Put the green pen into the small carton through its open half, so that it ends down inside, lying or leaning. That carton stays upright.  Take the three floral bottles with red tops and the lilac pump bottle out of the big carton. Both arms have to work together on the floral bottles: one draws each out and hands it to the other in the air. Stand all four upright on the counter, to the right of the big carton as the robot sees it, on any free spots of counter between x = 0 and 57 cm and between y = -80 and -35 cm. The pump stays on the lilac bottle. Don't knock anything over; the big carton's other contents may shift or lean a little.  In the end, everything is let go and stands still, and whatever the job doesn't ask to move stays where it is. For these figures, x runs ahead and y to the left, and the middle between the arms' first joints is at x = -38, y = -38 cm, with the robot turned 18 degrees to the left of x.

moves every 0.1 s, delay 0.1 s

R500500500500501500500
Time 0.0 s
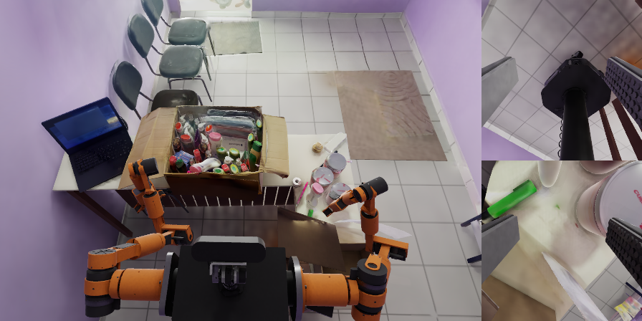C561 R591810363501597525579484559072e622794316 L392825368499600490577507563073e417798330

R499498501500502500500 L502501498
R500496500500504501488 L502501498
R500495500500505501488e504494505 L502501498
R500496500499506501481e505493506
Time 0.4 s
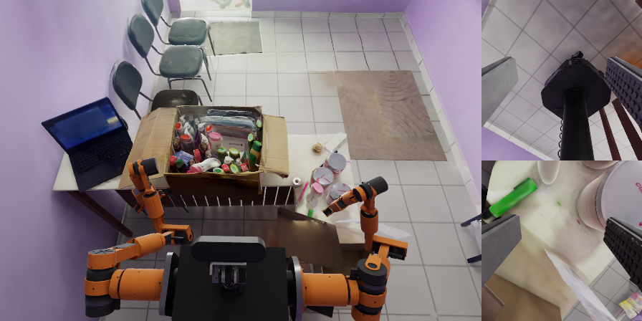C561 R591810362501597523582486555064e621794317 L392825368499600490577507563073e417798330

R500495499499506501490
R500495499499507501484
R500496500499506501490
R500496501500504500491e507493504
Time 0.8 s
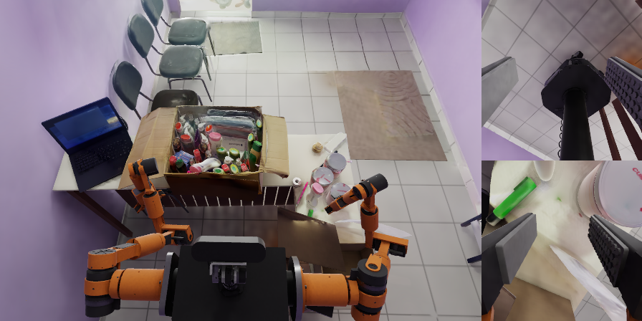C561 R592809361502598520588488546043e622792319 L392825368499600490577507563073e417798330

R499497501500503500500e511492503
R499498501
R499499502
R499499502
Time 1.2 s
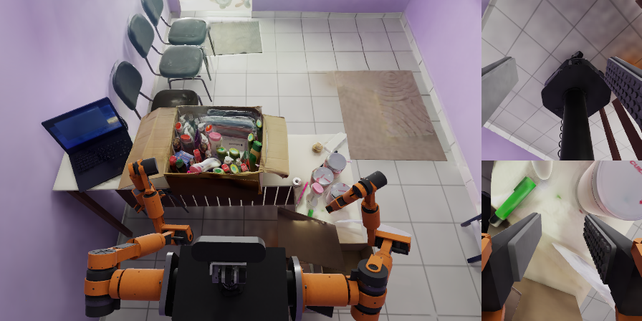C561 R592808361503598519590489542038e624790320 L392825368499600490577507563073e417798330

R499499502
R499499502
R499499502
R499500501e501500500
R498502501500502501500e503499499
R497504502500505501500e505498499
R495506502499507501500e506497500
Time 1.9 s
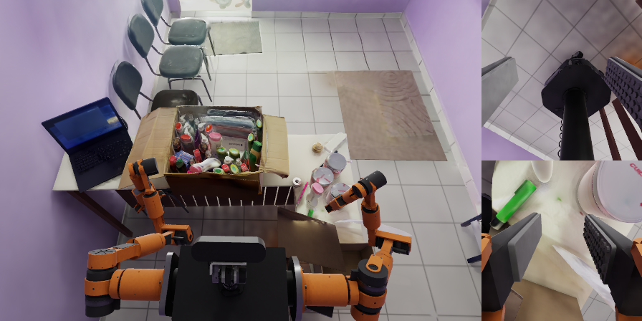C561 R592808361503598520591489540038e625790320 L392825368499600490577507563073e417798330

R494509501499509502500e508496499
R493511501498511502500e510495498
R493513499497512502500e511494499
R493514498497513502500e512494498
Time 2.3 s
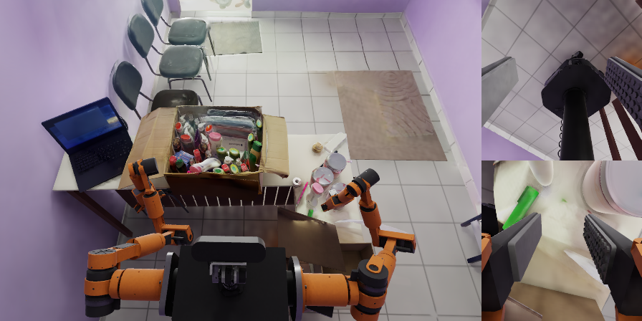C561 R589812362503599517596493525038e628788320 L392825368499600490577507563073e417798330

R493516496496515502500e512494497
R494517494496516503500e513494497
R495518493496516503500e513494496
R495518491495516502500e512493497
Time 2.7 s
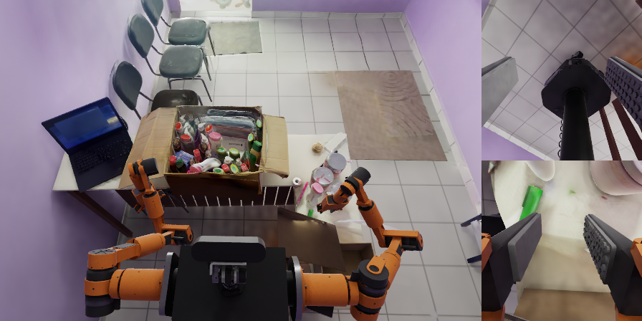C561 R586819360502599511600498502038e633785319 L392825368499600490577507563073e417798330

R496517490494515502500e511493498
R497516490495514502500e511494497
R498514491496514501500e509495497
R499512492496512501500e507495498
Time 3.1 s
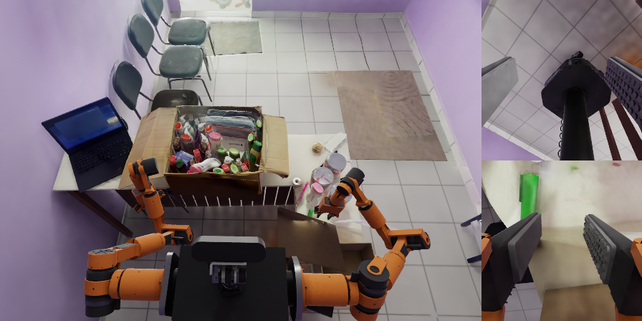C561 R584826356501600503598500478038e638783317 L392825368499600490577507563073e417798330

R499508494497508501500e505496499
R500505497498504500500e503498500
R500502499e501499501
hold
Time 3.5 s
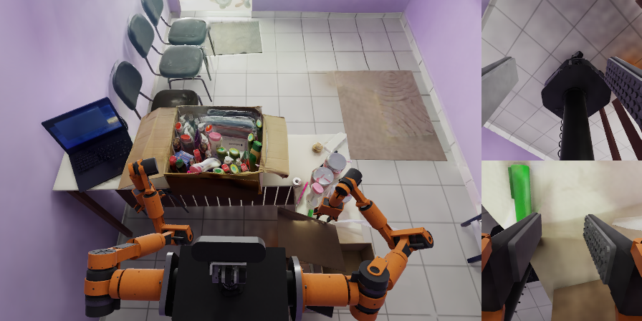C561 R584829354500600500595500469038e639782316 L392825368499600490577507563073e417798330

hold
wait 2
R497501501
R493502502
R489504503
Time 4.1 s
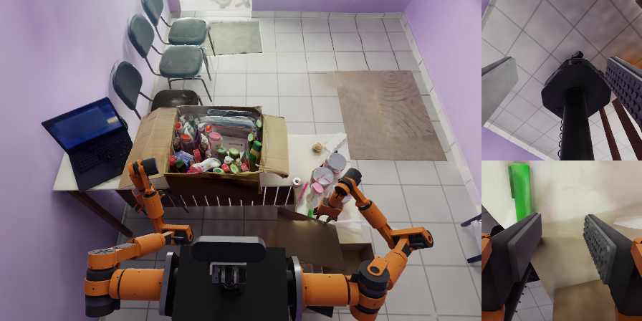C561 R583830354500600499595500468038e639782317 L392825368499600490577507563073e417798330

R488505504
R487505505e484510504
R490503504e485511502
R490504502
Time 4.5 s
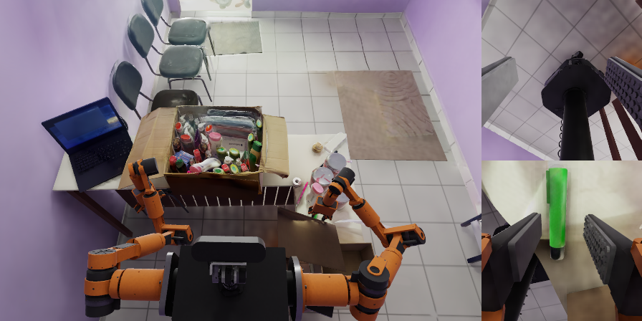C561 R578832356500600500595500468038e634784319 L392825368499600490577507563073e417798330

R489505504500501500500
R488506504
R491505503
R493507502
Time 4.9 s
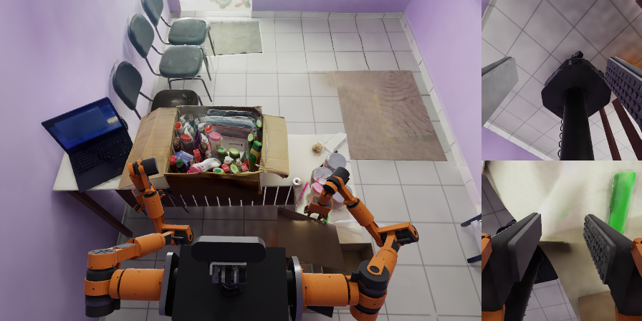C561 R574833357500600499595500468038e630787321 L392825368499600490577507563073e417798330

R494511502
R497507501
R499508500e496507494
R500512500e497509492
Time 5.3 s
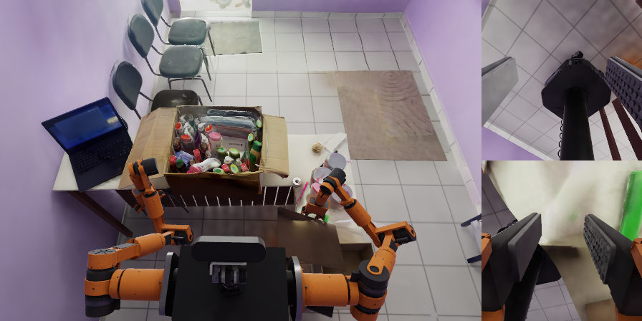C561 R572837358500600499594499467038e629788321 L392825368499600490577507563073e417798330

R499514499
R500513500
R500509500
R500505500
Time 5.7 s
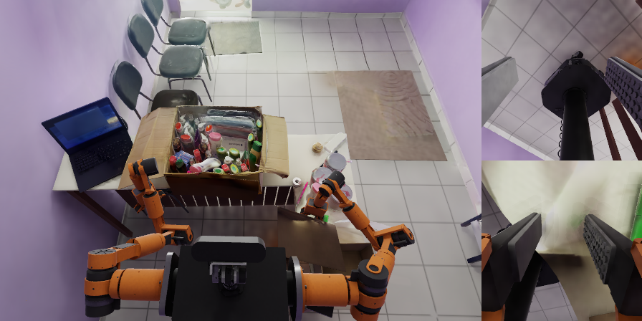C561 R572842358500600499594500467038e628790318 L392825368499600490577507563073e417798330

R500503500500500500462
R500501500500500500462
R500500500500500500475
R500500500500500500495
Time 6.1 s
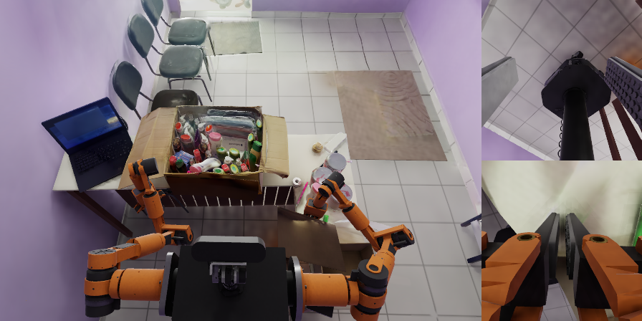C561 R571843358500600499594500467003e628791317 L392825368499600490577507563073e417798330

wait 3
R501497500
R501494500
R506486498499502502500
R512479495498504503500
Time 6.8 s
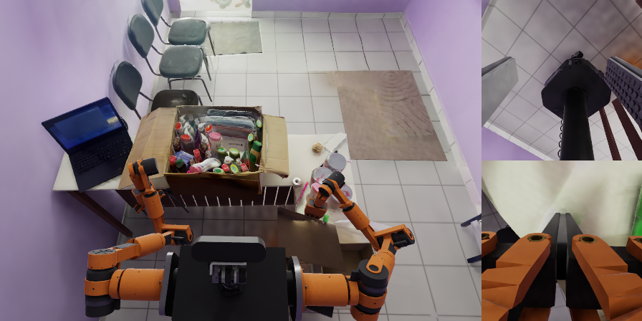C561 R572841358500600499594500467000e629790317 L392825368499600490577507563073e417798330

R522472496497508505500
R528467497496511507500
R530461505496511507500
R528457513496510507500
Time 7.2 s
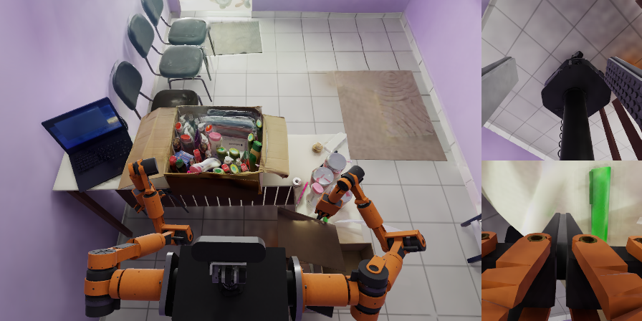C561 R581829356491599495589506456000e635786316 L392825368499600490577507563073e417798330

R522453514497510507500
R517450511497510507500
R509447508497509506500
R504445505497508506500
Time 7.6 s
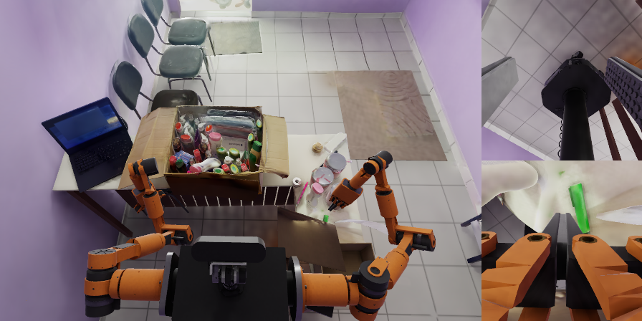C561 R590808361480598492581512442000e639778320 L392825368499600490577507563073e417798330

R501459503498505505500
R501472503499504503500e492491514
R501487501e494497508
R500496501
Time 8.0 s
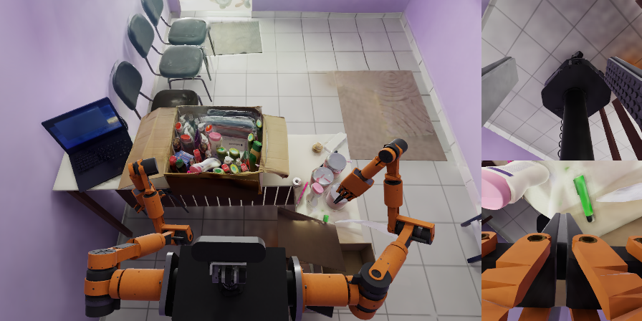C561 R591793362473596491575515436000e638772327 L392825368499600490577507563073e417798330

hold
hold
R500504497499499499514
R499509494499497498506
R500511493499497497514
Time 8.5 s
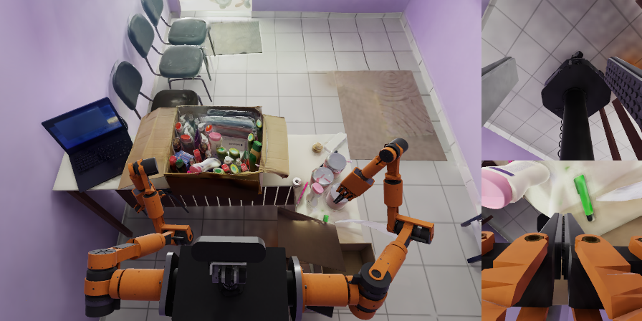C561 R591793361474596491576514436003e637772328 L392825368499600490577507563073e417798330

R500512493499497497508
R500512492499497497507
R500512492499497497500
R499509494
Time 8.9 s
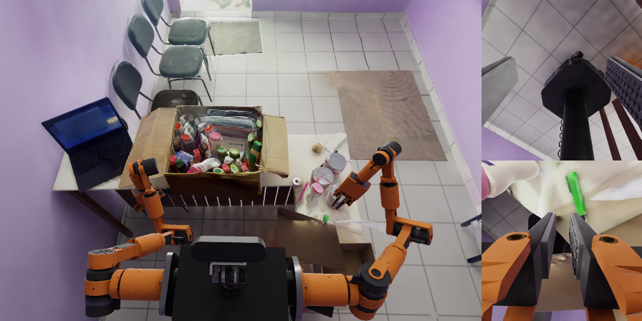C561 R591798358479597488579510439012e637774326 L392825368499600490577507563073e417798330

R499509494500498498514
R500511493499497497514
R500512493499497497510
R500511492499497497500
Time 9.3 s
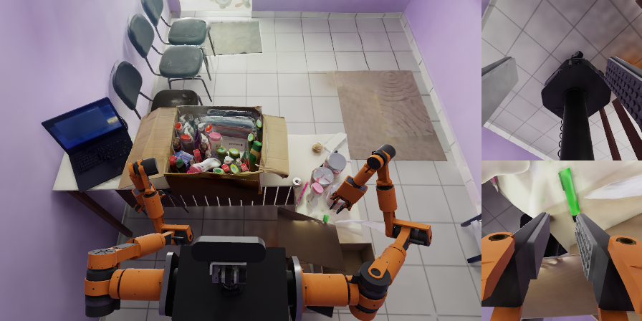C561 R591803355483597486581506442024e637776325 L392825368499600490577507563073e417798330

R500511492499497498500
R499512494499498498510
R499513495499498498510
R500513495500498499508
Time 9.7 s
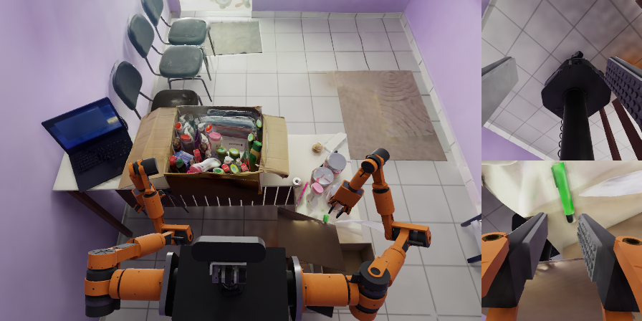C561 R591808353487598484584502445030e637778323 L392825368499600490577507563073e417798330

R500513494500499499500
R500513494499499498500
R499512495499498498500
R499512496
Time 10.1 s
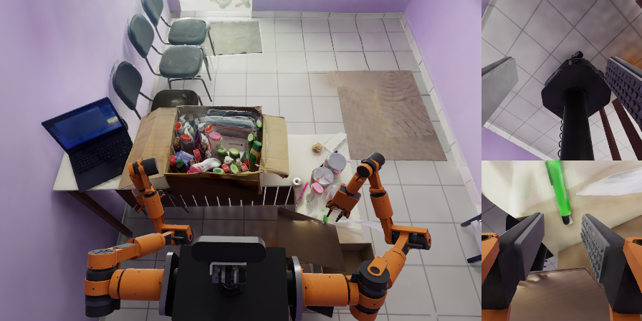C561 R590813350489598483585500447033e637781320 L392825368499600490577507563073e417798330

R499513497
R499514497
R499514497
R499513497
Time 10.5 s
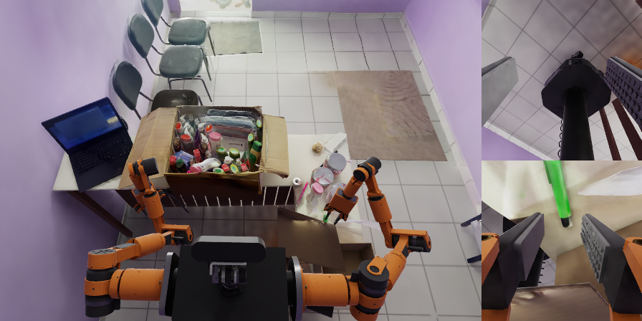C561 R589819349490598483585500448033e637783317 L392825368499600490577507563073e417798330

R499513497
R499512497
R500508498
R500507499
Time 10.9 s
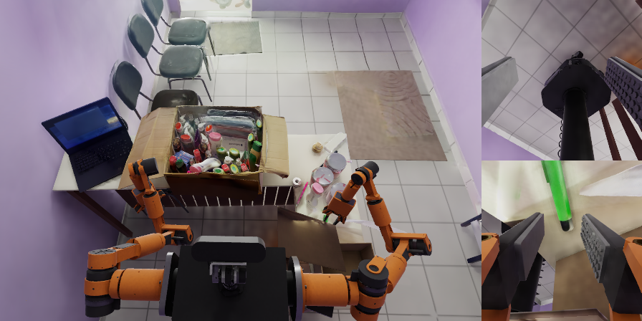C561 R589824348490598483585500448033e638785314 L392825368499600490577507563073e417798330

R499508499
R499508498
R499507498
R499507499
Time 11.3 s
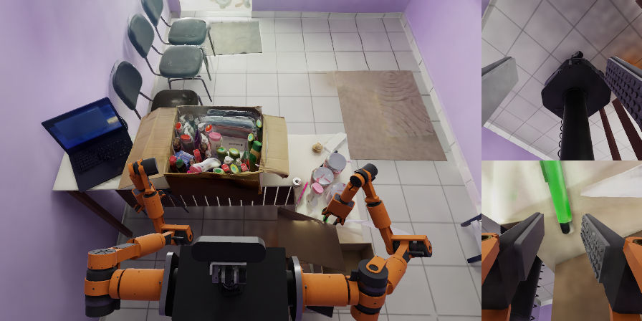C561 R589827347490598483585500448033e638786312 L392825368499600490577507563073e417798330

R500506499
R500505499
R499505499
R499505499
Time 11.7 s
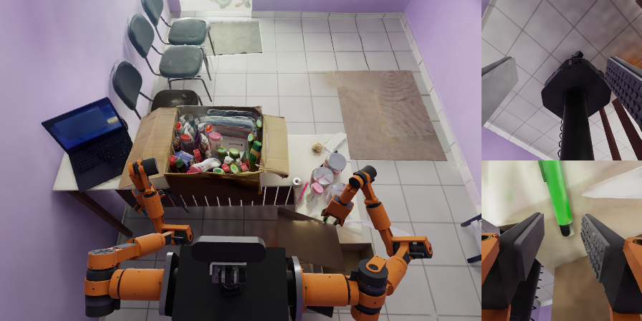C561 R588829347490598483585500448033e639786310 L392825368499600490577507563073e417798330

R500504499
R500503499
R500503499
R500503500
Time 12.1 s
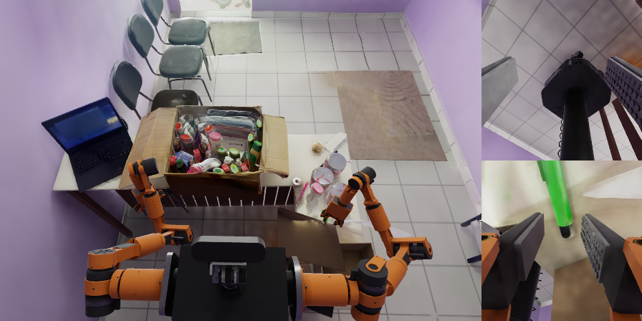C561 R588831347490598483585500448033e639787309 L392825368499600490577507563073e417798330

R500503500
R499502499
R499502499
R500502500
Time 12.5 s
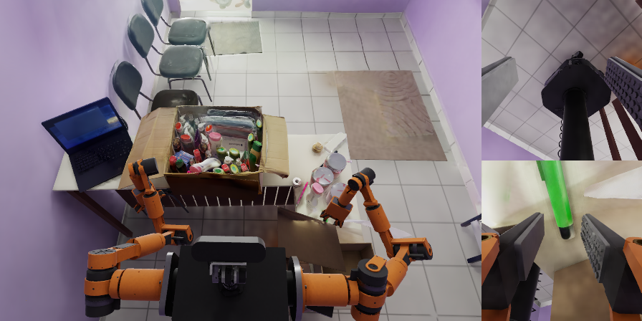C561 R588832346490598483585500448033e639787309 L392825368499600490577507563073e417798330

R500502500
R500503499
R500503499
R500502500
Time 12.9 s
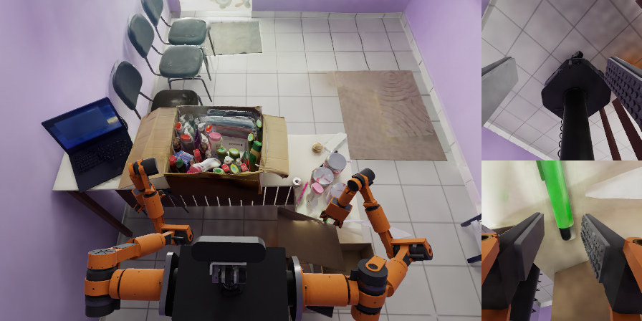C561 R588833346490598483585500448033e639788308 L392825368499600490577507563073e417798330

R500502500
R499502500
R499502499
hold
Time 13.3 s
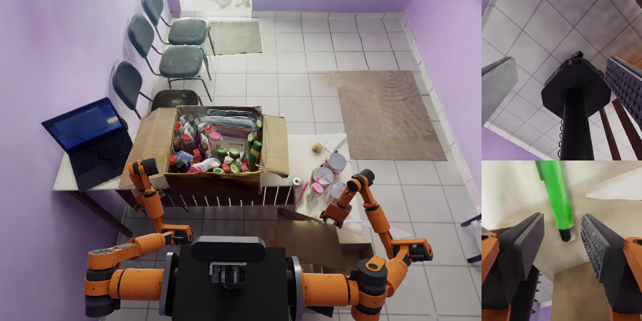C561 R588834346490598483585500448033e639788308 L392825368499600490577507563073e417798330

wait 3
R500501500
R500502500
R500502500
R500502500
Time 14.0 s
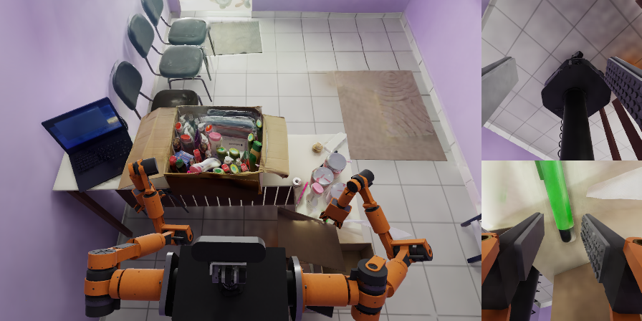C561 R588834346490598483585500448033e639788307 L392825368499600490577507563073e417798330

R500502500
R500503499
R500503499
R500502500
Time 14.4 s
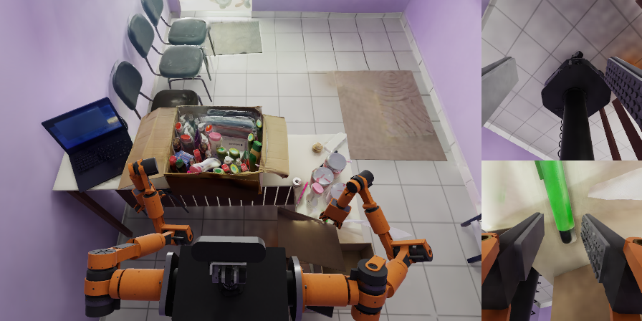C561 R588835346490598483585500448033e639788307 L392825368499600490577507563073e417798330

R500502500
R500503499
R499503499
R499502500
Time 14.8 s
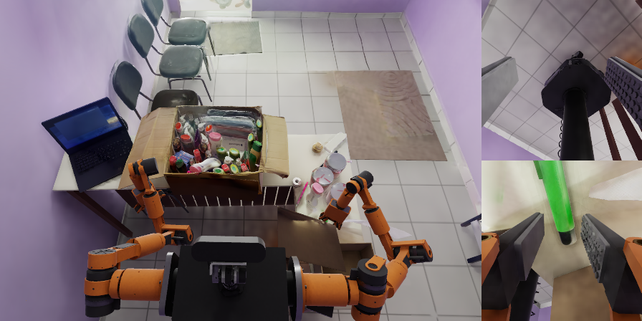C561 R588836345490598483585500448033e639789306 L392825368499600490577507563073e417798330

R500502500
R500502500
R500503499
R500503499
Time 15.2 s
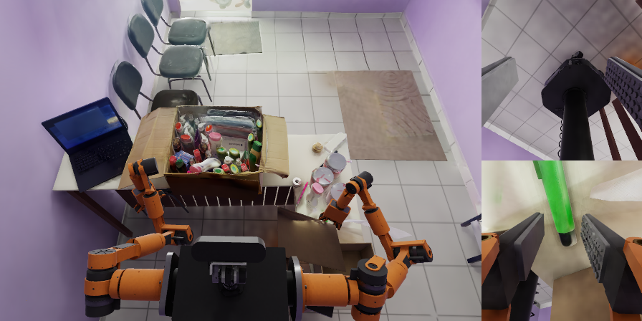C561 R588837345490598483585500448033e639789306 L392825368499600490577507563073e417798330

R500502500
R500502500
R500503500
R500503499
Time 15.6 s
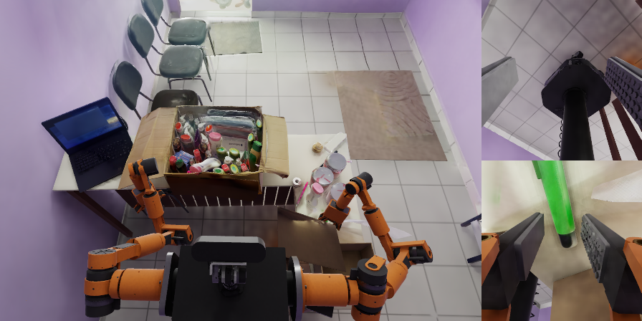C561 R587838345490598483586500448033e639789305 L392825368499600490577507563073e417798330

R500502499
R499502500
R499503500
R500503500
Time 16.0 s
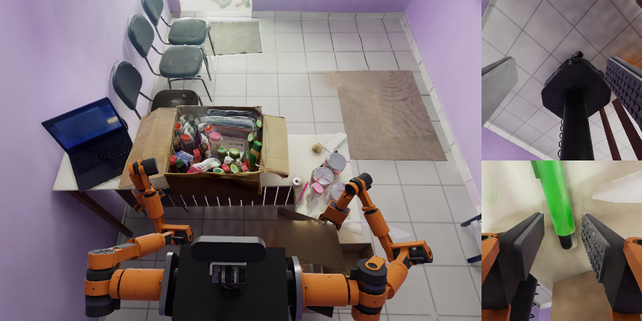C561 R587839345490598483585500448033e639789305 L392825368499600490577507563073e417798330

R500502499
R500502499
R500503500
R500503500
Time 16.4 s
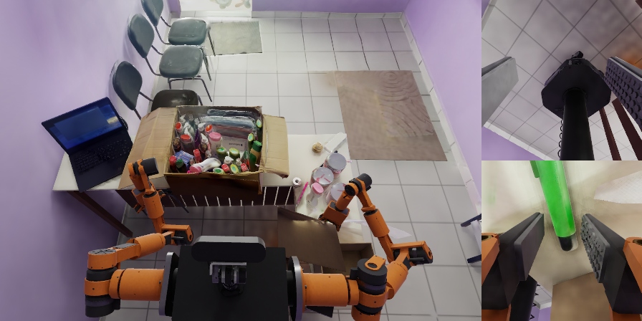C561 R587840345490598483585500448033e639790304 L392825368499600490577507563073e417798330

R500502500
R499502500
R499502499
R500502499
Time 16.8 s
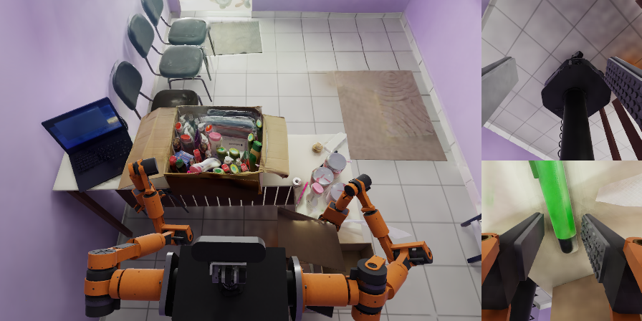C561 R587841345490598483585500448033e639790304 L392825368499600490577507563073e417798330

R500503500
R500503500
R500502500
R500502500
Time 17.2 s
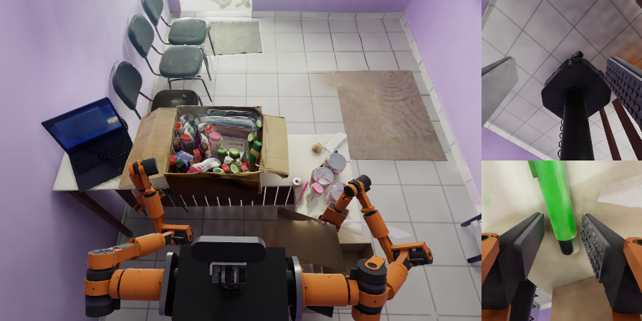C561 R587842345490598483585500448033e639790303 L392825368499600490577507563073e417798330

R500503500
R500503499
R500502499
R499502500
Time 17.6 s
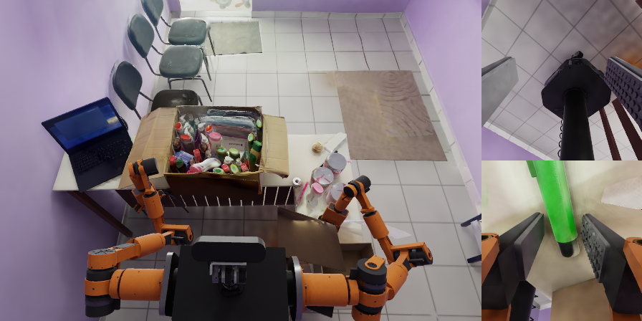C561 R587843344490598483585500448033e639790303 L392825368499600490577507563073e417798330

R500500500
R500500500
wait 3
R500499500500500500466
R500498500500500500466
R500499500500500500477
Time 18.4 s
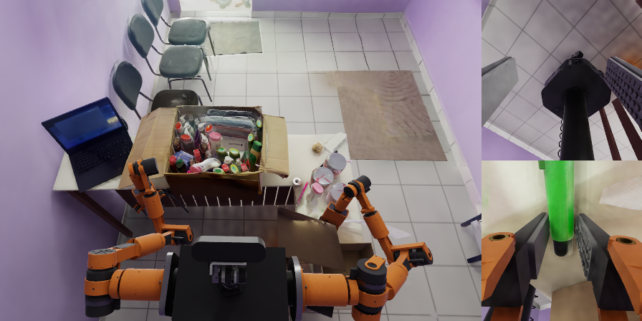C561 R587843344490598483585500448021e639790303 L392825368499600490577507563073e417798330

R500499500500500500481
R500499500500500500481
R500500500500500500481
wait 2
R500497500
R499495501
R497489504
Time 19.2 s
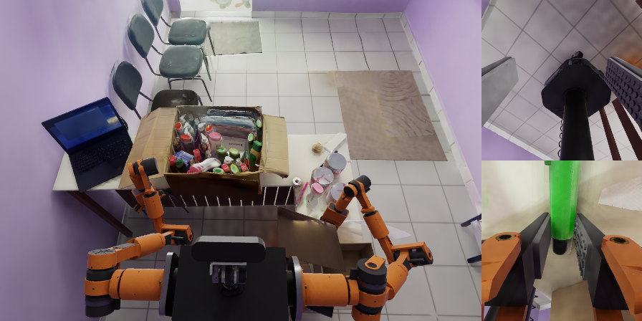C561 R587842345490598483586500448019e639790304 L392825368499600490577507563073e417798330

R495483507500499501490
R492476512499498503490
R491471515499498504490
R493465515499498503490
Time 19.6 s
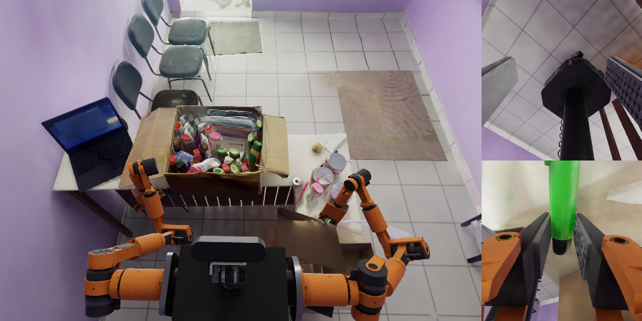C561 R585834348488598482586501450019e637788310 L392825368499600490577507563073e417798330

R496461514499498503490
R500457514499498503490
R503456514499498503490
R508455517500498503490
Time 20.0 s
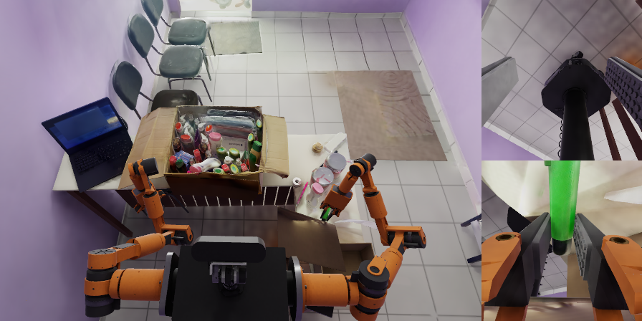C561 R584817354484597479588504453019e634782321 L392825368499600490577507563073e417798330

R514454519500498503490
R516454519
R516455519499499502490
R512467515
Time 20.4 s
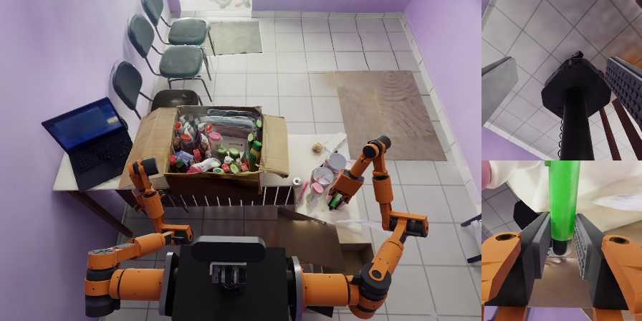C561 R590798361481596478589507454019e634772331 L392825368499600490577507563073e417798330

R508478510500499501490
R504489505
R501497501
hold
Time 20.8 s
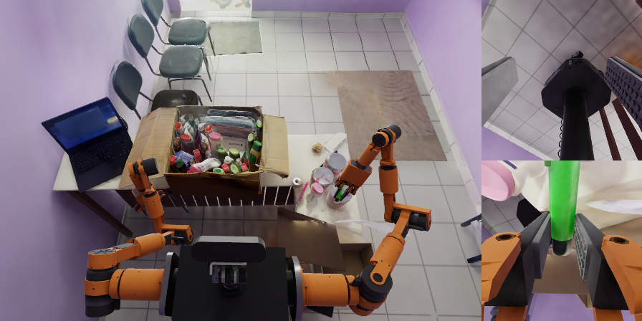C561 R593790365480595478589509455019e635765336 L392825368499600490577507563073e417798330

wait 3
R502501497e503502497
R506505486500497501490e509505489
R510509470501493501490e517509479
R515513455501490500490e524511470
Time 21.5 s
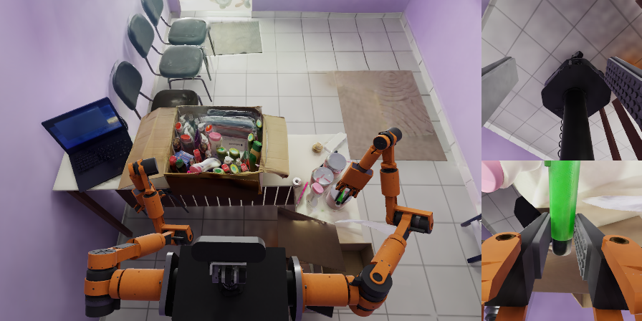C561 R594792360480595477591509459019e637767332 L392825368499600490577507563073e417798330

R519515443499487499490e528511463
R521516433498486498490e530509458
R522515426497485497490e530507454
R523513424495484496490e528503454
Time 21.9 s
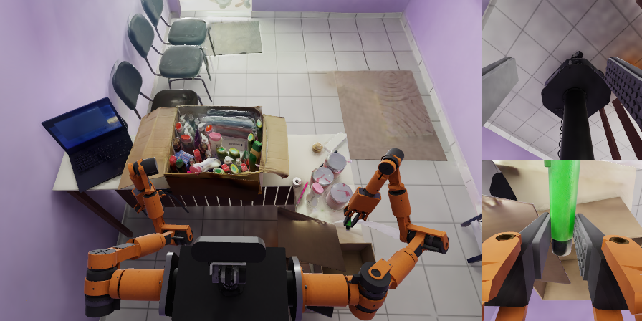C561 R601798334487595472597507478019e648771316 L392825368499600490577507563073e417798330

R523510426494485496490e525499457
R521507434494487496490e521497462
R517504449494490496490e515496472
R510502469496494498490e509497484
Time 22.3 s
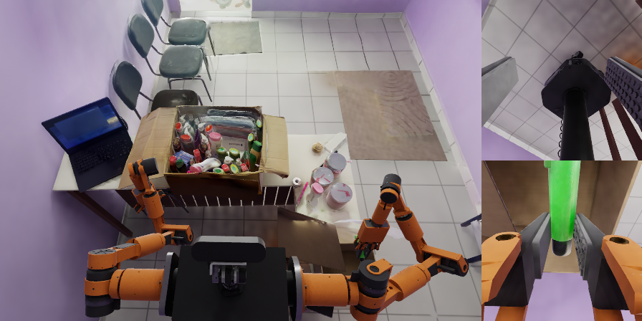C561 R609801305499593463600501499019e657771299 L392825368499600490577507563073e417798330

R504500488e503499493
R501500498
hold
hold
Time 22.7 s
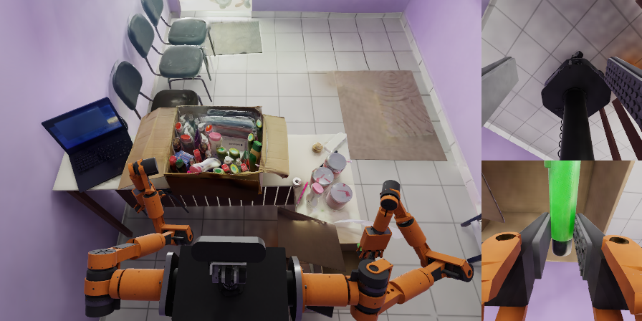C561 R611801300501592461600500502019e659770295 L392825368499600490577507563073e417798330

hold
R498504499e500502497
R494516497499501501490e501505488
R490532495499503502490e502509476
R491544492499503502490e503511466
R496551489e504509461
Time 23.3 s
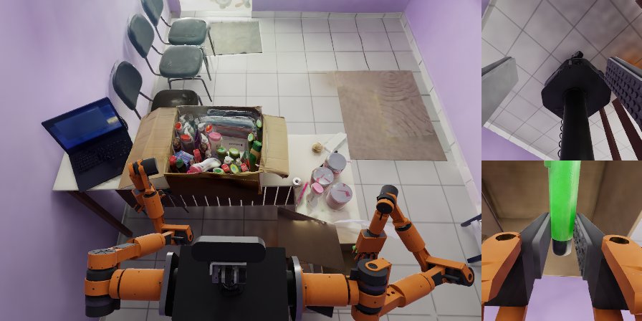C561 R608811299498592461600502500019e659773289 L392825368499600490577507563073e417798330

R502553486500501499490e504506460
R507548485500499497490e503503464
R510538486500498497490e502501472
R507523490e502499481
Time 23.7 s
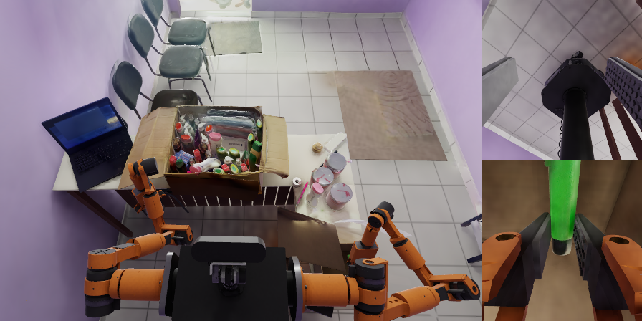C561 R609832294499592461600501501019e660775274 L392825368499600490577507563073e417798330

R503509495e501499492
R501502499
hold
hold
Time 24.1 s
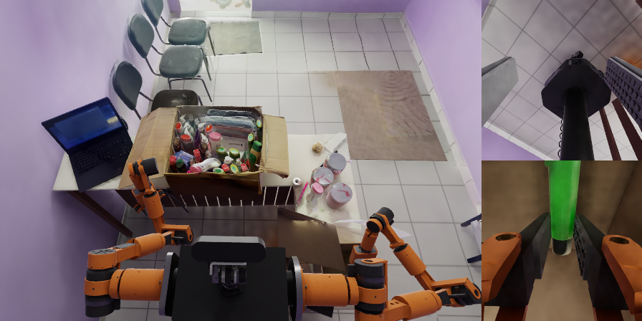C561 R610836292500592460600500501019e660775269 L392825368499600490577507563073e417798330

hold
R500500500500499500514
R500500500500499500513
R500500500500500500512
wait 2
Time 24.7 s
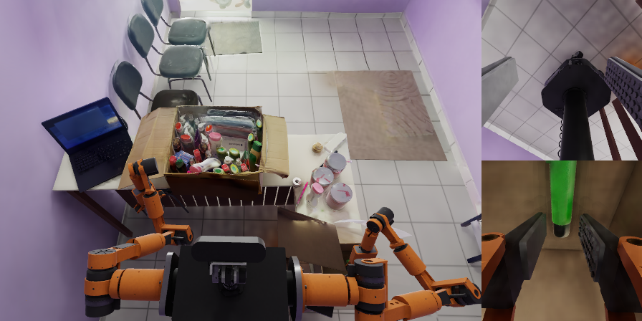C561 R610836292500592461600500502030e660775270 L392825368499600490577507563073e417798330

hold
hold
R500495501 L500490502
R500489502 L500481503
R500480504 L500464506
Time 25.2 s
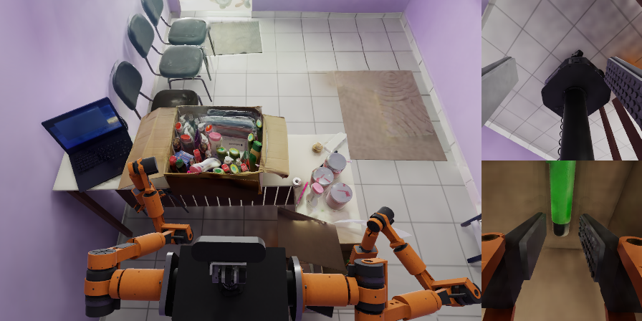C561 R610834292501592460600500502030e660775271 L392822367499599490577507563073e417796332

R500473505 L499451508
R500470506 L500447512502501500500
R499470506 L502448513502502501500
R499471506e492506522 L511453520506505502495
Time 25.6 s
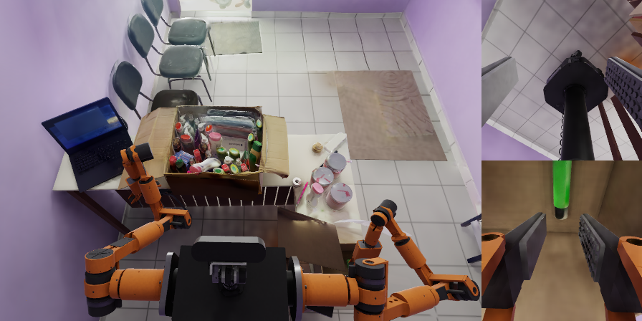C561 R610823294500592460600500501030e659775277 L392803371498600491579507561073e418785344

R500471506 L517458528510509502495
R499471506 L520461531511513502491
R499471506 L522462533512514503495
R500470506501499500506e501487528 L522463534512514503492
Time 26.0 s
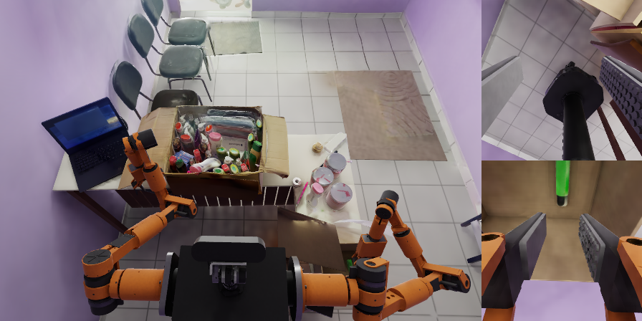C561 R610810296500592460600500501030e657776287 L399785382495600505586502550064e425771352

R500470506501499500506e504481527 L522463534512514503494
R500470506500500500512 L523463534512514503491
R500470506500499500509 L523463533512515503495
R500470506501499500514e500481527 L522463533512515503492
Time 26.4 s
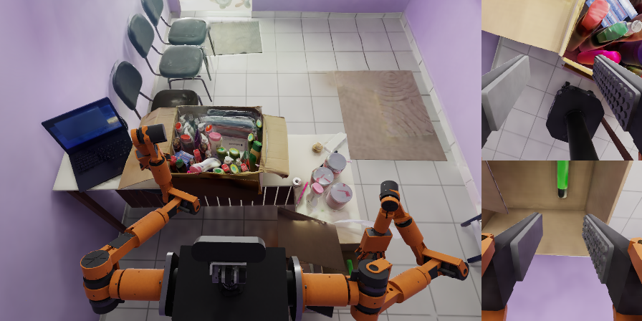C561 R610798298501592461600500501038e656771299 L409770396494597523595498531054e429761356

R500470506501499500510e501479525 L522463533513514503494
R500470506500500500514 L522464533512514503491
R500471506500499501510 L521464532512513503495
R500479504500499501510 L516472524509510503495
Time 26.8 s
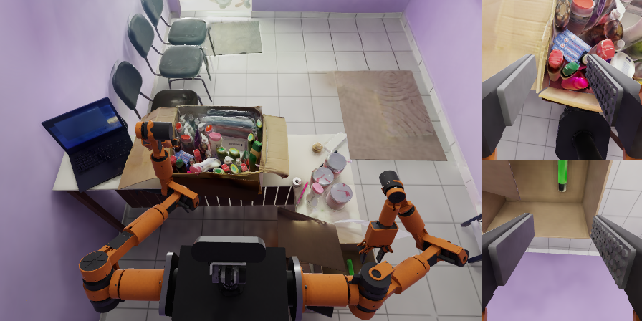C561 R610785301501592461600500501053e656764310 L419754410498591542600498510044e430754359

R500486503500500500506 L511482516506507502500
R500493501e494500510 L505492508503503500500e490497505
R500498500e494504506 L501498502e490500504
hold
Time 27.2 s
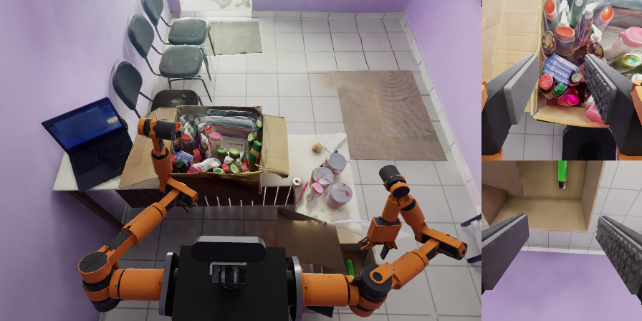C561 R610780301501592461600500502059e655761315 L424748416500587549600499501040e428750361

hold
hold
hold
hold
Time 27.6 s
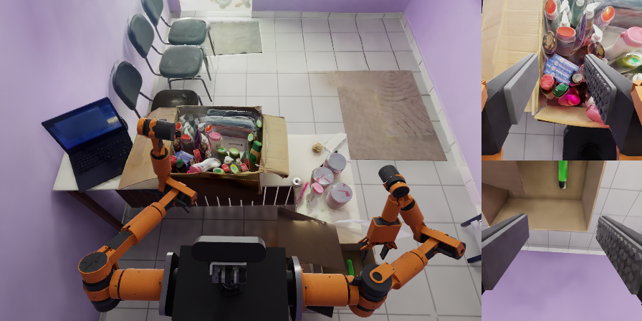C561 R610780301501592461600500502059e654761315 L424748416500587549600500501040e427750362

L501500505500502501500e498500501
L505502518501507504500e493501502
L511505534502512507500e486503504
L518512546502517508500e480504505
L525523552501521507500e475505505
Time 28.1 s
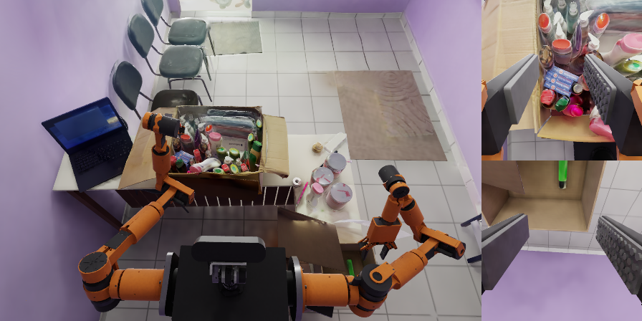C561 R610780301501592461600500502059e654761315 L428749426501586551599507488040e423751363

L531535552499522505500e471506505
L533546547497521501500e469505505
L531554539495519498500e469505504
L527558530494516495500e471504503
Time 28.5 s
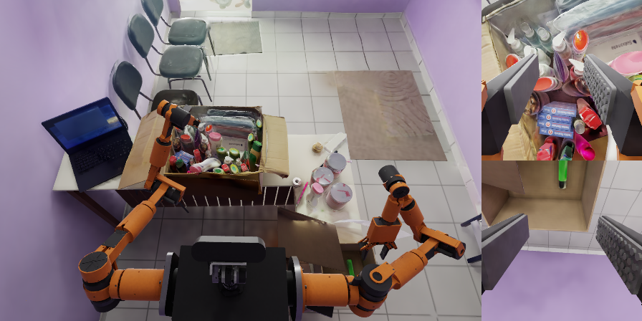C561 R610780301501592461600500502059e654761315 L442765447512587547590511457040e412753365

L521555523494512493500e473503502
L513548516494507493500e477502501
L507536510496504494500e482502500
L503521505498502496500e489502500
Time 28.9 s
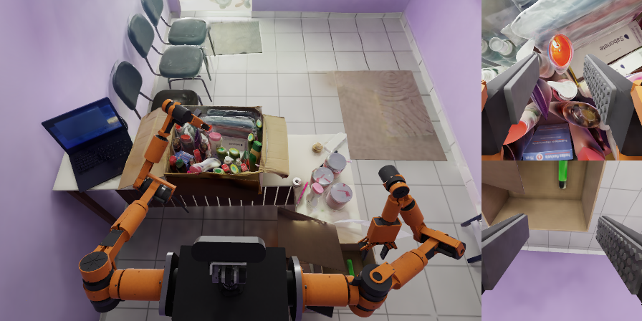C561 R610780301501592461600500502059e654761315 L450786456527589537582499443040e402754366

L500508502e496500500
hold
hold
hold
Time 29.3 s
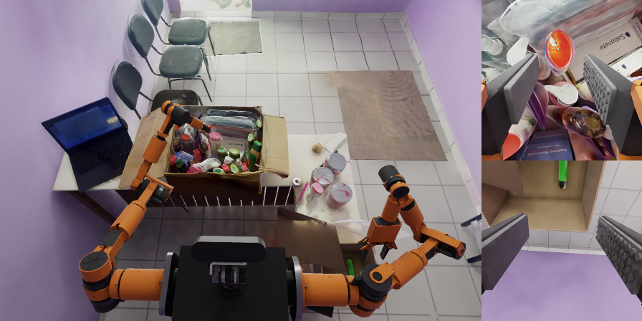C561 R610780301501592461600500502059e654761315 L451790456530589535581496442040e400755366

hold
L504510506500499499500e503502499
L510529515500497498500e508506498
L510533515500497498500e509507497
L505518507e504505498
L502504502
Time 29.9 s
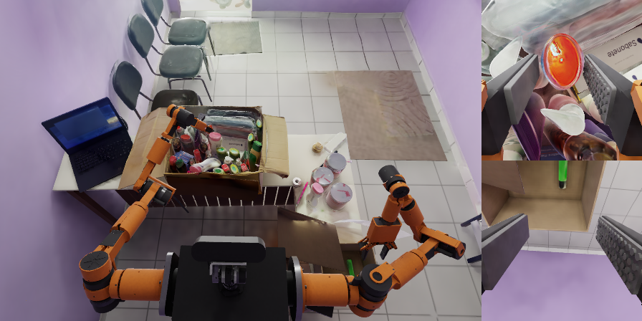C561 R610780301501592461600500502059e654761315 L454800461530588536583494444040e402757365

hold
hold
hold
L500500500500500500460
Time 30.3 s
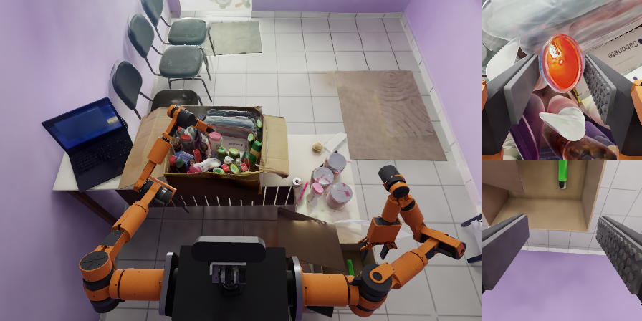C561 R610780301501592461600500502059e654761315 L454800461530588536583494445040e402757365

L500500500500500500460
L500500500500500500469
L500500500500500500470
L500500500500500500470
L500497500
L500494500
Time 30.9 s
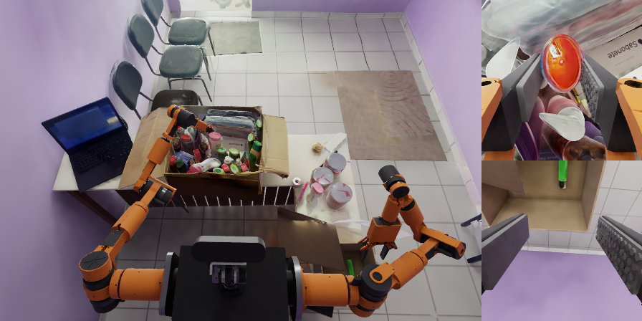C561 R610780301501592461600500502059e654761315 L454800461530588536583494445031e402756365

L500486500
L500480500
L500474500
L500469500
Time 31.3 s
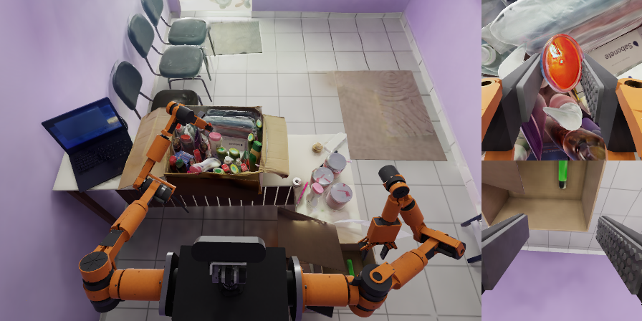C561 R610780301501592461600500502059e654761315 L453795461530589536583495444031e402753366

L500464501
L500461501
L501457500e497470507
L501455500e497468507
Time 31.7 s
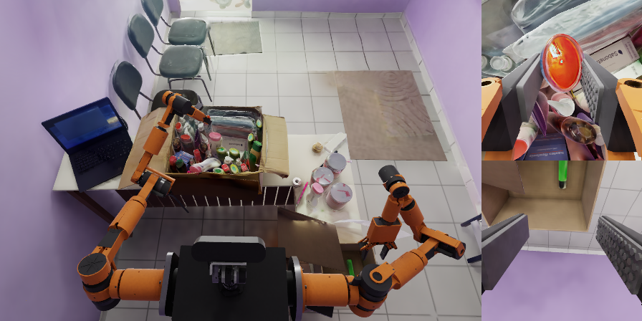C561 R610780301501592461600500502059e654761315 L454779461530588536583494444031e403743369

L499453499502500500490
L499452497503500499490
L498452493504500499490
L497453490504500499490
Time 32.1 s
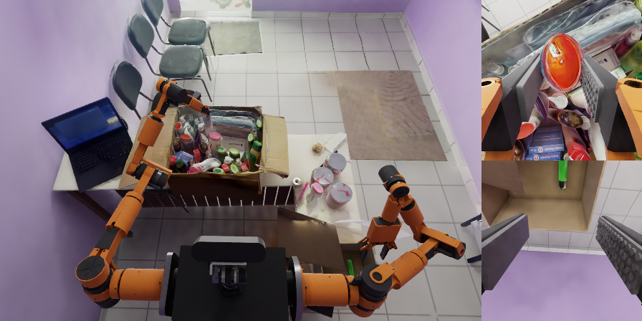C561 R610780301501592461600500502059e654761315 L454760460531587538583495444031e402733371

L494460481503500499490
L491464473503500500490
L490469467
L489471464502500499490
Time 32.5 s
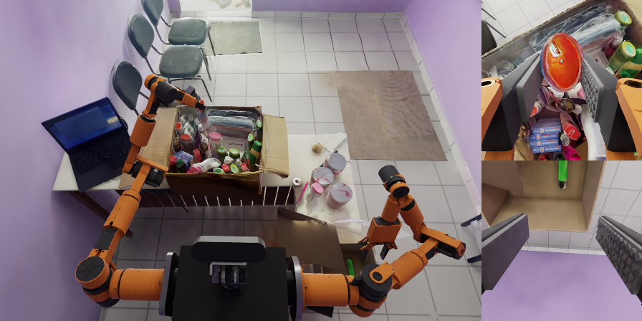C561 R610780301501592461600500502059e654761315 L451743450531585542583497444031e399730371

L489472464
L490473465502501500490
L493479474
L495486483502500499490
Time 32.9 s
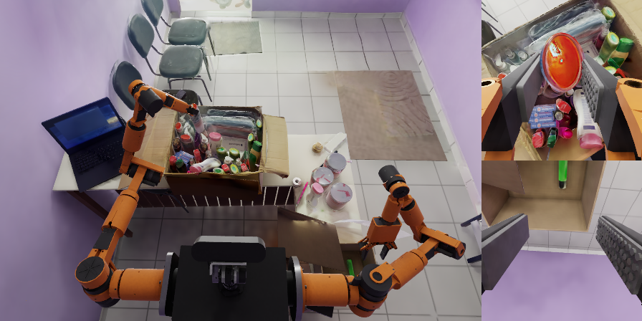C561 R610780301501592461600500502059e654761315 L446732436533584544583497444031e397730371

L497494492
L499499499
hold
hold
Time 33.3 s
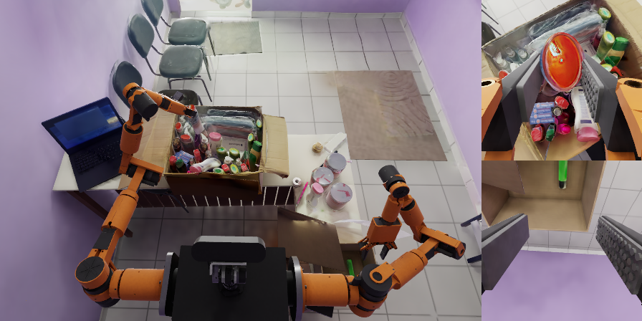C561 R610780301501592461600500502059e654761315 L445730433533583545583497444031e397730371

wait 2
L508501493500506501490e502500500
L527504476500520503490e507503500
L545506456502535504490e513507499
L554506441504545503490e516510499
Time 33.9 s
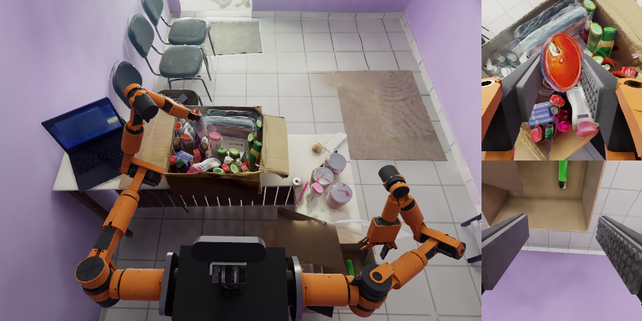C561 R610780301501592461600500502059e654761315 L452731426539584538569500428031e398731371

L550505436506547502490e516511498
L538504442506541501490e514509498
L522502462504526500490e509505499
L508501485501509500490e504502499
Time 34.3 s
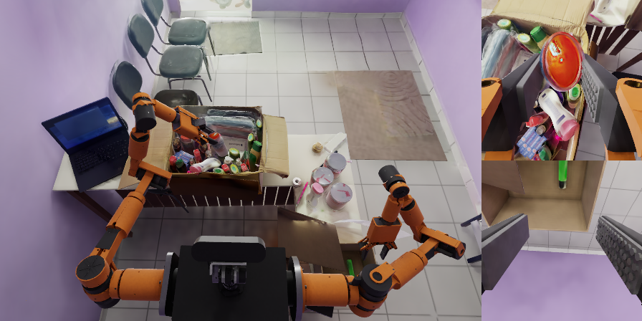C561 R610780301501592461600500502059e654761315 L470732401554583515514509401031e404735370

L501501497
hold
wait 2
R499500499500500501500e501500498
R497500494499501504500e505502490
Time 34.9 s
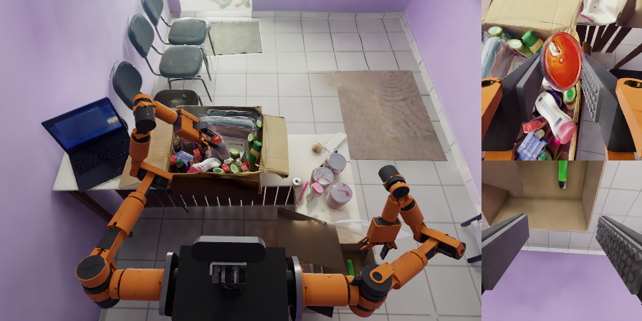C561 R610780301501592461600500502059e655762314 L471733399554583513509509401031e405735370

R494501487497502508500e511505478
R492500481497503511500e516505466
R491498478497504513500e520503456
R490495477498505515500e522499447
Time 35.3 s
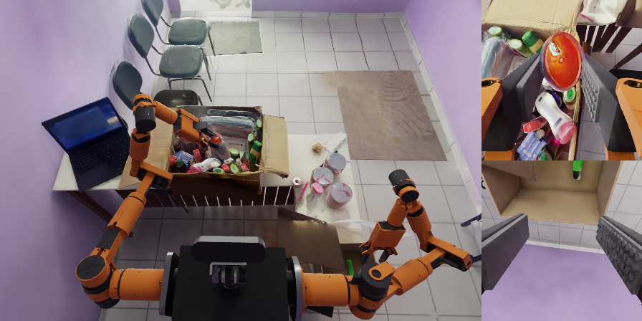C561 R607780295488590458599513499059e659762304 L471733399554583513509509401031e405735370

R490490478499506516500e523492439
R492485482502507515500e523482435
R494480487505507513500e522471434
R497476493507505510500e519458436
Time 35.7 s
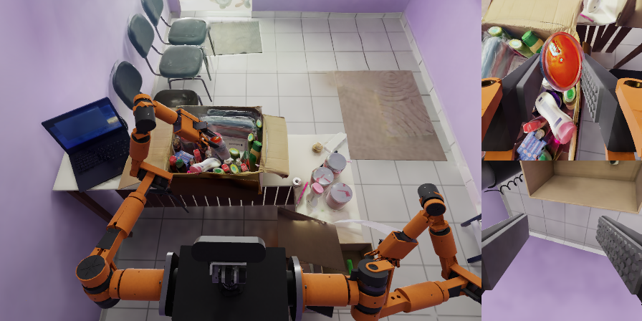C561 R603775287464585462593536493059e667757280 L471733399554583513509509401031e405735370

R499472499509503506500e516446442
R501469506511501503500e511436450
R501467515514498501500e504430459
R499467522516492499500e501401450
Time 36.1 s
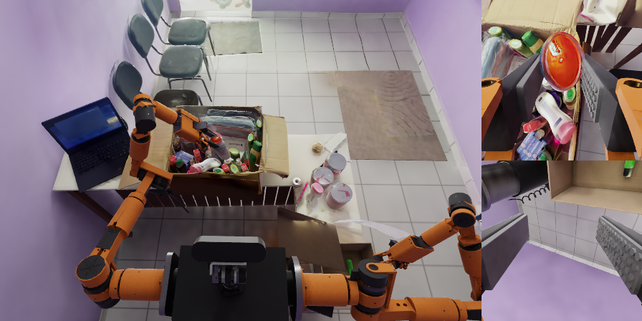C561 R602763288456586476589545495059e671744269 L471733399554583513509509401031e405735370

R496463529518487496500e498361428
R491467532517481495500e500320377
R484471535516477493500e518281311
R479470533513480485500e527250291
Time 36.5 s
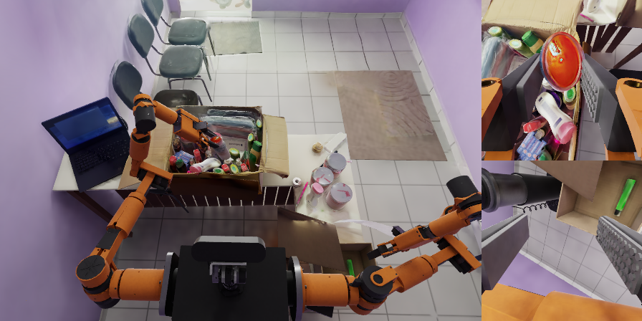C561 R601752299455588488586547520059e660751311 L471733399554583513509509401031e405735370

R472467536513476480500e526227292
R465464535512473476500e529207290
R462463530510473472500e530191292
R461463524509473468500e536179288
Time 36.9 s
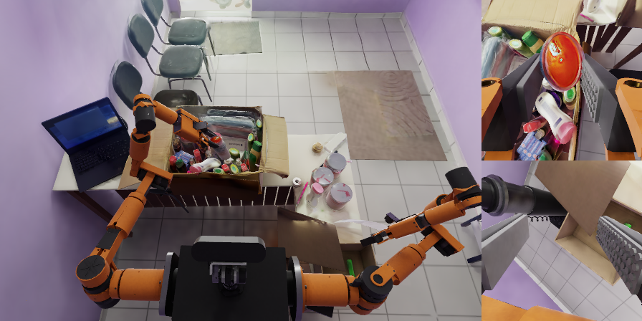C561 R594750313448585495574548546059e651753323 L471733399554583513509509401031e405735370

R472465506504483463500e546169279
R478465500504484462500e550166277
R478465500504484462500e551166277
R478465500504484462500e550166277
R478465500504484462500e550166277
R478465500504484462500e550166277
R478465500504484462500e550166277
R478465500504484462500e550166277
R478465500504484462500e550166277
R478465500504484462500e550166277
R478465500504484462500e550166277
R478465500504484462500e550166277
R478465500504484462500e550166277
R478465500504484462500e550166277
R478465500504484462500e550166277
R478465500504484462500e550166277
R478465500504484462500e550166277
R478465500504484462500e550166277
R478465500504484462500e550166277
R478465500504484462500e550166277
R478465500504484462500e550166277
R478465500504484462500e550166277
R478465500504484462500e550166277
R478465500504484462500e550166277
R478465500504484462500e550166277
R478465500504484462500e550166277
R478465500504484462500e550166277
R478465500504484462500e550166277
R500500499500500501500e502501497
R499500496499501503500e507505490
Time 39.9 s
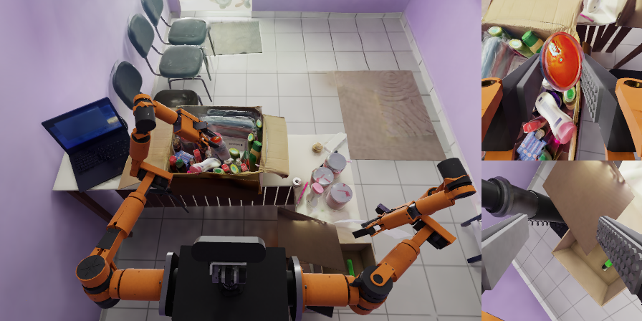C561 R591750318445584495569549554059e648755327 L471733399554583513509509401031e405735370

R498500492498502505500e514509479
R498499489498503507500e520512466
R498497488499504509500e525512455
R498494488500505510500e529510445
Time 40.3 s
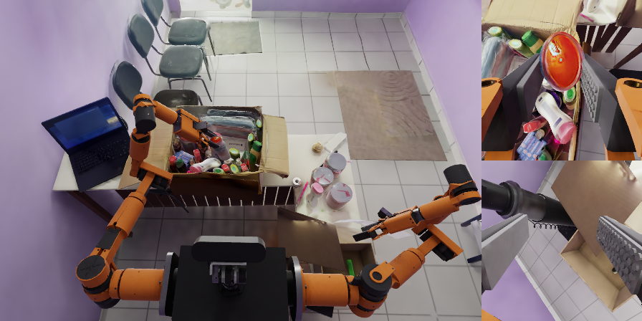C561 R590749314438578495566555551059e654758316 L471733399554583513509509401031e405735370

R498491490500507509500e531503436
R499489494502508507500e531494429
R501487498504508505500e529483425
R503485504506509502500e526470424
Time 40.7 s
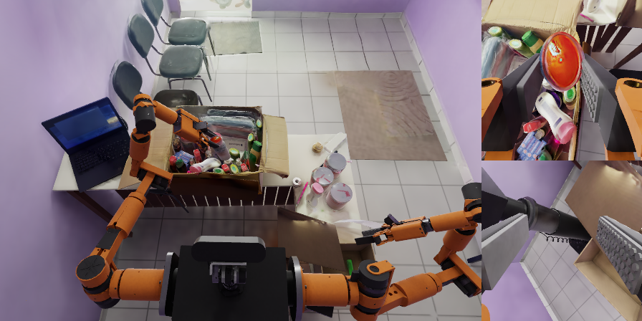C561 R588745311429570504563561548059e665757289 L471733399554583513509509401031e405735370

R503484510508508498500e522455427
R503484515509506494500e516441435
R502486521510503490500e510429446
R499489525511499487500e503421460
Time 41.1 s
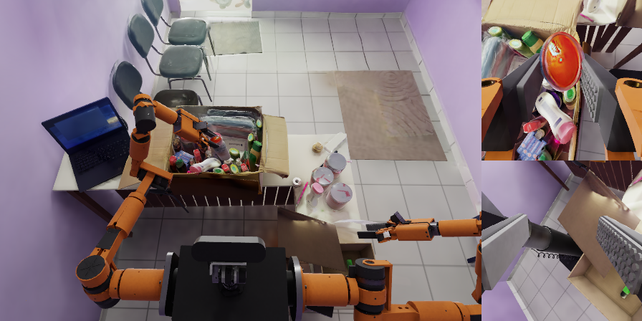C561 R589738316433571520569552550059e672737261 L471733399554583513509509401031e405735370

R495492528511496485500e497416475
R491495530510492483500e490414490
R485500531509488483500e485415507
R480505531508486483500e480422519
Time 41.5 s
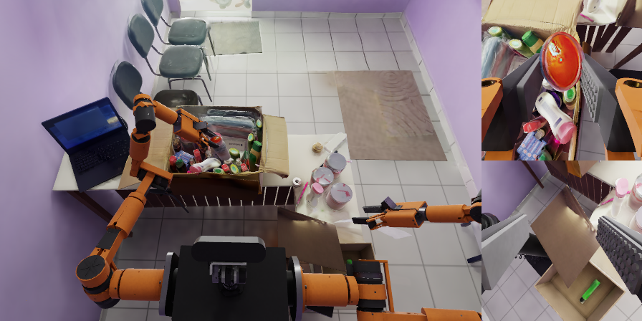C561 R587734329448581527573526564059e670704253 L471733399554583513509509401031e405735370

R476510528507483484500e477431529
R472514524505482487500e475442535
R471516520504483489500e476453537
R473516515503484491500e477463536
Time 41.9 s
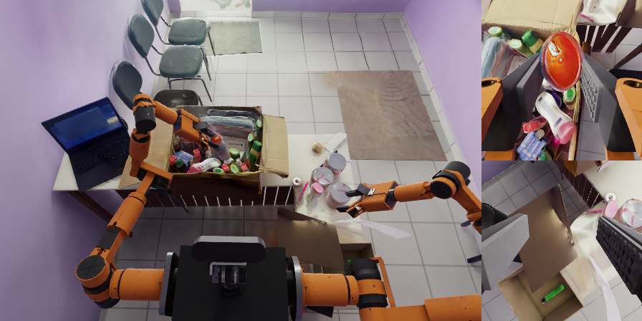C561 R576738340459588524558504582059e661677264 L471733399554583513509509401031e405735370

R477515511502486493500e480473531
R482512507502489496500e485482524
R489508503501493498500e492491514
R496503501e496496506
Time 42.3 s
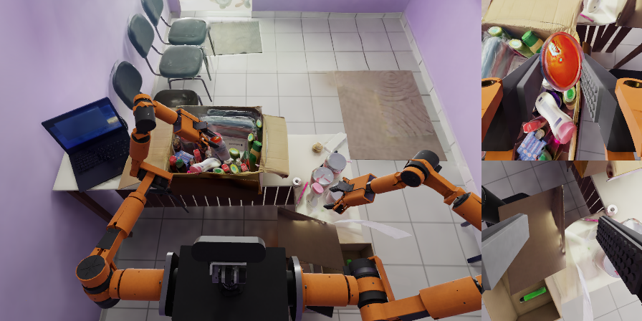C561 R568744345463591520542497591059e654666275 L471733399554583513509509401031e405735370

hold
hold
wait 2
R498498504e497497504
R493493515502497499500e492493515
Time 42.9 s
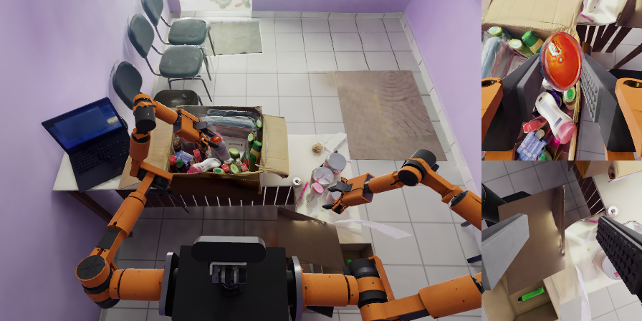C561 R567744345463591519540497592059e653665278 L471733399554583513509509401031e405735370

R485487530503493498500e484489530
R474484542504490498500e476487545
R461483549505487498500e469489557
R448484554505484500500e463495568
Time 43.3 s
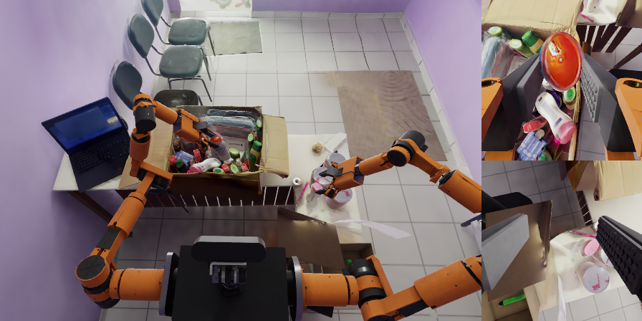C561 R559738360463591520529490595059e646661292 L471733399554583513509509401031e405735370

R434488555504483502500e457504575
R422494552502482505500e451515580
R413499546501481508500e448528579
R410505538499483511500e446539573
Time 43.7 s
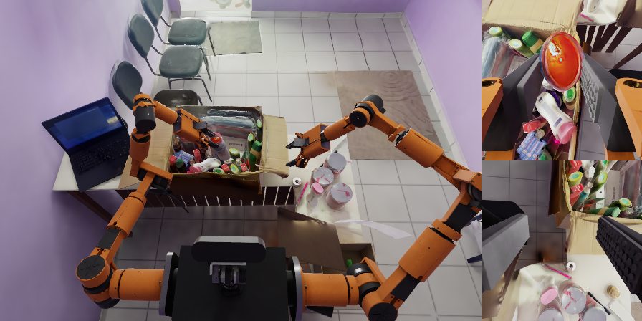C561 R530732384453587515504485599059e629665323 L471733399554583513509509401031e405735370

R413510530497485513500e447546565
R419513523496487513500e449550554
R430514517495490513500e453550543
R443514511495493512500e461545531
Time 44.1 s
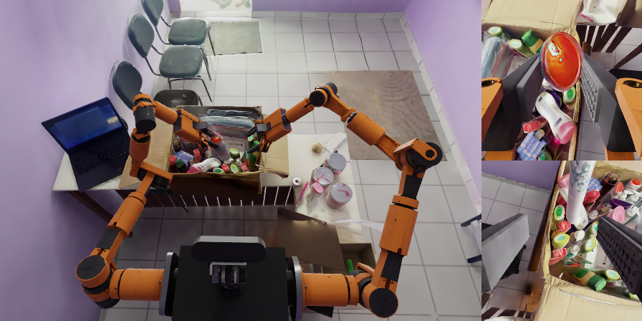C561 R496735398436577502485486598059e609683348 L471733399554583513509509401031e405735370

R459512506495495509500e471535520
R477507503497497505500e482521511
R491503501e492508504
R498501500
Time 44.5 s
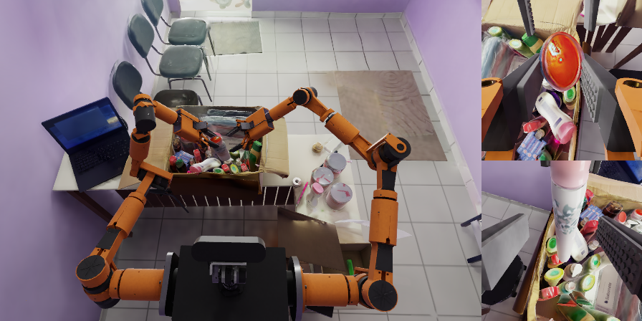C561 R481739401428569494481488597059e598696357 L471733399554583513509509401031e405735370

hold
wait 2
R489510500e491505503
R470528500499500500500e476514508
R466532499e473516508
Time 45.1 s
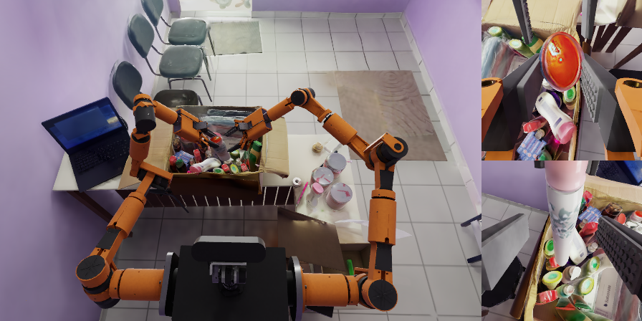C561 R478742402428569494481488597059e596697358 L471733399554583513509509401031e405735370

R482517498e485509504
R496503499
hold
hold
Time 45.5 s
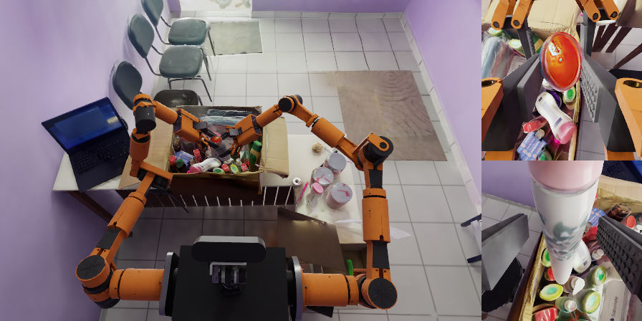C561 R471749401428569493480489597059e591701360 L471733399554583513509509401030e405735370

hold
R500500500500500500460
R500500500500500500460
R500500500500500500460
R500500500500500500469
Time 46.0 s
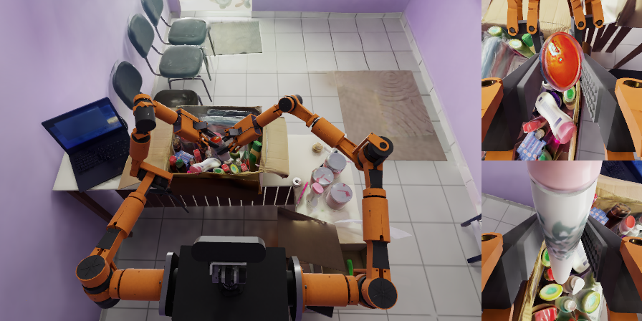C561 R471749401428569493480489597031e591701360 L471733399554583513509509401030e405735370

R500500500500500500470
R500500500500500500470
R500500500500500500470
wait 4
L500500500500500500517
L500500500500500500517
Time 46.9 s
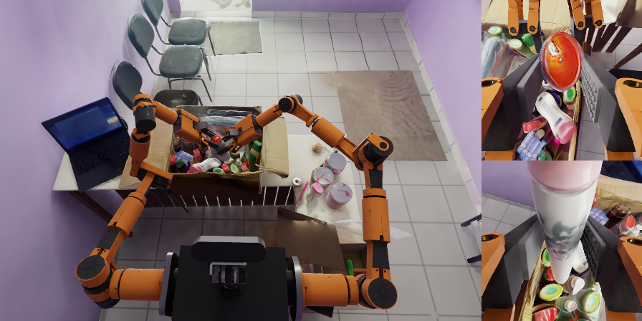C561 R471749401428569493480489597030e591701360 L471733399554583513509509401031e405735370

L500500500500500500516
L500500500500500500506
hold
hold
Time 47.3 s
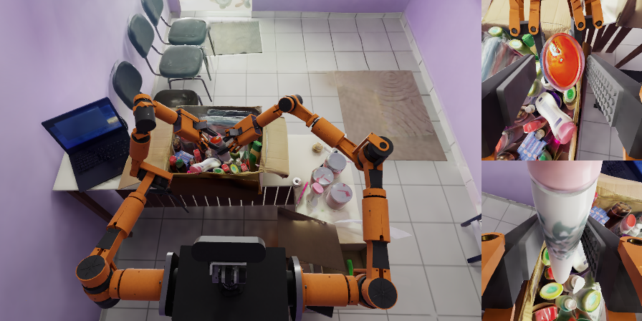C561 R471749401428569493480489597030e591701360 L471733399554583513509509401045e405735370

hold
L497495499
L494491499
L490485498
L487480497
L487480497
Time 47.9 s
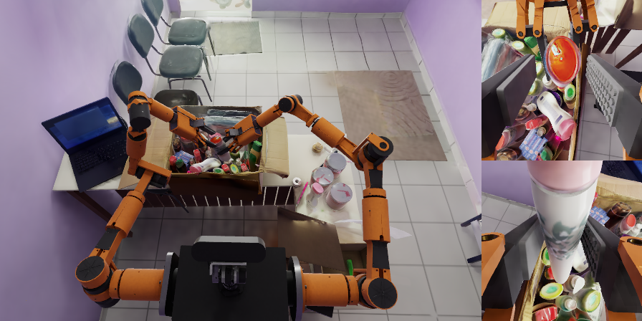C561 R471749401428569493480489597030e591701360 L469727398555582513509510401045e404731371

L489483497e509488500
L493490498e520496498
L498495498
L499498499
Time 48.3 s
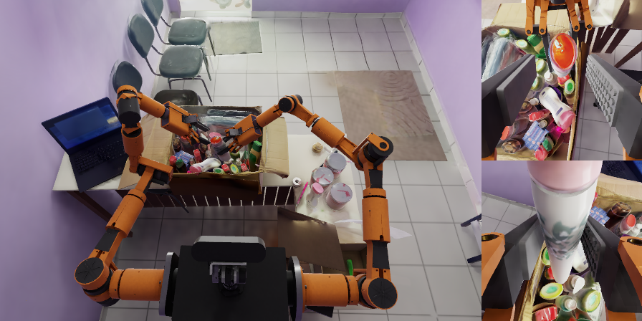C561 R471749401428569493480489597030e591701360 L465722397555582513509510401045e407727370

hold
hold
hold
R500501501499501500490e500502500 L500500500
R503502505499502500490e503507501
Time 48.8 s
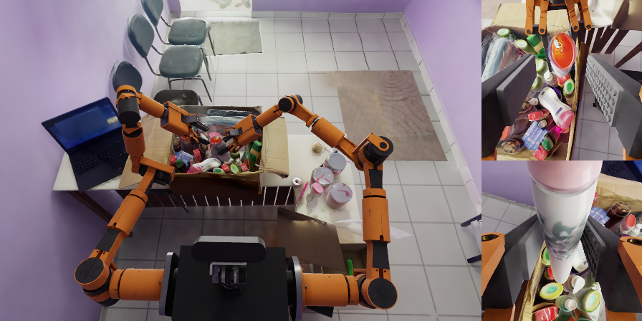C561 R471749401428569493480489597030e591701360 L464721397555582513510510401045e409727370

R506504510499505501490e507514503
R509506517498508502490e512522503
R514507524498510502490e514528503
R520507531497513503490e517533502
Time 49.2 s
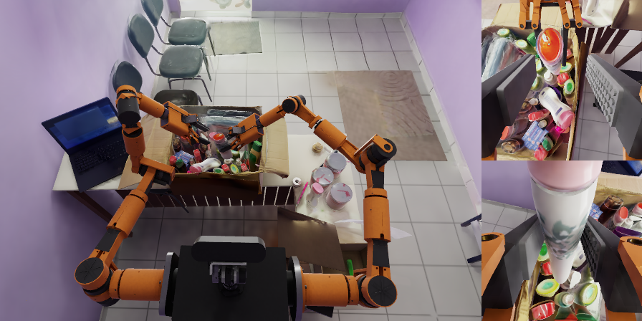C561 R474751407427568498489491599030e594708360 L464721397555582513510510401045e409727370

R527508540498517503490e520536501
R535508548498520503490e521538499
R544509555498522504490e522540497
R554510560498524504490e523540494
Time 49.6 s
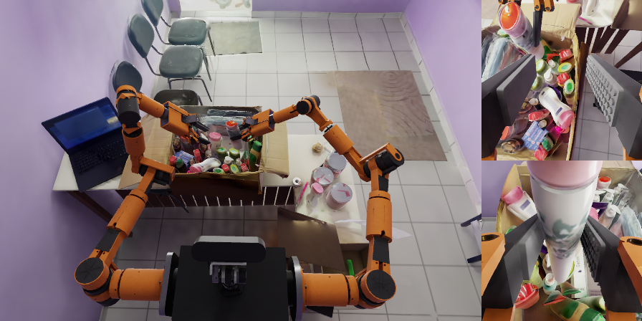C561 R487754424425565516516494599030e602723360 L464721397555582513510510401045e409727370

R565513563498527503490e523539492
R575515562498529503490e523537490
R583514559499528502490e523534488
R587514553499528502490e521530487
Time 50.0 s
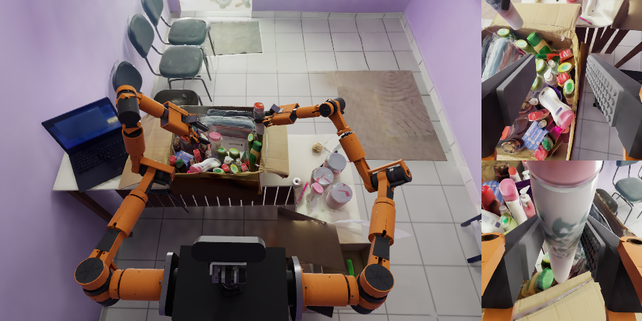C561 R517759449434562543554498584030e612738356 L464721397555582513510510401045e409727370

R587514545499527502490e519527487
R582514536499523501490e517523488
R571512527499520500490e514517490
R554508518500515500490e510513492
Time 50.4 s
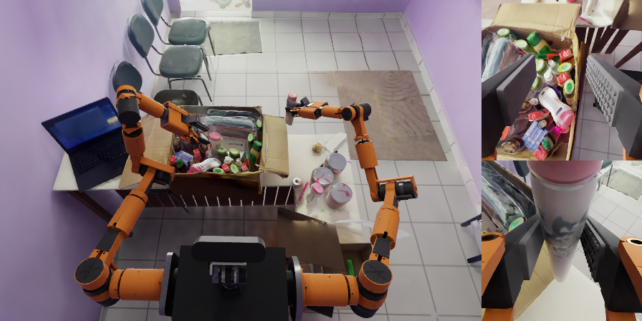C561 R552765466453562563581501559030e619749351 L464721397555582513510510401045e409727370

R532505509500508500490e507508494
R513503503500503500490e503503497
R503501501
hold
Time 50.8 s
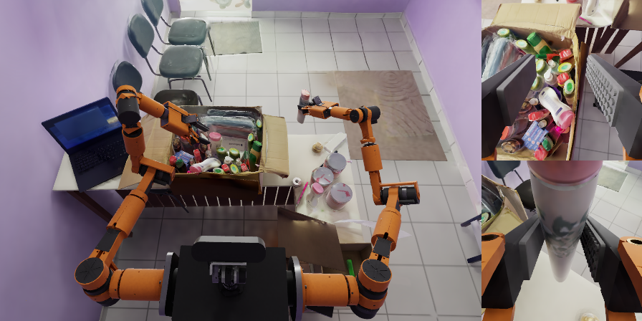C561 R564766469460562568586500551030e621752349 L464721397555582513510510401045e409727370

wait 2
R499514503e497508498
R497549510500500501490e491528493
R496591513500499502490e483548486
R498617507e480558479
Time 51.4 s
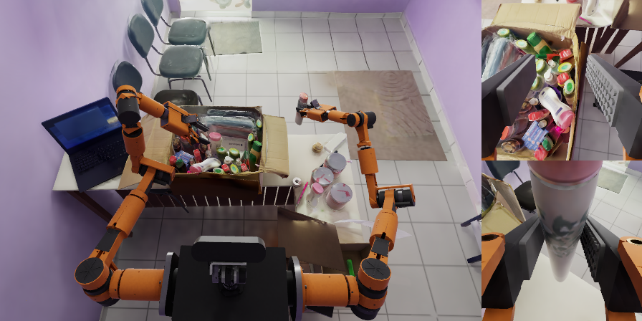C561 R563779472459560568586500551030e619759347 L464721397555582513510510401045e409727370

R501614498498502500490e481553477
R502580493e486535482
R501533495e495515492
R500506499
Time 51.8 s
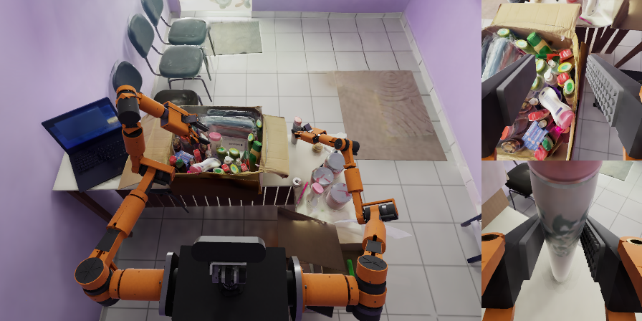C561 R563818471460562567587501550030e612777340 L464721397555582513510510401045e409727370

hold
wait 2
R500501500
R500502500
R500503500
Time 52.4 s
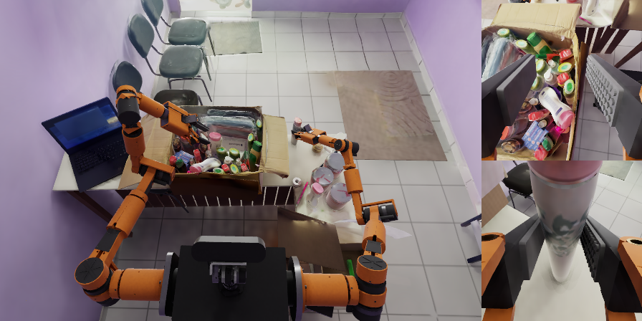C561 R563819471460562568587502550030e612777340 L464721397555582513510510401045e409727370

R500503500
R500502500
R500503500
R500503500
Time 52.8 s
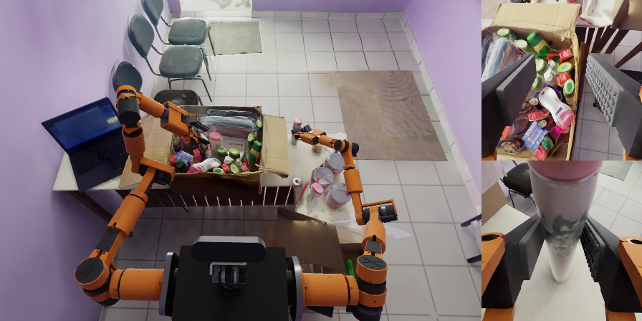C561 R563819471460562568587501550030e612778340 L464721397555582513510510401045e409727370

R500503500
R500503500
R500500500
R500500500
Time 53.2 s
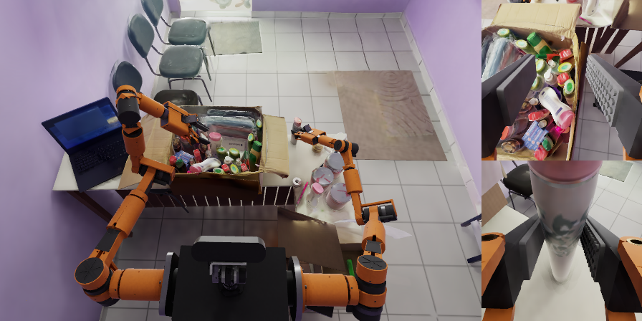C561 R563819472460561568587501550030e611778340 L464721397555582513510510401045e409727370

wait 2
R500501500500500500521
R500501500500500500521
R500501499500500500520
R500500500500500500506
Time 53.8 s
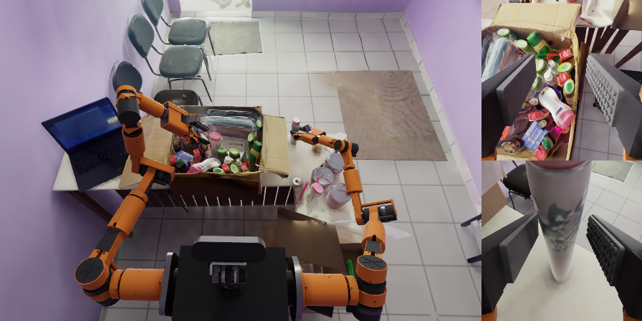C561 R563819472460561568587501550046e611778340 L464721397555582513510510401045e409727370

hold
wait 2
R503497496
R505493492
R510486485
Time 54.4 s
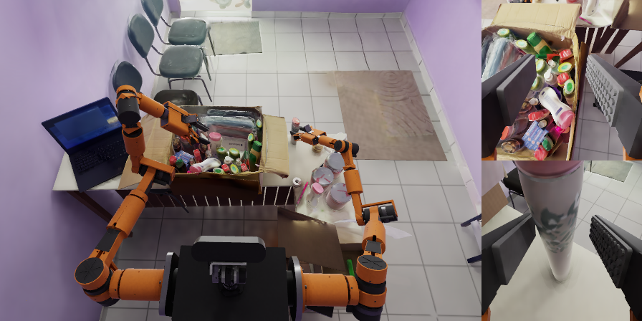C561 R564818471460561568587501550048e613778339 L464721397555582513510510401045e409727370

R513481480
R512474484
R509467489
R506458494500500500507
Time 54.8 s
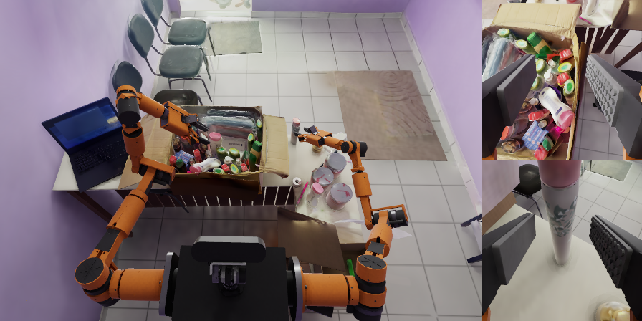C561 R568809464460561568587502550048e621777335 L464721397555582513510510401045e409727370

R503453497500500500507
R502450498501500499510
R502451498501500499507
R502463499500500500506
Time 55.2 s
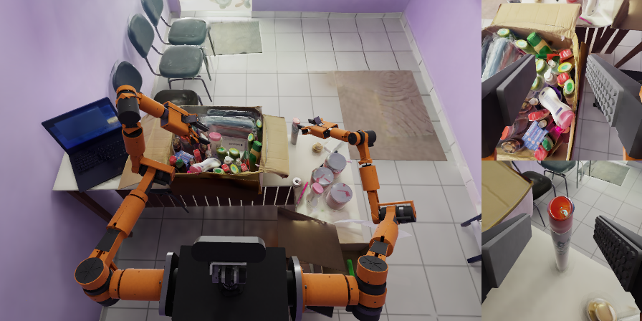C561 R568790462460561568587501550056e625770338 L464721397555582513510510401045e409727370

R501473499
R501486500
R501497500
hold
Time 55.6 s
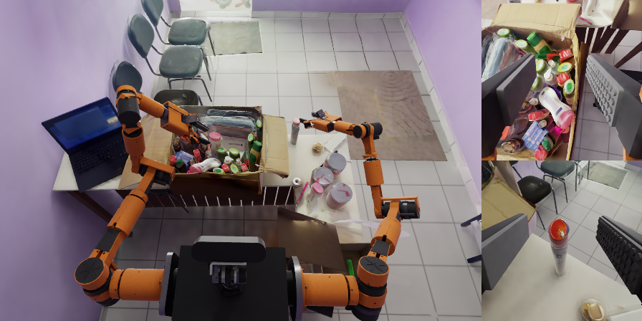C561 R569780462460561568587501550059e626764341 L464721397555582513510510401045e409727370

hold
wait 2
L501502502e500500500
L503507509500501502500e500500500
L506515519499502505500e499499500
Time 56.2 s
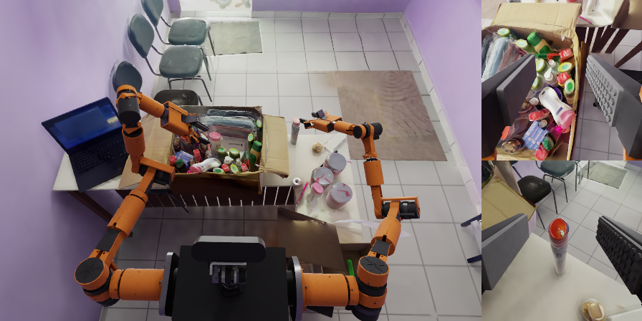C561 R569780462460561568587501550059e626765341 L464722398555583513509510401045e409727370

L507525527499502507500e499499501
L505534535499502509500e498500501
L500544541499503512500e499499501
L493553545500503514500e499499501
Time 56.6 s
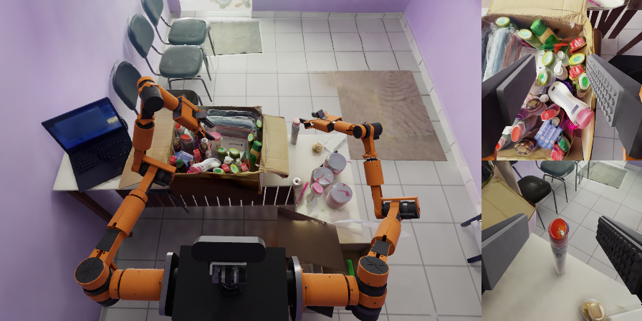C561 R569780462460561568587501550059e626765341 L467734411545589511503510401045e409727370

L483561547501503517500e499500501
L472566546501504519500e499500501
L461566543501505520500e499500501
L452562538501505520500e499500501
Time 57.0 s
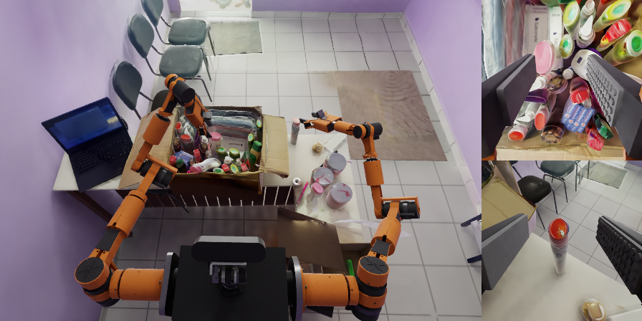C561 R569780462460561568587501550059e626765341 L459760431521597511493512401045e409726371

L446556532501505520500e500500501
L446547525500506519500e500500500
L450536519499505516500e501498500
L461525513499504512500e501499500
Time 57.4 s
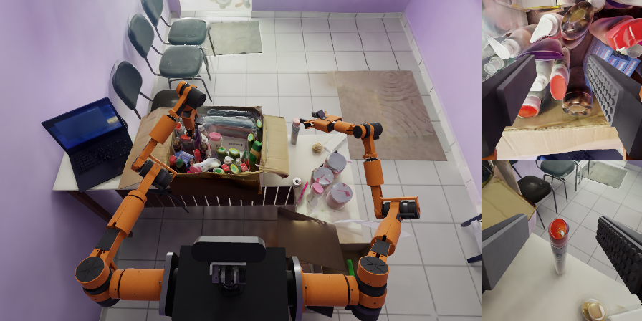C561 R569780462460561568587501550059e626765341 L438783444494599511480510402045e408727371

L477514507499502507500e500500500
L491504502e500500500
hold
hold
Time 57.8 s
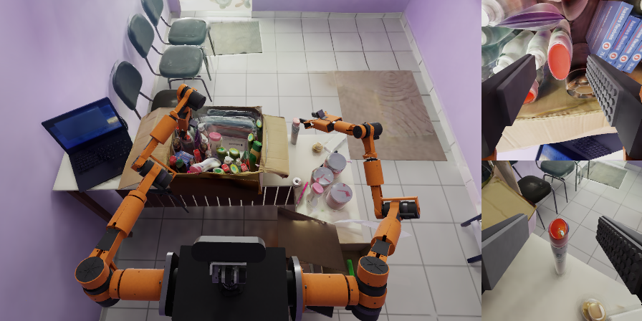C561 R569780462460561568587501550059e626765341 L429788447485598511477507403045e409726371

hold
hold
L498513502501501501500e498509500
L493536505501503503500e497523499
L492541504500504503500e498523498
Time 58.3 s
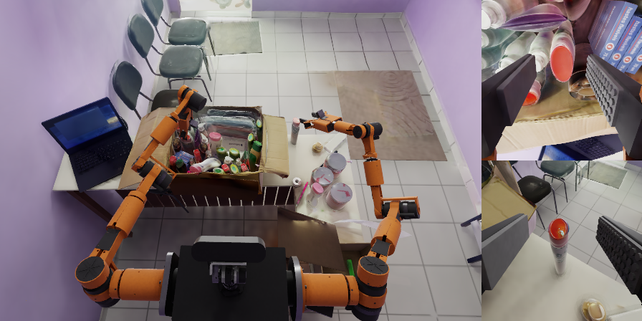C561 R569780462460561568587501550059e626765341 L429791448485598512475508403045e408729371

L496521501e500511499
L499505500
L500500500
hold
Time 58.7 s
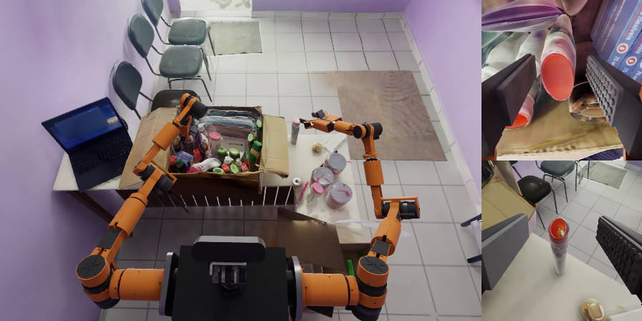C561 R569780462460561568587501550059e626765341 L427800448483598512473507404045e408734370

hold
hold
hold
L500500500500500500460
L500500500500500500460
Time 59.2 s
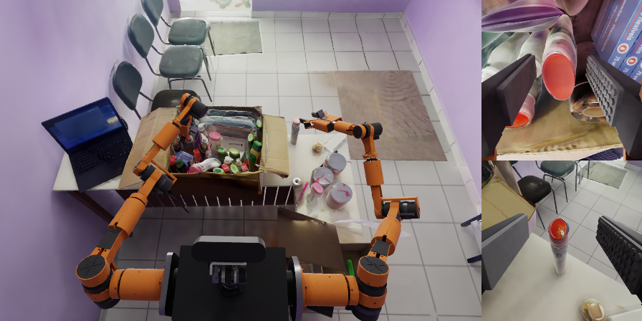C561 R569780462460561568587501550059e626765341 L427800448483598512472507404040e408734370

L500500500500500500467
L500500500500500500474
L500500500500500500474
L500500500500500500474
L501497501
L501494501
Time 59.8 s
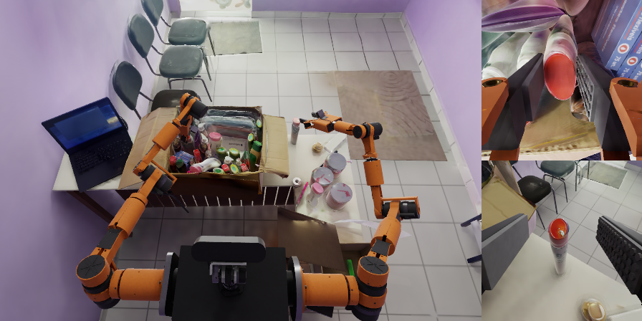C561 R569780462460561568587501550059e626765341 L427800448483598512473507404027e408734371

L502487502
L503481503502500500490
L502473502e499490501
L501470500
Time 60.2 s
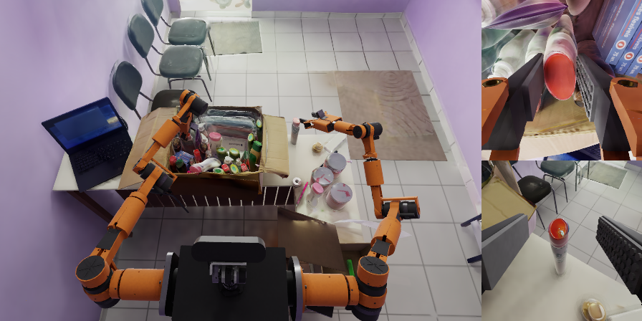C561 R569780462460561568587501550059e626765341 L428794449483598513473508404027e408730371

L500465499502500500490
L500461497503500499490e492491501
L499459495504500499490
L499457494505500499490
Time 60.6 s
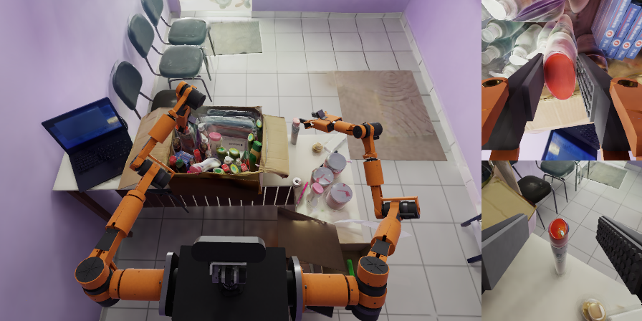C561 R569780462460561568587501550059e626765341 L428779448484597516472512405027e407725371

L498456490506500499490
L497455487506500499490
L496456484506500499490
L497456481507500499490
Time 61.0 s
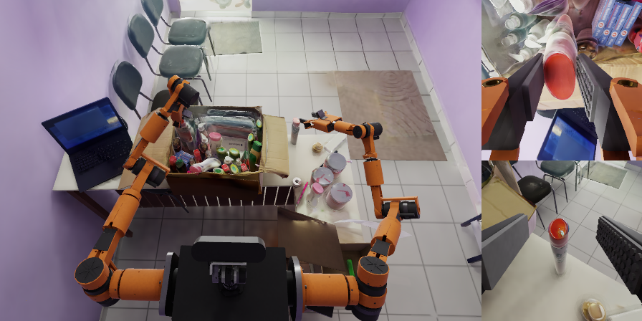C561 R569780462460561568587501550059e626765341 L427760443485596524473520406027e402724372

L496461474506500500490
L495466469505500500490
L495470466504500499490
L495472465503500499490
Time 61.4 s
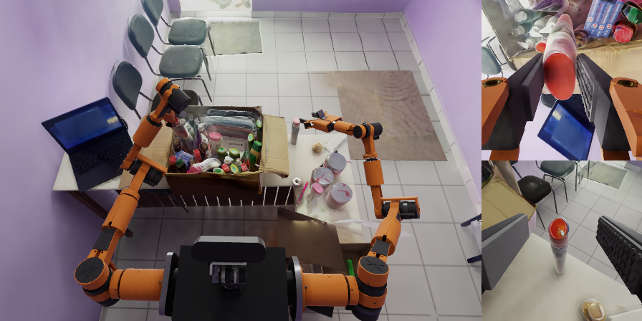C561 R569780462460561568587501550059e626765341 L425744431486594532473528408027e400725372

L496480473e506501500
L497487482502500500490e506501500
L500494492
L500498499
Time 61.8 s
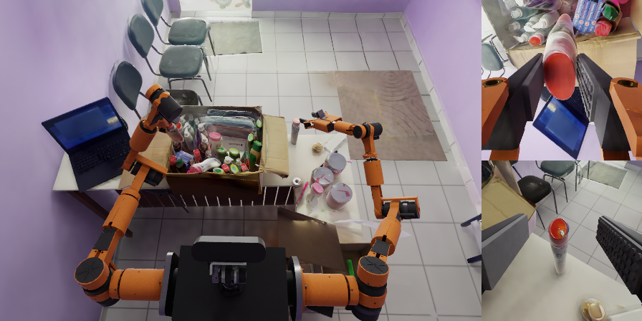C561 R569780462460561568587501550059e626765341 L423736421486593535474530408027e401725372

hold
hold
hold
hold
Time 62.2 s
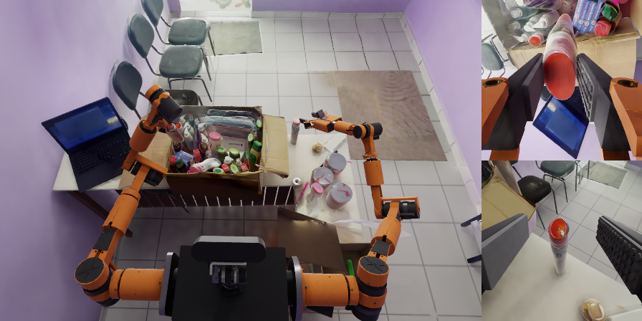C561 R569780462460561568587501550059e626765341 L423736421486593535474530408027e403726371

L523504493500502500490e516505499
L572511474502506498490e551515495
L605514456503509495490e575521488
L585510459502508495490e562516486
L537504480501504497490e528507492
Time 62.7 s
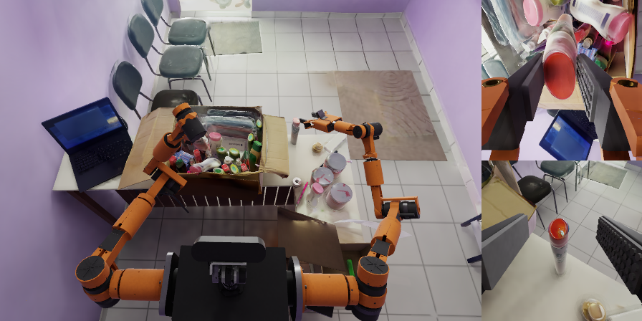C561 R569780462460561568587501550059e626765341 L452740409494592538468535412027e420730368

L507501496
hold
hold
hold
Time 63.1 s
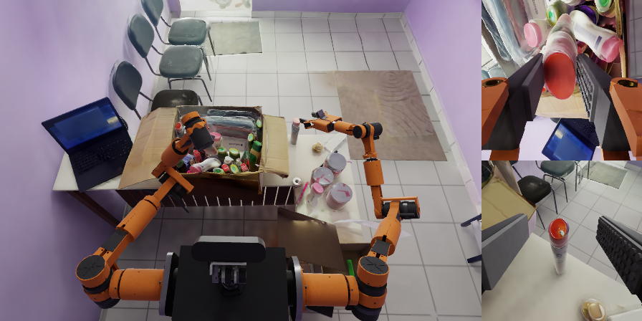C561 R569780462460561568587501550059e625764341 L457741405496592539467535413027e426732366

hold
R473494495501495499500e492499505
R404477476505483498500e471495518
R332457442510469495500e447489530
R387470456507478496500e462491520
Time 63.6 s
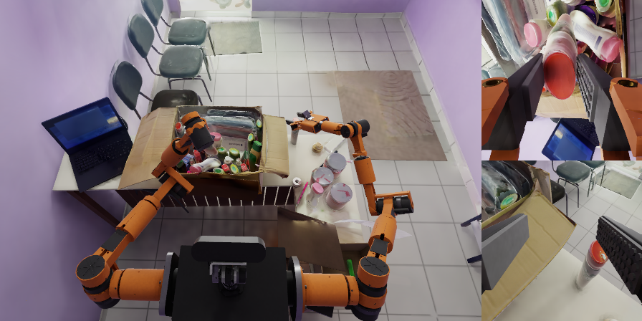C561 R542774455450559563577496564059e619763345 L457741405496592539467535413027e426732366

R382465435509475495500e455486521
R415476449507482496500e467489514
R397469422510476495500e456483516
R387471397513472492500e447476517
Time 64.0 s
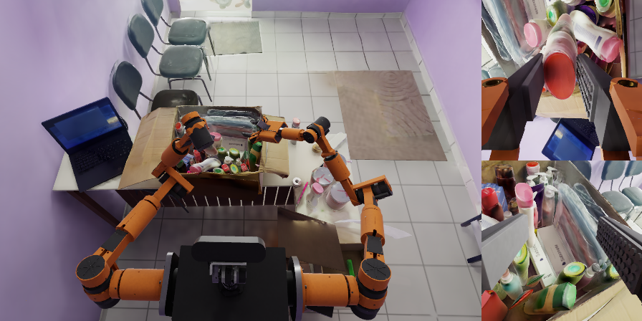C561 R495761432435557551551482584059e601758354 L457741405496592539467535413027e426732366

R429479431509482496500e466484510
R470492465505491497500e483492504
R485497481502495498500e491495502
R493498492
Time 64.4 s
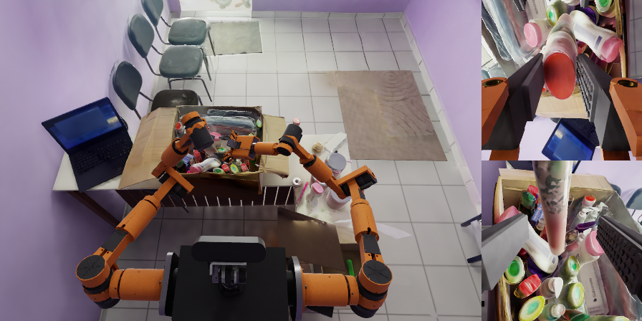C561 R468754407428556541528470591059e589752358 L457741405496592539467535413027e426732366

hold
hold
hold
R489507507e492504499
R471521519498500501500e475509498
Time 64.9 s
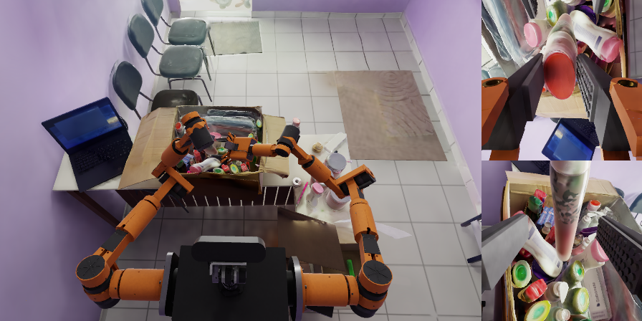C561 R466754407428556540527470591059e587752358 L457741405496592539467535413027e426732366

R467525519e472510497
R482514508e485505498
R495502501
hold
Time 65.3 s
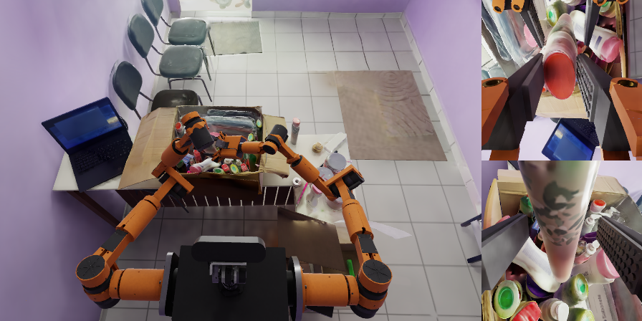C561 R458762413428557539527472592059e580755358 L457741405496592539467535413027e426732366

hold
hold
R501500500500500500460
R500500500500500500460
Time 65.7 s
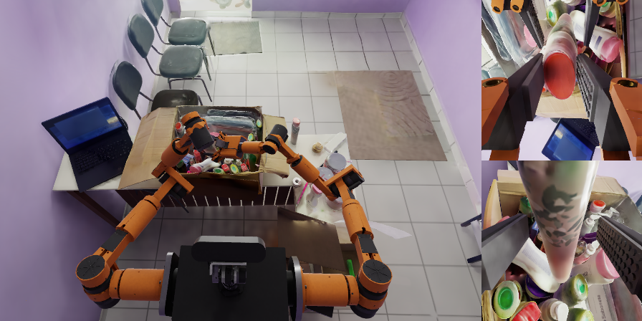C561 R458762413428557539527472592054e580755358 L457741405496592539467535413027e426732366

R500500500500500500460
R500500501500500500470
R500500500500500500471
R500500500500500500471
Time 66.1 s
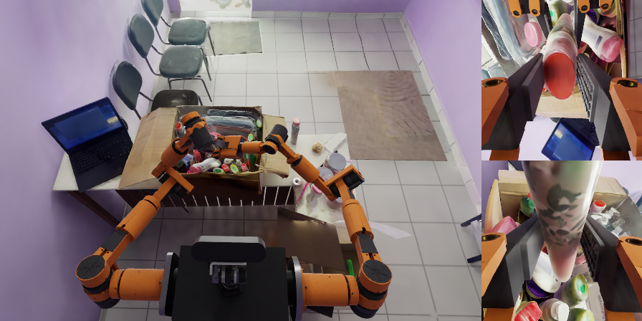C561 R457762412427557539527472592029e580755358 L457741405496592539467536412027e426732366

R500500500500500500471
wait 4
L500500500500500500517
L500500500500500500517
L500500500500500500516
L500500500500500500506
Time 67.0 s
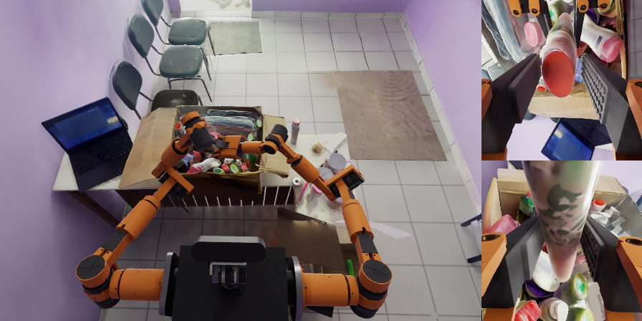C561 R458762413428557539527472592029e580755358 L457741405496592539467536412040e426732366

hold
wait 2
L500495498
L500491496
L501484493
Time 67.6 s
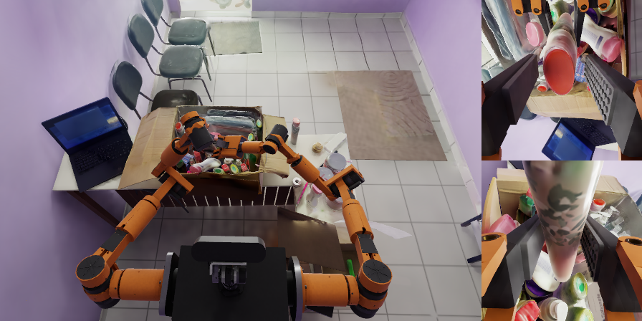C561 R458762413428557539527472592029e580755358 L457739405496592539467536413042e426730367

L501479491e492474504
L501480492500500500509e494476503
L500483494500500501509
L501490496500500500513
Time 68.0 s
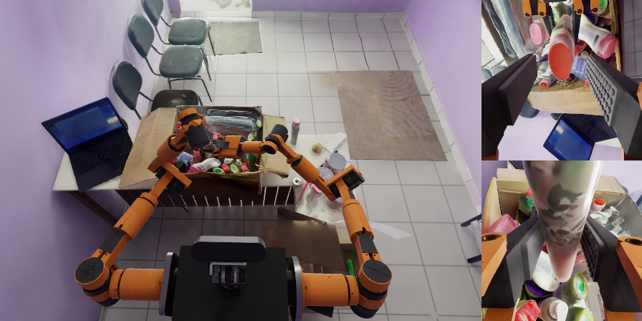C561 R458762413428557539527472592029e580755358 L457731402496592540467536413046e425723367

L501495497500500500509
L500498499500500500506
hold
hold
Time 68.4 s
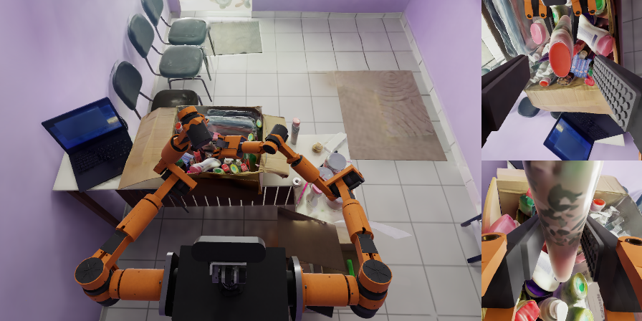C561 R458762413428557539527472592029e580755358 L458729401496592539467536413056e430723365

hold
R508501506499502500490e505501500
R530505522496506501490e520503499
R560508541493511503490e540506497
R588510555491516505490e557508492
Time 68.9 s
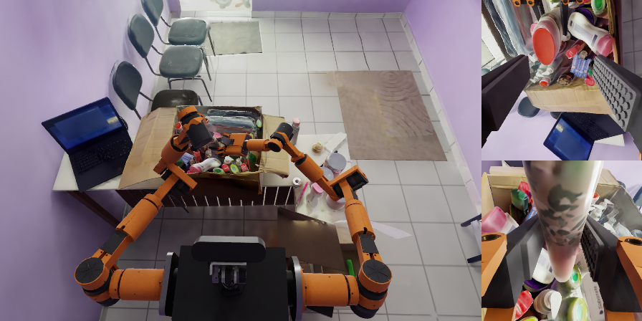C561 R467763418429558541533476591029e586755357 L458729401496592539467536413056e430723365

R612510561490520506490e569507487
R629507559491522506490e575503480
R638502551493522506490e576499474
R639496540494522506490e573495469
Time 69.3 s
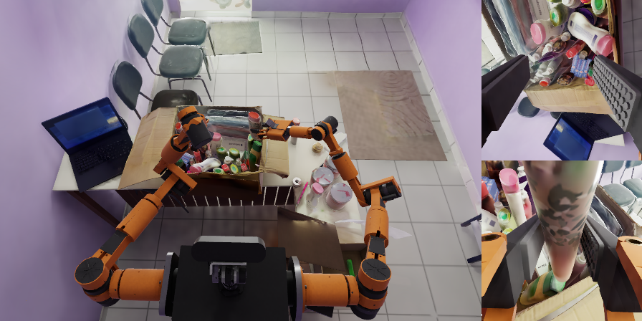C561 R515766441438557553560491580029e613757350 L458729401496592539467536413056e430723365

R630490528496520505490e565491467
R612487517498517504490e553490469
R586487508499513503490e539490474
R551492503500507502490e523493484
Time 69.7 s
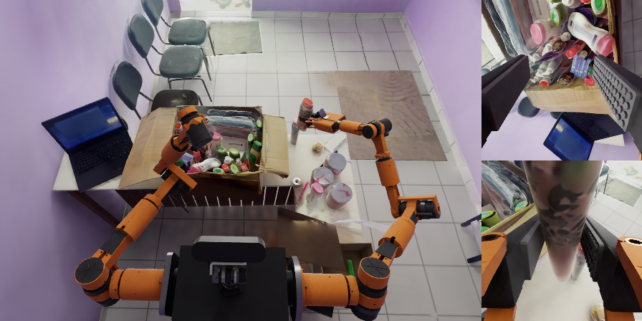C561 R566762450450556566579500561029e637754337 L458729401496592539467536413056e430723365

R519497501e509497494
R503500500
hold
hold
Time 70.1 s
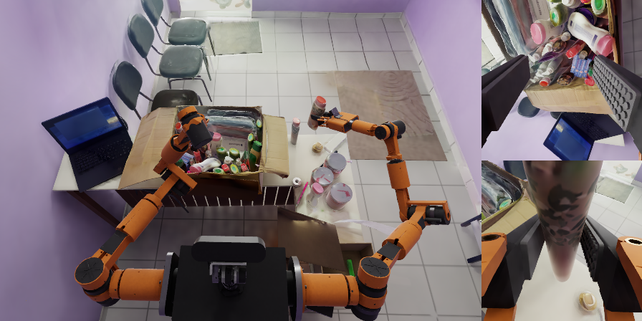C561 R575760450452555568582501557029e642754333 L458729401496592539467536413056e430723365

hold
R498512503e498504500
R494543511500498501490e493520496
R492583516499497502490e487537491
R494613514e484548484
R499623506499502501490e484549479
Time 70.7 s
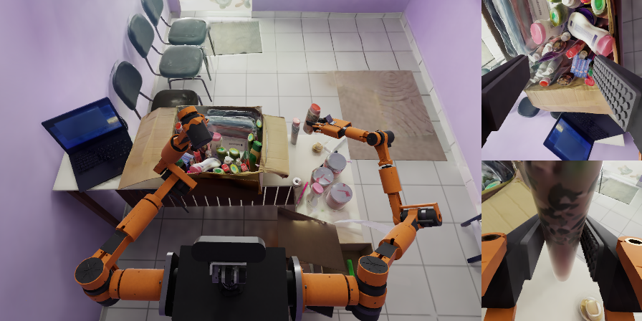C561 R573784455449554567580501560029e639763330 L458729401496592539467536413056e430723365

R504613496499503499490e486543477
R505577493498502498490e490528484
R502531496e496511494
R500505499
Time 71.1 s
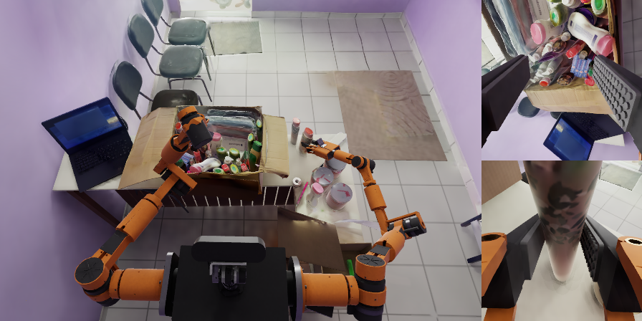C561 R574822454452556567582501558029e634778324 L458729401496592539467536413056e430723365

R500499500
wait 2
R499501500
R499502500
R500503500
R500503500
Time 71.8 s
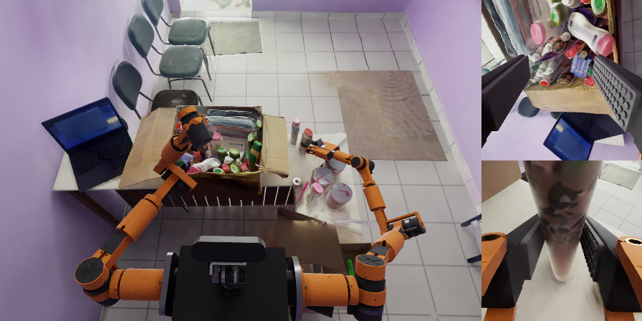C561 R574823454452556567582501558029e633778324 L458729401496592539467536413056e430723365

R500503500
R500502500
R500503500
R500503500
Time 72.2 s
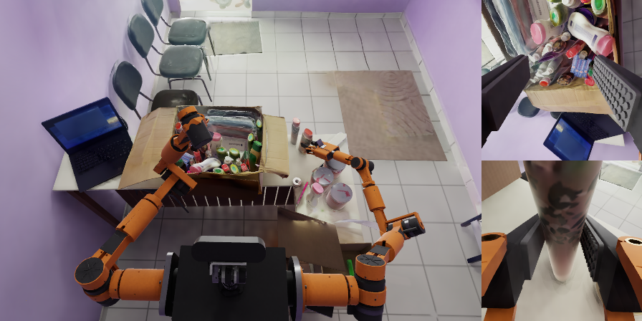C561 R574824455452556567582501558029e633779324 L458729401496592539467536413056e430723365

R500503500
R500503499
R500500500
hold
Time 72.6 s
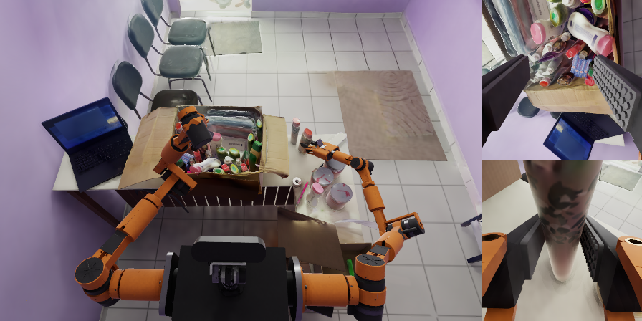C561 R574824455452555568582501558029e633779324 L458729401496592539467536413056e430723365

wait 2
R500501499500500500521
R500501500500500500521
R500501500500500500520
R500500500500500500506
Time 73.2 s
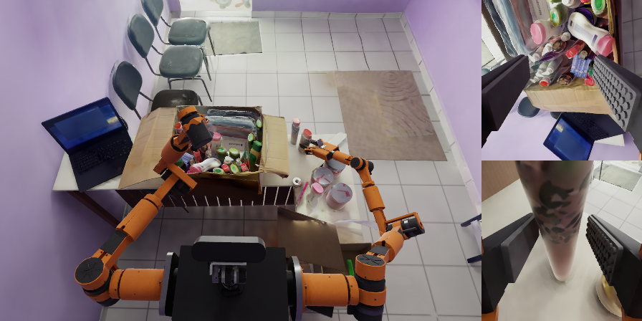C561 R574824455452556568582501558045e633779323 L458729401496592539467536413056e430723365

hold
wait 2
R503496496
R506493492
R511487487
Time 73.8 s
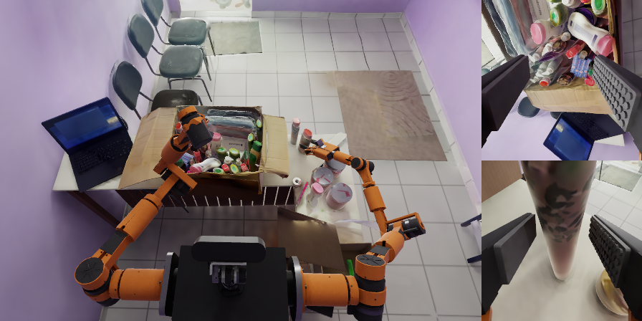C561 R575823454452556568582501558047e634778323 L458729401496592539467536413056e430723365

R514482482
R513473485
R510466489
R507457494501500500508
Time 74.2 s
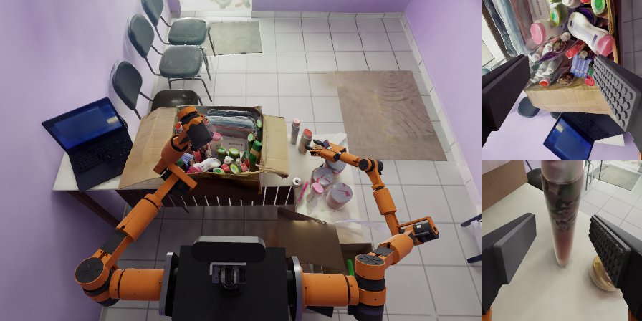C561 R579813447451556567582501558047e642774318 L458729401496592539467536413056e430723365

R504453496500500500508
R503451498500500499510
R503451499501500499507
R502463499501500500506
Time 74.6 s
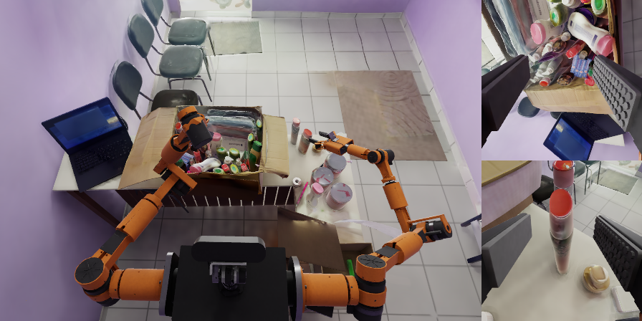C561 R580794446452556568582501557056e648765319 L458729401496592539467536413056e430723365

R502474499
R501487500
R500496500
hold
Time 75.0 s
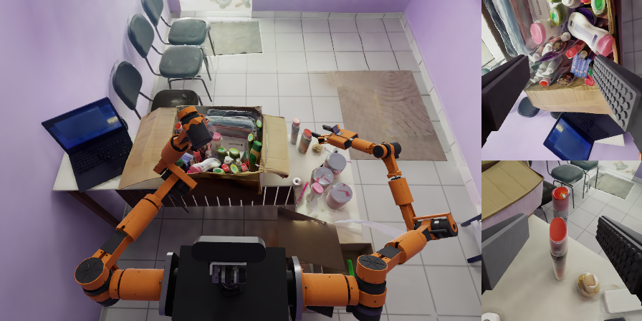C561 R581784446452555568582501557059e649761321 L458729401496592539467536413056e430723365

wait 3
L500503504499500500500e499500500
L500510516498499499500e493503503
L498520532496497498500e484505505
L493532547495495498500e476507507
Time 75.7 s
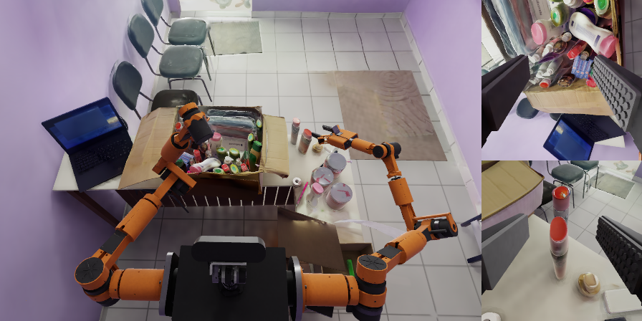C561 R581784446452555568582501557059e649761321 L458732405496593537468534412056e428724366

L485542558495494497500e471509508
L474551564495493497500e467511507
L462559567495492497500e464511506
L451563566496491497500e463510505
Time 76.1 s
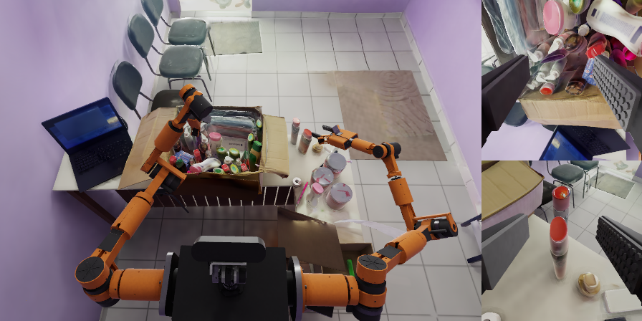C561 R581784446452555568582501557059e649761321 L451751431497595530477528407056e416728369

L442564559497490497500e464510503
L438561549499491498500e467510502
L441553537500492499500e472509500
L452540525499494500500e480505500
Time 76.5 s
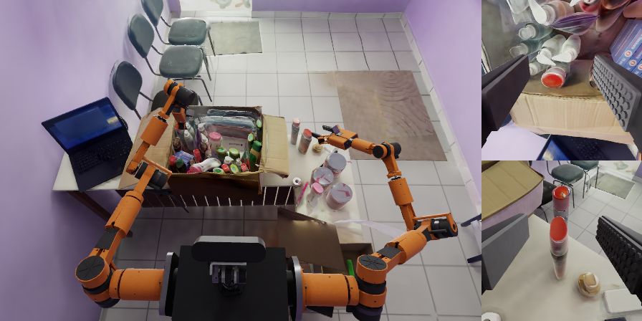C561 R581784446452555568582501557059e649761321 L428777455497596526490526404056e402731371

L470524514499496500500e489501500
L489508505e495502500
L498501501
hold
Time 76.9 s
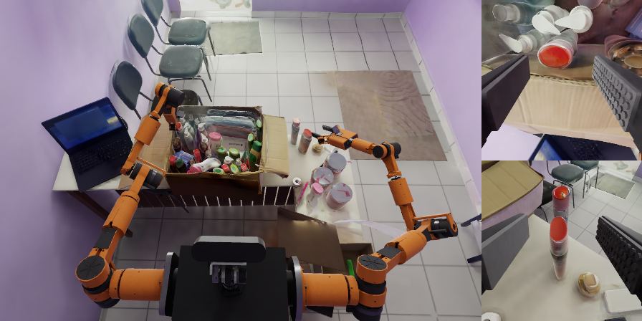C561 R581784446452555568582501557059e649761321 L417786461496597525495525403056e397733371

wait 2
L500515506501500500500e501506499
L499542516502500501500e506513499
L499549515e508513498
L500525506e504507499
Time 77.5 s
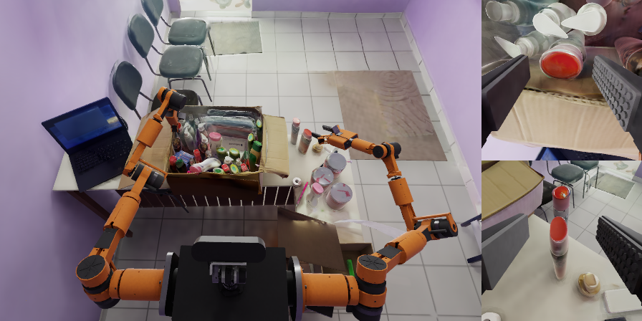C561 R581784446452555568582501557059e649761321 L417796465495596527495526404056e398735371

L500505501
hold
hold
hold
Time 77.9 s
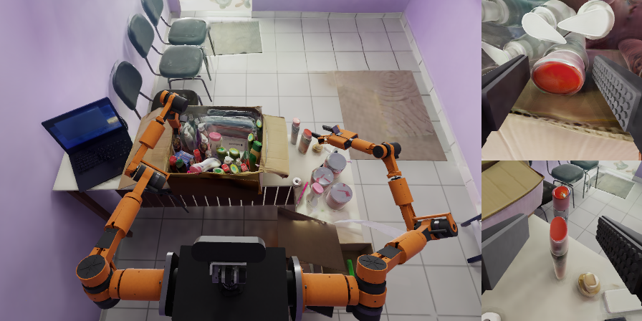C561 R581784446452555568582501557059e649761321 L417800466495596527495526404056e399736371

hold
L500501500501500500460
L500500500501500500460
L500501500500500500460
L499500500500499500460
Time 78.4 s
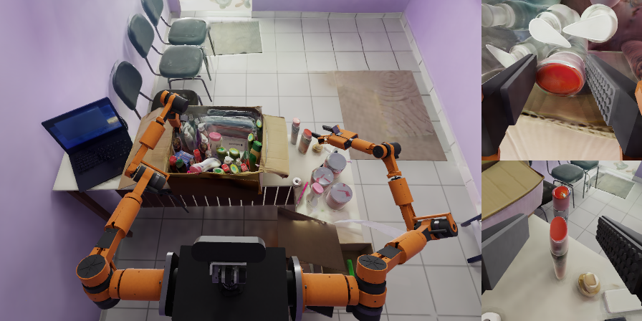C561 R581784446452555568582501557059e649761321 L418799467496596528495528404043e399737371

L500500500500500500460
L500500500500500500460
L501497500
L501494499
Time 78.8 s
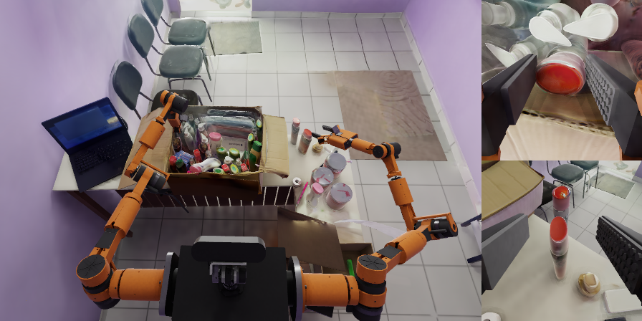C561 R581784446452555568582501557059e649761321 L418799466496596528495528404043e399736371

L502487498
L503481498
L503474499
L502470499
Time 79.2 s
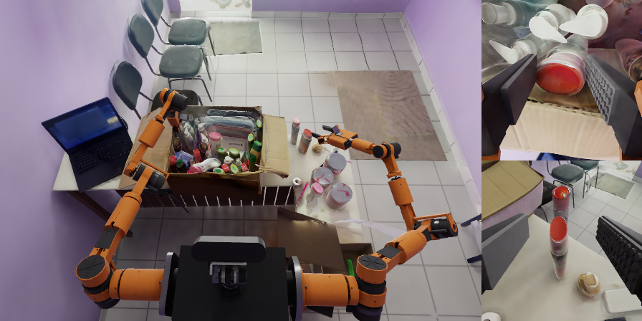C561 R581784446452555568582501557059e649761321 L418795465495596527495527404042e399734371

L501463499503500500490
L500461498504500500490e495493501
L499459496504500500490
L499456495504500499490
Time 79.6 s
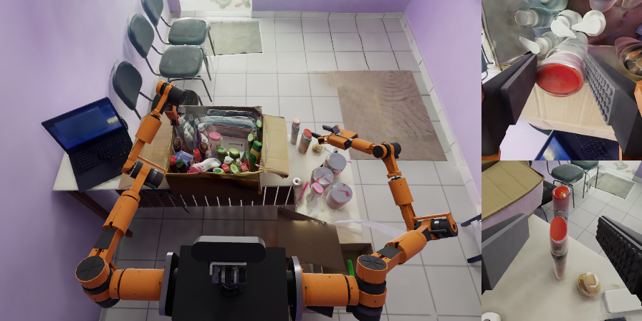C561 R581784446452555568582501557059e649761321 L419779464495595531495530405042e398730371

L499455492505500499490
L499454489506500500490
L498455486506500500490
L498455484506500499490
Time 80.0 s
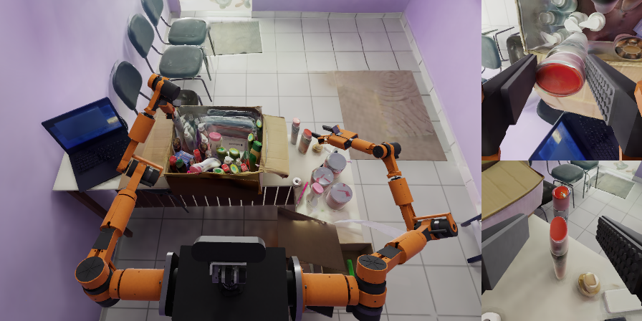C561 R581784446452555568582501557059e649761321 L418760460496593538495537407042e395728372

L498460476505500499490e500503500
L498465469504500500490e503506499
L498470466503500500490
L497472465503500500490
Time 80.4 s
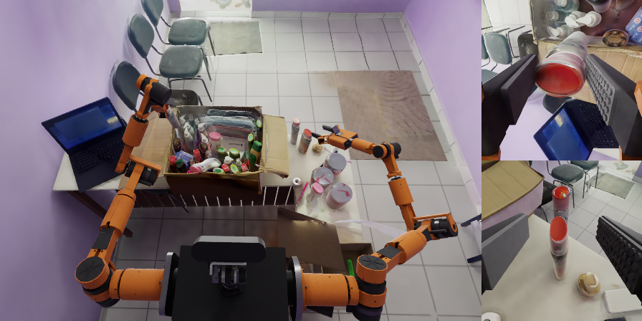C561 R581784446452555568582501557059e649761321 L416744448497590543496543410042e394729371

L498479474
L499486483502500500490
L499493492
L500498498
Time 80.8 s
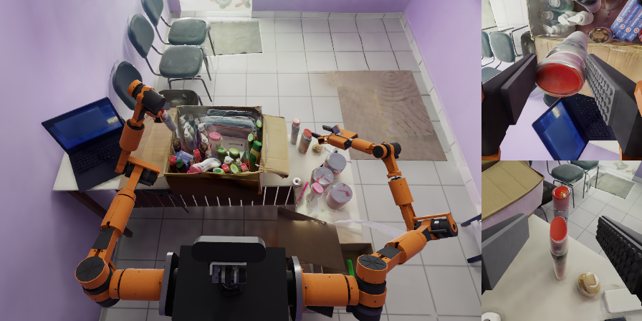C561 R581784446452555568582501557059e649761321 L416736438497589546496546411042e394729371

Le505502500
hold
hold
hold
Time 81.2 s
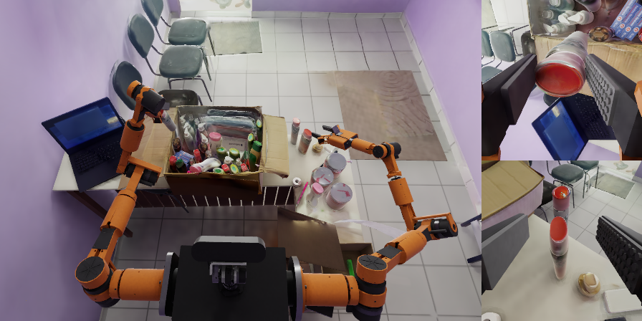C561 R581784446452555568582501557059e649761321 L415736438497589546496546411042e394730371

hold
hold
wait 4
L503500499500502500490e500500500
L512500497500509501490e502501500
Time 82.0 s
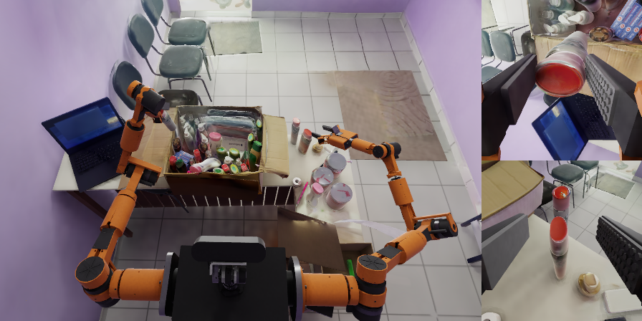C561 R581784446452555568582501557059e649761321 L415736438497589546496546411042e395730371

L523500493499518502490e505501500
L534500488499525503490e507501500
L542500483500531505490e508502500
L548499479501537506490e509502500
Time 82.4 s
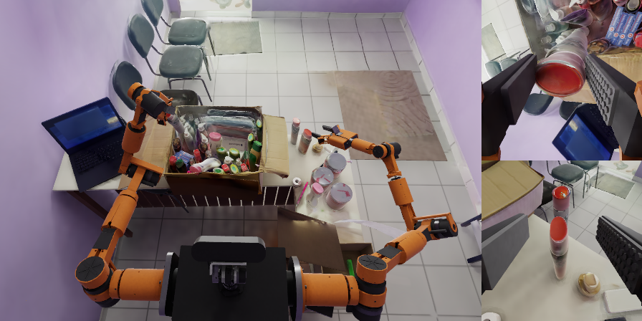C561 R581784446452555568582501557059e649761321 L426736434507589545467545417042e397730371

L551499474502541506490e510502500
L551498468503542506490e511503500
L550498464505543506490e511503500
L547498461506544506490e511503499
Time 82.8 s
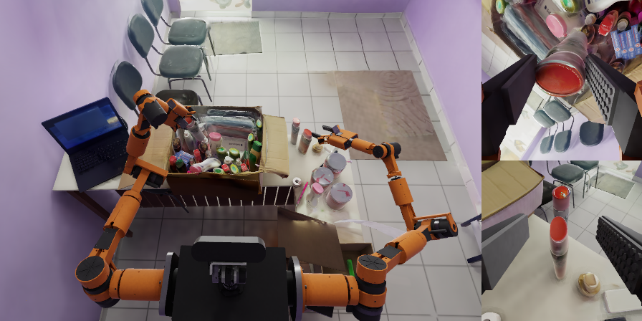C561 R581784446452555568582501557059e649761321 L447735421525589539421542455042e401731371

L542499460506542506490e511502499
L536499461506538505490e510501499
L530499464506534504490e508502499
L522499470506528503490e507501499
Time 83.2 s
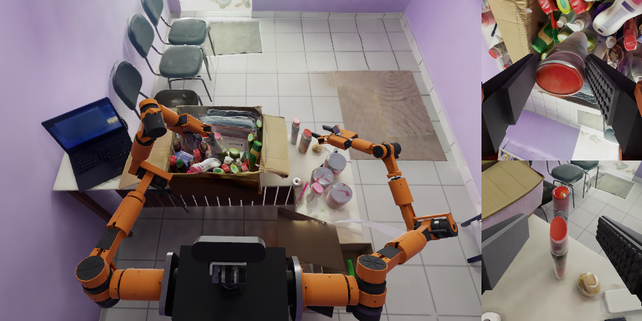C561 R581784446452555568582501557059e649761321 L464735404538588528408536513042e405732371

L516499477504520502490e505501499
L509500486502511501490e503500500
L503500495501504500490e501501500
hold
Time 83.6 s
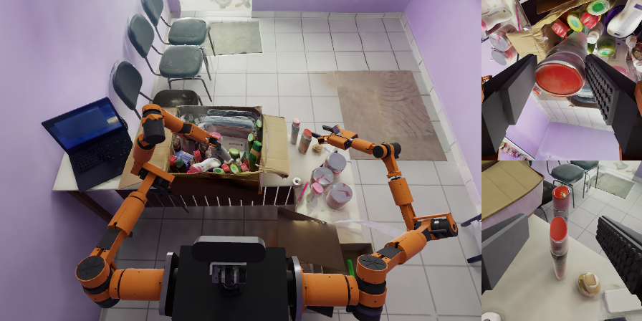C561 R581784446452555568582501557059e649761321 L469735396542588522413532538042e407732370

hold
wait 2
R484494499501497500500e495499506
R440477492503489501500e485496520
R387455477506480501500e471490537
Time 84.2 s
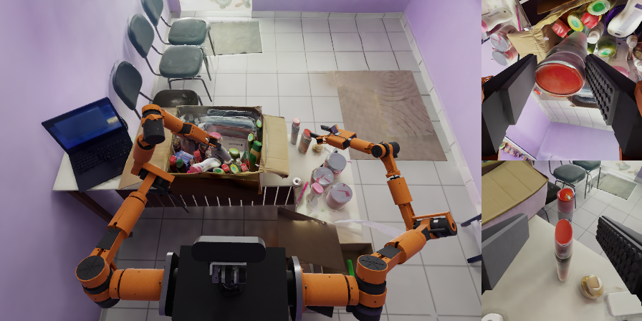C561 R575782445449554567580500561059e647760323 L469735395542588522413532538042e407733370

R352437456510473500500e458482548
R409459469507483500500e473487530
R409459455508481498500e469480531
R377449423512472494500e455466542
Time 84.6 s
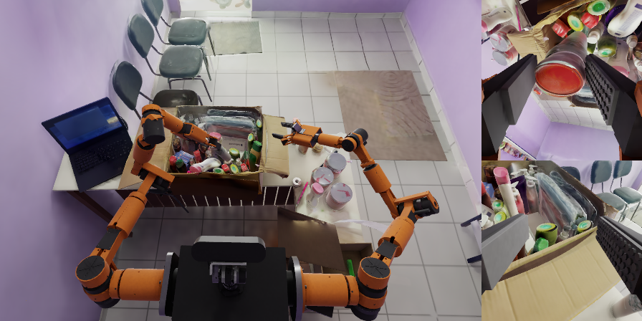C561 R527763432431548554558492581059e635754338 L469735395542588522413532538042e407733370

R418463445509481496500e468475528
R438475446508484495500e472475521
R433478432510481494500e468469523
R450482444508485496500e474475516
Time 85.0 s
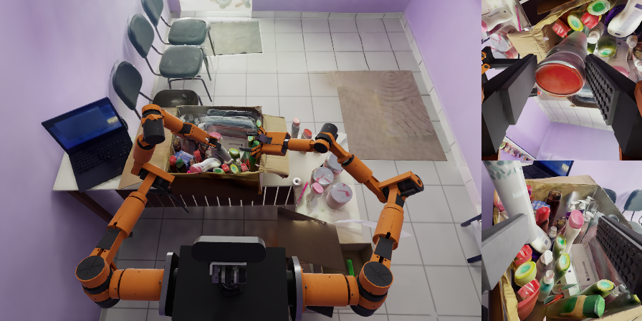C561 R490748407421548537529477593059e622743351 L469735395542588522413532538042e407733370

R483495479503495498500e489490506
R497499497
hold
hold
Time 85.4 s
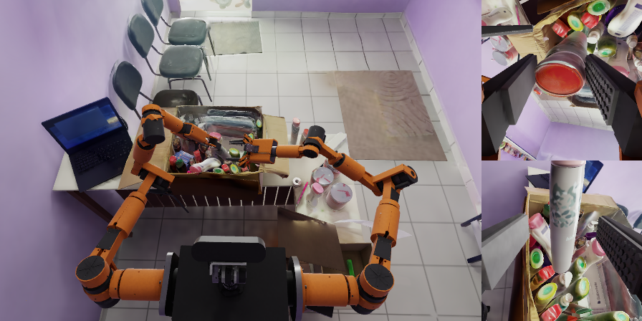C561 R481745397419548532520471594059e615739355 L469735395542588522413532538042e407733370

hold
R488506505e489503504
R467519513e469511509
R462523512e465513509
R479512505e481507504
R495502501
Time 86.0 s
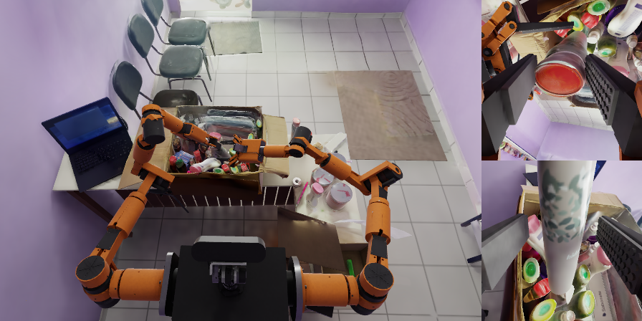C561 R471753401419549532520472594059e607742357 L469735395542588522413532538042e407733370

hold
hold
hold
R500500500500500500460
R500500500500500500460
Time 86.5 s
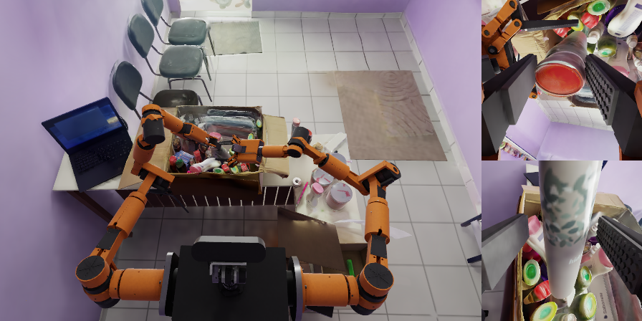C561 R470753401419549532520472594054e606742357 L469735395542588522413532538042e407733370

R500500500500500500460
R500500500500500500468
R500500500500500500469
R500500500500500500469
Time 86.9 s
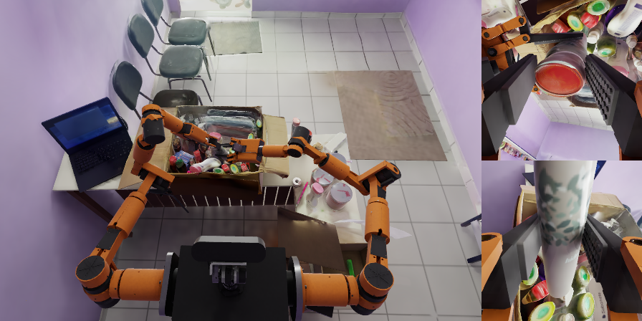C561 R470753402419549533521472594031e606742357 L469735396542588522413532538042e407733370

R500500500500500500469
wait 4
L500500500500500500517
L500500500500500500517
L500500500500500500516
L500500500500500501507
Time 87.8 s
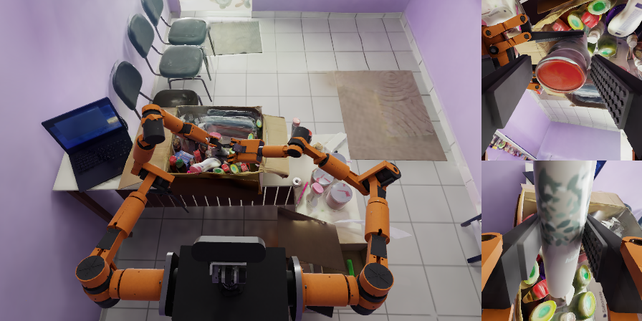C561 R470753402419550532520472594031e606742357 L469735396542588522413532538054e407733370

hold
hold
hold
L497495499
L495490497
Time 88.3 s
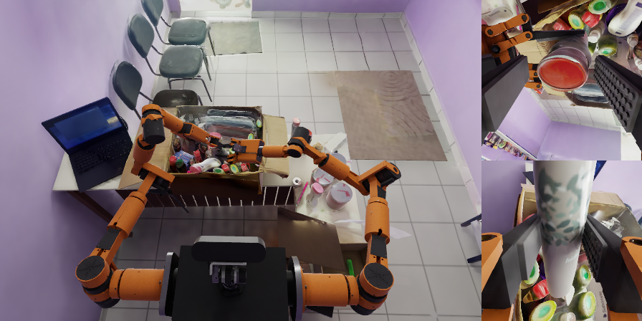C561 R470753402419550532520472594031e606742357 L469734395542588522413532538057e407732371

L492483495
L489477494
L491479495
L492484496
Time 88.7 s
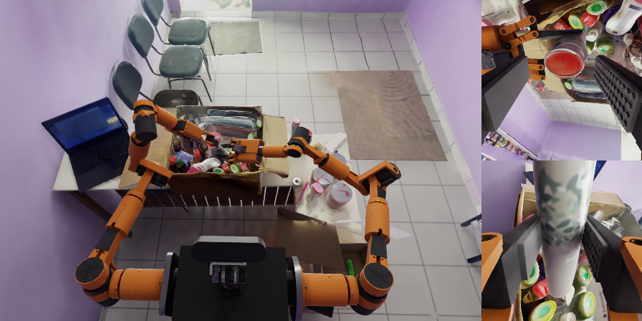C561 R470753402419550532520472594031e606742357 L466726394543588523414532539057e409727370

L498492497
L503498497e510500497
Le492500502
Le490500503
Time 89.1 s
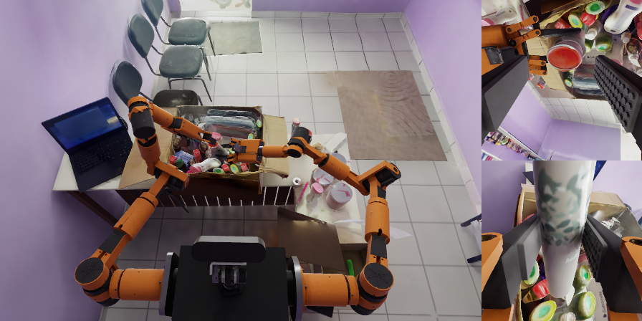C561 R470753402419550532520472594031e607742357 L465723393543587523414532539057e423726367

Le490500503
R508501507499503501490e505502498
R530503526496510504490e521511491
R560508549492518508490e540521481
R589516562490525510490e555528469
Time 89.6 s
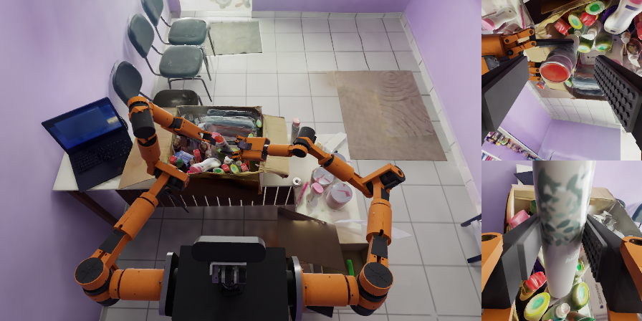C561 R479754409420547538531477592031e613745353 L465723393543588523414532539057e423726367

R613522565490530510490e563527459
R626525558492531509490e565522451
R628527546494530507490e561514448
R616522531496526505490e551506451
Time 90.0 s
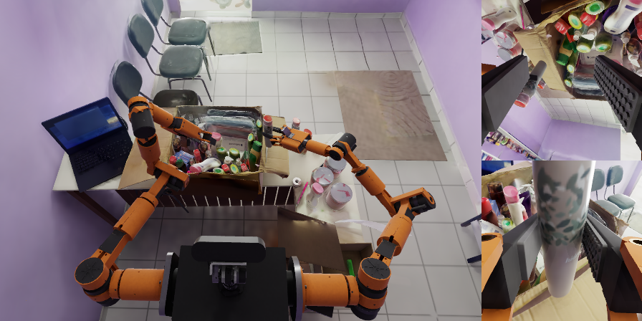C561 R527763433436543564570496572031e637755337 L465723393543588523414532539057e423726367

R592516518497519502490e538501460
R556509508499511500490e522498476
R521504502500504500490e509499490
R504502500
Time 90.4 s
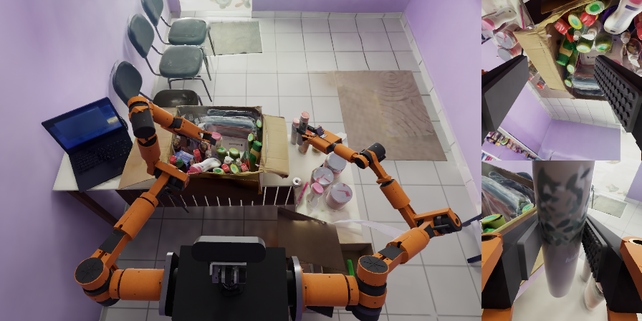C561 R560768439452543577585500553031e651756322 L465723393543588523414532539057e423726367

hold
hold
hold
R498510502e498505500
R494537508499498501490e493519496
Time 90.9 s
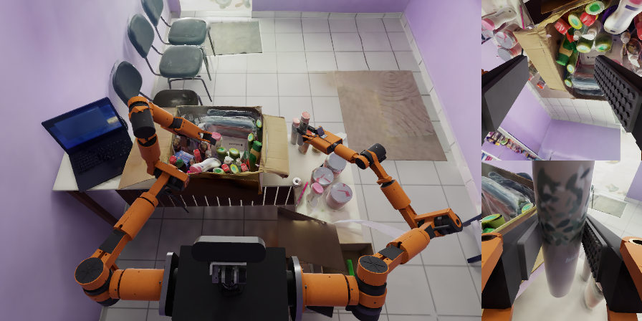C561 R560768439452542577585501553031e650757321 L465723393543588523414532539057e423726367

R493570511499497502490e487536491
R495596509e483546484
R500606503499501501490e482546480
R503595496499503500490e484539480
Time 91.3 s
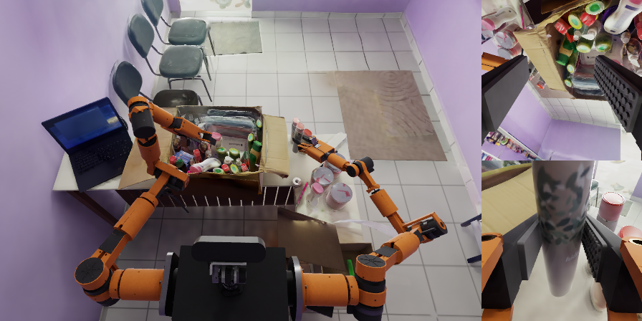C561 R559799443450542576583501555031e645770317 L465723393543588523414532539057e423726367

R504565493499503499490e489525485
R502526495e496510493
R501505499
hold
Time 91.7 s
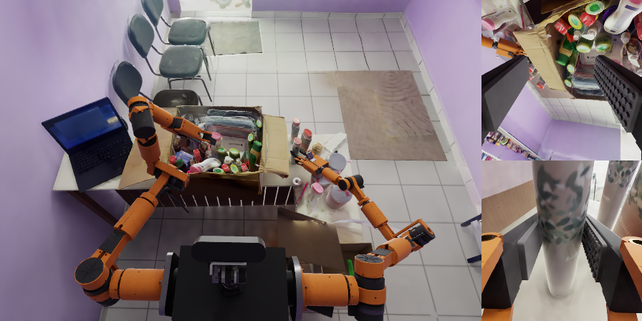C561 R559820441452542577585501553031e641779312 L465723393543588523414532539057e423726367

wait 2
R499501500
R500502500
R500503500
R500503500
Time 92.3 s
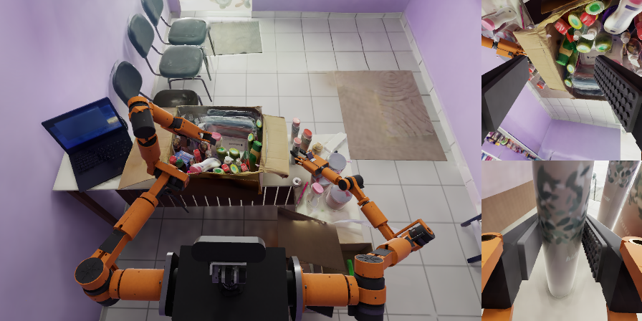C561 R560820442452542577585501553031e641780312 L465723393543588523414532539057e423726367

R500503500
R500503500
R500500500
hold
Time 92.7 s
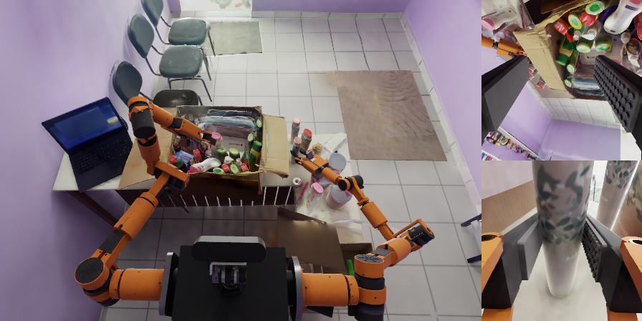C561 R560820442452541577585501553031e641780312 L465723393543588523414532539057e423726367

hold
hold
R500501500500500500521
R500501500500500500521
R500501500500500500520
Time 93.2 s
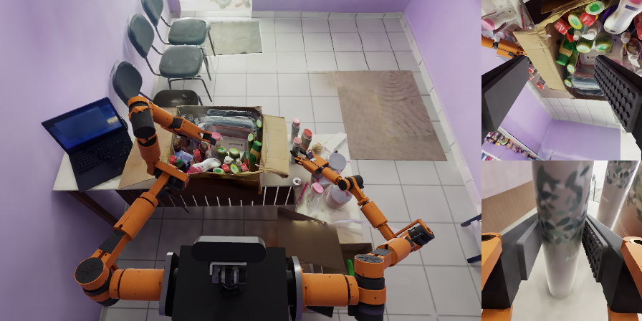C561 R560821442452542577585501553038e641780312 L465723393543588523414532539057e423726367

R500500500500500500506
hold
hold
hold
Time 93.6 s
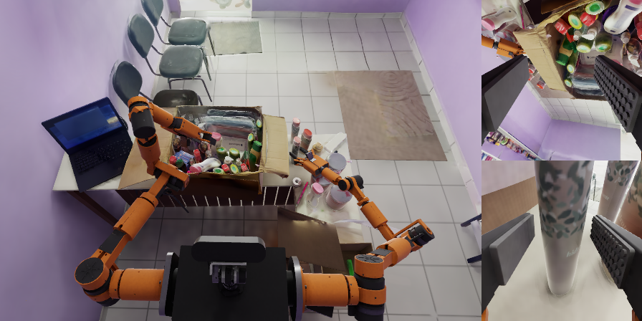C561 R560821442452542577585501553050e641780312 L465723393543588523414532539057e423726367

R503495495
R506490491
R512483485
R515477480
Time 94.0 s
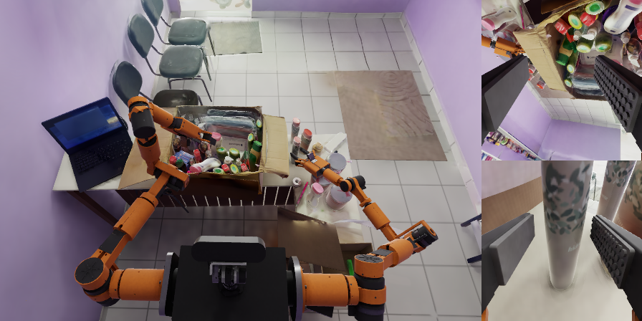C561 R561818439452542577585501553050e644778310 L465723393543588523414532539057e423726367

R512466485
R508457491
R501450497498499497500
R495449500495497494500
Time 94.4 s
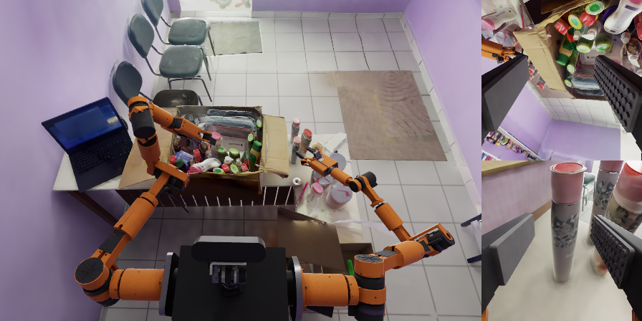C561 R565803433452544576585501553050e651770309 L465723393543588523414532539057e423726367

R488447505492495491492
R483449506488494490492
R481447506487494489488
R480447506488494489494
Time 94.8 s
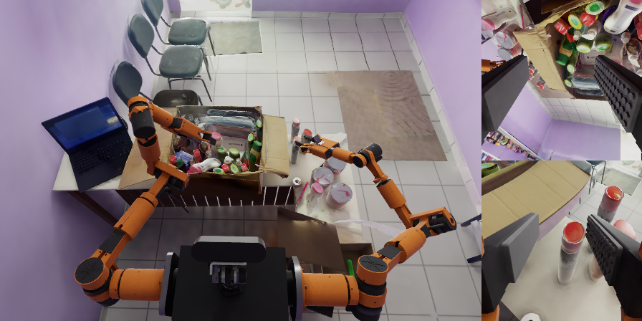C561 R560782434454561565581499559041e647757325 L465723393543588523414532539057e423726367

R483457505491495491494
R487469503493496494500
R494485501497498497500
R497494501
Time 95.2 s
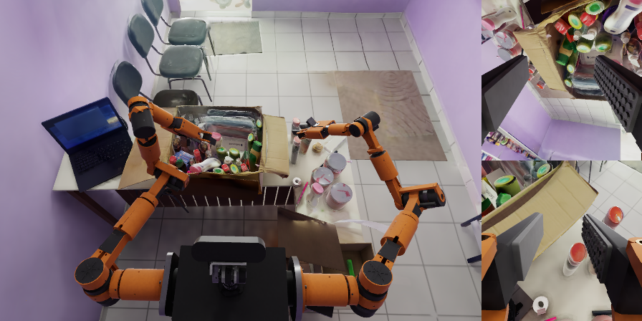C561 R554767436457573553577499564035e636743342 L465723393543588523414532539057e423726367

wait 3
R499500502e497500502
R494499508501498498500e490500507
R486498515502495496500e479499514
R477498520502492495500e469497520
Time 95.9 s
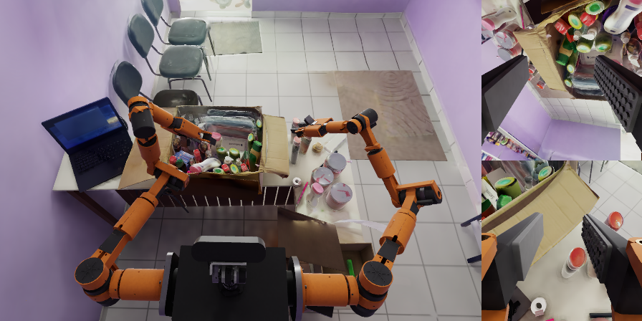C561 R552767439458574552575496566035e632742345 L465723393543588523414532539057e423726367

R469499523502490493500e459496523
R461501522502488492500e450494525
R452503517502486490500e443491524
R445507511501483489500e436488522
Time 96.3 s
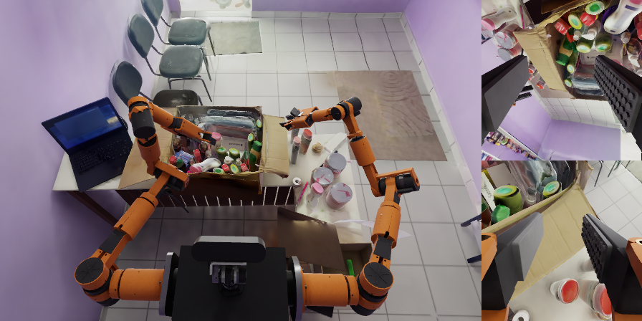C561 R539768448458578548562486577035e614740355 L465723393543588523414532539057e423726367

R439510502499481488500e430484518
R436514491498479486500e427482513
R434517480497477486500e426480507
R435520470496476486500e428479500
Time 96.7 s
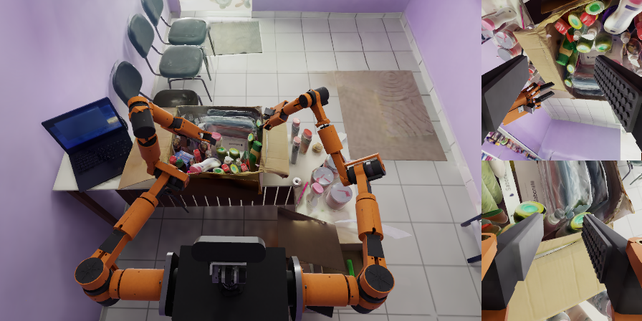C561 R515773449462586534532478592035e586734362 L465723393543588523414532539057e423726367

R439520461496475486500e431478495
R445520455496475486500e436479490
R454519453495477487500e442480486
R463516455495480488500e450483485
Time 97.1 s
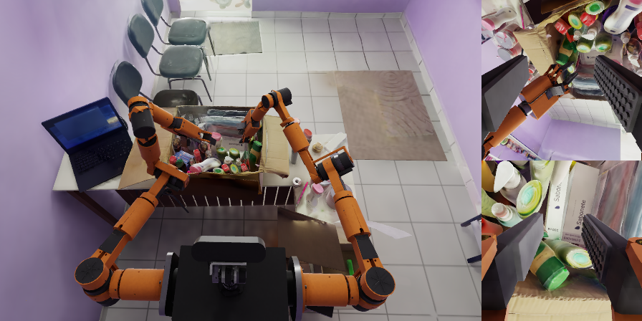C561 R491782433472595515491482598035e559726361 L465723393543588523414532539057e423726367

R472513460496483490500e460487486
R481510469497487493500e473491489
R489506481498492496500e486495493
R496502493e496499498
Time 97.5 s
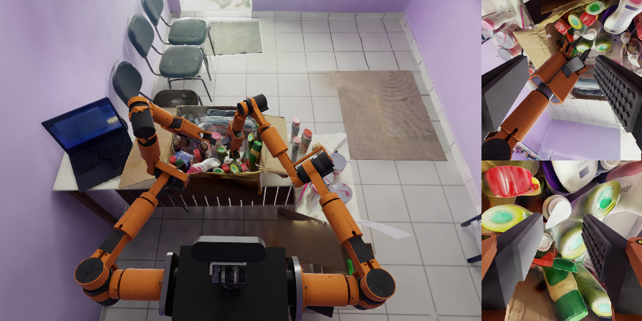C561 R480787419482598504467490594035e543720356 L465723393543588523414532539057e423726367

hold
hold
hold
hold
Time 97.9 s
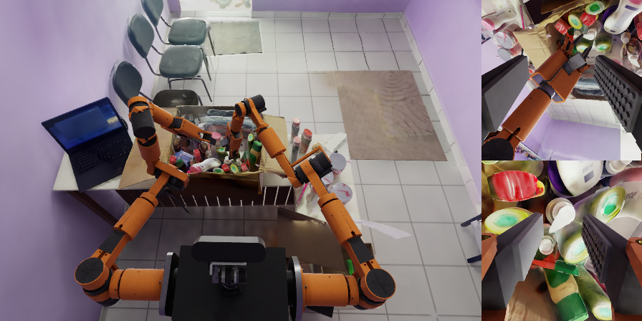C561 R479788418483598504466490594035e541720356 L465723393543588523414532539057e423726367

R498513501500502500500e499507500
R494538503499504500500e494515497
R494544502499504500500e492514496
R496523498e498507499
R499505499
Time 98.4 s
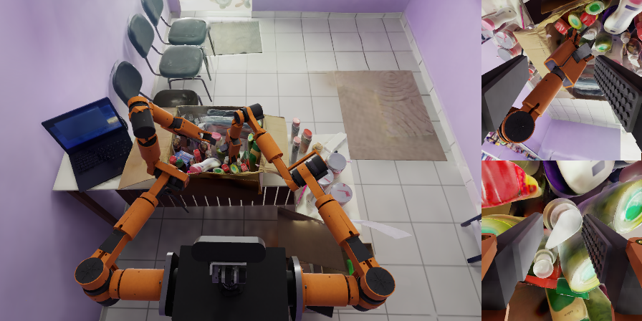C561 R478800418483599503470492595035e539724355 L465723393543588523414532539057e423726367

hold
hold
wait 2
R500500501500500500508
R500500501500500500508
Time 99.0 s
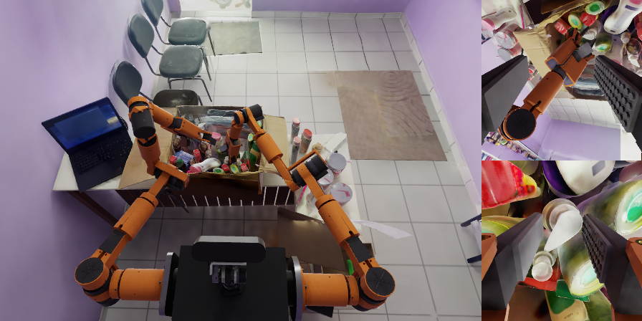C561 R478801418483598504470492595035e539724355 L465723393543588523414532539057e423726367

R500499500500500500507
hold
hold
hold
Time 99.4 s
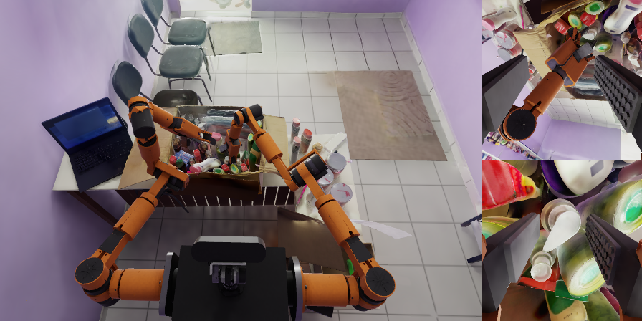C561 R478801419483598504470491595041e539724355 L465723393543588523414532539057e423726367

hold
R500503500
R500505500
R498509500
R498512501
R498509501
R499506500
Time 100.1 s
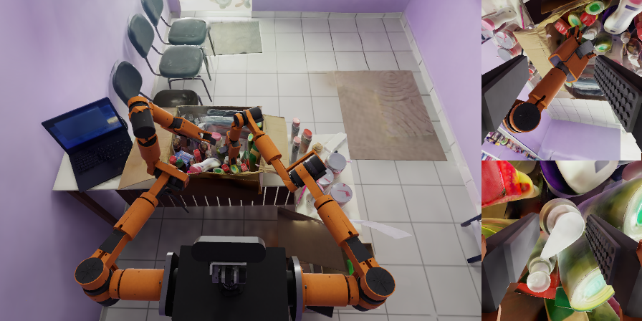C561 R477805419483598503471492595041e538724354 L465723393543588523414532539057e423726367

R499503500500500500460e501506501
R500502500500500500460
R500501500500500500465
R500500500500500500466
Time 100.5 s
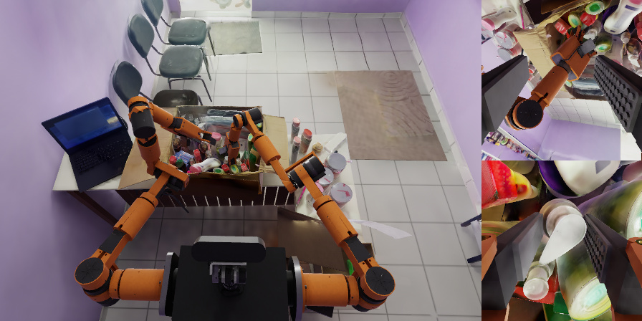C561 R477806419483598504470491595035e537725354 L465723393543588523414532539057e423726367

R500500500500500500466
R500497500
R500493499
R500487500
R500481500
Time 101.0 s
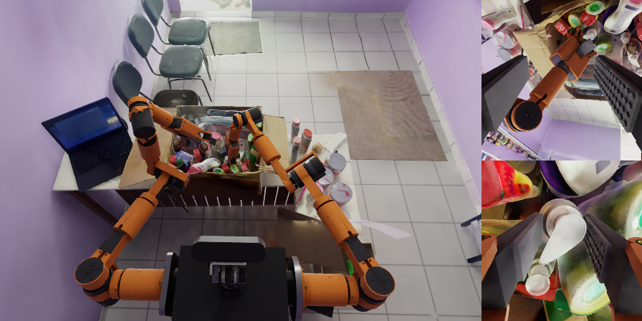C561 R477804419483599504470492595035e537724354 L465723393543588523414532539057e423726367

R500474500
R500470500501500501490
R500465500e509494504
R502463500501500501490
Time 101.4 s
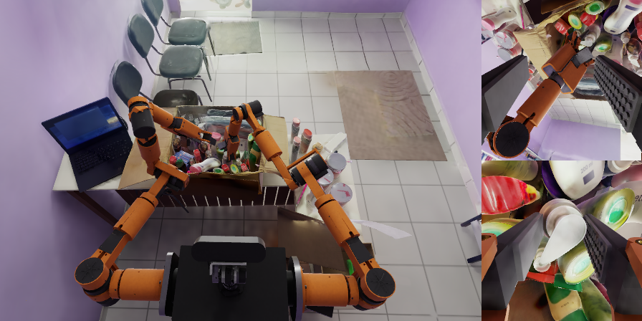C561 R477793419483598504470491595035e538720354 L465723393543588523414532539057e423726367

R501458499502500501490e507482502
R501456499
R502454499502500501490
R502452498e501473496
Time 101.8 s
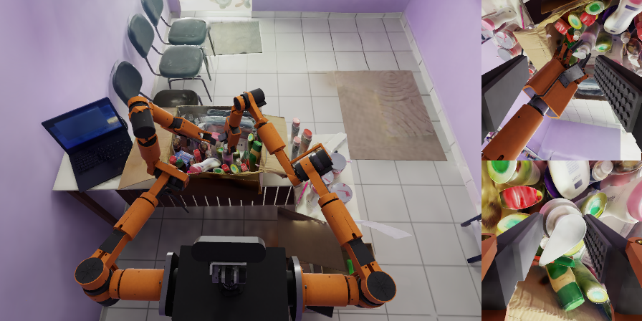C561 R478776418482598506471489595035e540711354 L465723393543588523414532539057e423726367

R503453496
R504452494501500501490
R510458486e518502509
R517465479
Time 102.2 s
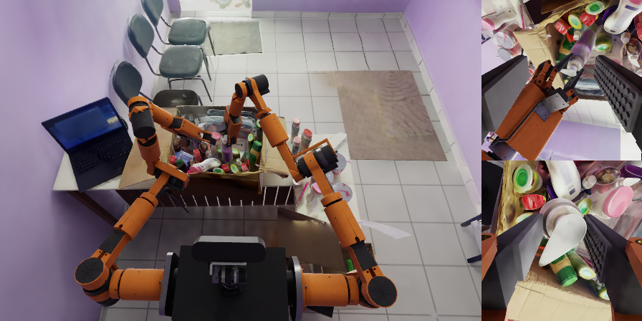C561 R479756415480598508471487595035e541702353 L465723393543588523414532539057e423726367

R522472474
R522473472
R517481479
R511488487
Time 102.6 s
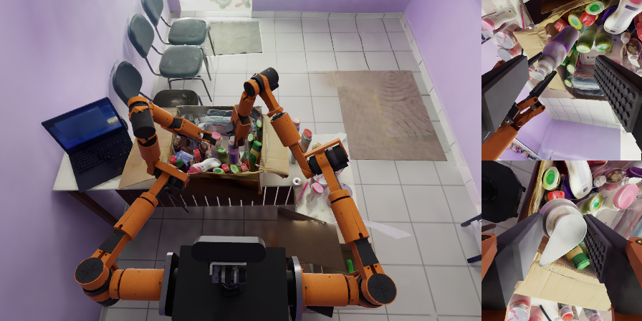C561 R487744404481598508471487595035e550707358 L465723393543588523414532539057e423726367

R505494494e510497503
R501498498e507496501
hold
hold
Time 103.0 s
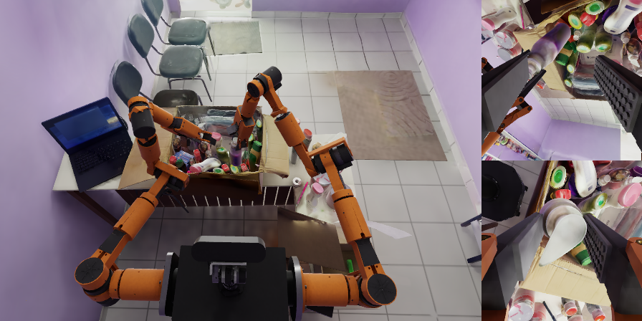C561 R489741402481598507470487595035e554707359 L465723393543588523414532539057e423726367

hold
R516501511500502501490e510505504
R560504535500507501490e533517512
R615512556499515500490e559530518
R658522558497523500490e578540516
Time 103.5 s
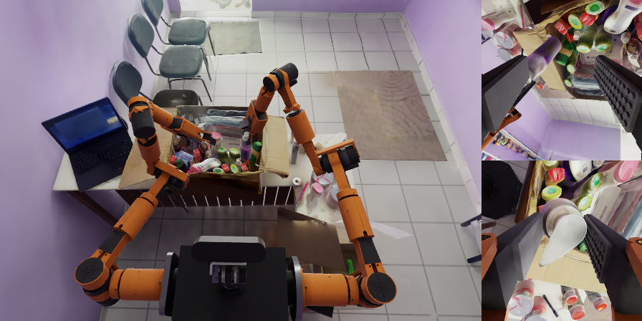C561 R507742411480598509477486596035e563711361 L465723393543588523414532539057e423726367

R601516531497516500490e549525508
R602520516496516499490e547524502
R627523510496519498490e558529499
R606522502496518498490e548523496
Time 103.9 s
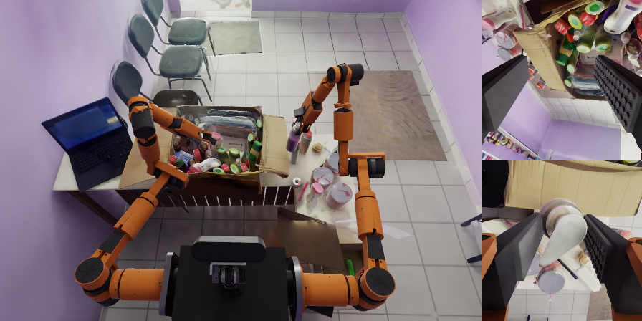C561 R559750423484598510503491600035e586723364 L465723393543588523414532539057e423726367

R541509498498507499490e519509498
R508501499
hold
hold
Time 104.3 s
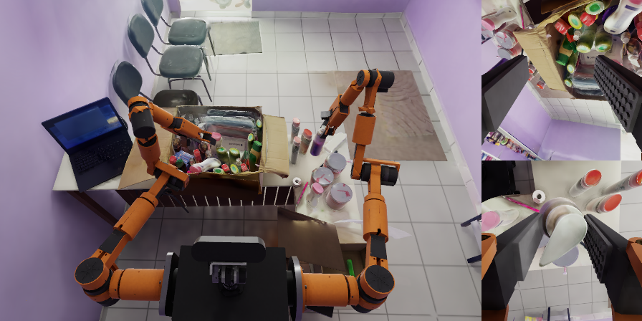C561 R577754422486599508514494599035e597729363 L465723393543588523414532539057e423726367

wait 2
R500515504e503511499
R502553513501500499490e510536494
R503595515e518563487
R501616507e523574478
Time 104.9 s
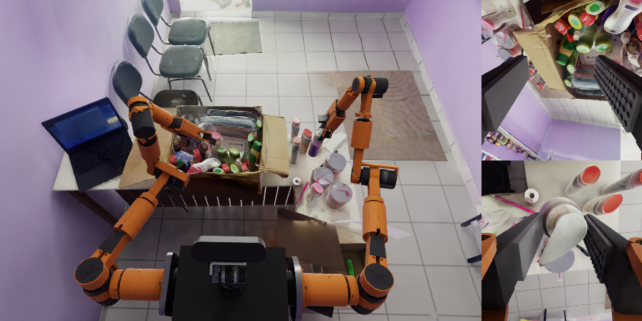C561 R577769425486599510513492599035e599737361 L465723393543588523414532539057e423726367

R498608496e522566474
R497573491499500501490e515543480
R499531494e506518491
R500506499
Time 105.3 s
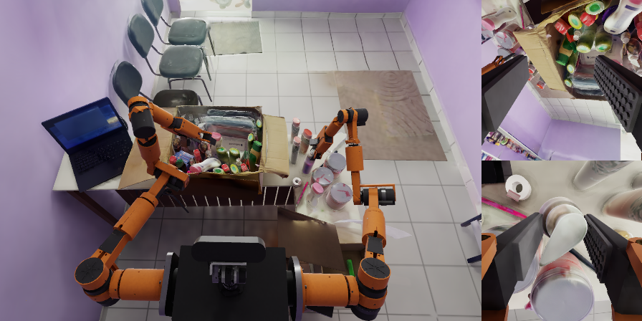C561 R577806424486599508513494599035e606760353 L465723393543588523414532539057e423726367

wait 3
R501501500
R500502500
R500503500
R500503500
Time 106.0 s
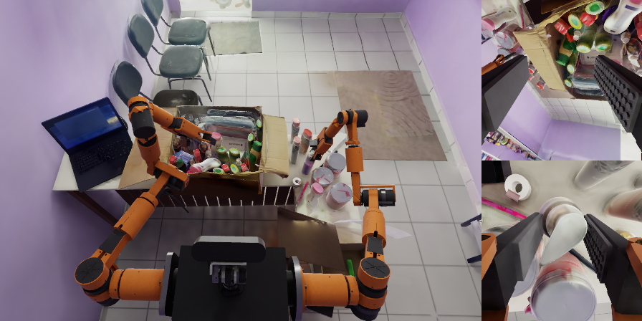C561 R577807424486599508513494599035e606761352 L465723393543588523414532539057e423726367

R500502500
R500502500
R500503500
R500503500
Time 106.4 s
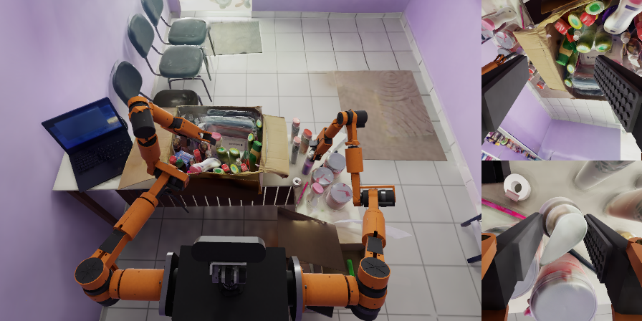C561 R577807424486599508513494599035e606761352 L465723393543588523414532539057e423726367

hold
R501501500
R501502500
R500503500
R500500500
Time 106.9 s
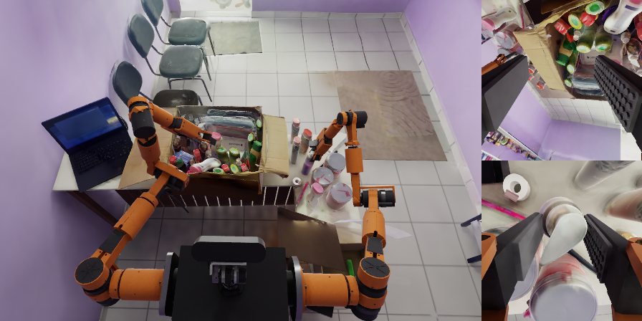C561 R577808424486599509514493599035e606762352 L465723393543588523414532539057e423726367

R500500500
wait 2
R500500500500500500521
R500500500500500500521
R500501500500500500520
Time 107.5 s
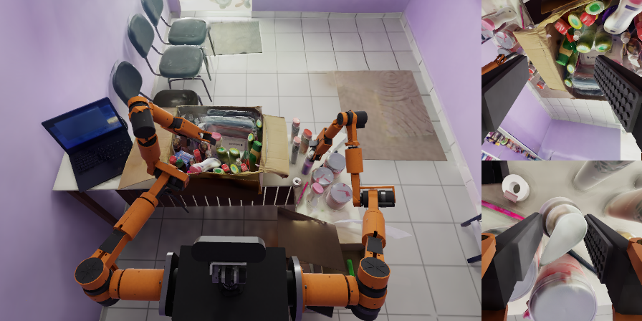C561 R576808425485599509514493599042e606762352 L465723393543588523414532539057e423726367

R500500500500500500507
hold
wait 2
R501495499
R502489499
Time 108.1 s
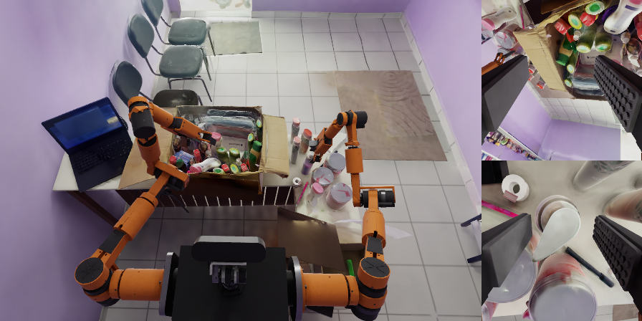C561 R577808425486599509514493599054e606761352 L465723393543588523414532539057e423726367

R503479498
R504471498
R505464498
R506461497
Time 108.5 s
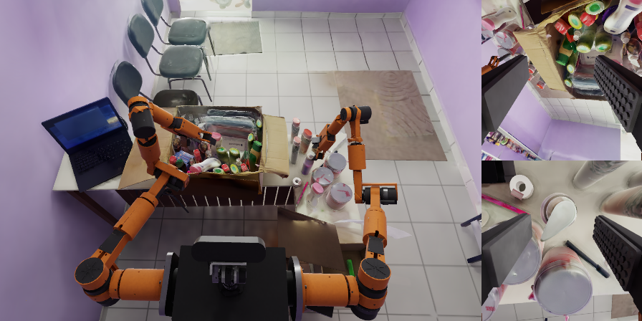C561 R578799424486599509513493599054e607757354 L465723393543588523414532539057e423726367

R506457496
R506454496
R505464498
R504475499
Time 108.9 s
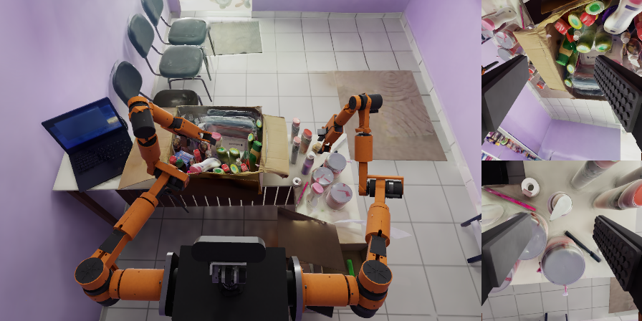C561 R580781422486599509513493599054e608747357 L465723393543588523414532539057e423726367

R502488499
R501496499
hold
hold
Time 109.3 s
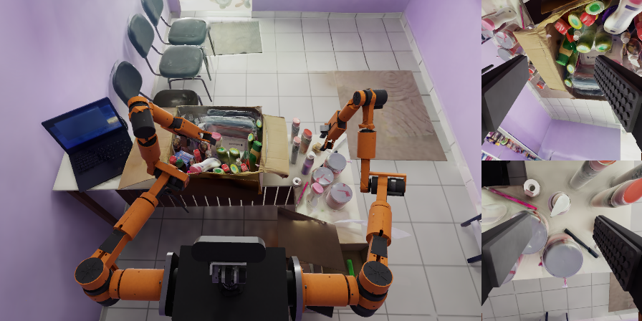C561 R581776422486599509514493599054e608743357 L465723393543588523414532539057e423726367

hold
hold
hold
hold
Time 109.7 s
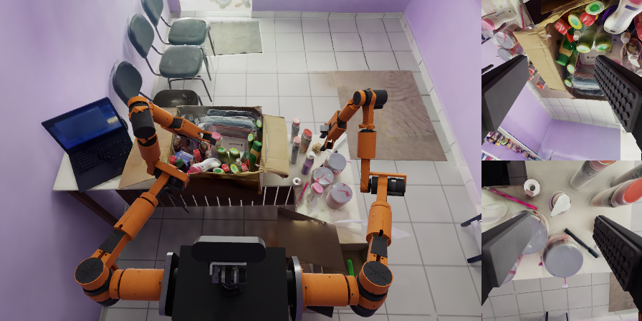C561 R581776422486599509514493599054e608743357 L465723393543588523414532539057e423726367

hold
hold
hold
hold
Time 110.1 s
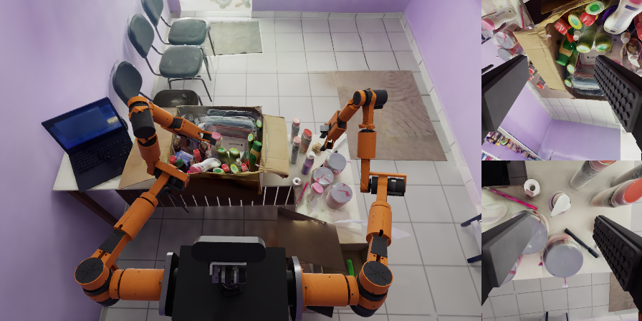C561 R581776422486599509514493599054e608743357 L465723393543588523414532539057e423726367

hold
hold
hold
hold
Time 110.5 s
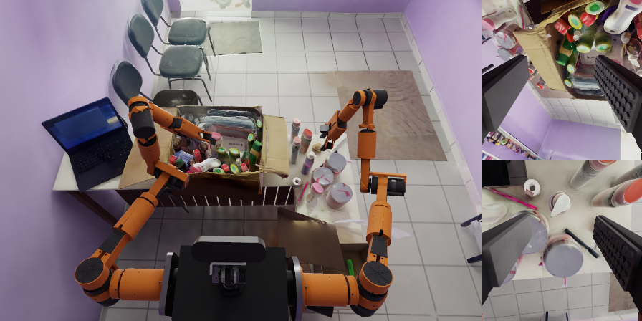C561 R581776422486599509514493599054e608743357 L465723393543588523414532539057e423726367

done
